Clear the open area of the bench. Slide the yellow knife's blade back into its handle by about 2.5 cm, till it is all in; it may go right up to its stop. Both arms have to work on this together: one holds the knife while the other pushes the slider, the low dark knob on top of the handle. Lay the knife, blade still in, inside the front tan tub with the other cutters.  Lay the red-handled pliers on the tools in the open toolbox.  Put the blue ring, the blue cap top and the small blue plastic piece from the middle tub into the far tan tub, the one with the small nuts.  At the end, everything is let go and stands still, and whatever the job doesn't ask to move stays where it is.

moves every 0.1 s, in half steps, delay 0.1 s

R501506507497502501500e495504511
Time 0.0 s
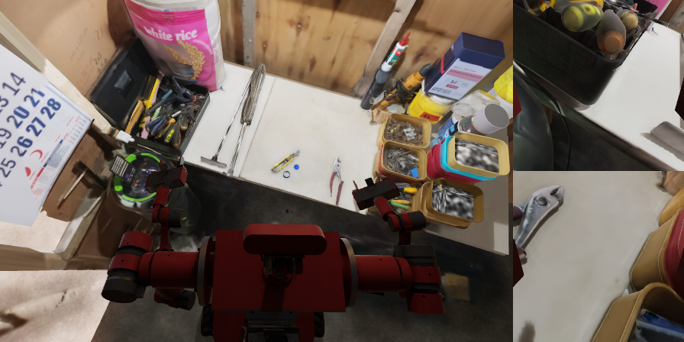C568 R616794357500562579589464529092e645798247 L405795379500537593595471512092e413804241

R505522525490510506500e479512538 L505498503
R504540547482516513500e458520575 L505498503
R491550563474520521500e438520606
R469552572466520523500e424514634
R441542573462516523500e412500653
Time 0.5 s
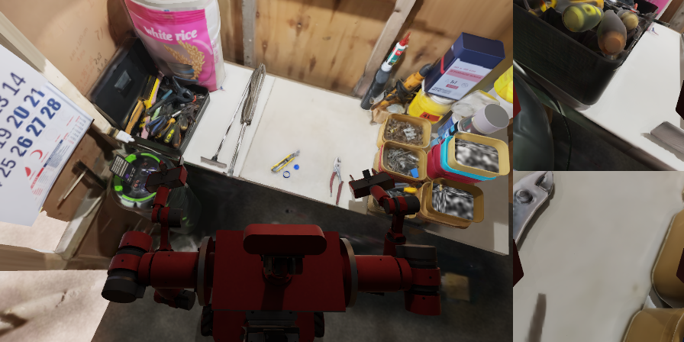C568 R615804368501575566595479522092e635801264 L405795379500537593595471512092e413804241

R418524566460512522500e408482657
R404506553459506520500e411466648
R396484542462502514500e415452639
R407470530467500508500e427448615
R428468518475498505500e445454584
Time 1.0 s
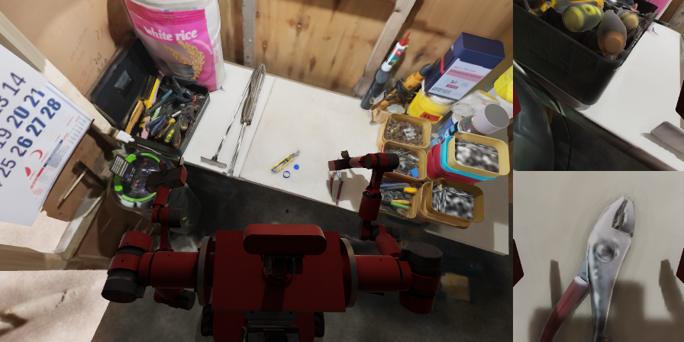C568 R592808381490594534598504518092e613795301 L405795379500537593595471512092e413804241

R458476508486498502500e467470548
R487488503e489488517
R501496503
R504500502
hold
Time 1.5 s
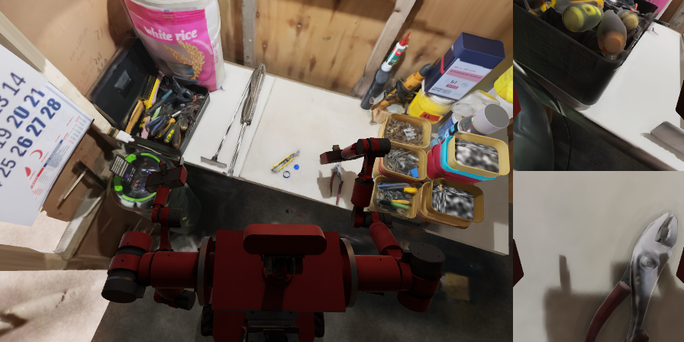C568 R584804383488596525598507519092e604788312 L405795379500537593595471512092e413804241

R504500500
R504498500
R504500502
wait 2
R483504503497500501500e488496505
R438512507487498500500e458482521
R386520508477494497500e420464539
R356518502473492491500e398450543
R357512491474492485500e395444539
R382504486481492484500e411448530
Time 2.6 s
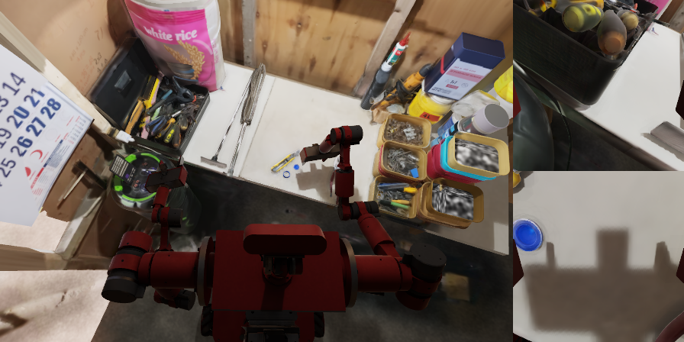C568 R560809383492599507598506521092e590782318 L405795379500537593595471512092e413804241

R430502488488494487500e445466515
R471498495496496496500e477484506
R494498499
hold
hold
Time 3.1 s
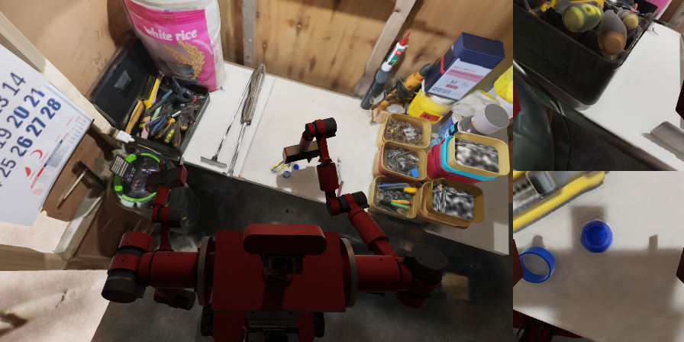C568 R547809381499600500597501524092e579775322 L405795379500537593595471512092e413804241

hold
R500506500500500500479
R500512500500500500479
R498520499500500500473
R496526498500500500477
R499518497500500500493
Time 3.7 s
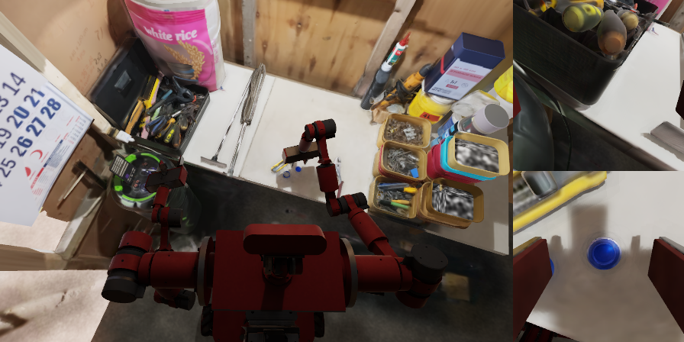C568 R547811381499600500597501524055e579776321 L405795379500537593595471512092e413804241

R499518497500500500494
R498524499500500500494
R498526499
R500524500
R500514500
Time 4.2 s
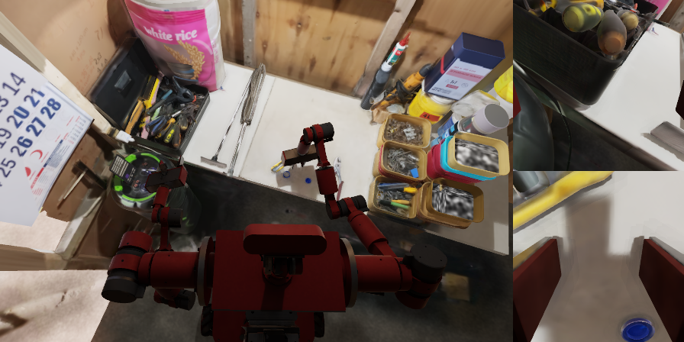C568 R546817381499600500597501525046e579778319 L405795379500537593595471512092e413804241

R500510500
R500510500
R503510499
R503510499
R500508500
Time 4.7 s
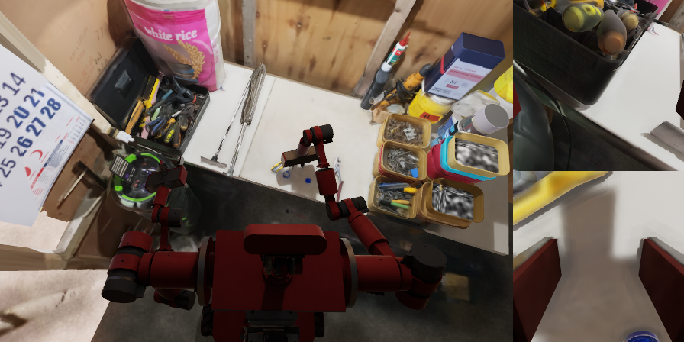C568 R546820381499600500597501525046e579779318 L405795379500537593595471512092e413804241

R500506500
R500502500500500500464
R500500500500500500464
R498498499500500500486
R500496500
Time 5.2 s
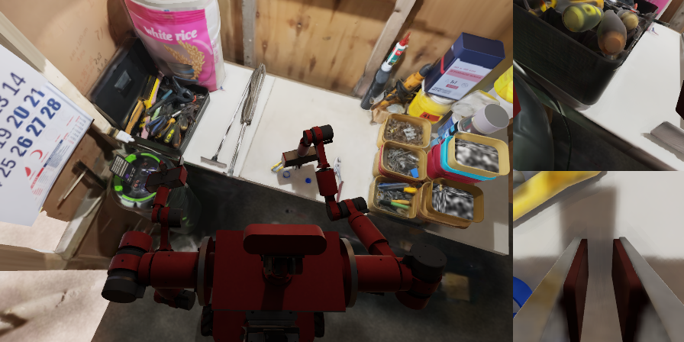C568 R547821381499600500597501524013e579779317 L405795379500537593595471512092e413804241

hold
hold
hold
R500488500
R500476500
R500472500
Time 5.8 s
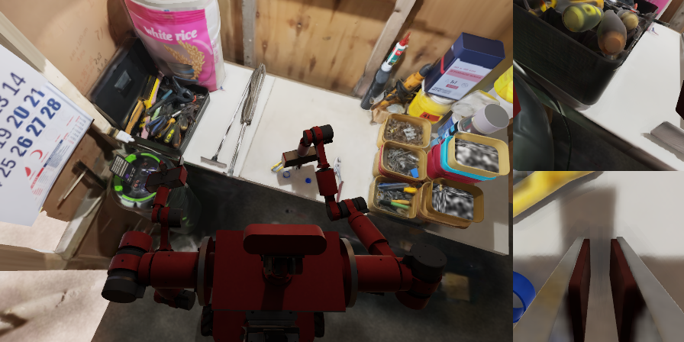C568 R547819381500600500597500524011e579779318 L405795379500537593595471512092e413804241

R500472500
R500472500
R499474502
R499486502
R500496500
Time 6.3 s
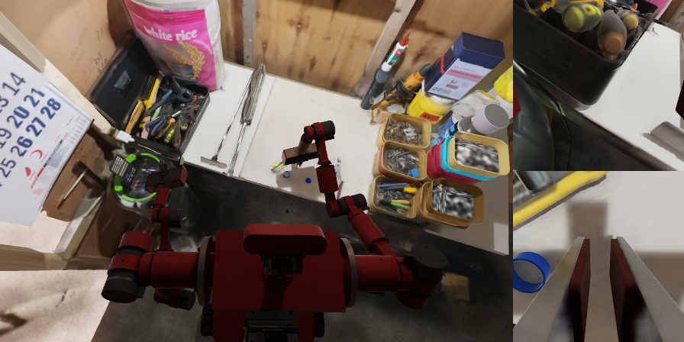C568 R547813381500600500597500525011e579777320 L405795379500537593595471512092e413804241

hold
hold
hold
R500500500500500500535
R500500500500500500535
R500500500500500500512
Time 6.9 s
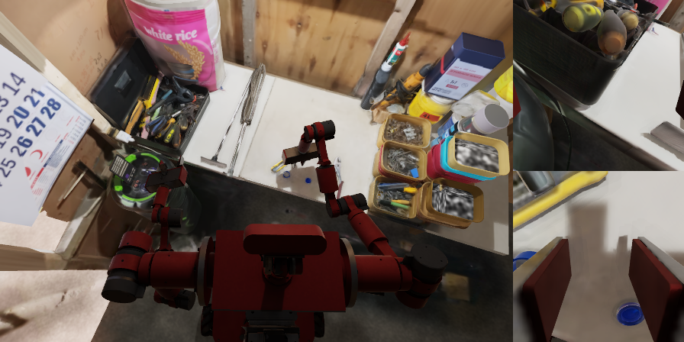C568 R547812381499600500597500525040e579777320 L405795379500537593595471512092e413804241

hold
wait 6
R506498492500504500500e504506496
R526494470500516500500e515520483
R547490445500528500500e526536470
R559490431500532500500e533544461
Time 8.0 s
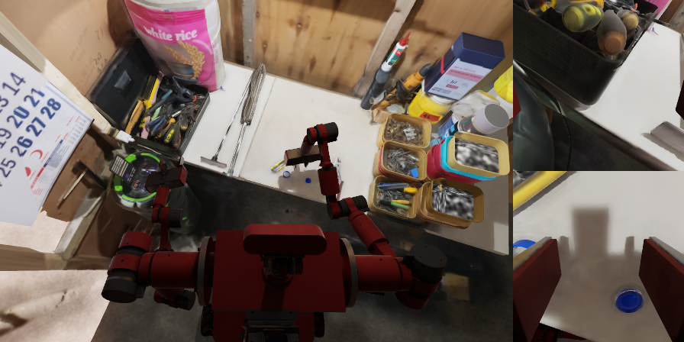C568 R550811376499600501599500516046e580779318 L405795379500537593595471512092e413804241

R554492433498528499500e529538463
R535494453500518500500e520524474
R516500481500508500500e509512487
R504502497
hold
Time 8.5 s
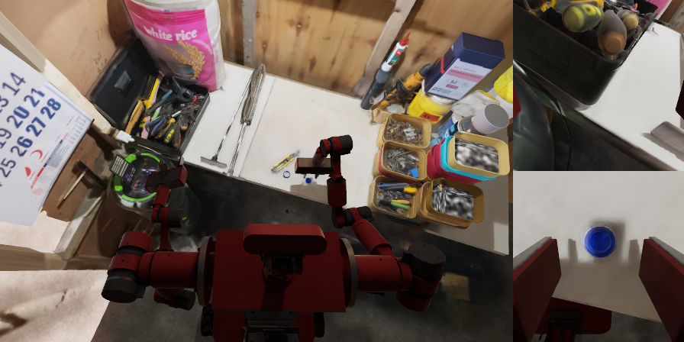C568 R559809365499600501600501499046e585786311 L405795379500537593595471512092e413804241

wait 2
R501506498
R499512497
R500520496
R501526494
R500516496
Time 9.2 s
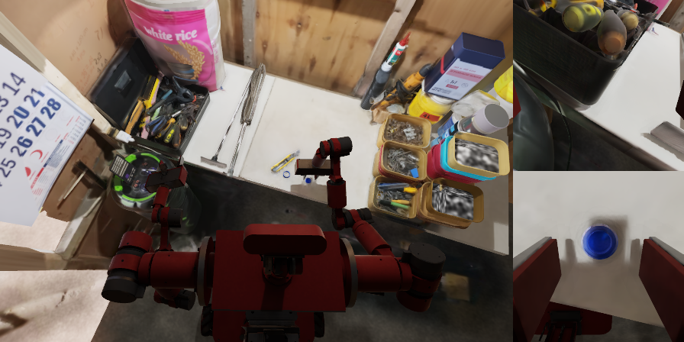C568 R560812364499600500600501499046e586787309 L405795379500537593595471512092e413804241

R499516497
R499524497
R500526496
R501524498
R502516501
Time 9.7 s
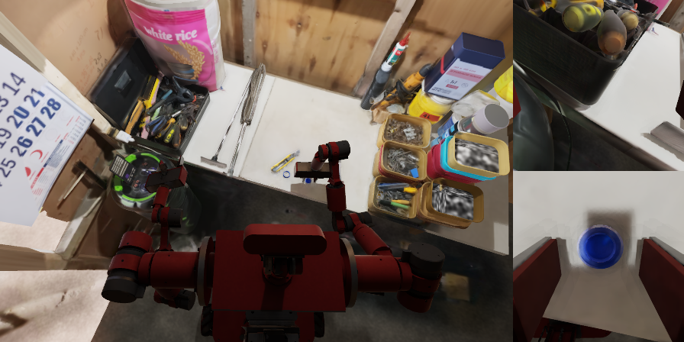C568 R559817363499600500600501498046e586789306 L405795379500537593595471512092e413804241

R500510500
R500510500
R501512498
R500510500
R500506500
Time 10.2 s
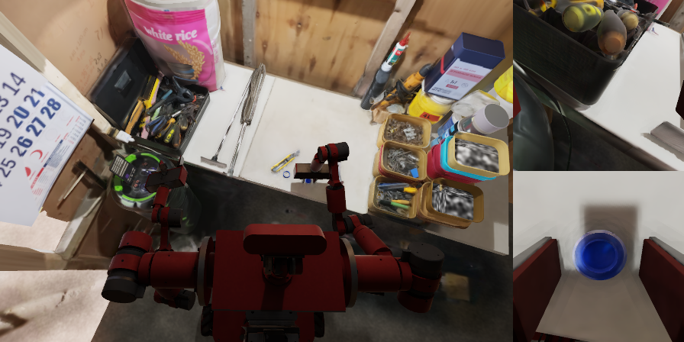C568 R560820363499600500600501498046e587790305 L405795379500537593595471512092e413804241

R500504500
R500504500500500500464
R500502500500500500464
R504502497500500500483
R503496499500500500483
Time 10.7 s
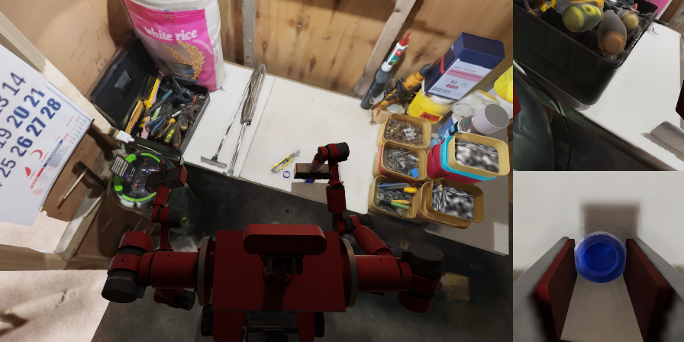C568 R560821364499600500600501498027e587791305 L405795379500537593595471512092e413804241

R500500500500500500483
R500488500
R500476500
R502472501
R500474500
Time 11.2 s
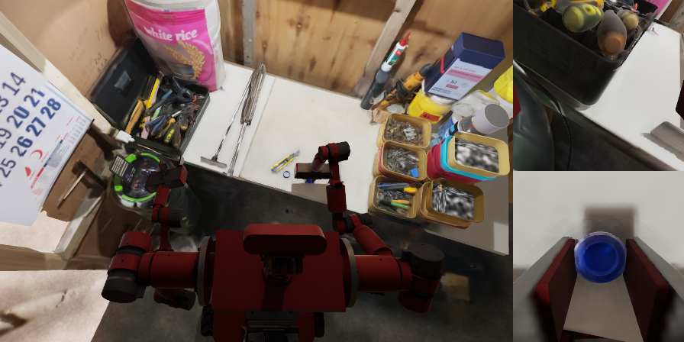C568 R560818363500600500600500498027e587790305 L405795379500537593595471512092e413804241

R500472500
R500472500
R499484502
R499496502
hold
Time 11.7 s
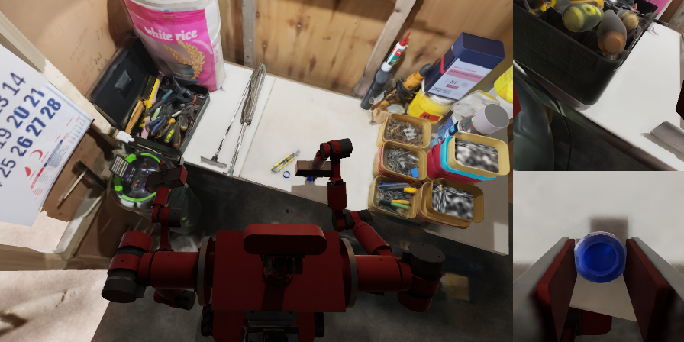C568 R560812363500600500600501498027e587788309 L405795379500537593595471512092e413804241

hold
R524498528503502499490e512494513
R592490597511510496490e545480545
R683470676521520493490e584456578
R764440719531528491490e615432600
R667456626518518496490e573456559
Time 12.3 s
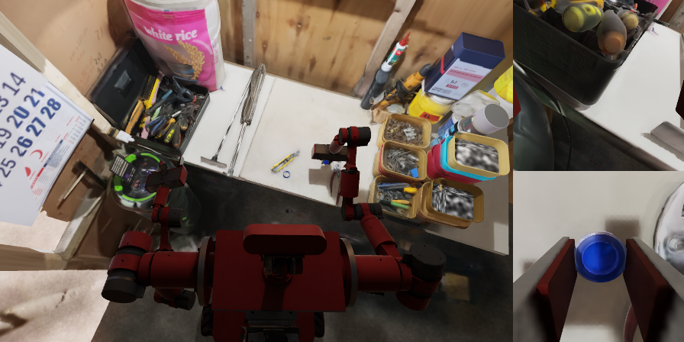C568 R587808389503599511599498489027e597782319 L405795379500537593595471512092e413804241

R697434616521518495490e583440557
R788398648530520493490e618410572
R702422592522518496490e582436546
R665430555518514496490e566442529
R699416557521512495490e582426532
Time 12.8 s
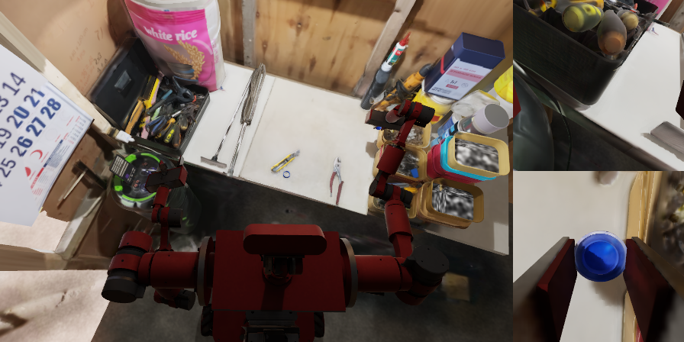C568 R642789420511595530596497473027e620765335 L405795379500537593595471512092e413804241

R654430537517512497490e564442521
R559472512506504501490e525476508
R510494503
hold
hold
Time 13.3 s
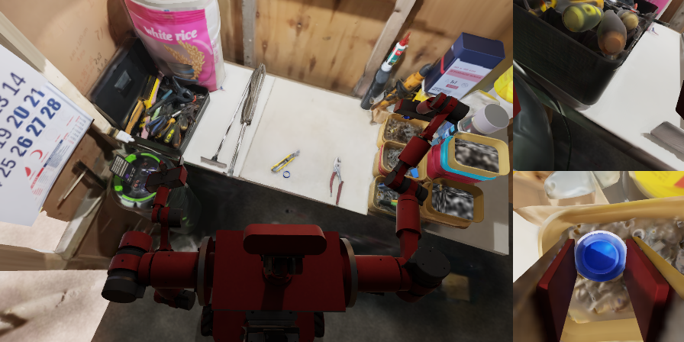C568 R666779426514591538595499467027e631756338 L405795379500537593595471512092e413804241

hold
R501508498
R501514498
R500522500
R500528500
R501522498
R501520498
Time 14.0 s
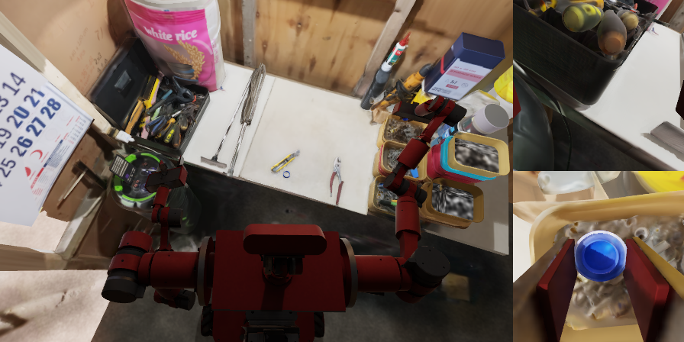C568 R667783426515591538595498468027e631758337 L405795379500537593595471512092e413804241

R500524500
R500522500
R501522498
R501526498
R498520499
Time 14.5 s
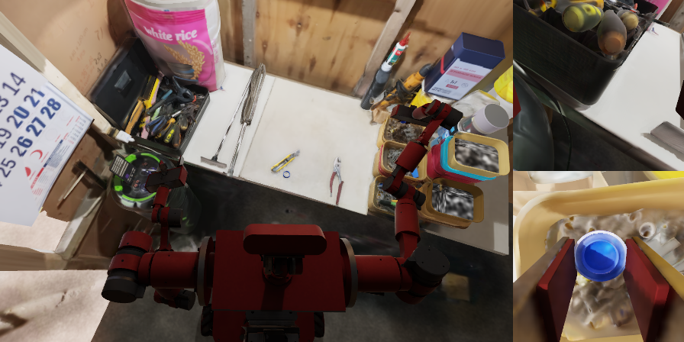C568 R667789426515591538595498468027e631761335 L405795379500537593595471512092e413804241

R498520499
R501526498
R501522498
R500522500
R500526500
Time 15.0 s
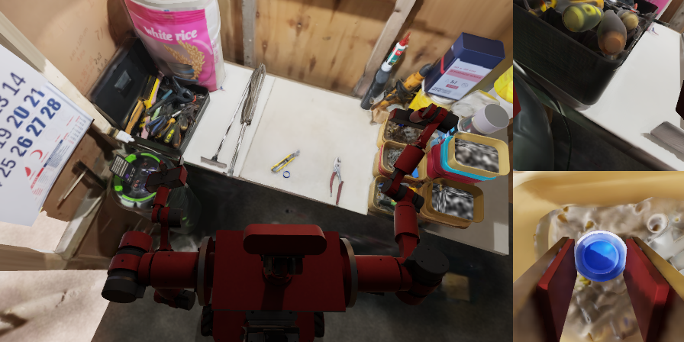C568 R667794426515591538595498468027e630763333 L405795379500537593595471512092e413804241

R501520498
R500518500
R500522500
R499520497
R498516499
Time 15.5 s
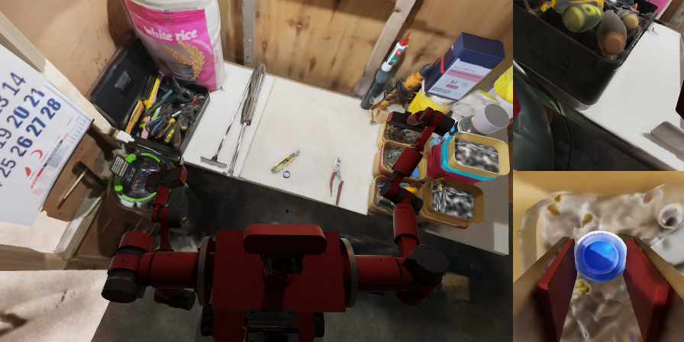C568 R667800426515591538595498468027e630766332 L405795379500537593595471512092e413804241

R500512500
R500508500
R500504500500500500514
R500502500500500500514
hold
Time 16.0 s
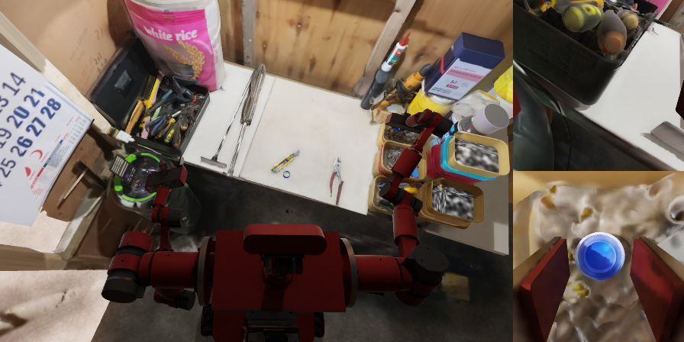C568 R667802426515591538595498468039e630767331 L405795379500537593595471512092e413804241

hold
hold
hold
R500488500
R500476500
R500472500
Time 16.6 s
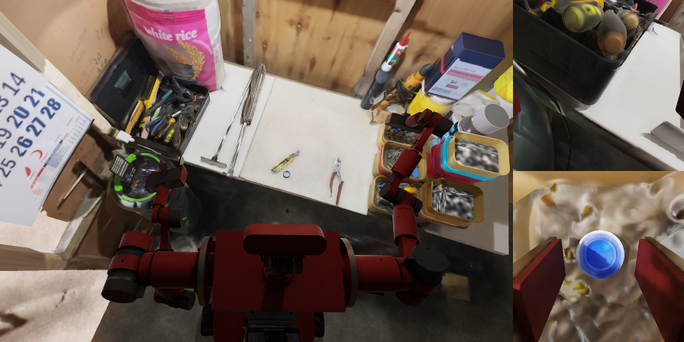C568 R667801425514591538595499468041e630766331 L405795379500537593595471512092e413804241

R500474500
R500474500500500500509
R500474500500500500509
R499472502
R502470501
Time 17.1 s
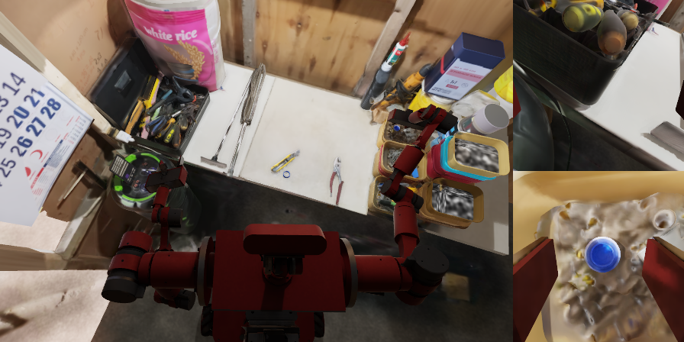C568 R666794426514591538595499467050e630763333 L405795379500537593595471512092e413804241

R502470501
R500470500
R500472500
R500478500
R502476501
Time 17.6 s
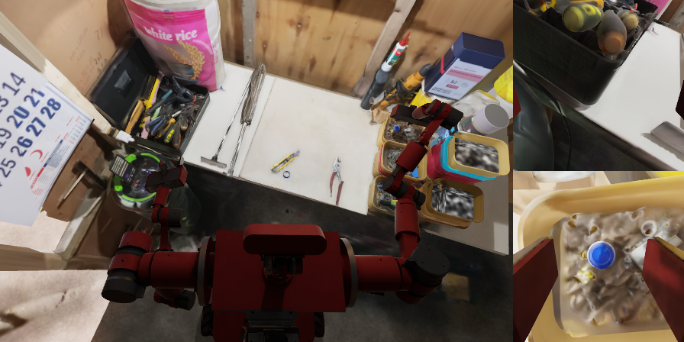C568 R666787426514591538595499467050e631760336 L405795379500537593595471512092e413804241

R502472501
R500470500
R500474500
R500488500
hold
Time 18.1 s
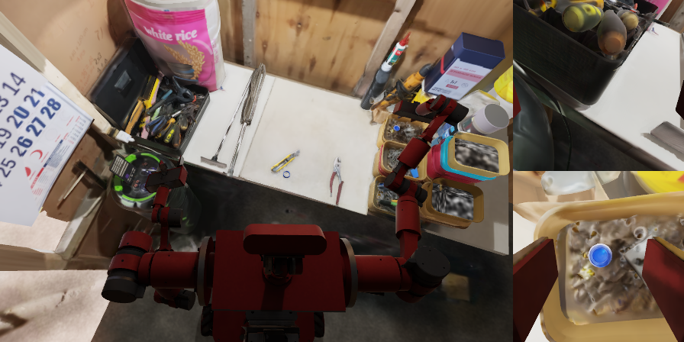C568 R666780426514591538595499467050e631757338 L405795379500537593595471512092e413804241

hold
hold
R470510501496496498500e485508499
R388540496491482496500e450532493
R282574480485464495500e403562479
R192598449479450496500e366580460
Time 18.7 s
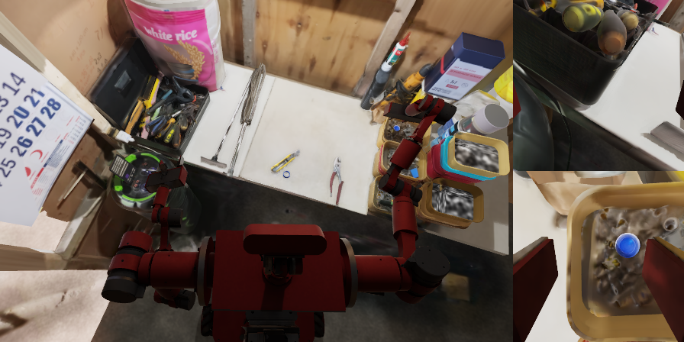C568 R650785425513593535597495477050e624761336 L405795379500537593595471512092e413804241

R303560460487468500500e413548472
R280560430487462500500e404548459
R178572371482444500500e360566428
R275552401486460502500e402542446
R303530388489464504500e411530442
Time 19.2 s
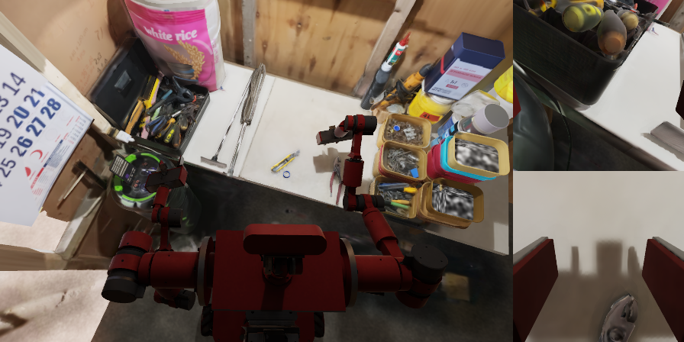C568 R581804404502597524598494519050e593777323 L405795379500537593595471512092e413804241

R250522337488452505500e386536419
R270508334489454508500e395526419
R365498390495472506500e436512448
R448498456498490504500e475504479
R491500491
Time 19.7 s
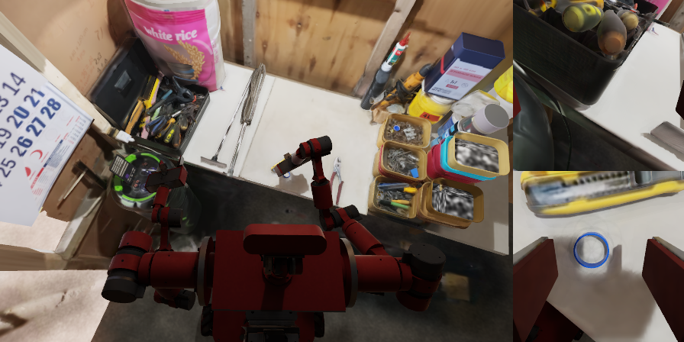C568 R535807372491598516587500549050e573783309 L405795379500537593595471512092e413804241

hold
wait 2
R500506500
R500512500
R501520498
R502526496
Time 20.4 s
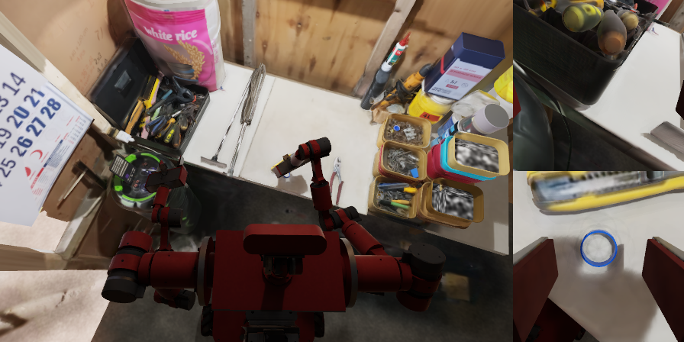C568 R534808372491598515587501549050e572784307 L405795379500537593595471512092e413804241

R501518498
R501516498
R499522497
R499526497
R500526500
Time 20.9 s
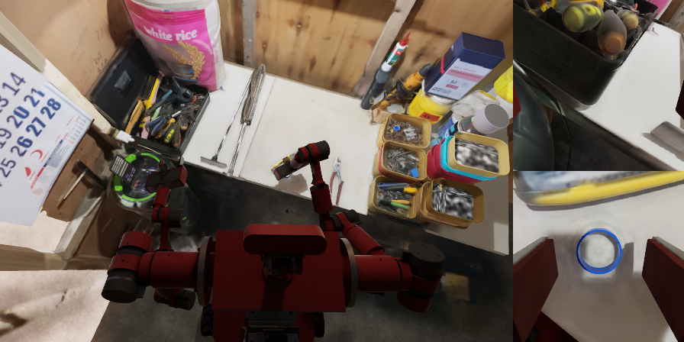C568 R534814371491598515587500549050e573786304 L405795379500537593595471512092e413804241

R502516501
R502512501
R500516500
R500514500
R500508500
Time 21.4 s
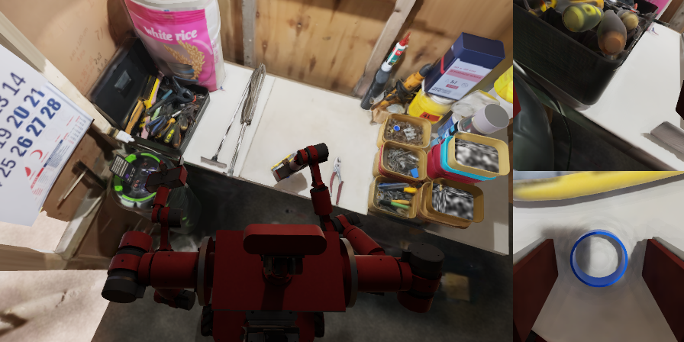C568 R534819371491598515587500549050e574788303 L405795379500537593595471512092e413804241

R500504500500500500464
R500502500500500500464
R500500500500500500483
R500500500500500500483
R500500500500500500483
R500488500
R500476500
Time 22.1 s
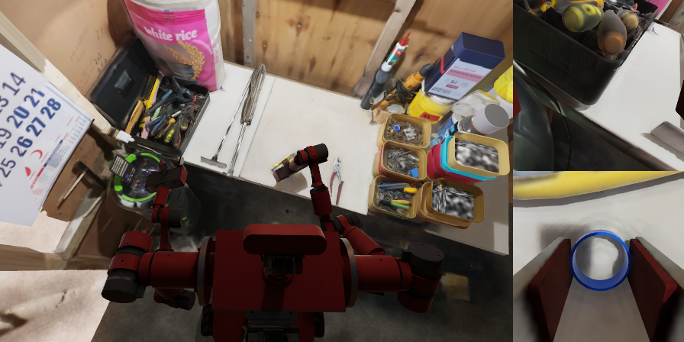C568 R534819371491598515587501549032e574788302 L405795379500537593595471512092e413804241

R500474500
R500472500
R500472500
R499472502
R500484500
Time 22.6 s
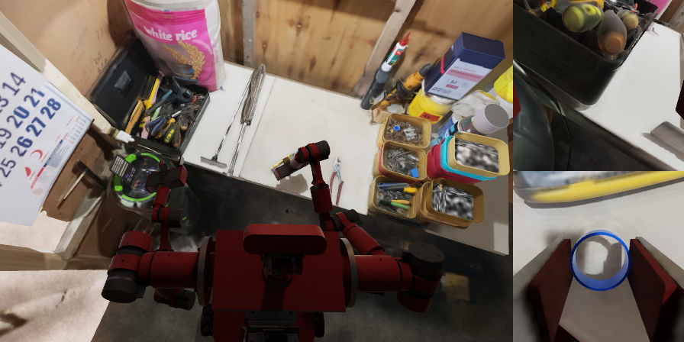C568 R535813371491598515587500549032e574786305 L405795379500537593595471512092e413804241

R500494500
hold
hold
R517500515500504500490e505498507
R564496555503514499490e526494524
R630486598508528497490e549488545
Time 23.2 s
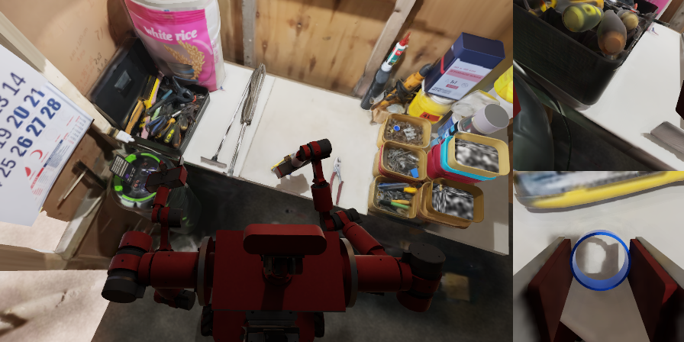C568 R538811374491598516589501546032e575784308 L405795379500537593595471512092e413804241

R694474630513540496490e572480561
R748458644515548496490e592470571
R784442635515554496490e605458577
R804426612517556497490e612450571
R804418580518554500490e612446563
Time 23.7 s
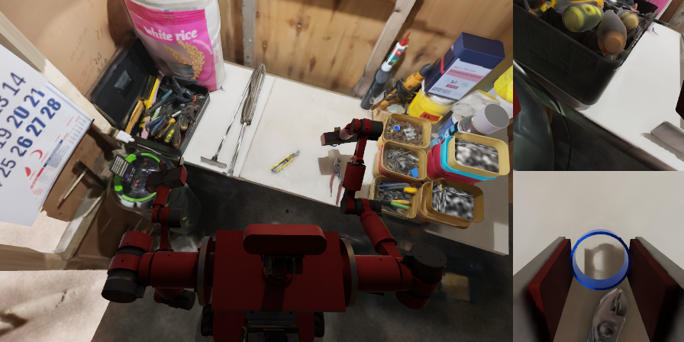C568 R598801407503596529600495506032e596777323 L405795379500537593595471512092e413804241

R782420545517550502490e605444550
R742430518514542503490e591450537
R681446501513530502490e571460524
R606468495508518502490e541476512
R541486498502508501490e517488506
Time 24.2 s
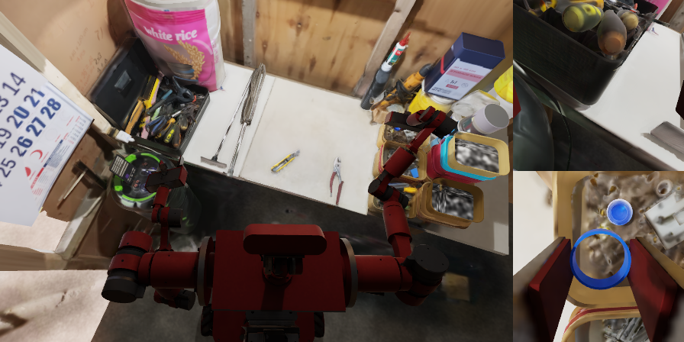C568 R659784415515592537595498469032e619765334 L405795379500537593595471512092e413804241

R506496501
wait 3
R500506500
R500514500
R500520500
R498526499
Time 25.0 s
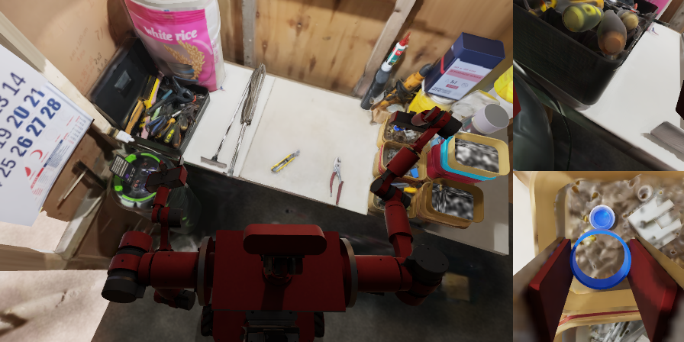C568 R662784416515591538594498467032e620765334 L405795379500537593595471512092e413804241

R497518501
R497518501
R500526500
R500520500
R498518499
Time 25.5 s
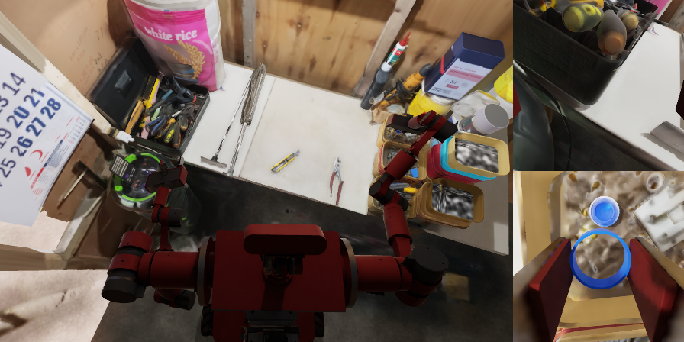C568 R662790416515591538594498467032e620768332 L405795379500537593595471512092e413804241

R498524499
R498518499
R498518499
R499524502
R498518499e507512490
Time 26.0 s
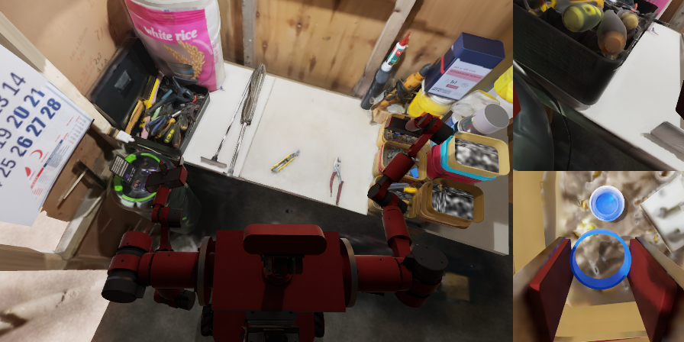C568 R662795416515591538594498467032e619770330 L405795379500537593595471512092e413804241

R498514499e507510490
R502516501
R500516500
R500514500
R500512500
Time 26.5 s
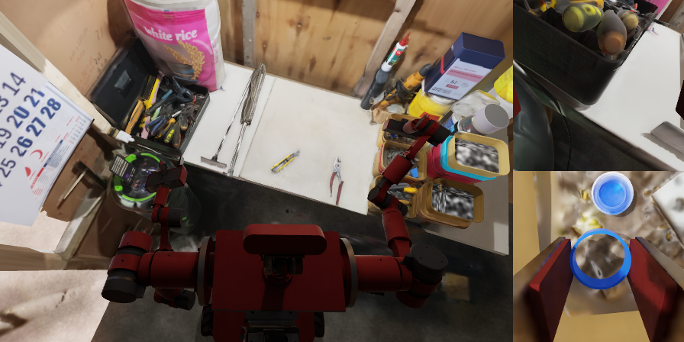C568 R661799416515591538594498467032e620772328 L405795379500537593595471512092e413804241

R500508500
R500502500500500500514
R500500500500500500514
R500500500500500500505
hold
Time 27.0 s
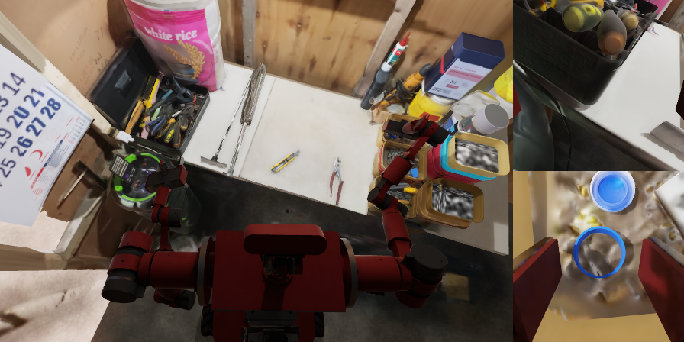C568 R661800416515591538594498467045e620773328 L405795379500537593595471512092e413804241

hold
hold
R498488499
R500476500
R500482500
R500480500
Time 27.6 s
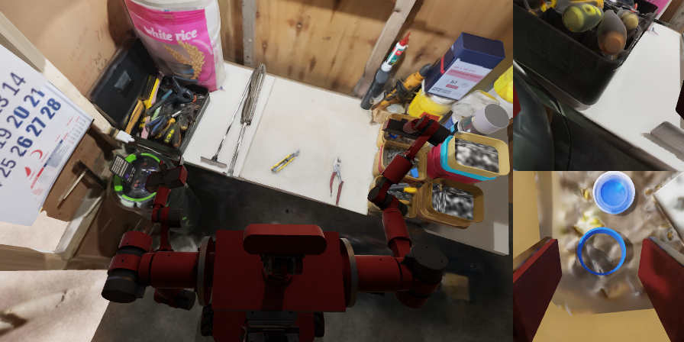C568 R661798416515591538594498467045e620772329 L405795379500537593595471512092e413804241

R500474500
R502470501
R502472501
R500476500
R500476500
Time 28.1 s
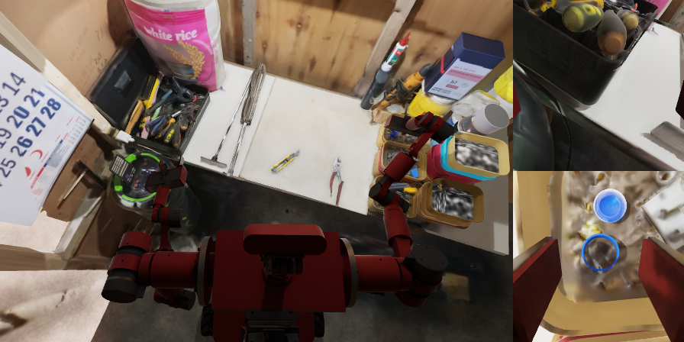C568 R661792416515592538594498467045e620769331 L405795379500537593595471512092e413804241

R500474500
R500480500
R502492501
hold
hold
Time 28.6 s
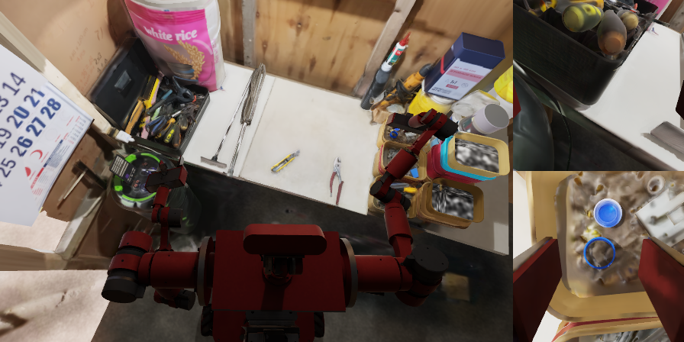C568 R661787416515591538594498467045e621767332 L405795379500537593595471512092e413804241

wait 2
R506498487500504500500e504506496
R524494456499516497500e518518482
R544490417497530496500e532532467
R552486387496540494500e546542453
R546482371498544490500e553546444
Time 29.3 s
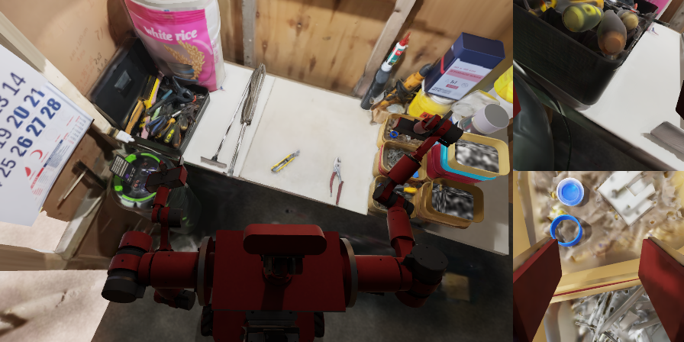C568 R667785403522591534588496452045e626771328 L405795379500537593595471512092e413804241

R530484372500542491500e553542439
R516488383500536491500e548536444
R508490403500528491500e539528453
R504496444501516494500e524516470
R502500479501506498500e509508487
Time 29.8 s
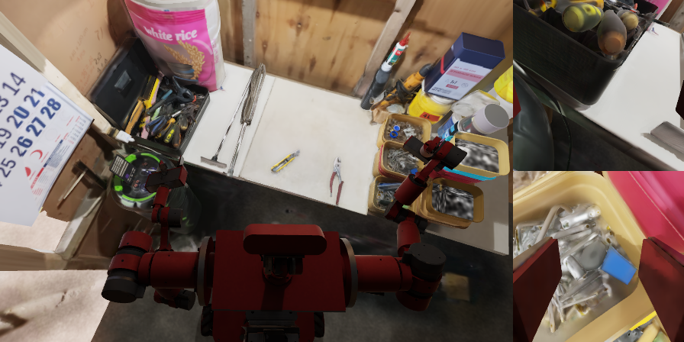C568 R673781374539589524567490426045e637780315 L405795379500537593595471512092e413804241

hold
hold
hold
hold
R503506499501502498488
R504512496504504497488
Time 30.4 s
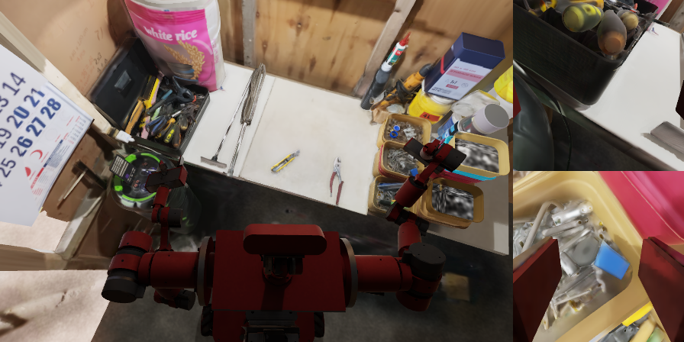C568 R673782373540589523565490425041e638781313 L405795379500537593595471512092e413804241

R508518493504506496487
R510524494504506496489
R506518496504504497500
R507518495504506497490
R510522494504508496490
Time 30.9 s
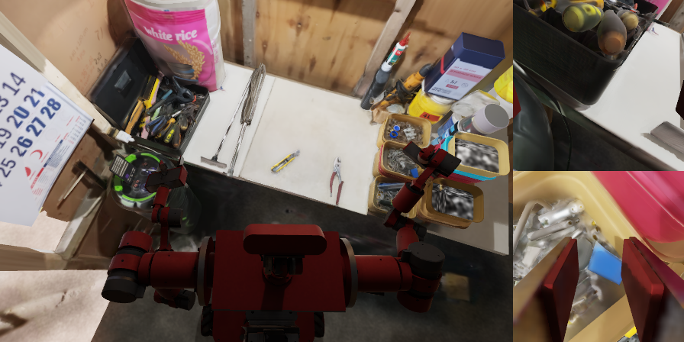C568 R675786371544587524561491421022e637786308 L405795379500537593595471512092e413804241

R507516495504504497500
R507518495504504497492
R510522494504508496492
R507518495502506496500
R507518495504506497493
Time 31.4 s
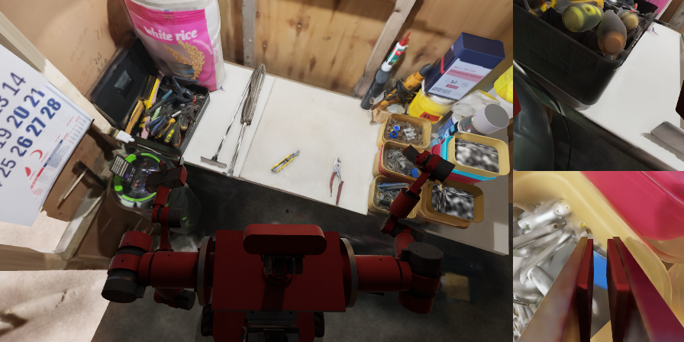C568 R678791370548584525556492418007e635790302 L405795379500537593595471512092e413804241

R510522494506506496493
R507518495
R504520497501504498500
R503524499
R501526498
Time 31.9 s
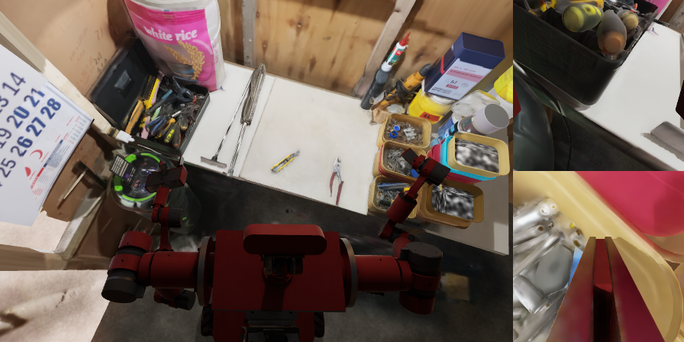C568 R680796369551582525552493415000e633792298 L405795379500537593595471512092e413804241

R501526498
R500522500
R500516500
R500510500
R500508500
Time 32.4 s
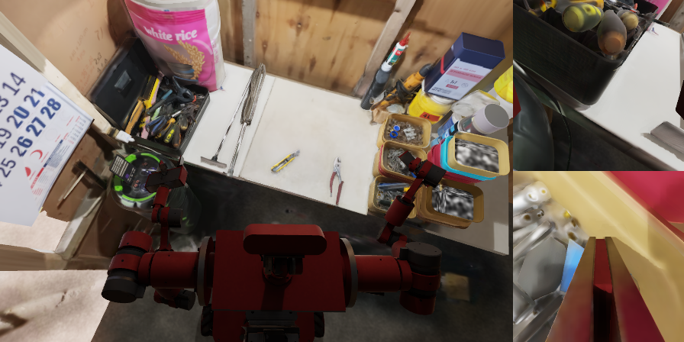C568 R680801369552582525552493415000e632794294 L405795379500537593595471512092e413804241

R496504503
R494502504
R489502508
R487500512
R487500512
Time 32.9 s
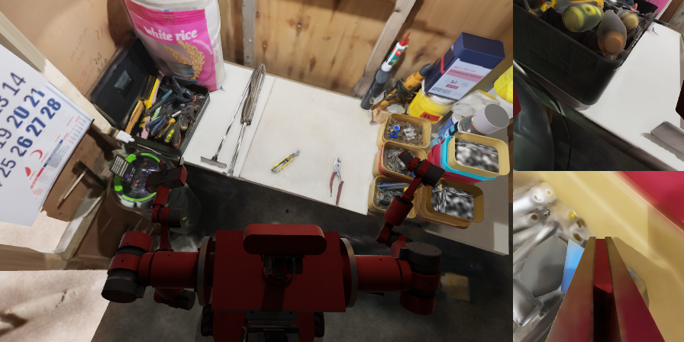C568 R679802370552581525552493415000e631794295 L405795379500537593595471512092e413804241

R487500512
R487502512
R487502513
R488498510
R489494508
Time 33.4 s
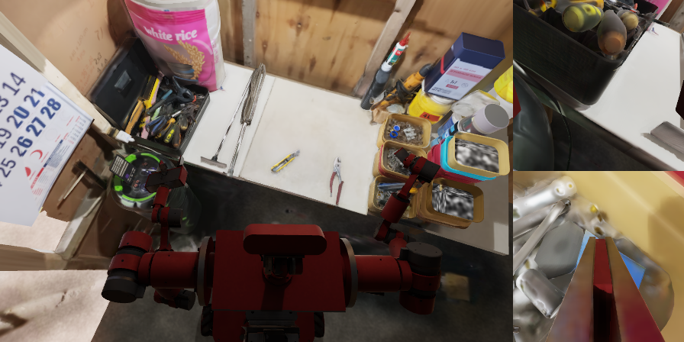C568 R676802373552582525552493415000e629794298 L405795379500537593595471512092e413804241

R496488504500504504514
R499484502499508506514
R500482500497514514521
R499482497497520523516
R499482497496522525519
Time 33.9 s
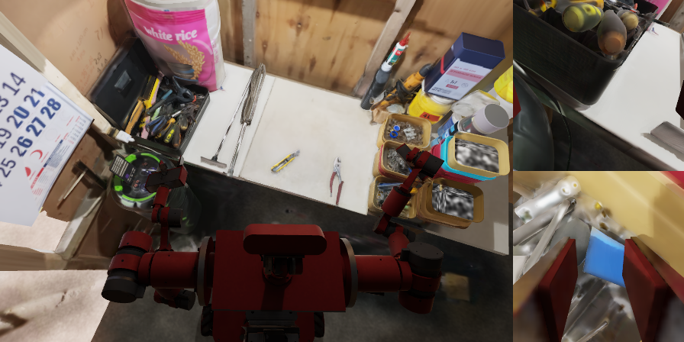C568 R674799373546586520545496411028e628790304 L405795379500537593595471512092e413804241

R499482497496522525516
R500484500497518519500
R500488500498512513500
R500494500499506506500
hold
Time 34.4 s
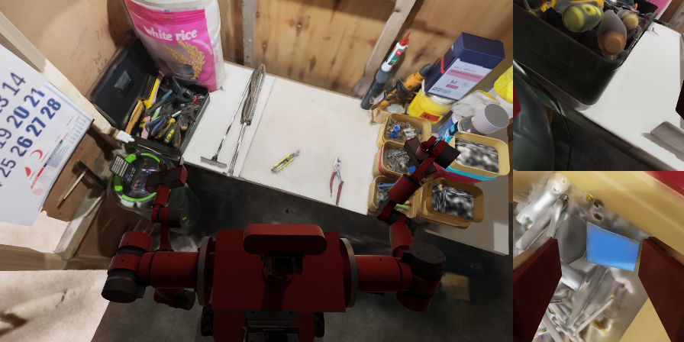C568 R674796373533594511532500405046e629783314 L405795379500537593595471512092e413804241

hold
hold
R503500499503504495500
R505502498504508488500
R508504493504514479509
R509504491505518471509
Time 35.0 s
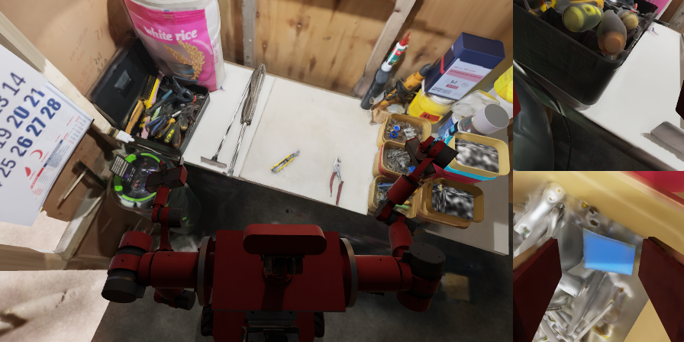C568 R675796372539591510526500403049e628784313 L405795379500537593595471512092e413804241

R508508493506516474500
R507512495504512478500
R504518497502506487500
R501524498
R500524500
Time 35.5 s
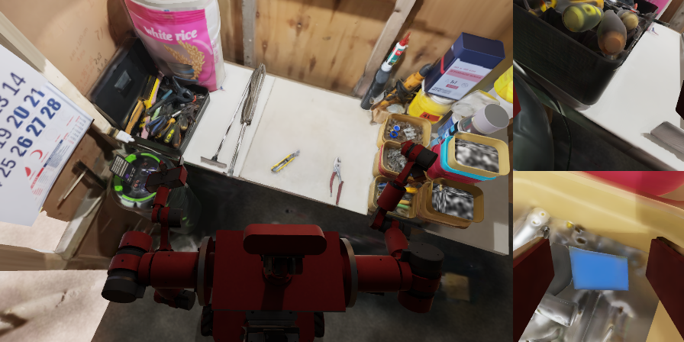C568 R677798371556582509515500401055e624789307 L405795379500537593595471512092e413804241

R500522500
R500514500
R498510499
R500508500
R500506500
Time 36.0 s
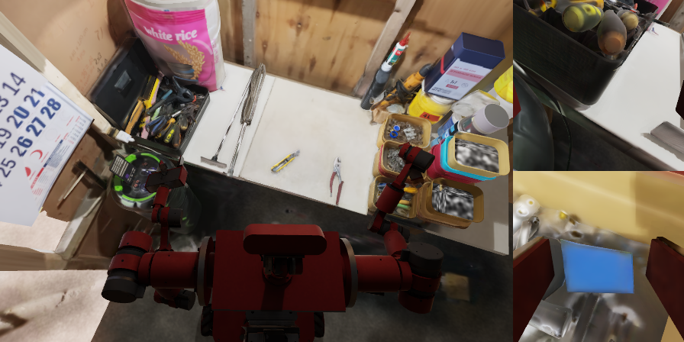C568 R677803371556582509515500401055e623791305 L405795379500537593595471512092e413804241

R500504500501502498472
R499502502501502498472
R499500502500500500487
R500500500500498500487
R500500500500498500487
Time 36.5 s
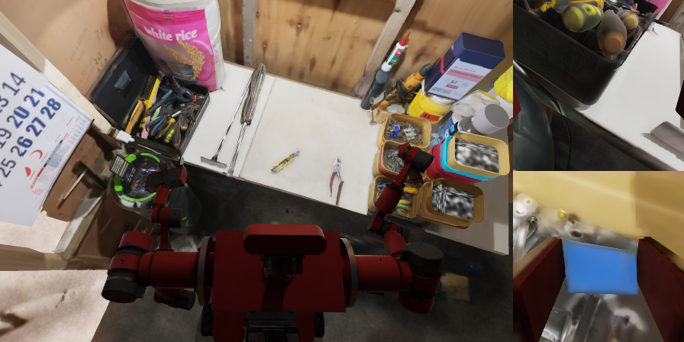C568 R677803371557582509514501401041e623791305 L405795379500537593595471512092e413804241

R498488499
R497476501
R497476501
R496476503
R495474502
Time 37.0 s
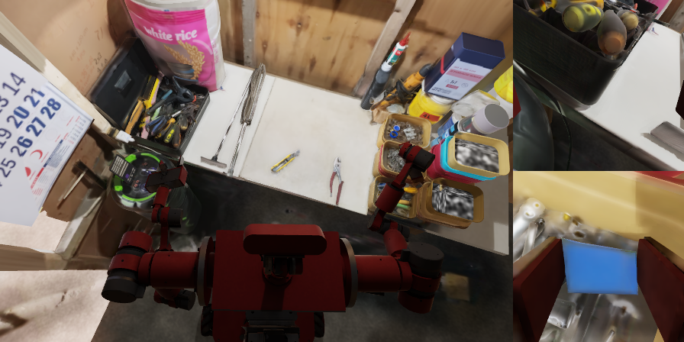C568 R676800371556582509515500401041e623790307 L405795379500537593595471512092e413804241

R494470504
R492470503
R492472503
R495480502
R495480502
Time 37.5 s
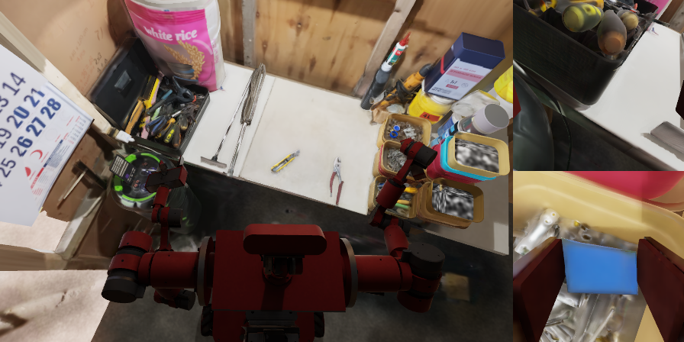C568 R675793372556582509515500401041e623787311 L405795379500537593595471512092e413804241

R494476504
R494476504
R497486501
hold
hold
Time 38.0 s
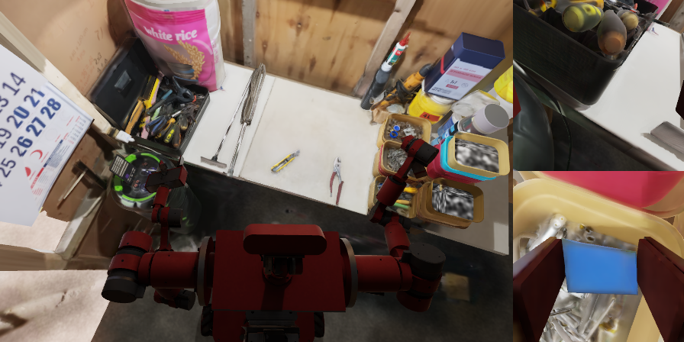C568 R673788372556582509515500401041e624785314 L405795379500537593595471512092e413804241

hold
R502500514497494501490e504494509
R505496552492476507490e519476525
R511490595489454513490e534456544
R513480627491438518490e548438555
R506470635494430521490e555424561
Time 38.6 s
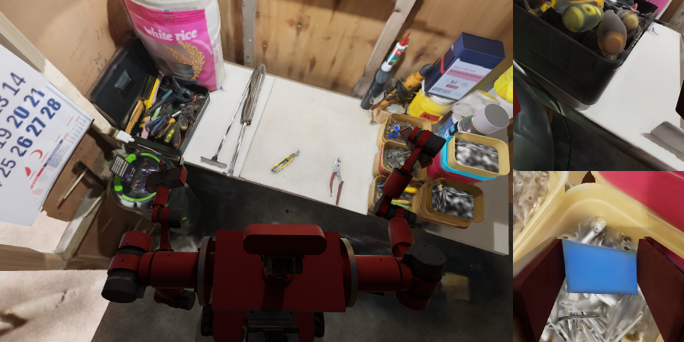C568 R674787386547586517540496408041e628779320 L405795379500537593595471512092e413804241

R502458631498430521490e555420556
R497452613505436521490e551424546
R496454585510450516490e540438531
R497468550508472511490e524462519
R499486520503490504490e510484507
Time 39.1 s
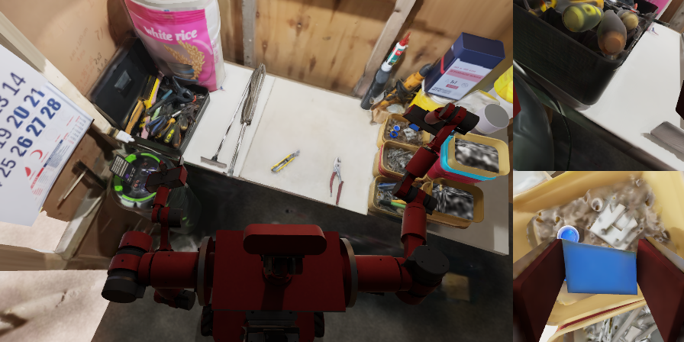C568 R673778415517591537582507444041e640762332 L405795379500537593595471512092e413804241

R500496504
hold
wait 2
R500506500 L505498503
R500514500 L509494504
R500522500 L512492504
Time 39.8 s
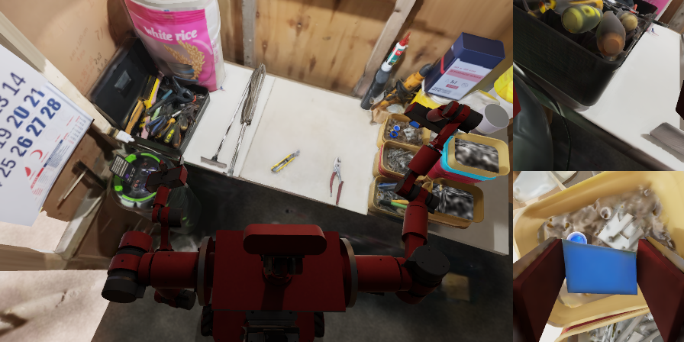C568 R673777416515591538584509446041e641760332 L406794379500537593595471512092e414805241

R500528500 L512494504
R500520500 L507496504
R500520500 L505496503
R502526501 L509494504
R500520500 L507496504
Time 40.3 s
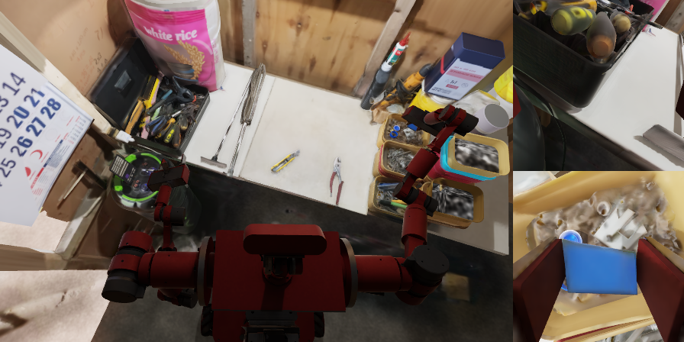C568 R674783416516591538584508446041e641763330 L408793380500538593595471512092e416805243

R500520500 L505496503
R500524500 L507494504
R500520500 L507494504
R500522500 L507496504
R502526501 L508496502e496502504
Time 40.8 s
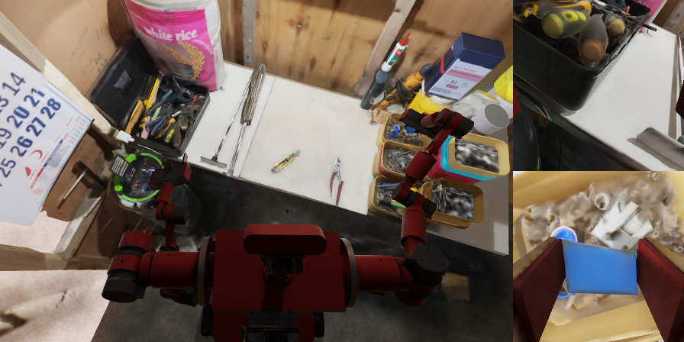C568 R674788416515591538584508446041e640766328 L410792381500537593595471512092e418805245

R500522500 L506496501e494502504
R500520500 L505496503
R500526500 L507494504
R500520500 L505494503
R500518500 L505494503
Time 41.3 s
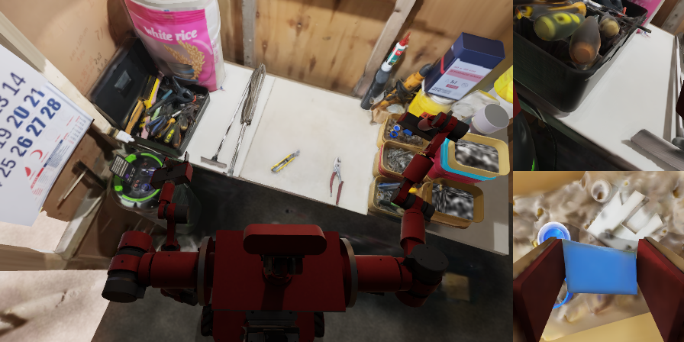C568 R674794417515591538584508446041e640768326 L412791381500538593595471512092e419805247

R500520500 L507494504
R500518500 L507494504
R500516500 L507494504
R500512500 L507492504
R498508499 L507492504
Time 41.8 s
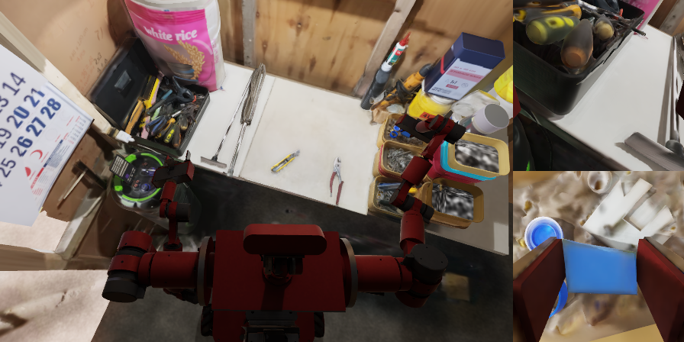C568 R674799417515591538584508446041e640770325 L414789382500538593595471512092e421805249

R500504500500500500514 L507492504
R500502500500500500514 L505494503e495502506
R500500500500500500505 L505494503e493502505
L504492502
R500488500 L503494499
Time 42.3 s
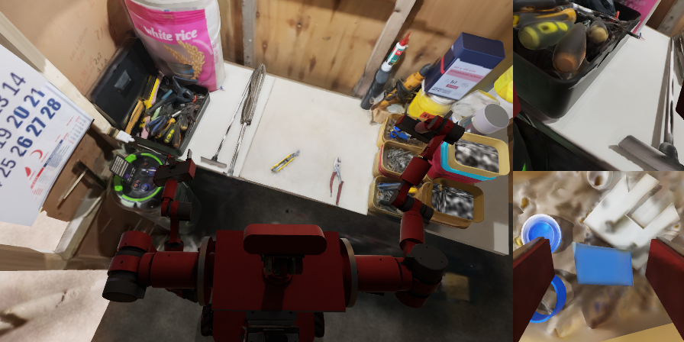C568 R674799417515591538584508446054e640770325 L415788383500538593595472512092e421805251

R500476500 L502496501
R500472500 L502496501
R500474500 L502496501
R500474500500500500506
R500472500500500500506 L502498501
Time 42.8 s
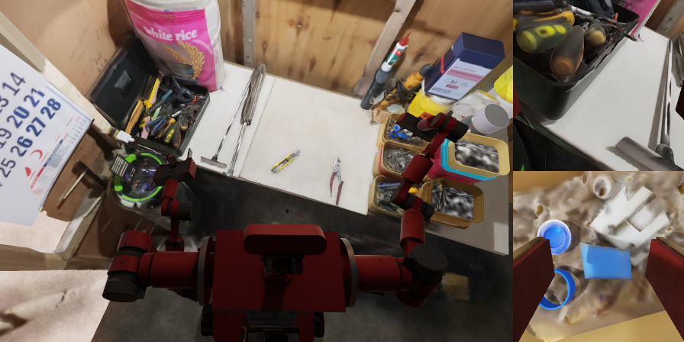C568 R674794417515591538584509446056e640768326 L416786383500537593595471512092e422806252

R499472502
R500474500 L500498500
R500476500
R502478501 L500498500e487502503
R500480500 Le487502503
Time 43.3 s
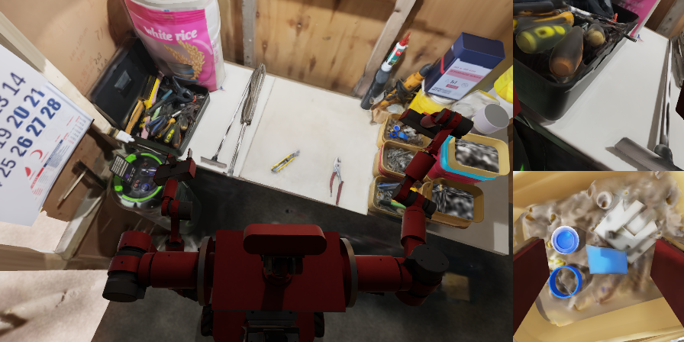C568 R674788417515591538584509446060e640765329 L416786383500538593595471512092e422806252

R500482500
R500486500
R500486500
R502488501 L500498500
R502490501
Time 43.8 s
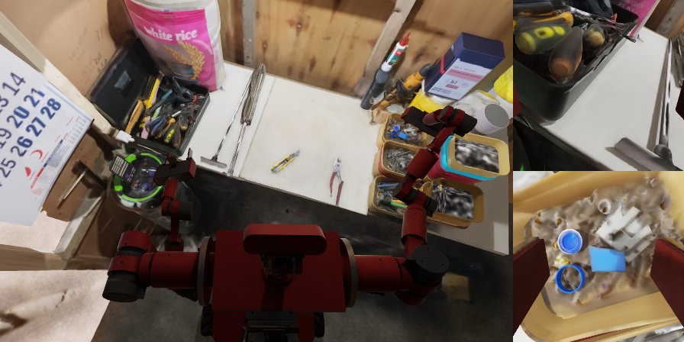C568 R674784417515591538584509446060e641763330 L416786383500538593595471512092e421806252

R500490500
R498490499 L500498500
R500492500
R500492500
R500492500
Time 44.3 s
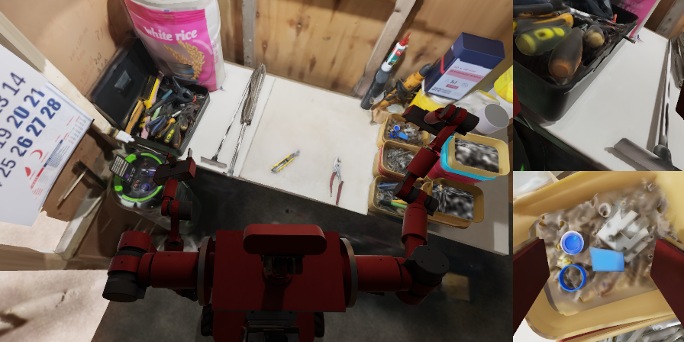C568 R674781417515591538584509446060e641762331 L416786383500537593595471512092e421806252

R500494500 L500498500e487502503
R500494500 Le486502502
R500494500
R500494500
R500496500 L502498501
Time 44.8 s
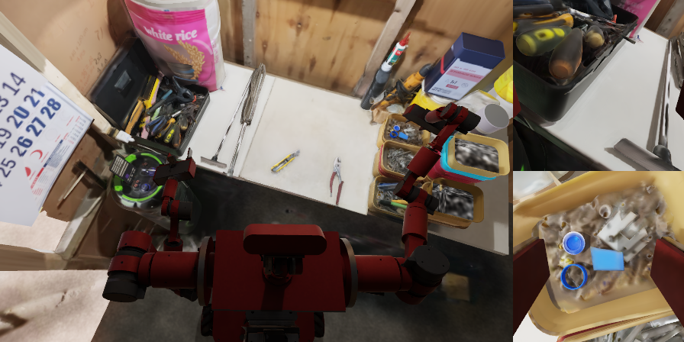C568 R674780417515591538584509446060e641761332 L416785383500537593595471512092e419806253

R500496500
R500494500
R500494500
R500496500
R500494500
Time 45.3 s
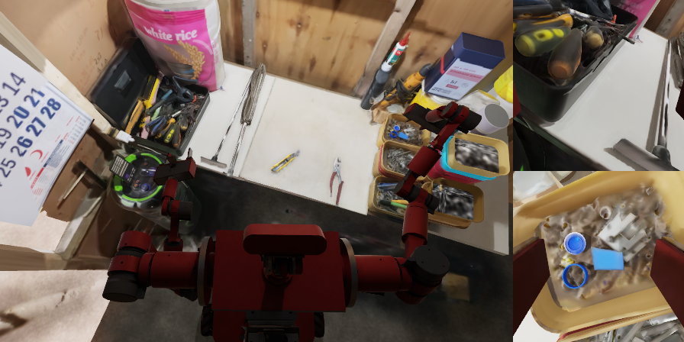C568 R674779417515591538584509446060e641760332 L416785383500537593595471512092e419806253

R500494500 L500498500
R502496501 Le487502503
R500498500 Le487502500
hold
hold
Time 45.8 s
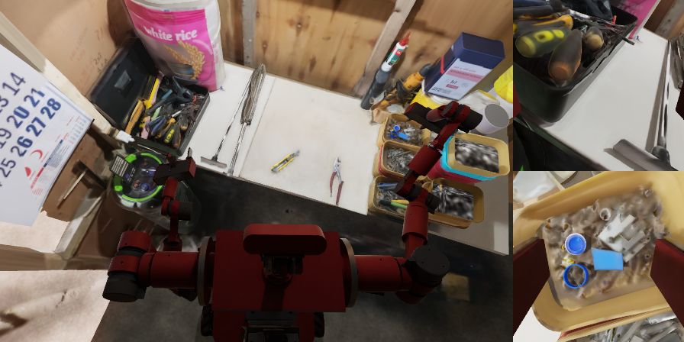C568 R674778417515591538584509446060e641760332 L416785383500537593595471512092e418806254

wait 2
L519508507498504499500e500500509
L574524526492516498500e510500534
L647542546483532498500e523500570
L709550551476546499500e534494602
L754546542473556504500e542484622
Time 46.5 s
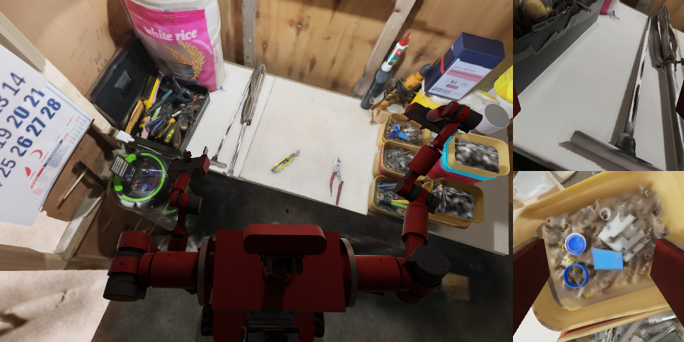C568 R674778417515591538584509446060e641760332 L438792390516546587596471498092e421805264

L775538519473564513500e549472634
L767530490475570523500e552458638
L738526467479570532500e551446635
L692524451483564538500e549438625
L640524447486554542500e546434610
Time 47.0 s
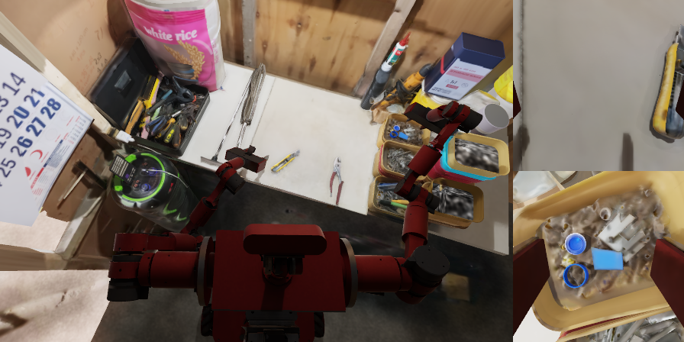C568 R674778417515591538584509446060e641760332 L506803389547571552584483448092e434796297

L589518457491542540500e539438589
L551512470496530531500e529450563
L525502486498516517500e515468537
L507502495498506508500e506488514
hold
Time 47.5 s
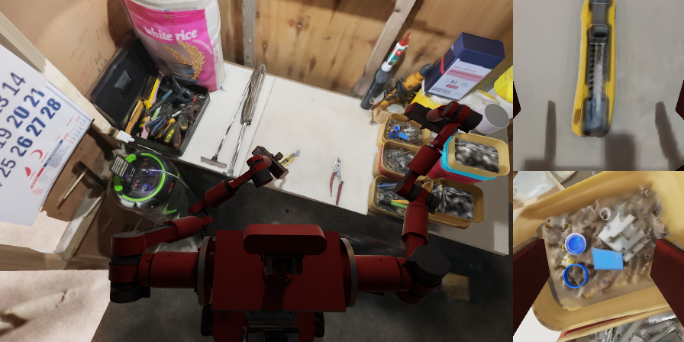C568 R674778417515591538584509446060e641760332 L525807380538586533567499425092e442784315

hold
hold
hold
L499506502500500500485
L499512502500502500485
L502516501500502500479
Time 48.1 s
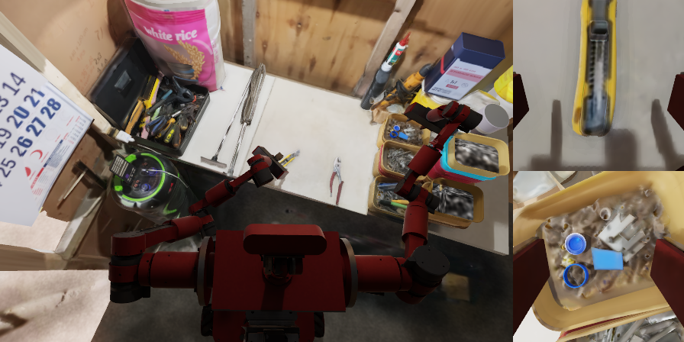C568 R674778417515591538584509446060e641760332 L524808380538587533566500425081e442784315

L499518502500500500483e512512477
L499516502500502500494e515512474
L503516499
L502514501
L500514500
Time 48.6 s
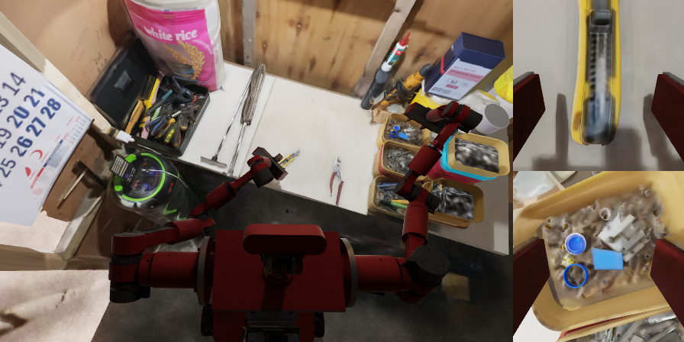C568 R674778417515591538584509446060e641760332 L525812380538587532565500424063e444785312

L500512500e508508484
L500506500e511506483
L501506498
L500508500
L499508502
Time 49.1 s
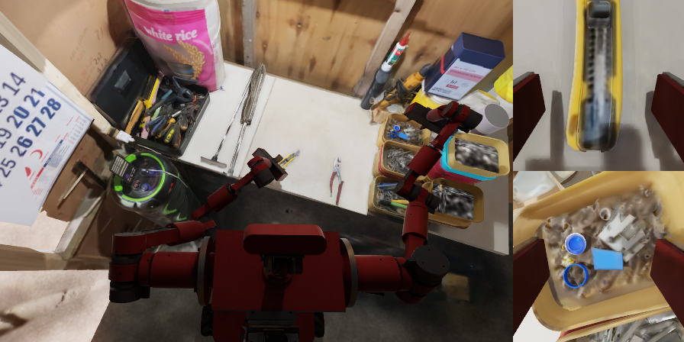C568 R674778417515591538584509446060e641760332 L525814380538587532565500424063e445786310

L499508502
L500508500e509506487
L500506500e510506485
hold
L500504500
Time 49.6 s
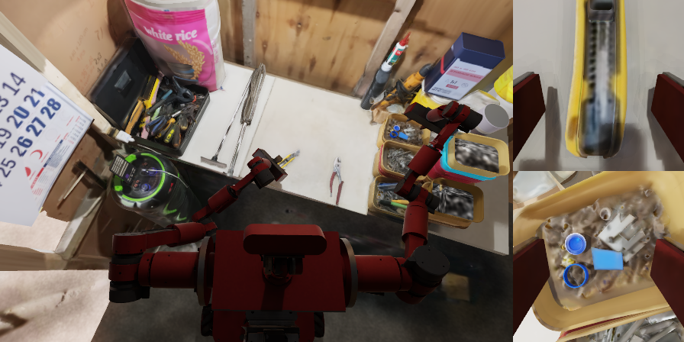C568 R674778417515591538584509446060e641760332 L525816380538587532565500424063e446787308

L498506499
L498506499
L500506500
L500506500
L500506500
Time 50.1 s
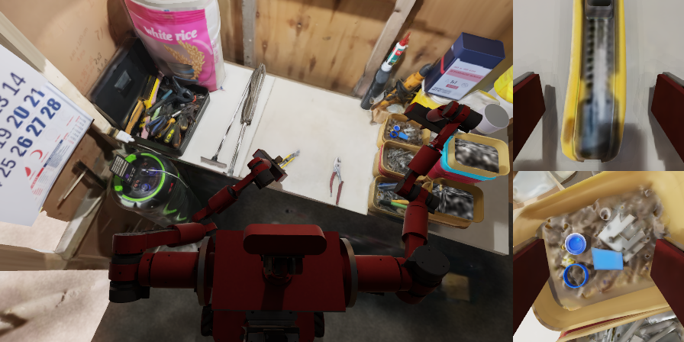C568 R674778417515591538584509446060e641760332 L525817380538587532565500424063e446788308

L499506502
L500506500e508504488
L500504500e508504488
L501502498500500500460
L500500500500500500460
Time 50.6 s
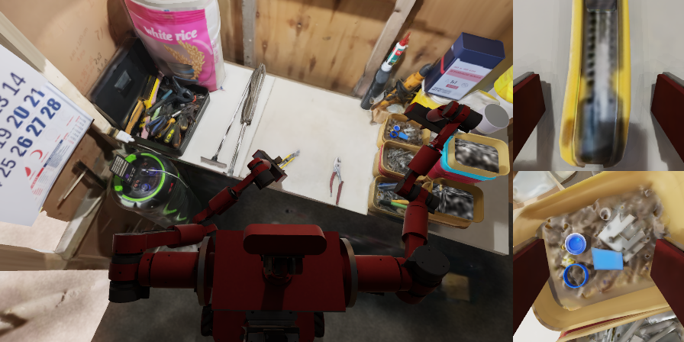C568 R674778417515591538584509446060e641760332 L525819380538587532565500424051e446788306

L500500500500500500482
L500500500500500500485
L499502502500500500484
L500500500500500500485
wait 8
R493504501e496502500
R466512505500502504500e487508500
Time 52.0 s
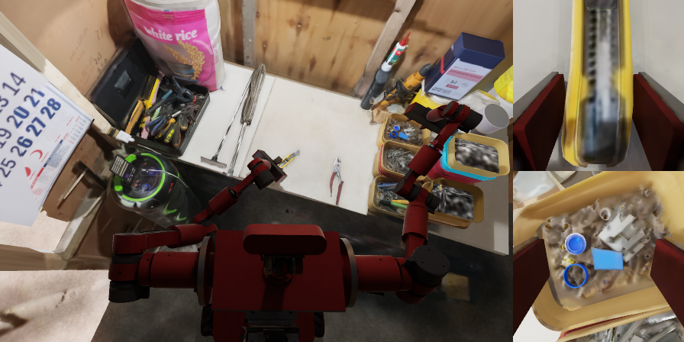C568 R674777417515591538584509446060e640760332 L525819380538587532565500424037e446788306

R429522512501504507500e470516501
R396532515500504509500e455524500
R363544514499506511500e443530498
R336550510498506513500e433534496
R316552502496506516500e424536491
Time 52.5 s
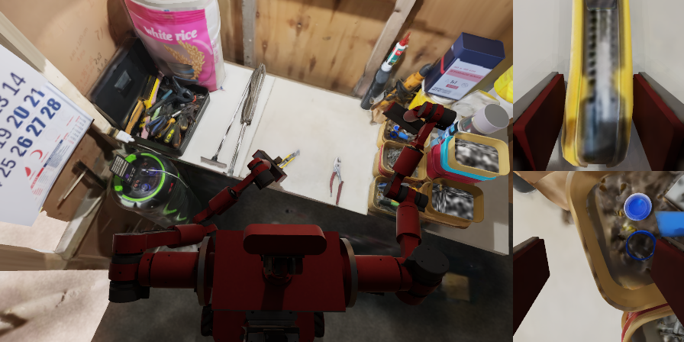C568 R648785420510592538580515442060e630766332 L525819380538587532565500424037e446788306

R300552489497506519500e417538488
R288552477496506521500e411540480
R283548461494506521500e410538475
R284540448494504521500e411534471
R292534437495504520500e416532467
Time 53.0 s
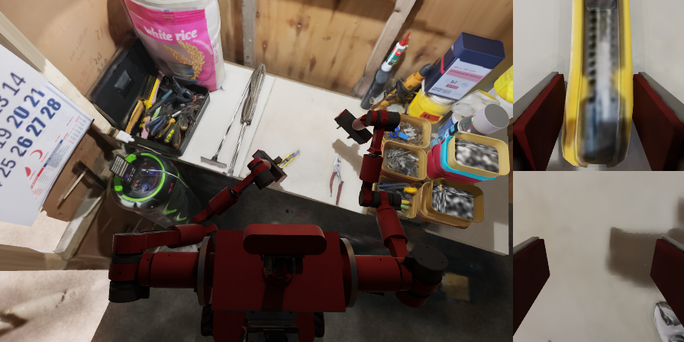C568 R594798414495594534571527435060e609775328 L525819380538587532565500424037e446788306

R311526430493506519500e423526466
R326520427491504518500e428520466
R351512430492502516500e437516469
R379506437493502514500e449512472
R415504451495502511500e465508480
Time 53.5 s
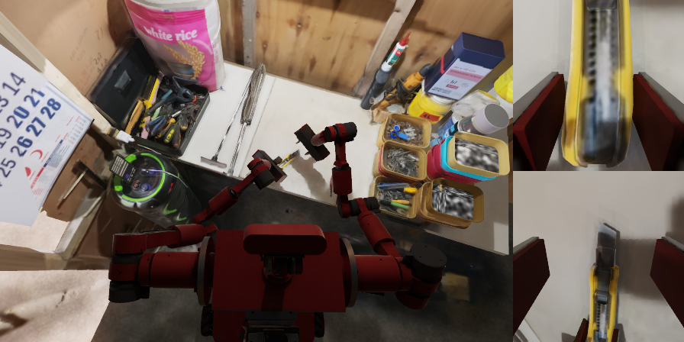C568 R549803397481594528562534429060e590780320 L525819380538587532565500424037e446788306

R450502471497502505500e479506487
R481500488e491502496
R496500498
hold
hold
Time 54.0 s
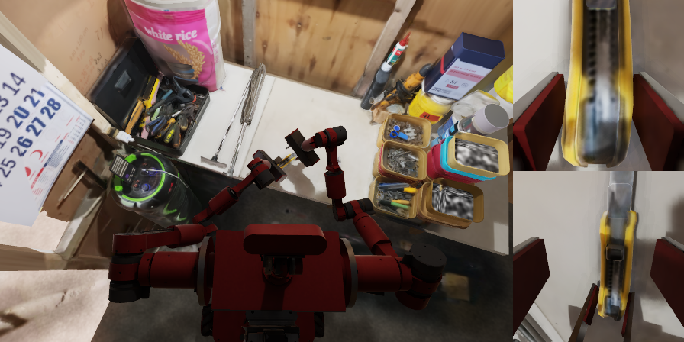C568 R540803391478594527560535428060e586782317 L525819380538587532565500424037e446788306

hold
R498506499500500500483
R496510498500498500483
R493518496500498500478
R492524498500498500482
R490526497500498500477
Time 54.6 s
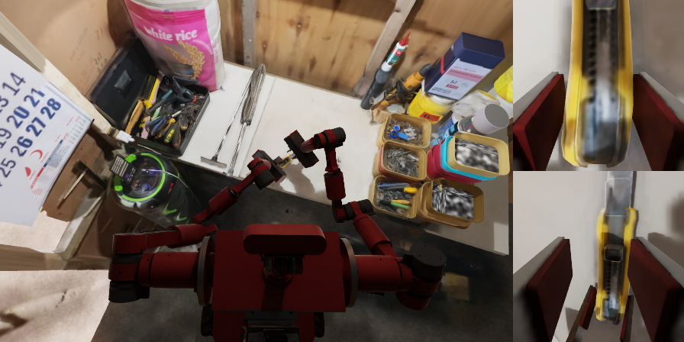C568 R539806391478594526561535428031e586783316 L525819380538587532565500424037e446788306

R490526497500498500481
R490526497500498500484
R490526497500498500488
R494524499
R498522499
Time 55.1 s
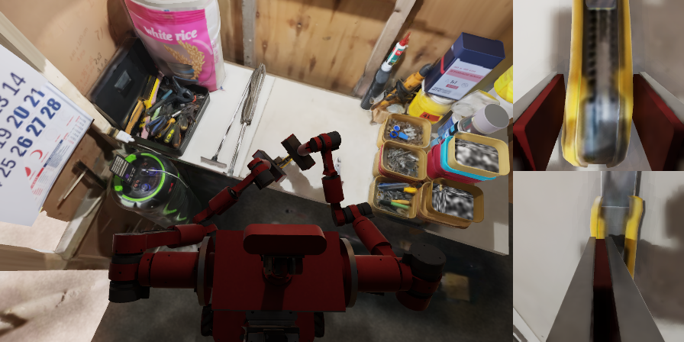C568 R537812390477594526562535430000e585785313 L525819380538587532565500424037e446788306

R498516499
R498512499
R500512500
R500512500
R500510500
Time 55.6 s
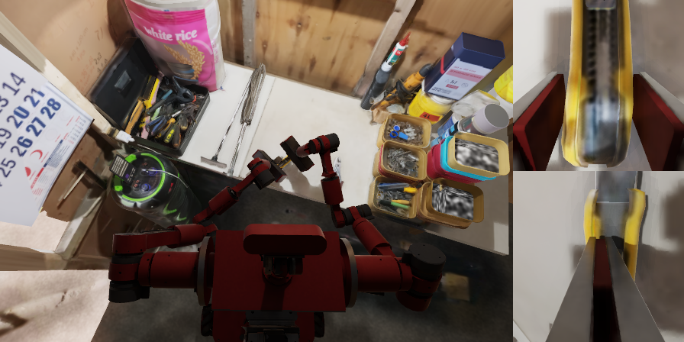C568 R535815390477594527562535430000e585786312 L524819380538587533565500424037e446788306

R500500500500500500500
R500500500
R507508499
R501494498
R509498500
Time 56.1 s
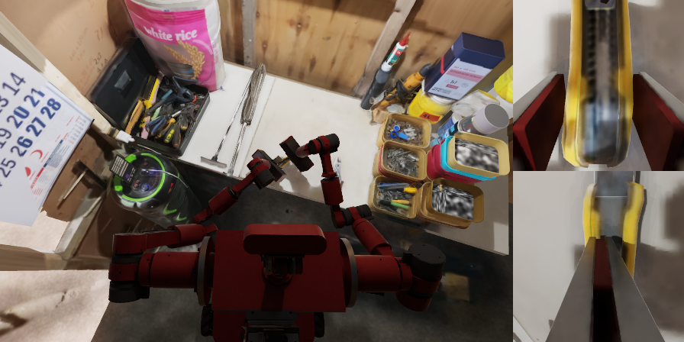C568 R535815390476593527562536431000e585786311 L524819381538587533565500424037e446788306

R502494501
hold
hold
hold
R502494501
R504488502
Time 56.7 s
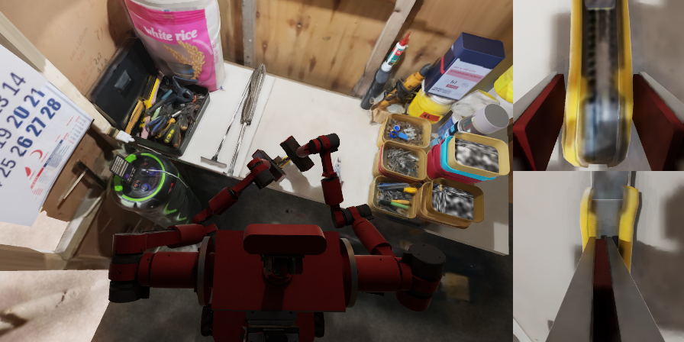C568 R536814390477594526563535430000e585785312 L524819381538587533565500424037e446788306

R503482504496500496516
R503480504495500493516
R504484504490502484527
R507492504482502473522
R504490504479502471527
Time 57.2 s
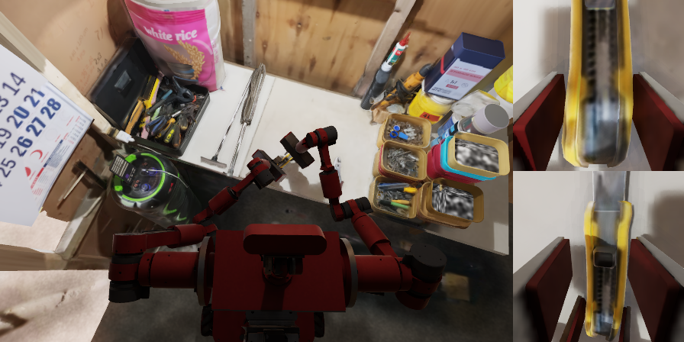C568 R537811391486597520565524428035e583779318 L524819381538587533565500424037e446788306

R504490504480502472522
R503490504485500477500
R501492503488500483500
R499496502496500491500
hold
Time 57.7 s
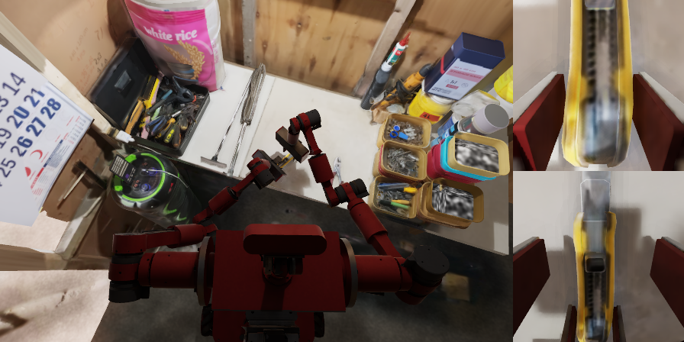C568 R538809392506600505566500425060e576766329 L524819381538587533565500424037e446788306

hold
hold
hold
R498502499504500506482
R498504499506500510482
R497512496510498516476
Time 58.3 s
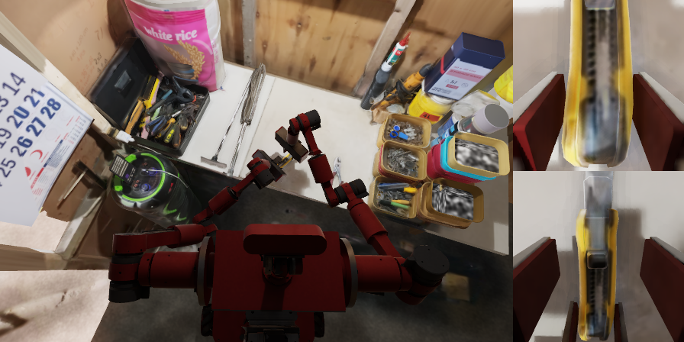C568 R538809391505600507567502425046e576768327 L524819381538587533565500424037e446788306

R495512497515498523480
R495516497517498524478
R495516497515496523482
R496516496513498522488
R497516496512500517492
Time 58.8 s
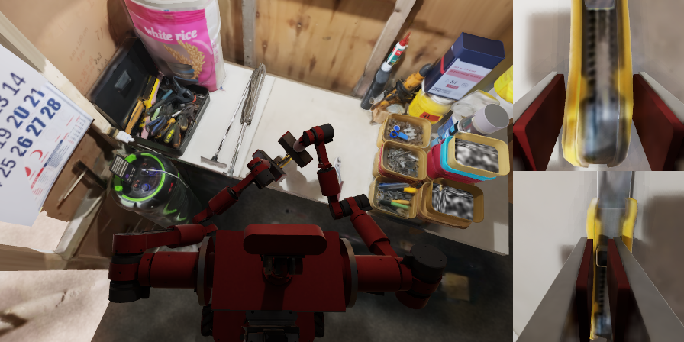C568 R536812391484597521565526429004e582780318 L524819381538587533565500424037e446788306

R497518496506498510500
R500518500
R500514500
R500512500e494506490
R500510500
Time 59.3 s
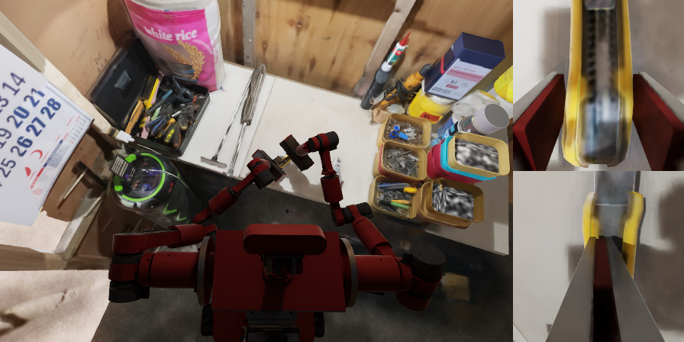C568 R535815391477594525564534431000e585785313 L524819381538587533565500424037e446788306

R500508500
R500500500
R500500500
R503502499
R500494500
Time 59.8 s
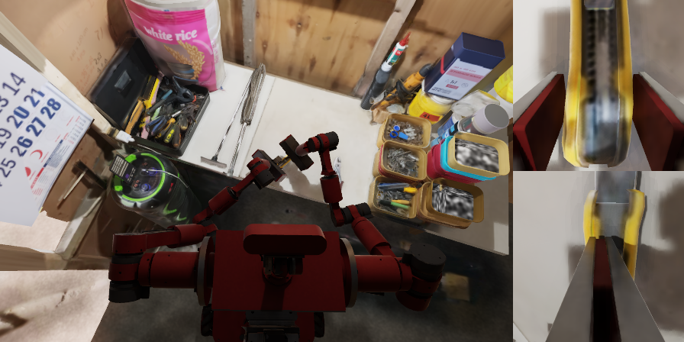C568 R535815391477594525564534431000e584784313 L524819381538587533565500424037e446788306

R500488500
R500484500
R502486501
R504484502499500497515
R504480504496500494515
R504484506489500486528
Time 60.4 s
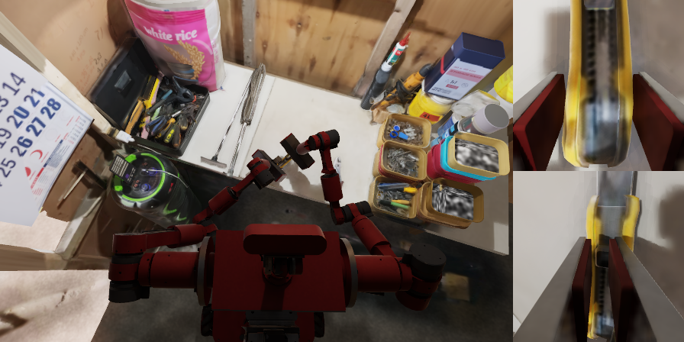C568 R536812391479595524564532430012e584782316 L524819381538587533565500424037e446788306

R503490504485502477522
R503488504483502471527
R503488504481500470522
R502488505487500478505
R500490504490500484500
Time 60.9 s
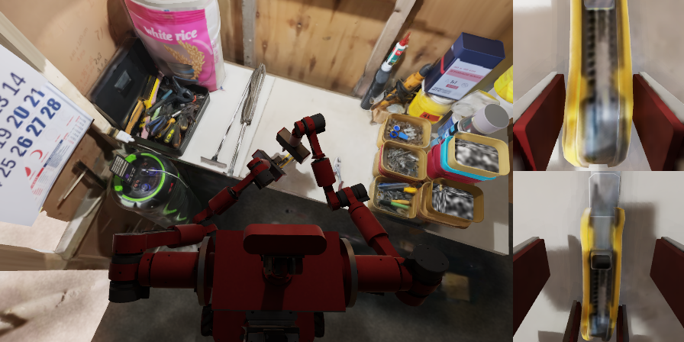C568 R537809392501600509568507427060e577770326 L524819381538587533565500424037e446788306

R502496501495500493500
hold
hold
hold
hold
R498504499503500504483
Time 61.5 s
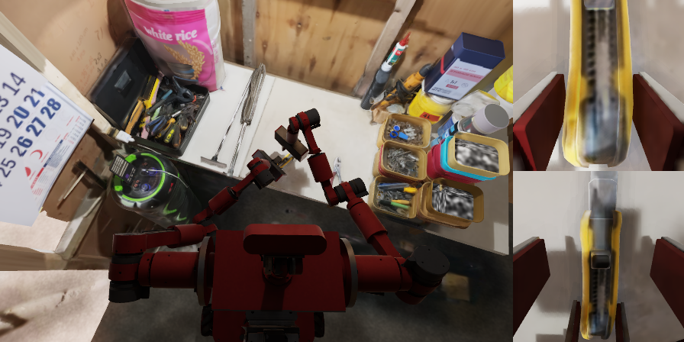C568 R537808392506600506568501427060e575766329 L524819381538587533565500424037e446788306

R496506498506500510483
R496510498510498516478
R496514498514498521481
R497516496513500522477
R498514495513500522482
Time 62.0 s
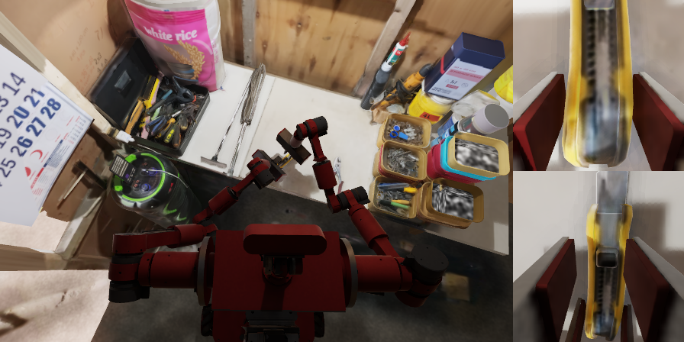C568 R536810392493599515567516428021e579774323 L524819381538587533565500424037e446788306

R498514495514498521485
R498516495513498520489
R499518497507500513500
R501520498504500506500
R498516499
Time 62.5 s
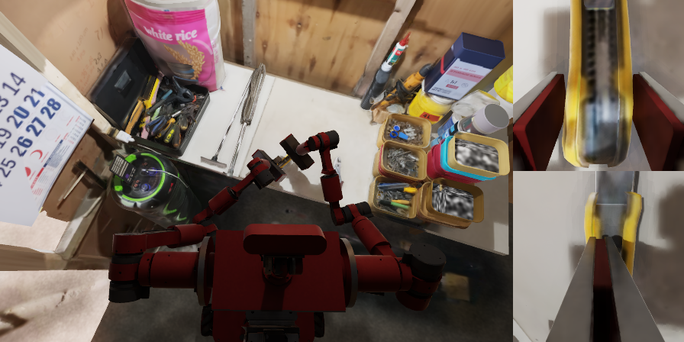C568 R536814391477594524564533431000e584784314 L524819381538587533565500424037e446788306

R500514500
R500508500
R500506500
R497504496
R494504495
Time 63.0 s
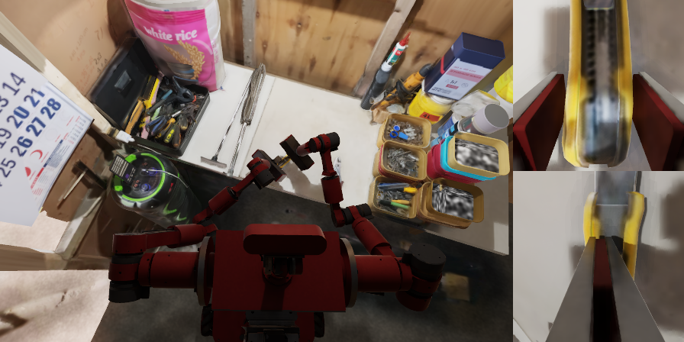C568 R535815391475594526564535432000e585785312 L524819381538587533566500425037e446788306

R491504491
R487502487
R486504484e482504487
R486504484
R485504486
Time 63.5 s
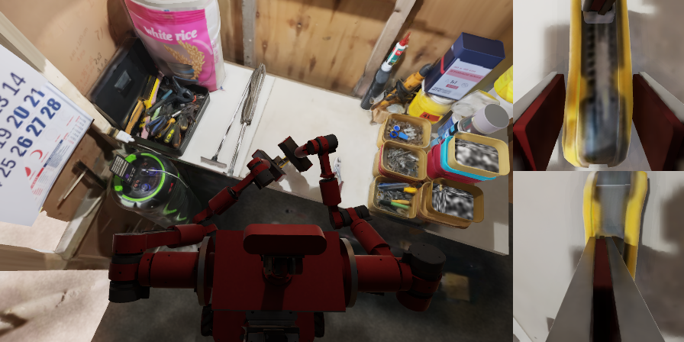C568 R533815389476593526564536432000e583786310 L524819381538587533566500425037e446788306

R485504486
R488504487
R489504490
R496498496
R498492499
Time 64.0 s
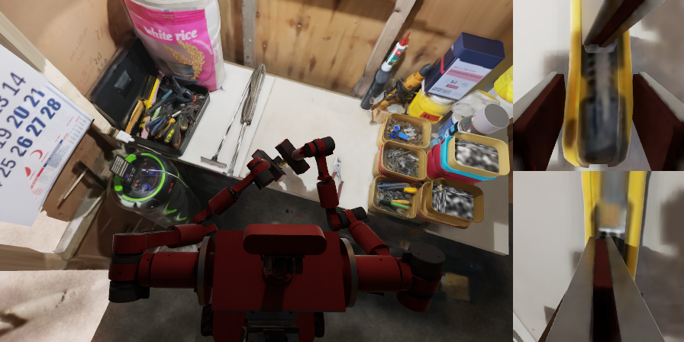C568 R530815387476593526564536432000e581786309 L524819381538587533566500424037e446788306

R506488505499500497514
R513484511497500496514
R516482513497500496506
R515482514
R512488513496502494523
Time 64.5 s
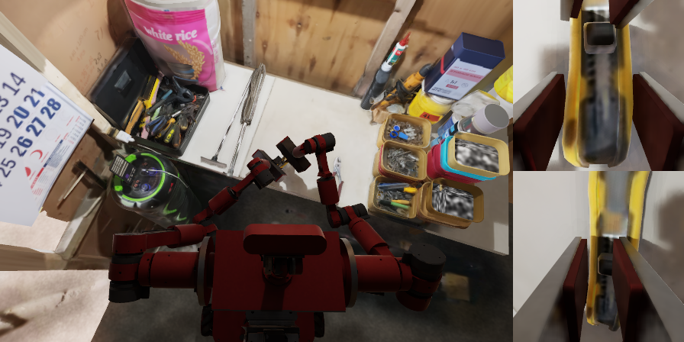C568 R532813388478595524565533431014e581784312 L524819381538587532565500424037e446788306

R507494508492502489523
R505494507492500489505
R506494505496500491500
R506494505496500491500
R504496504495500493500
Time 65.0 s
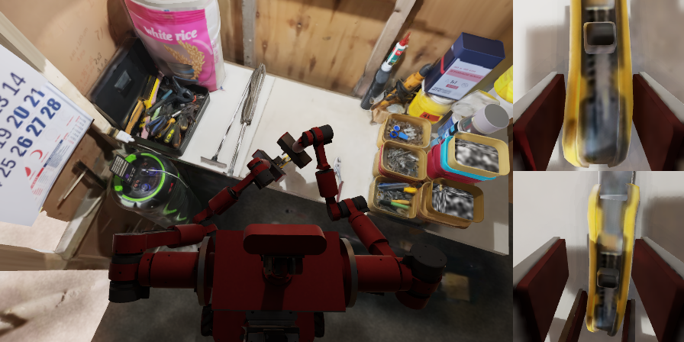C568 R535811390486597519567523429037e580779318 L524819381538587532565500424037e446788306

R504496504495500493523
R504498504496500491523
R503498504496500491505
R503498504495500493500
R503498504496500494500
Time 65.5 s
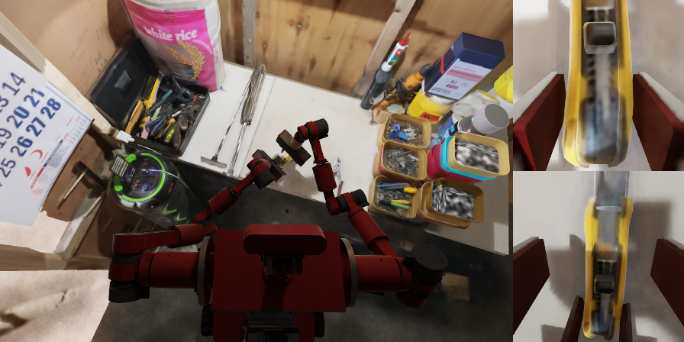C568 R536811391494599514568514428060e578774322 L524819381538587532565500424037e446788306

R503498504496502494500
R503496504495502493500
R503496504496500494500
hold
R503500504498500495500
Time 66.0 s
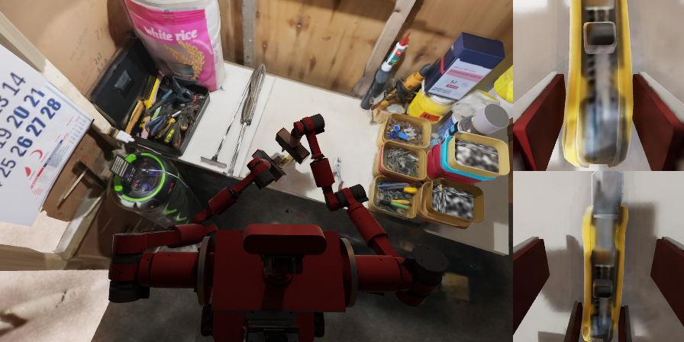C568 R537810392499599510568508427060e576770325 L524819381538587532565500424037e446788306

R504500502495500493500e481484506
R503496504495500493500e479482505
R501496503495500493500
hold
hold
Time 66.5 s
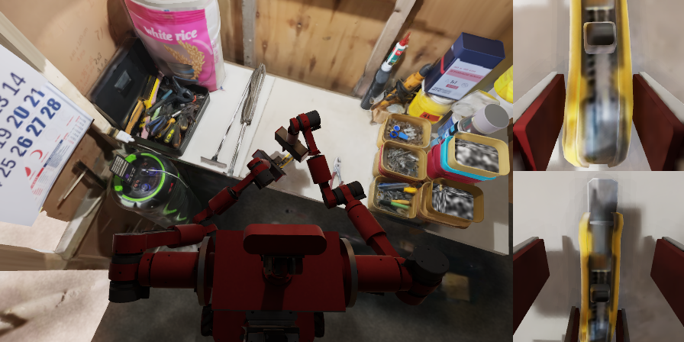C568 R538810392505600506568501427060e573767327 L524819381538587532565500424037e446788306

hold
hold
hold
R498506499 L500500500500500500525
R496512496 L500500500500500500525
R491518491 L500500500500500500508
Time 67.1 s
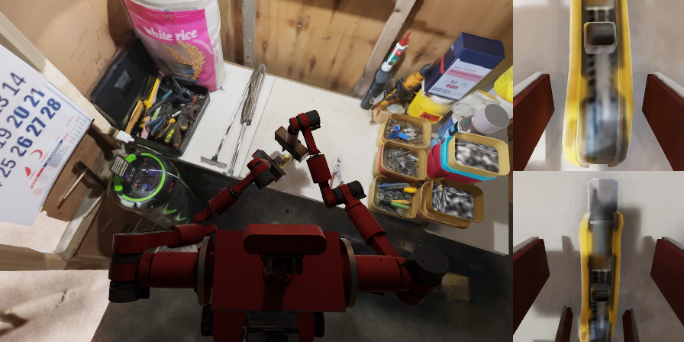C568 R537810392505600506568501427060e573766327 L524819381538587532565500424057e446788306

R487522489
R492516494
R496518498 L498496499
R496524498 L495492497
R497526496e489508486 L492484494
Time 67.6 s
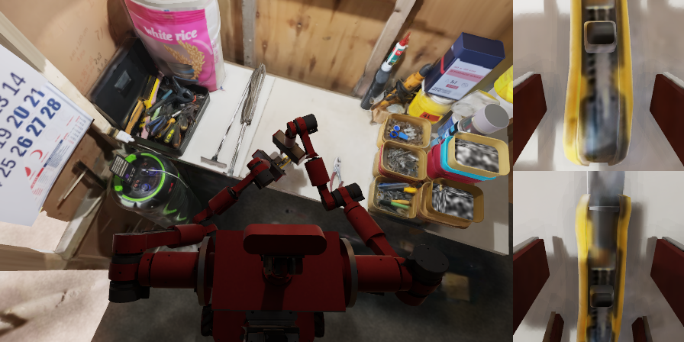C568 R536815391505600506569501427060e572768325 L524819380538587532565500424061e446788306

R499524497e489508486 L491480491
R498516499 L491478491
R500510500 L490478493
R500504500500498500460 L490478493
R500502500500498500460 L490478493
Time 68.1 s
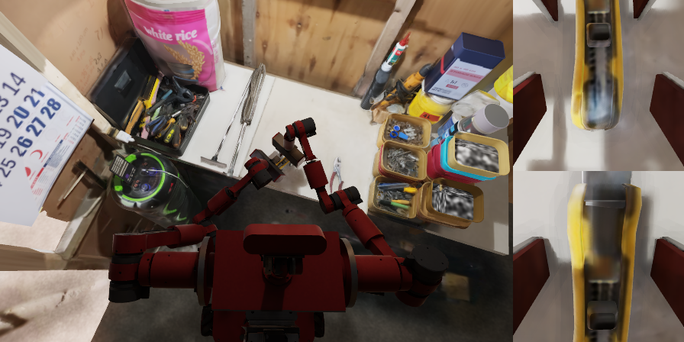C568 R535820390506600506568501427048e571770323 L522813378538587532565500424061e446788306

R500502500500500500482 L491478496e509500496
R500500500500500500484 L492480498e511498496
R500500500500500500484 L498484499
R500500500500500500484 L496486500
L496484500
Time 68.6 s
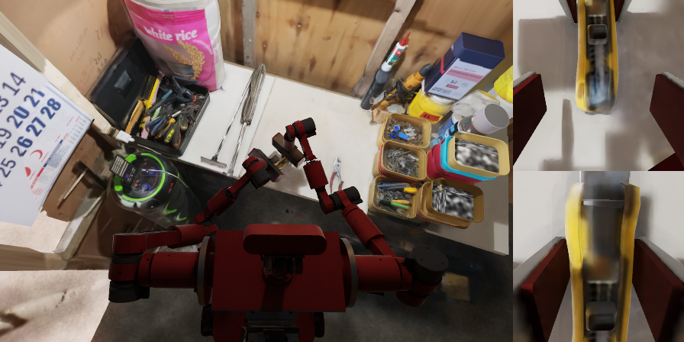C568 R535820390506600506569501427035e571770323 L520809377538587532565500424061e447788306

L496484500
R500488500e488496496 L495482502
R500476500e487492500 L492478503
R498484499 L495486502
R500484500 L496486500
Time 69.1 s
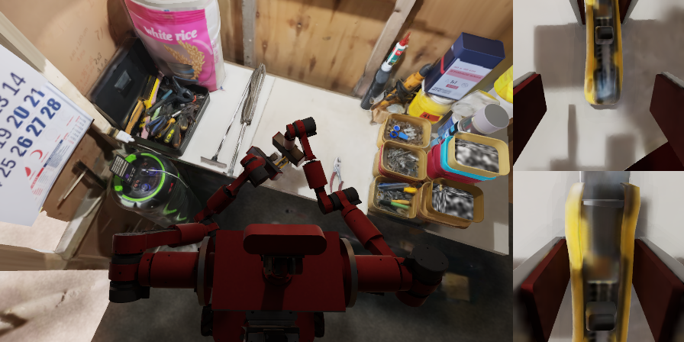C568 R535818390506600506569500427035e569769322 L518804377538587532565500424061e448787307

R500476500 L496480500
R500482500 L497486501
R500494500 L497494501
L497496501
L497494501
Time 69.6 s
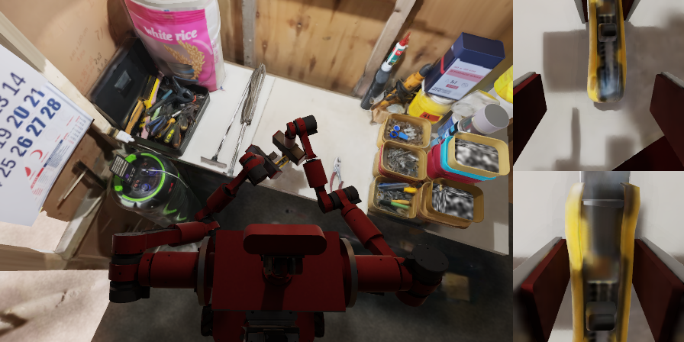C568 R535815390506600506569500427035e569768323 L517801377538587532565500424061e448786308

L500494500
L500496500
Re489498495 L500496500
Re487498494
hold
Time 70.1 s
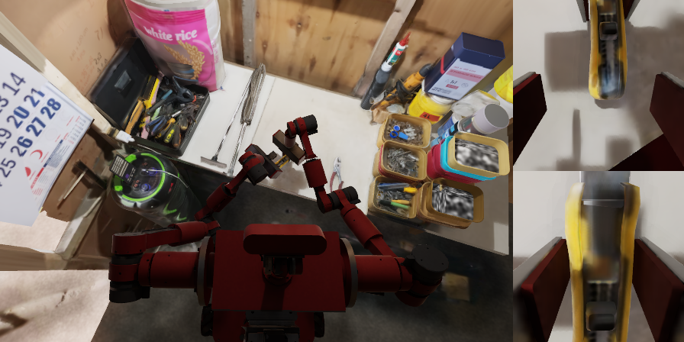C568 R536814390506600506569500428035e568768323 L517800377538587532565500424061e449785309

hold
hold
hold
hold
hold
hold
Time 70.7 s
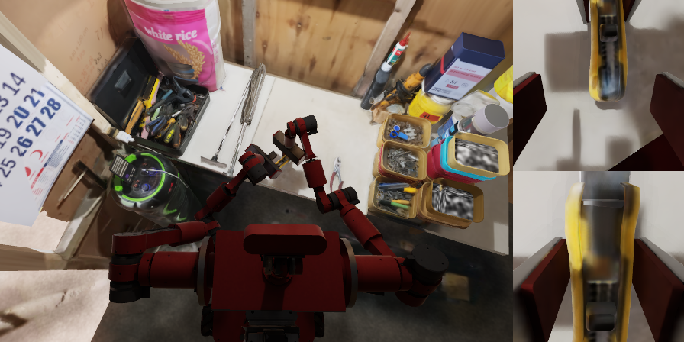C568 R535814390506600506569500427035e568768323 L517800377538587532565500424061e449785309

R506494505501502498490e500498500
R530480517504502500490e505500503
R561464530509504500490e513502504
R598448542512510499490e521502508
R632438541513514497490e526502511
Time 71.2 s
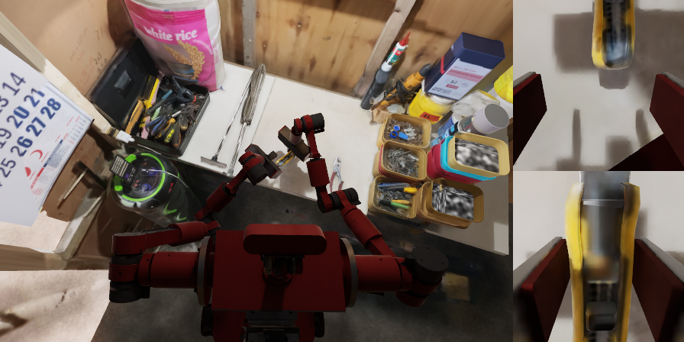C568 R544808395506599511567504426035e570768323 L517800377538587532565500424061e449785309

R667430532511520496490e532502512
R694434514509528496490e536502513
R716440487509534496490e541506512
R732446452504538496490e547506510
R731460418499544497490e548504511
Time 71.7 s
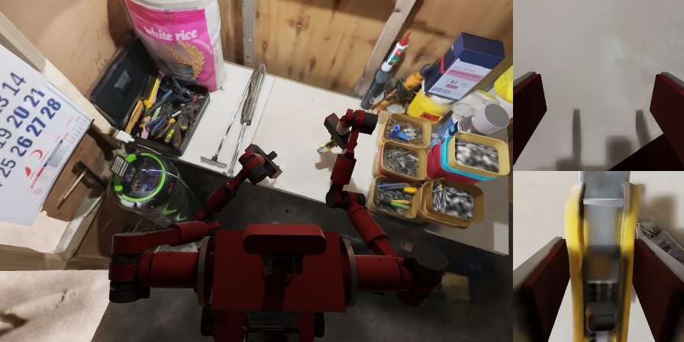C568 R594790398513598518549509413035e579769326 L517800377538587532565500424061e449785309

R715474386496548500490e549504509
R688486361493548505490e550506507
R653496346492548507490e547506505
R615506350491544509490e541506503
R583510360494540513490e537504503
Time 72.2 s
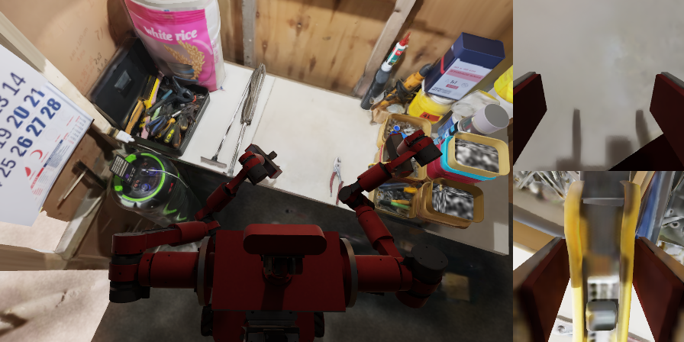C568 R644786365516599506509504401035e591770328 L517800377538587532565500424061e449785309

R555508380495534511490e532504503
R529506414496524507490e522504500
R514506449497514505490e513502500
R505504480e504500500
hold
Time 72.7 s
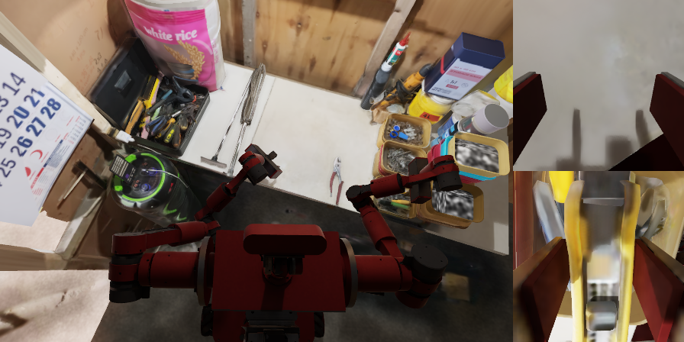C568 R655787341509600499487500401035e597771329 L517800377538587532565500424061e449785309

hold
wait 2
R500506500
R500512500
R498520499
R499526497
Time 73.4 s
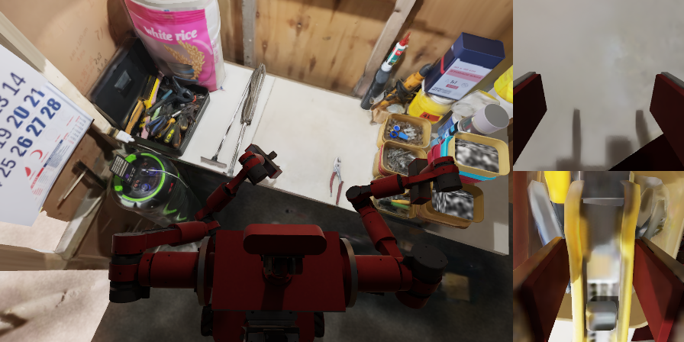C568 R655789341508600499487500401035e597772328 L517800377538587532565500424061e449785309

R499518497
R498518499
R500526500
R500518500
R498518499
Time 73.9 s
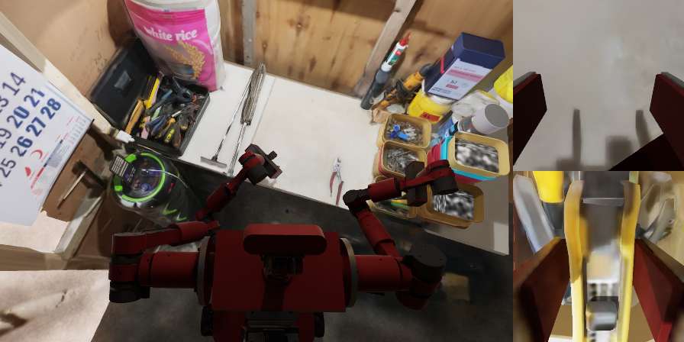C568 R655795340508600499487500401035e594774325 L517800377538587532565500424061e449785309

R499526497
R499518497
R498518499
R500526500
R501518498
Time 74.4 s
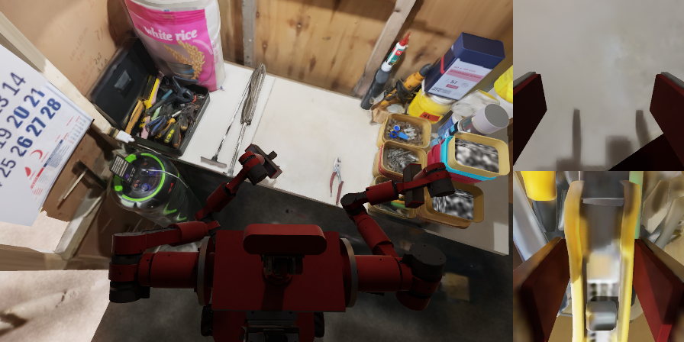C568 R655800340509600499487500401035e592777322 L517800377538587532565500424061e449785309

R499518497
R498524499
R498518499
R500516500
R500518500
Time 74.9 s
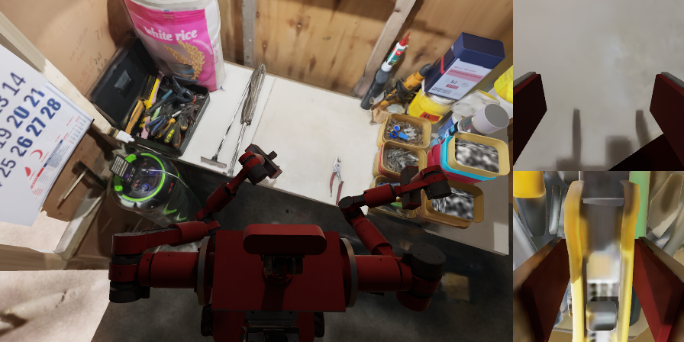C568 R655805340508600499487500401035e591779319 L517800377538587532565500424061e449785309

R498516499
R498514499
R500512500
R500508500
R500504500500500500514
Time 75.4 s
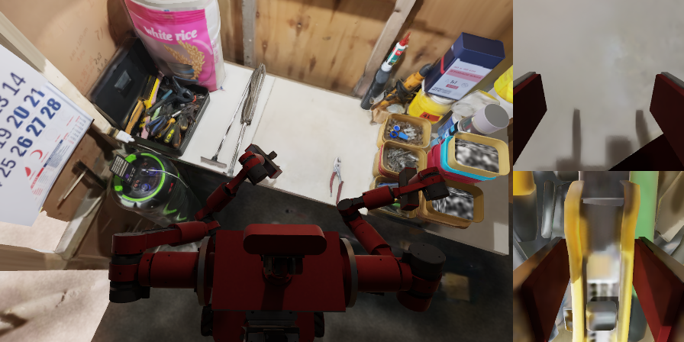C568 R655809340508600499487500401035e589780318 L517800377538587532565500424061e449785309

R500500500500500500512
hold
hold
hold
hold
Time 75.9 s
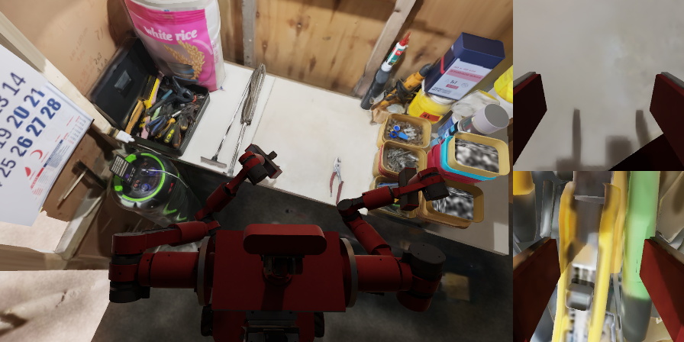C568 R655809340508600499487500401047e589780318 L517800377538587532565500424061e449785309

R500488500
R500476500
R500474500
R500472500501500498533
R502472501501500498533
R502472501500500500510
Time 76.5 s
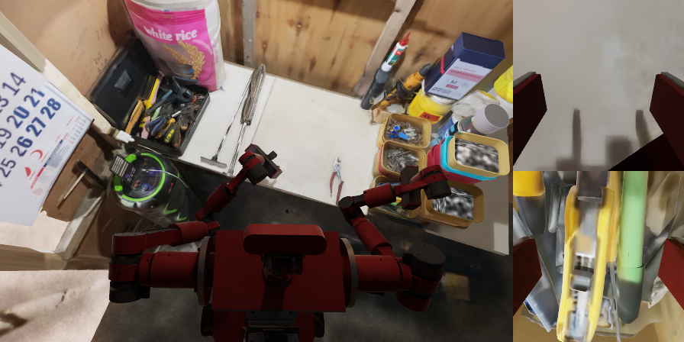C568 R655804340509600499487500401075e591778320 L517800377538587532565500424061e449785309

R500472500
R500470500
R500474500
R502474501
R502472501
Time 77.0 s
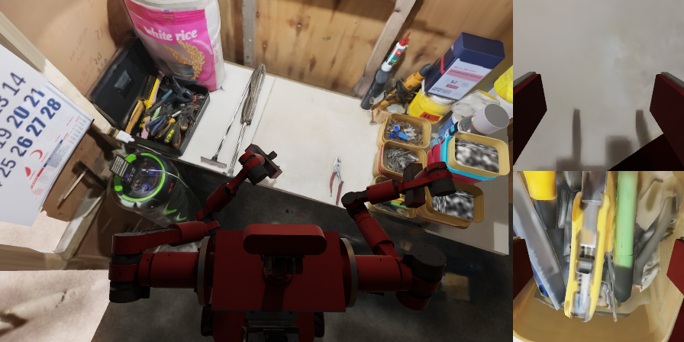C568 R655796340509600499487500401080e594775324 L517800377538587532565500424061e449785309

R500472500
R500484500
R500496500
hold
hold
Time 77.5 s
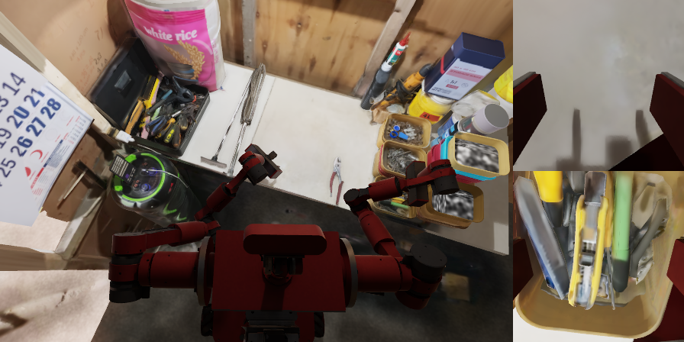C568 R655792340509600499487500401080e595773326 L517800377538587532565500424061e448785310

L499502502501504503500e496498504
L495502506499514506500e490490520
L489500513499528511500e482480540
L481500520499540515500e475468559
L474494525497546519500e469456572
L469482527496550516500e467444580
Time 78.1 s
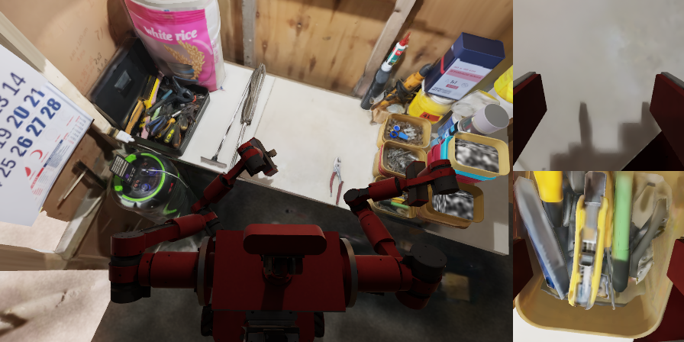C568 R655792340509600499487500401080e595773326 L515800380537590522544504410061e445780318

L461468530496554513500e462436580
L457458528495554511500e464430576
L459450524495550506500e465428570
L462442521495544502500e467428562
L467444517496536500500e471436550
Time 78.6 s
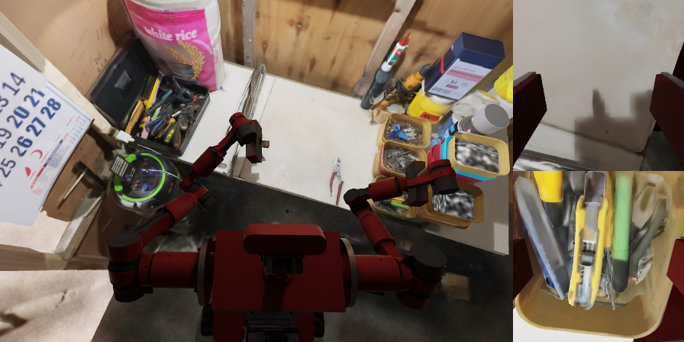C568 R655792340509600499487500401080e595773326 L505790386533594500495502400061e436764337

L475452514496528498500e478450536
L485470508499516497500e487470521
L494488504e494490508
hold
hold
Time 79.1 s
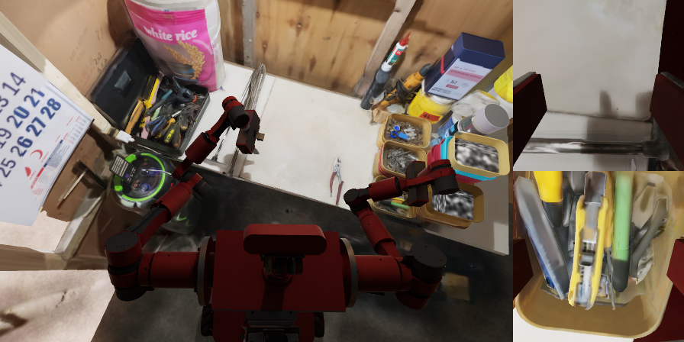C568 R655792340509600499487500401080e595774326 L501782388534594493479501402061e431754344

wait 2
R501498507501498498500e501502498
R503492521505490494500e504510493
R500486540510478485500e506520483
R491480558513466479500e507530472
R477480573514456476500e511536465
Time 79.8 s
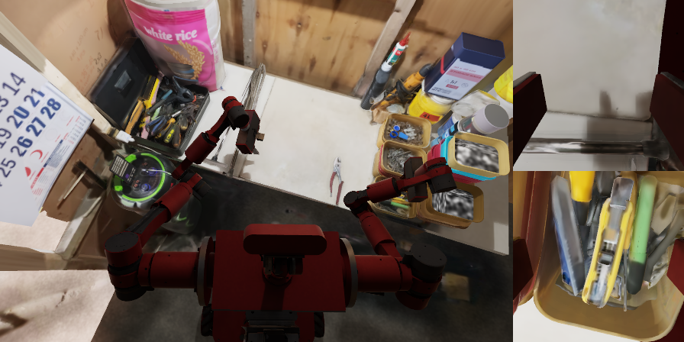C568 R654789347516599506499506400080e596776323 L501782388534594493478501402061e431754344

R456484579513448473500e512542457
R429492579510440476500e514546449
R404504571508434479500e518546446
R383520551504432482500e518546442
R364538531498430486500e520544438
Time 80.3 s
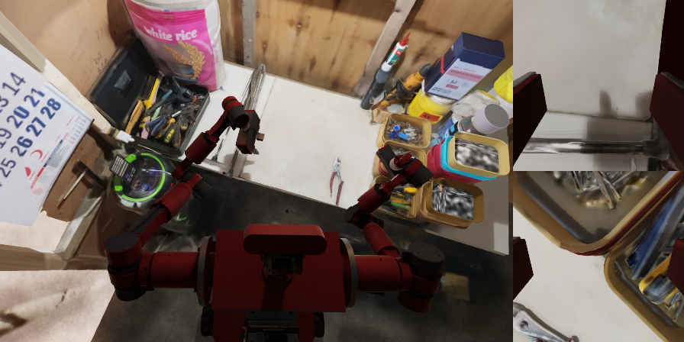C568 R636787367527592529553511416080e600787311 L501782388534594493478501402061e431754344

R356552506494430490500e521540439
R360562484490434493500e521536441
R378562466488444496500e519528449
R398558458487454498500e517522457
R424546460489466499500e512516466
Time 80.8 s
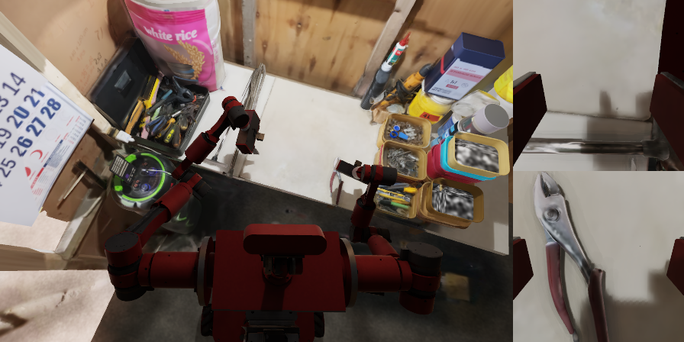C568 R600801364513593536592502460080e605797297 L501782388534594493478501402061e431754344

R458528472494480499500e507510481
R485512490498492499500e504504493
R496502498
hold
hold
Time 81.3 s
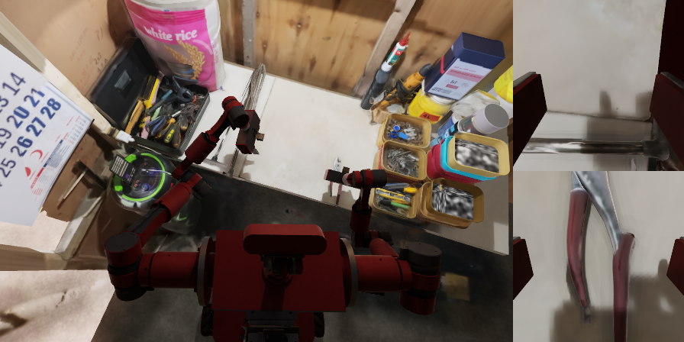C568 R592806360509594533596501472080e606799292 L501782388534594493478501402061e431754344

hold
R501508498
R500514496
R498520495
R497526492
R499520493
R499520493
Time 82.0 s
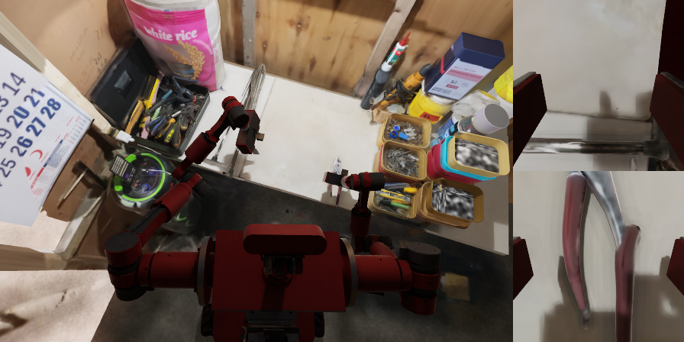C568 R592811359509594534596501472080e607801288 L501782388534594493478501402061e431754344

R498524495
R500518496
R501518498
R500520500
R501518498
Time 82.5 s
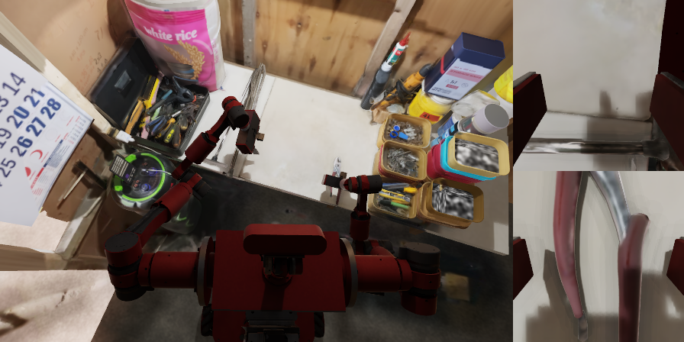C568 R591816358509594534596501472080e607802283 L501782388534594493478501402061e431754344

R500514500
R500514500
R500512500
R501508498
R501504498500500500460
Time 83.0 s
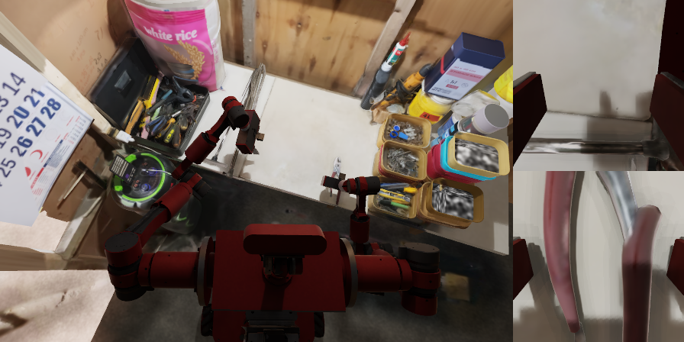C568 R591819358509594534596501472080e608803281 L501782388534594493478501402061e431754344

R500502500500500500460
R500500500500500500481
R500500500500500500481
R500500500500500500481
R500488500
R500476500
R499478502
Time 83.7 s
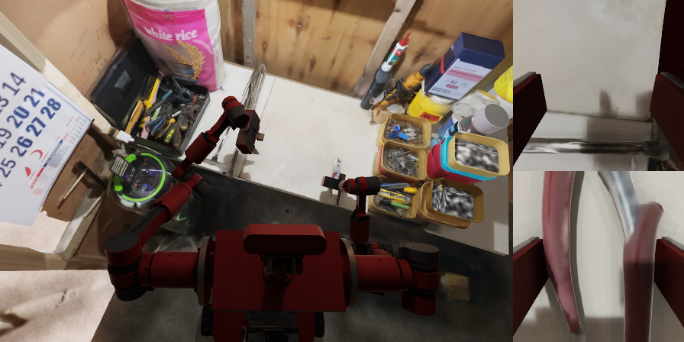C568 R592819357509594533596500472060e608803281 L501782388534594493478501402061e431754344

R499478502
R500474500
R502476501
R500490500
hold
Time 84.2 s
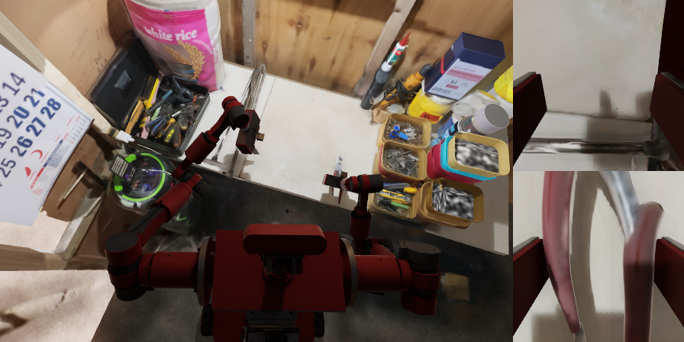C568 R592813357509594533596500472060e607801286 L501782388534594493478501402061e431754344

hold
hold
R492498507497496501490e496496509
R470498521497482501490e490492524
R439494541496466503490e482486540
R412488555496450503490e475478559
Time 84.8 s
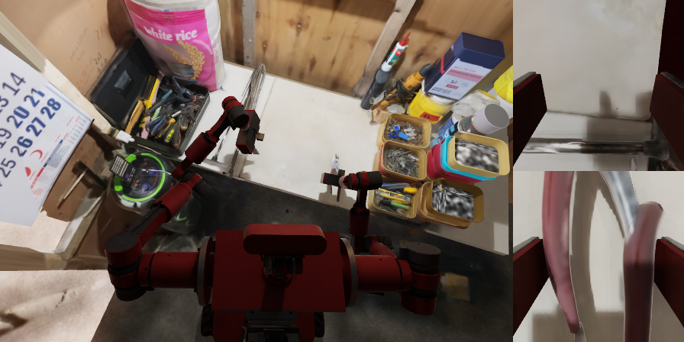C568 R587812360506595532598500481060e605800290 L501782388534594493478501402061e431754344

R388480563496436503490e469468572
R374476564496428503490e463460578
R361466563500422504490e461452583
R362462552501422503490e460446581
R363454546504422502490e458438580
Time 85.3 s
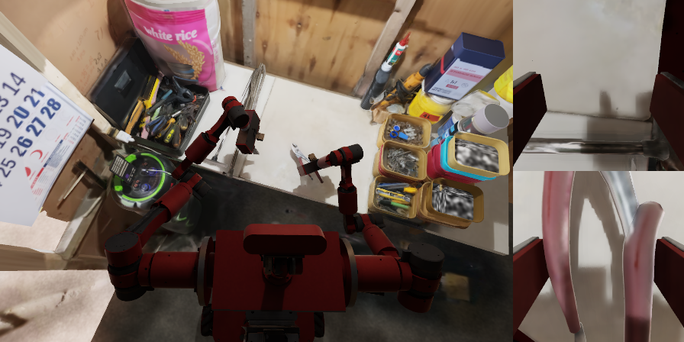C568 R555807376484595526589503545060e597790308 L501782388534594493478501402061e431754344

R375454536504426502490e462438572
R386454526504432502490e462436566
R403456519504442502490e468440555
R422462513504452502490e474448543
R445474506504466502490e481464529
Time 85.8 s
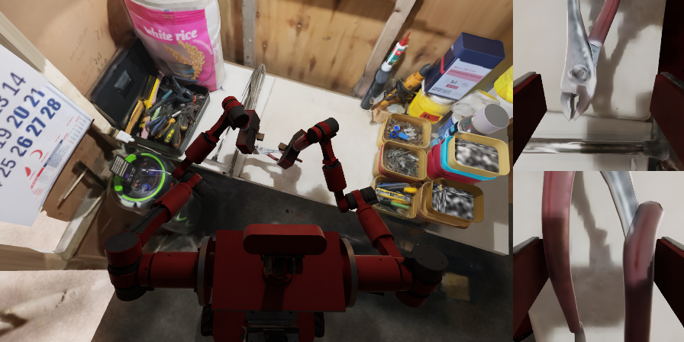C568 R525796383470594513545502589060e588775325 L501782388534594493478501402061e431754344

R467482504504480502490e489478517
R488494501502492501490e495492506
hold
hold
hold
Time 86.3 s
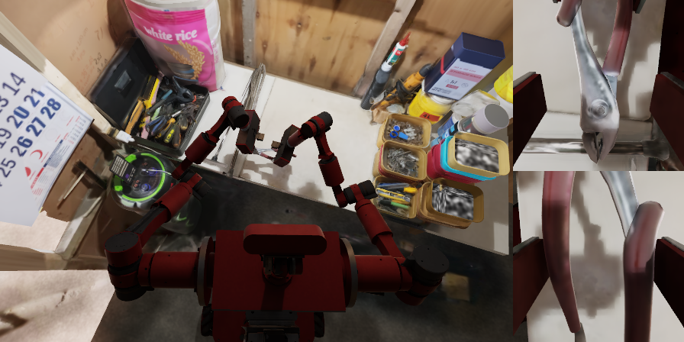C568 R520793384467594511533500595060e585770329 L501782388534594493478501402061e431754344

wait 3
L500506500500502500500
L499512502499504502500
L496520503499506502500
L498524504500506500500
L498526504500506500500
Re484502492 L497526501
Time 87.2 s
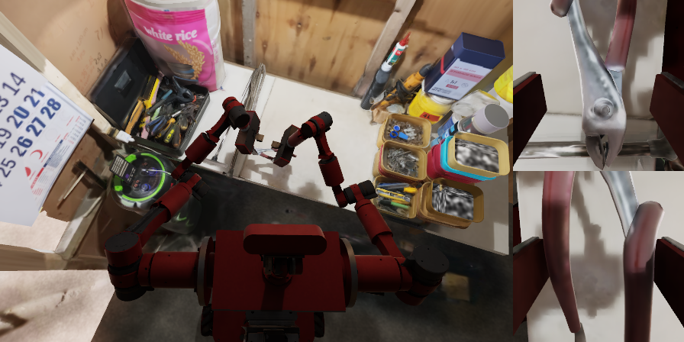C568 R520793384467594511533500595060e585770329 L500786389533594491474500403061e431755344

Re482502491 L498524499500502500500
L500524500
L500524500
L500522500
L500516500
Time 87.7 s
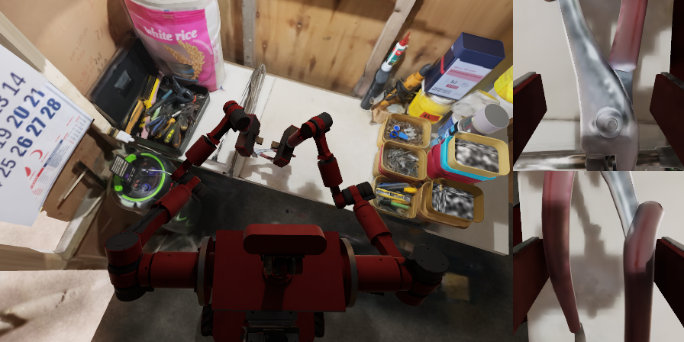C568 R519793384467594511532500595060e583771328 L500792389533594491472500404061e430757343

L500510500
Re486500493 L500504500500500500460
Re485500495 L500502500500500500460
L500500500500500500482
L500500500500502500484
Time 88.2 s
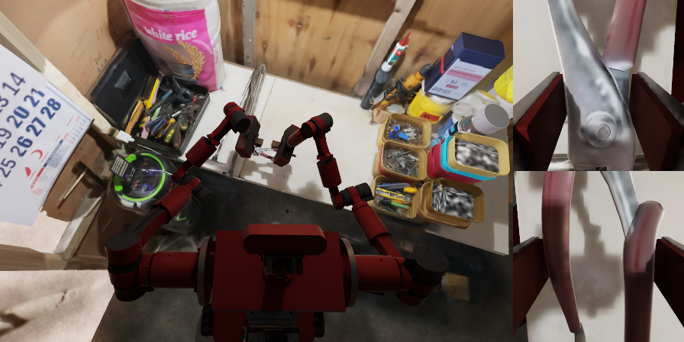C568 R520793384467594511534500594060e582771327 L500794389533594491473500404035e430758342

L500500500500502500484
L500500500500500500484
R500500500500498500529
R500500500500500500529
R500500500498504499512 L500500500500498500485
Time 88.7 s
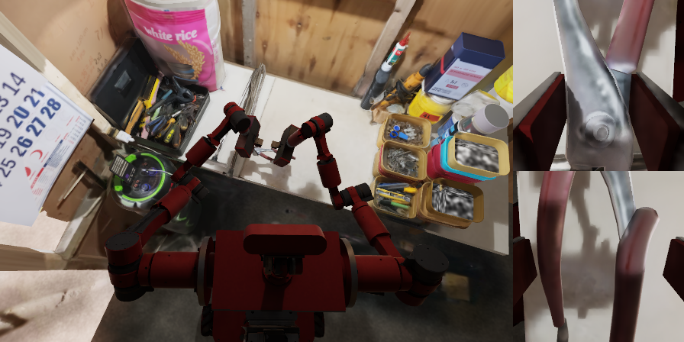C568 R519793384467594511531500595082e582771327 L500795389533594490472500404034e430758342

L500500500500500500485
L500500500498500499485
hold
R502494501
R502486501
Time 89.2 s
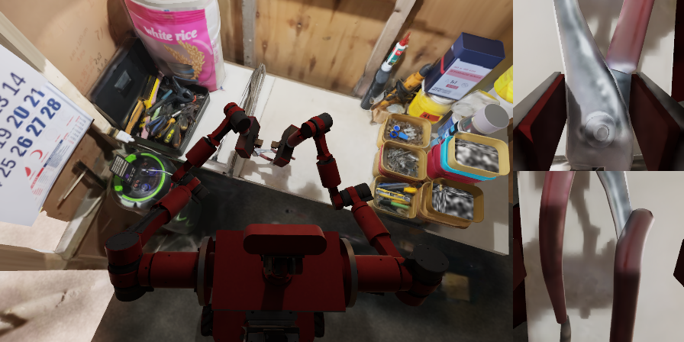C568 R519793384467594511532500595088e582771327 L500795389532594490472499404034e430758342

R503482499
R503480499
R503482499
R503488499
R503490499e487498496
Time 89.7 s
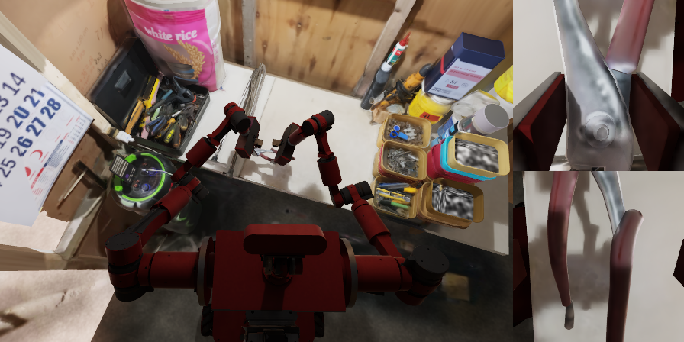C568 R520789384467594511532501595088e581769328 L500795389532594490472499404034e430758342

R503488499e483498494
R501486498
R501488498
R500490500
R502492501 L500498500
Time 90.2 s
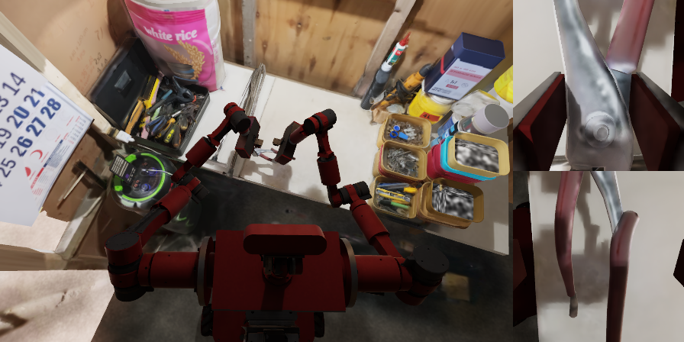C568 R521786383467594510532501595088e579768328 L500795389532594490472499404034e430758342

R503492499 L500496500
R501492498
R500492500e485498495 L500496500
R502492501e483498494
R501494498 L500496500
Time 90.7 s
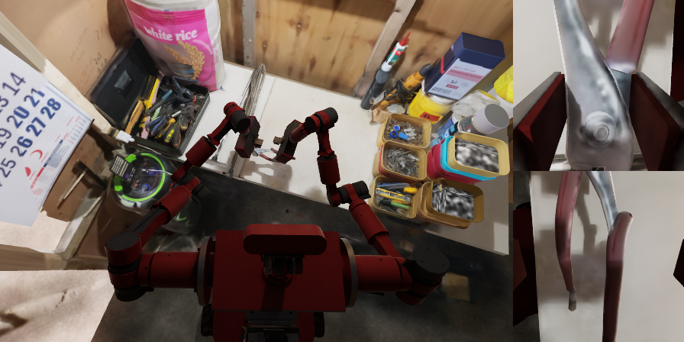C568 R521783384467594511533500595088e578767329 L500795389532594490472499404034e430758343

R501496498
R500496500
R500494500 L500498500
R500494500
R503492499 L500492500
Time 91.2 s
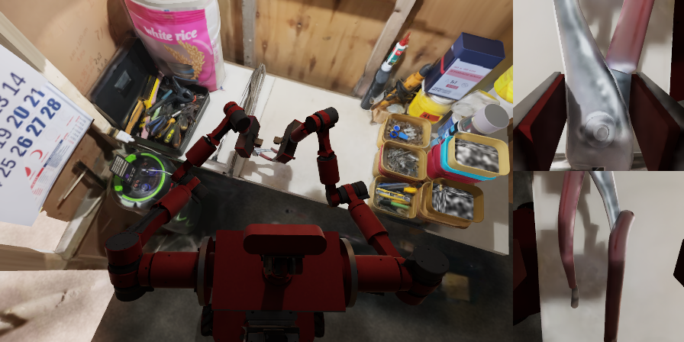C568 R521782383467594511532501595088e577767328 L499794389532594490472499404034e430758343

R503488499e486496497 L500486500
R501492498e487498496 L500490500
R498496499
hold
hold
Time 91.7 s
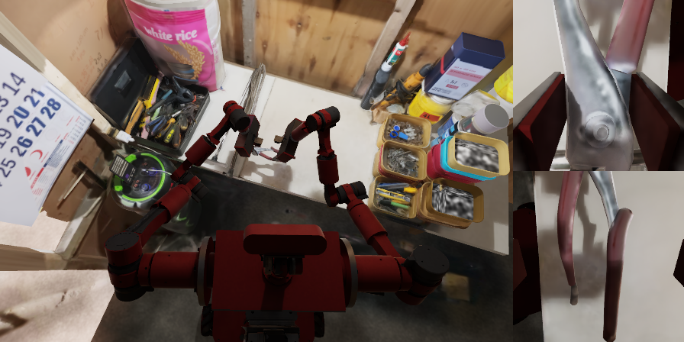C568 R522780383467594511533500595088e575766328 L499793389532594490472499404034e429757343

L480498517502492501490e493502501
L428496560503470504490e471502504
L355492607503444508490e445500508
L286484633504424511490e426496510
L234474629504408511490e414496506
L209470603504402511490e410494502
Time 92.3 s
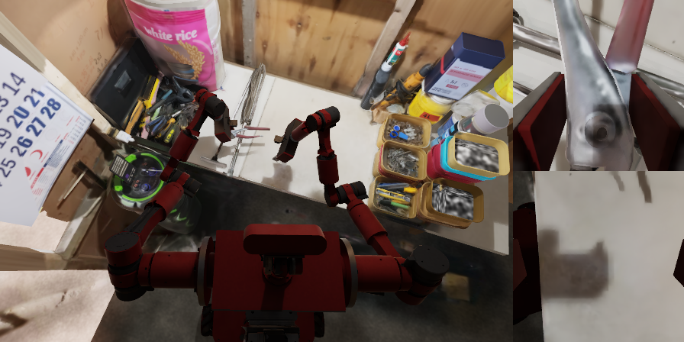C568 R522780383467594511533500595088e575766328 L464790412528596506519501402034e418757344

L203466571502404510490e411490500
L238468532500416504490e426490496
L288474508501432503490e442492496
L372484497501458503490e464496496
L453492496499484502490e485498499
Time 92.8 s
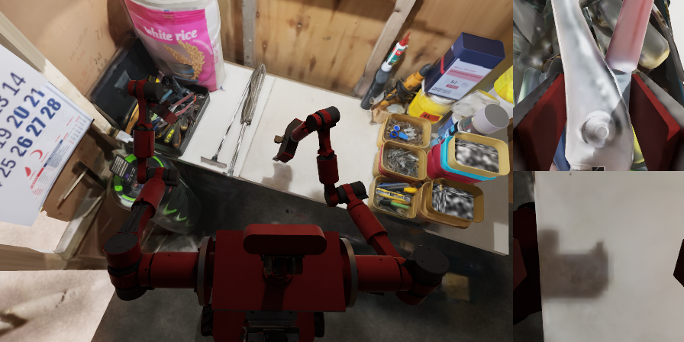C568 R522780383467594511533500595088e575766328 L397782424510597522582504443034e398755344

L491498500
hold
hold
hold
L500506500
L500512500
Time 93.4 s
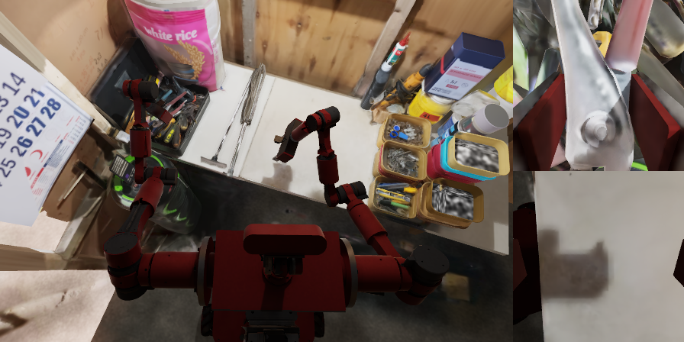C568 R522780383467594511533500595088e575766328 L394782424509597522584505446034e397755344

L500522500
L500528500
L500518500
L500516500
L500522500
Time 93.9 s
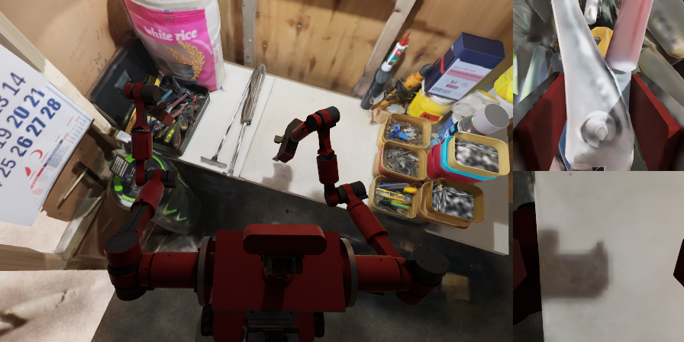C568 R522780383467594511533500595088e575766328 L394787424509597522584504446034e397757342

L499524497
L498520499
L500516500
L500512500
L498510499
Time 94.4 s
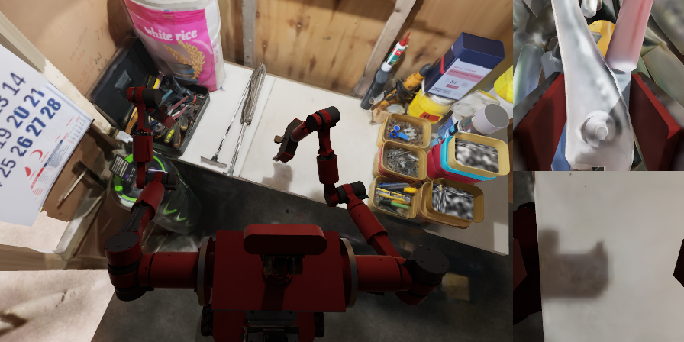C568 R522780383467594511533500595088e575766328 L394791424509597522584505446034e397760341

L500506500
L500504500500500500515
L498502499500500500515
L500500500500500500505
hold
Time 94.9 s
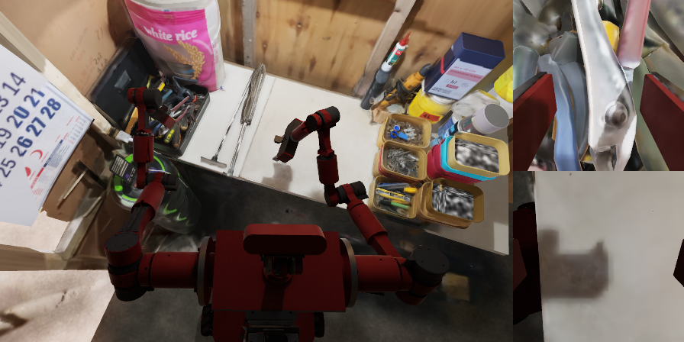C568 R522780383467594511533500595088e575766328 L394792424509597523584505446049e397760340

hold
hold
L500488500
L500476500
L499472502
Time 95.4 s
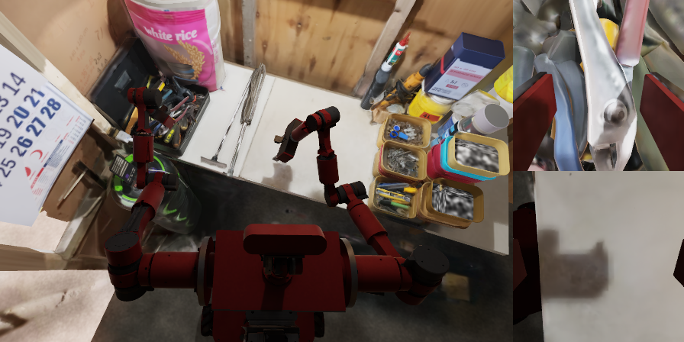C568 R522780383467594511533500595088e575766328 L394791424509597522584505446049e397760341

L499480502
L500480500500500500540
L501474498500500500540
L500470500503500499519
L500470500
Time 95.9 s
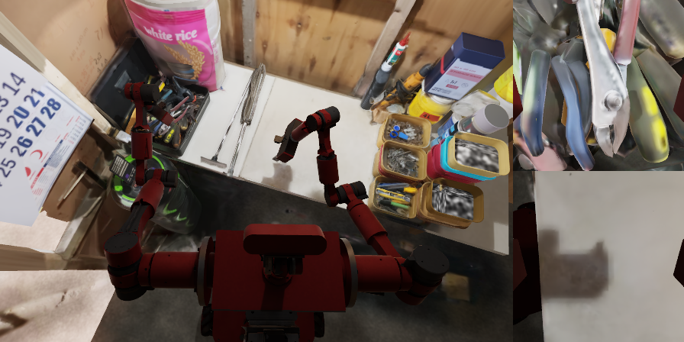C568 R522780383467594511533500595088e575766328 L394785424509597523584505446090e397756343

L500472500
L501472503
L501476503
L500474500
L501474498
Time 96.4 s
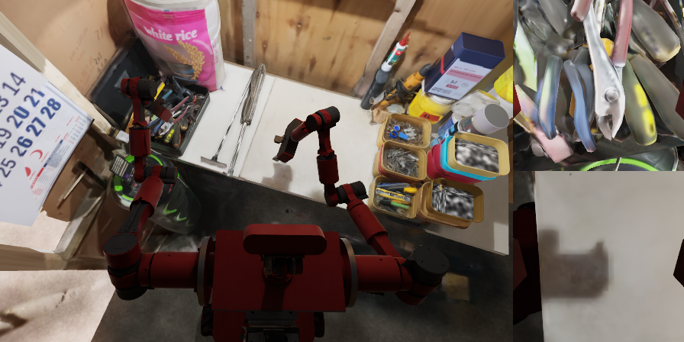C568 R522780383467594511533500595088e575766328 L394777424509597524584505446092e397753345

L500472500
L500478500
L502492501
hold
hold
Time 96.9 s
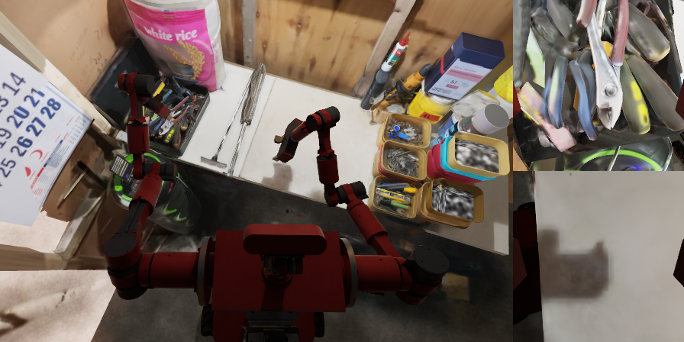C568 R522780383467594511533500595088e575766328 L394772424509597524584505446092e397750346

hold
hold
hold
hold
hold
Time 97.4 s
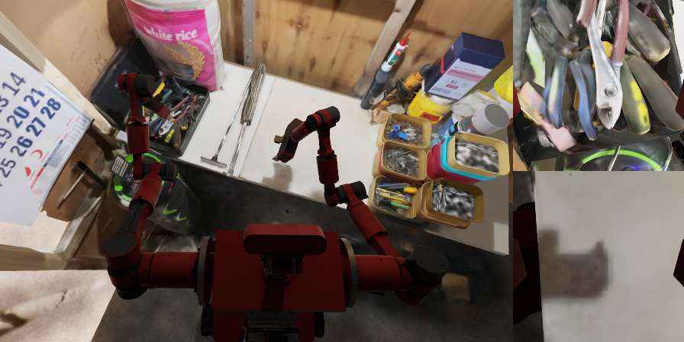C568 R522780383467594511533500595088e575766328 L394772424509597524584505446092e397750346

hold
hold
hold
hold
hold
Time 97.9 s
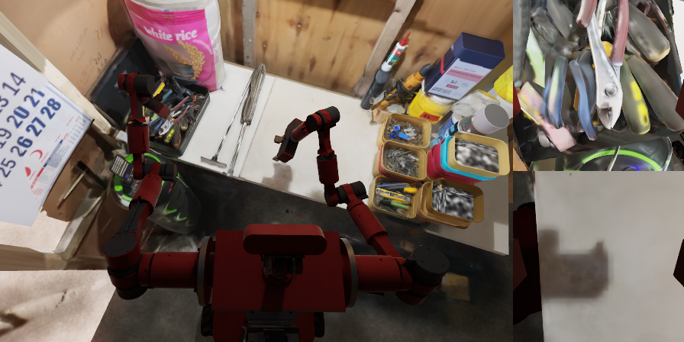C568 R522780383467594511533500595088e575766328 L394772424509597524584505446092e397750346

done
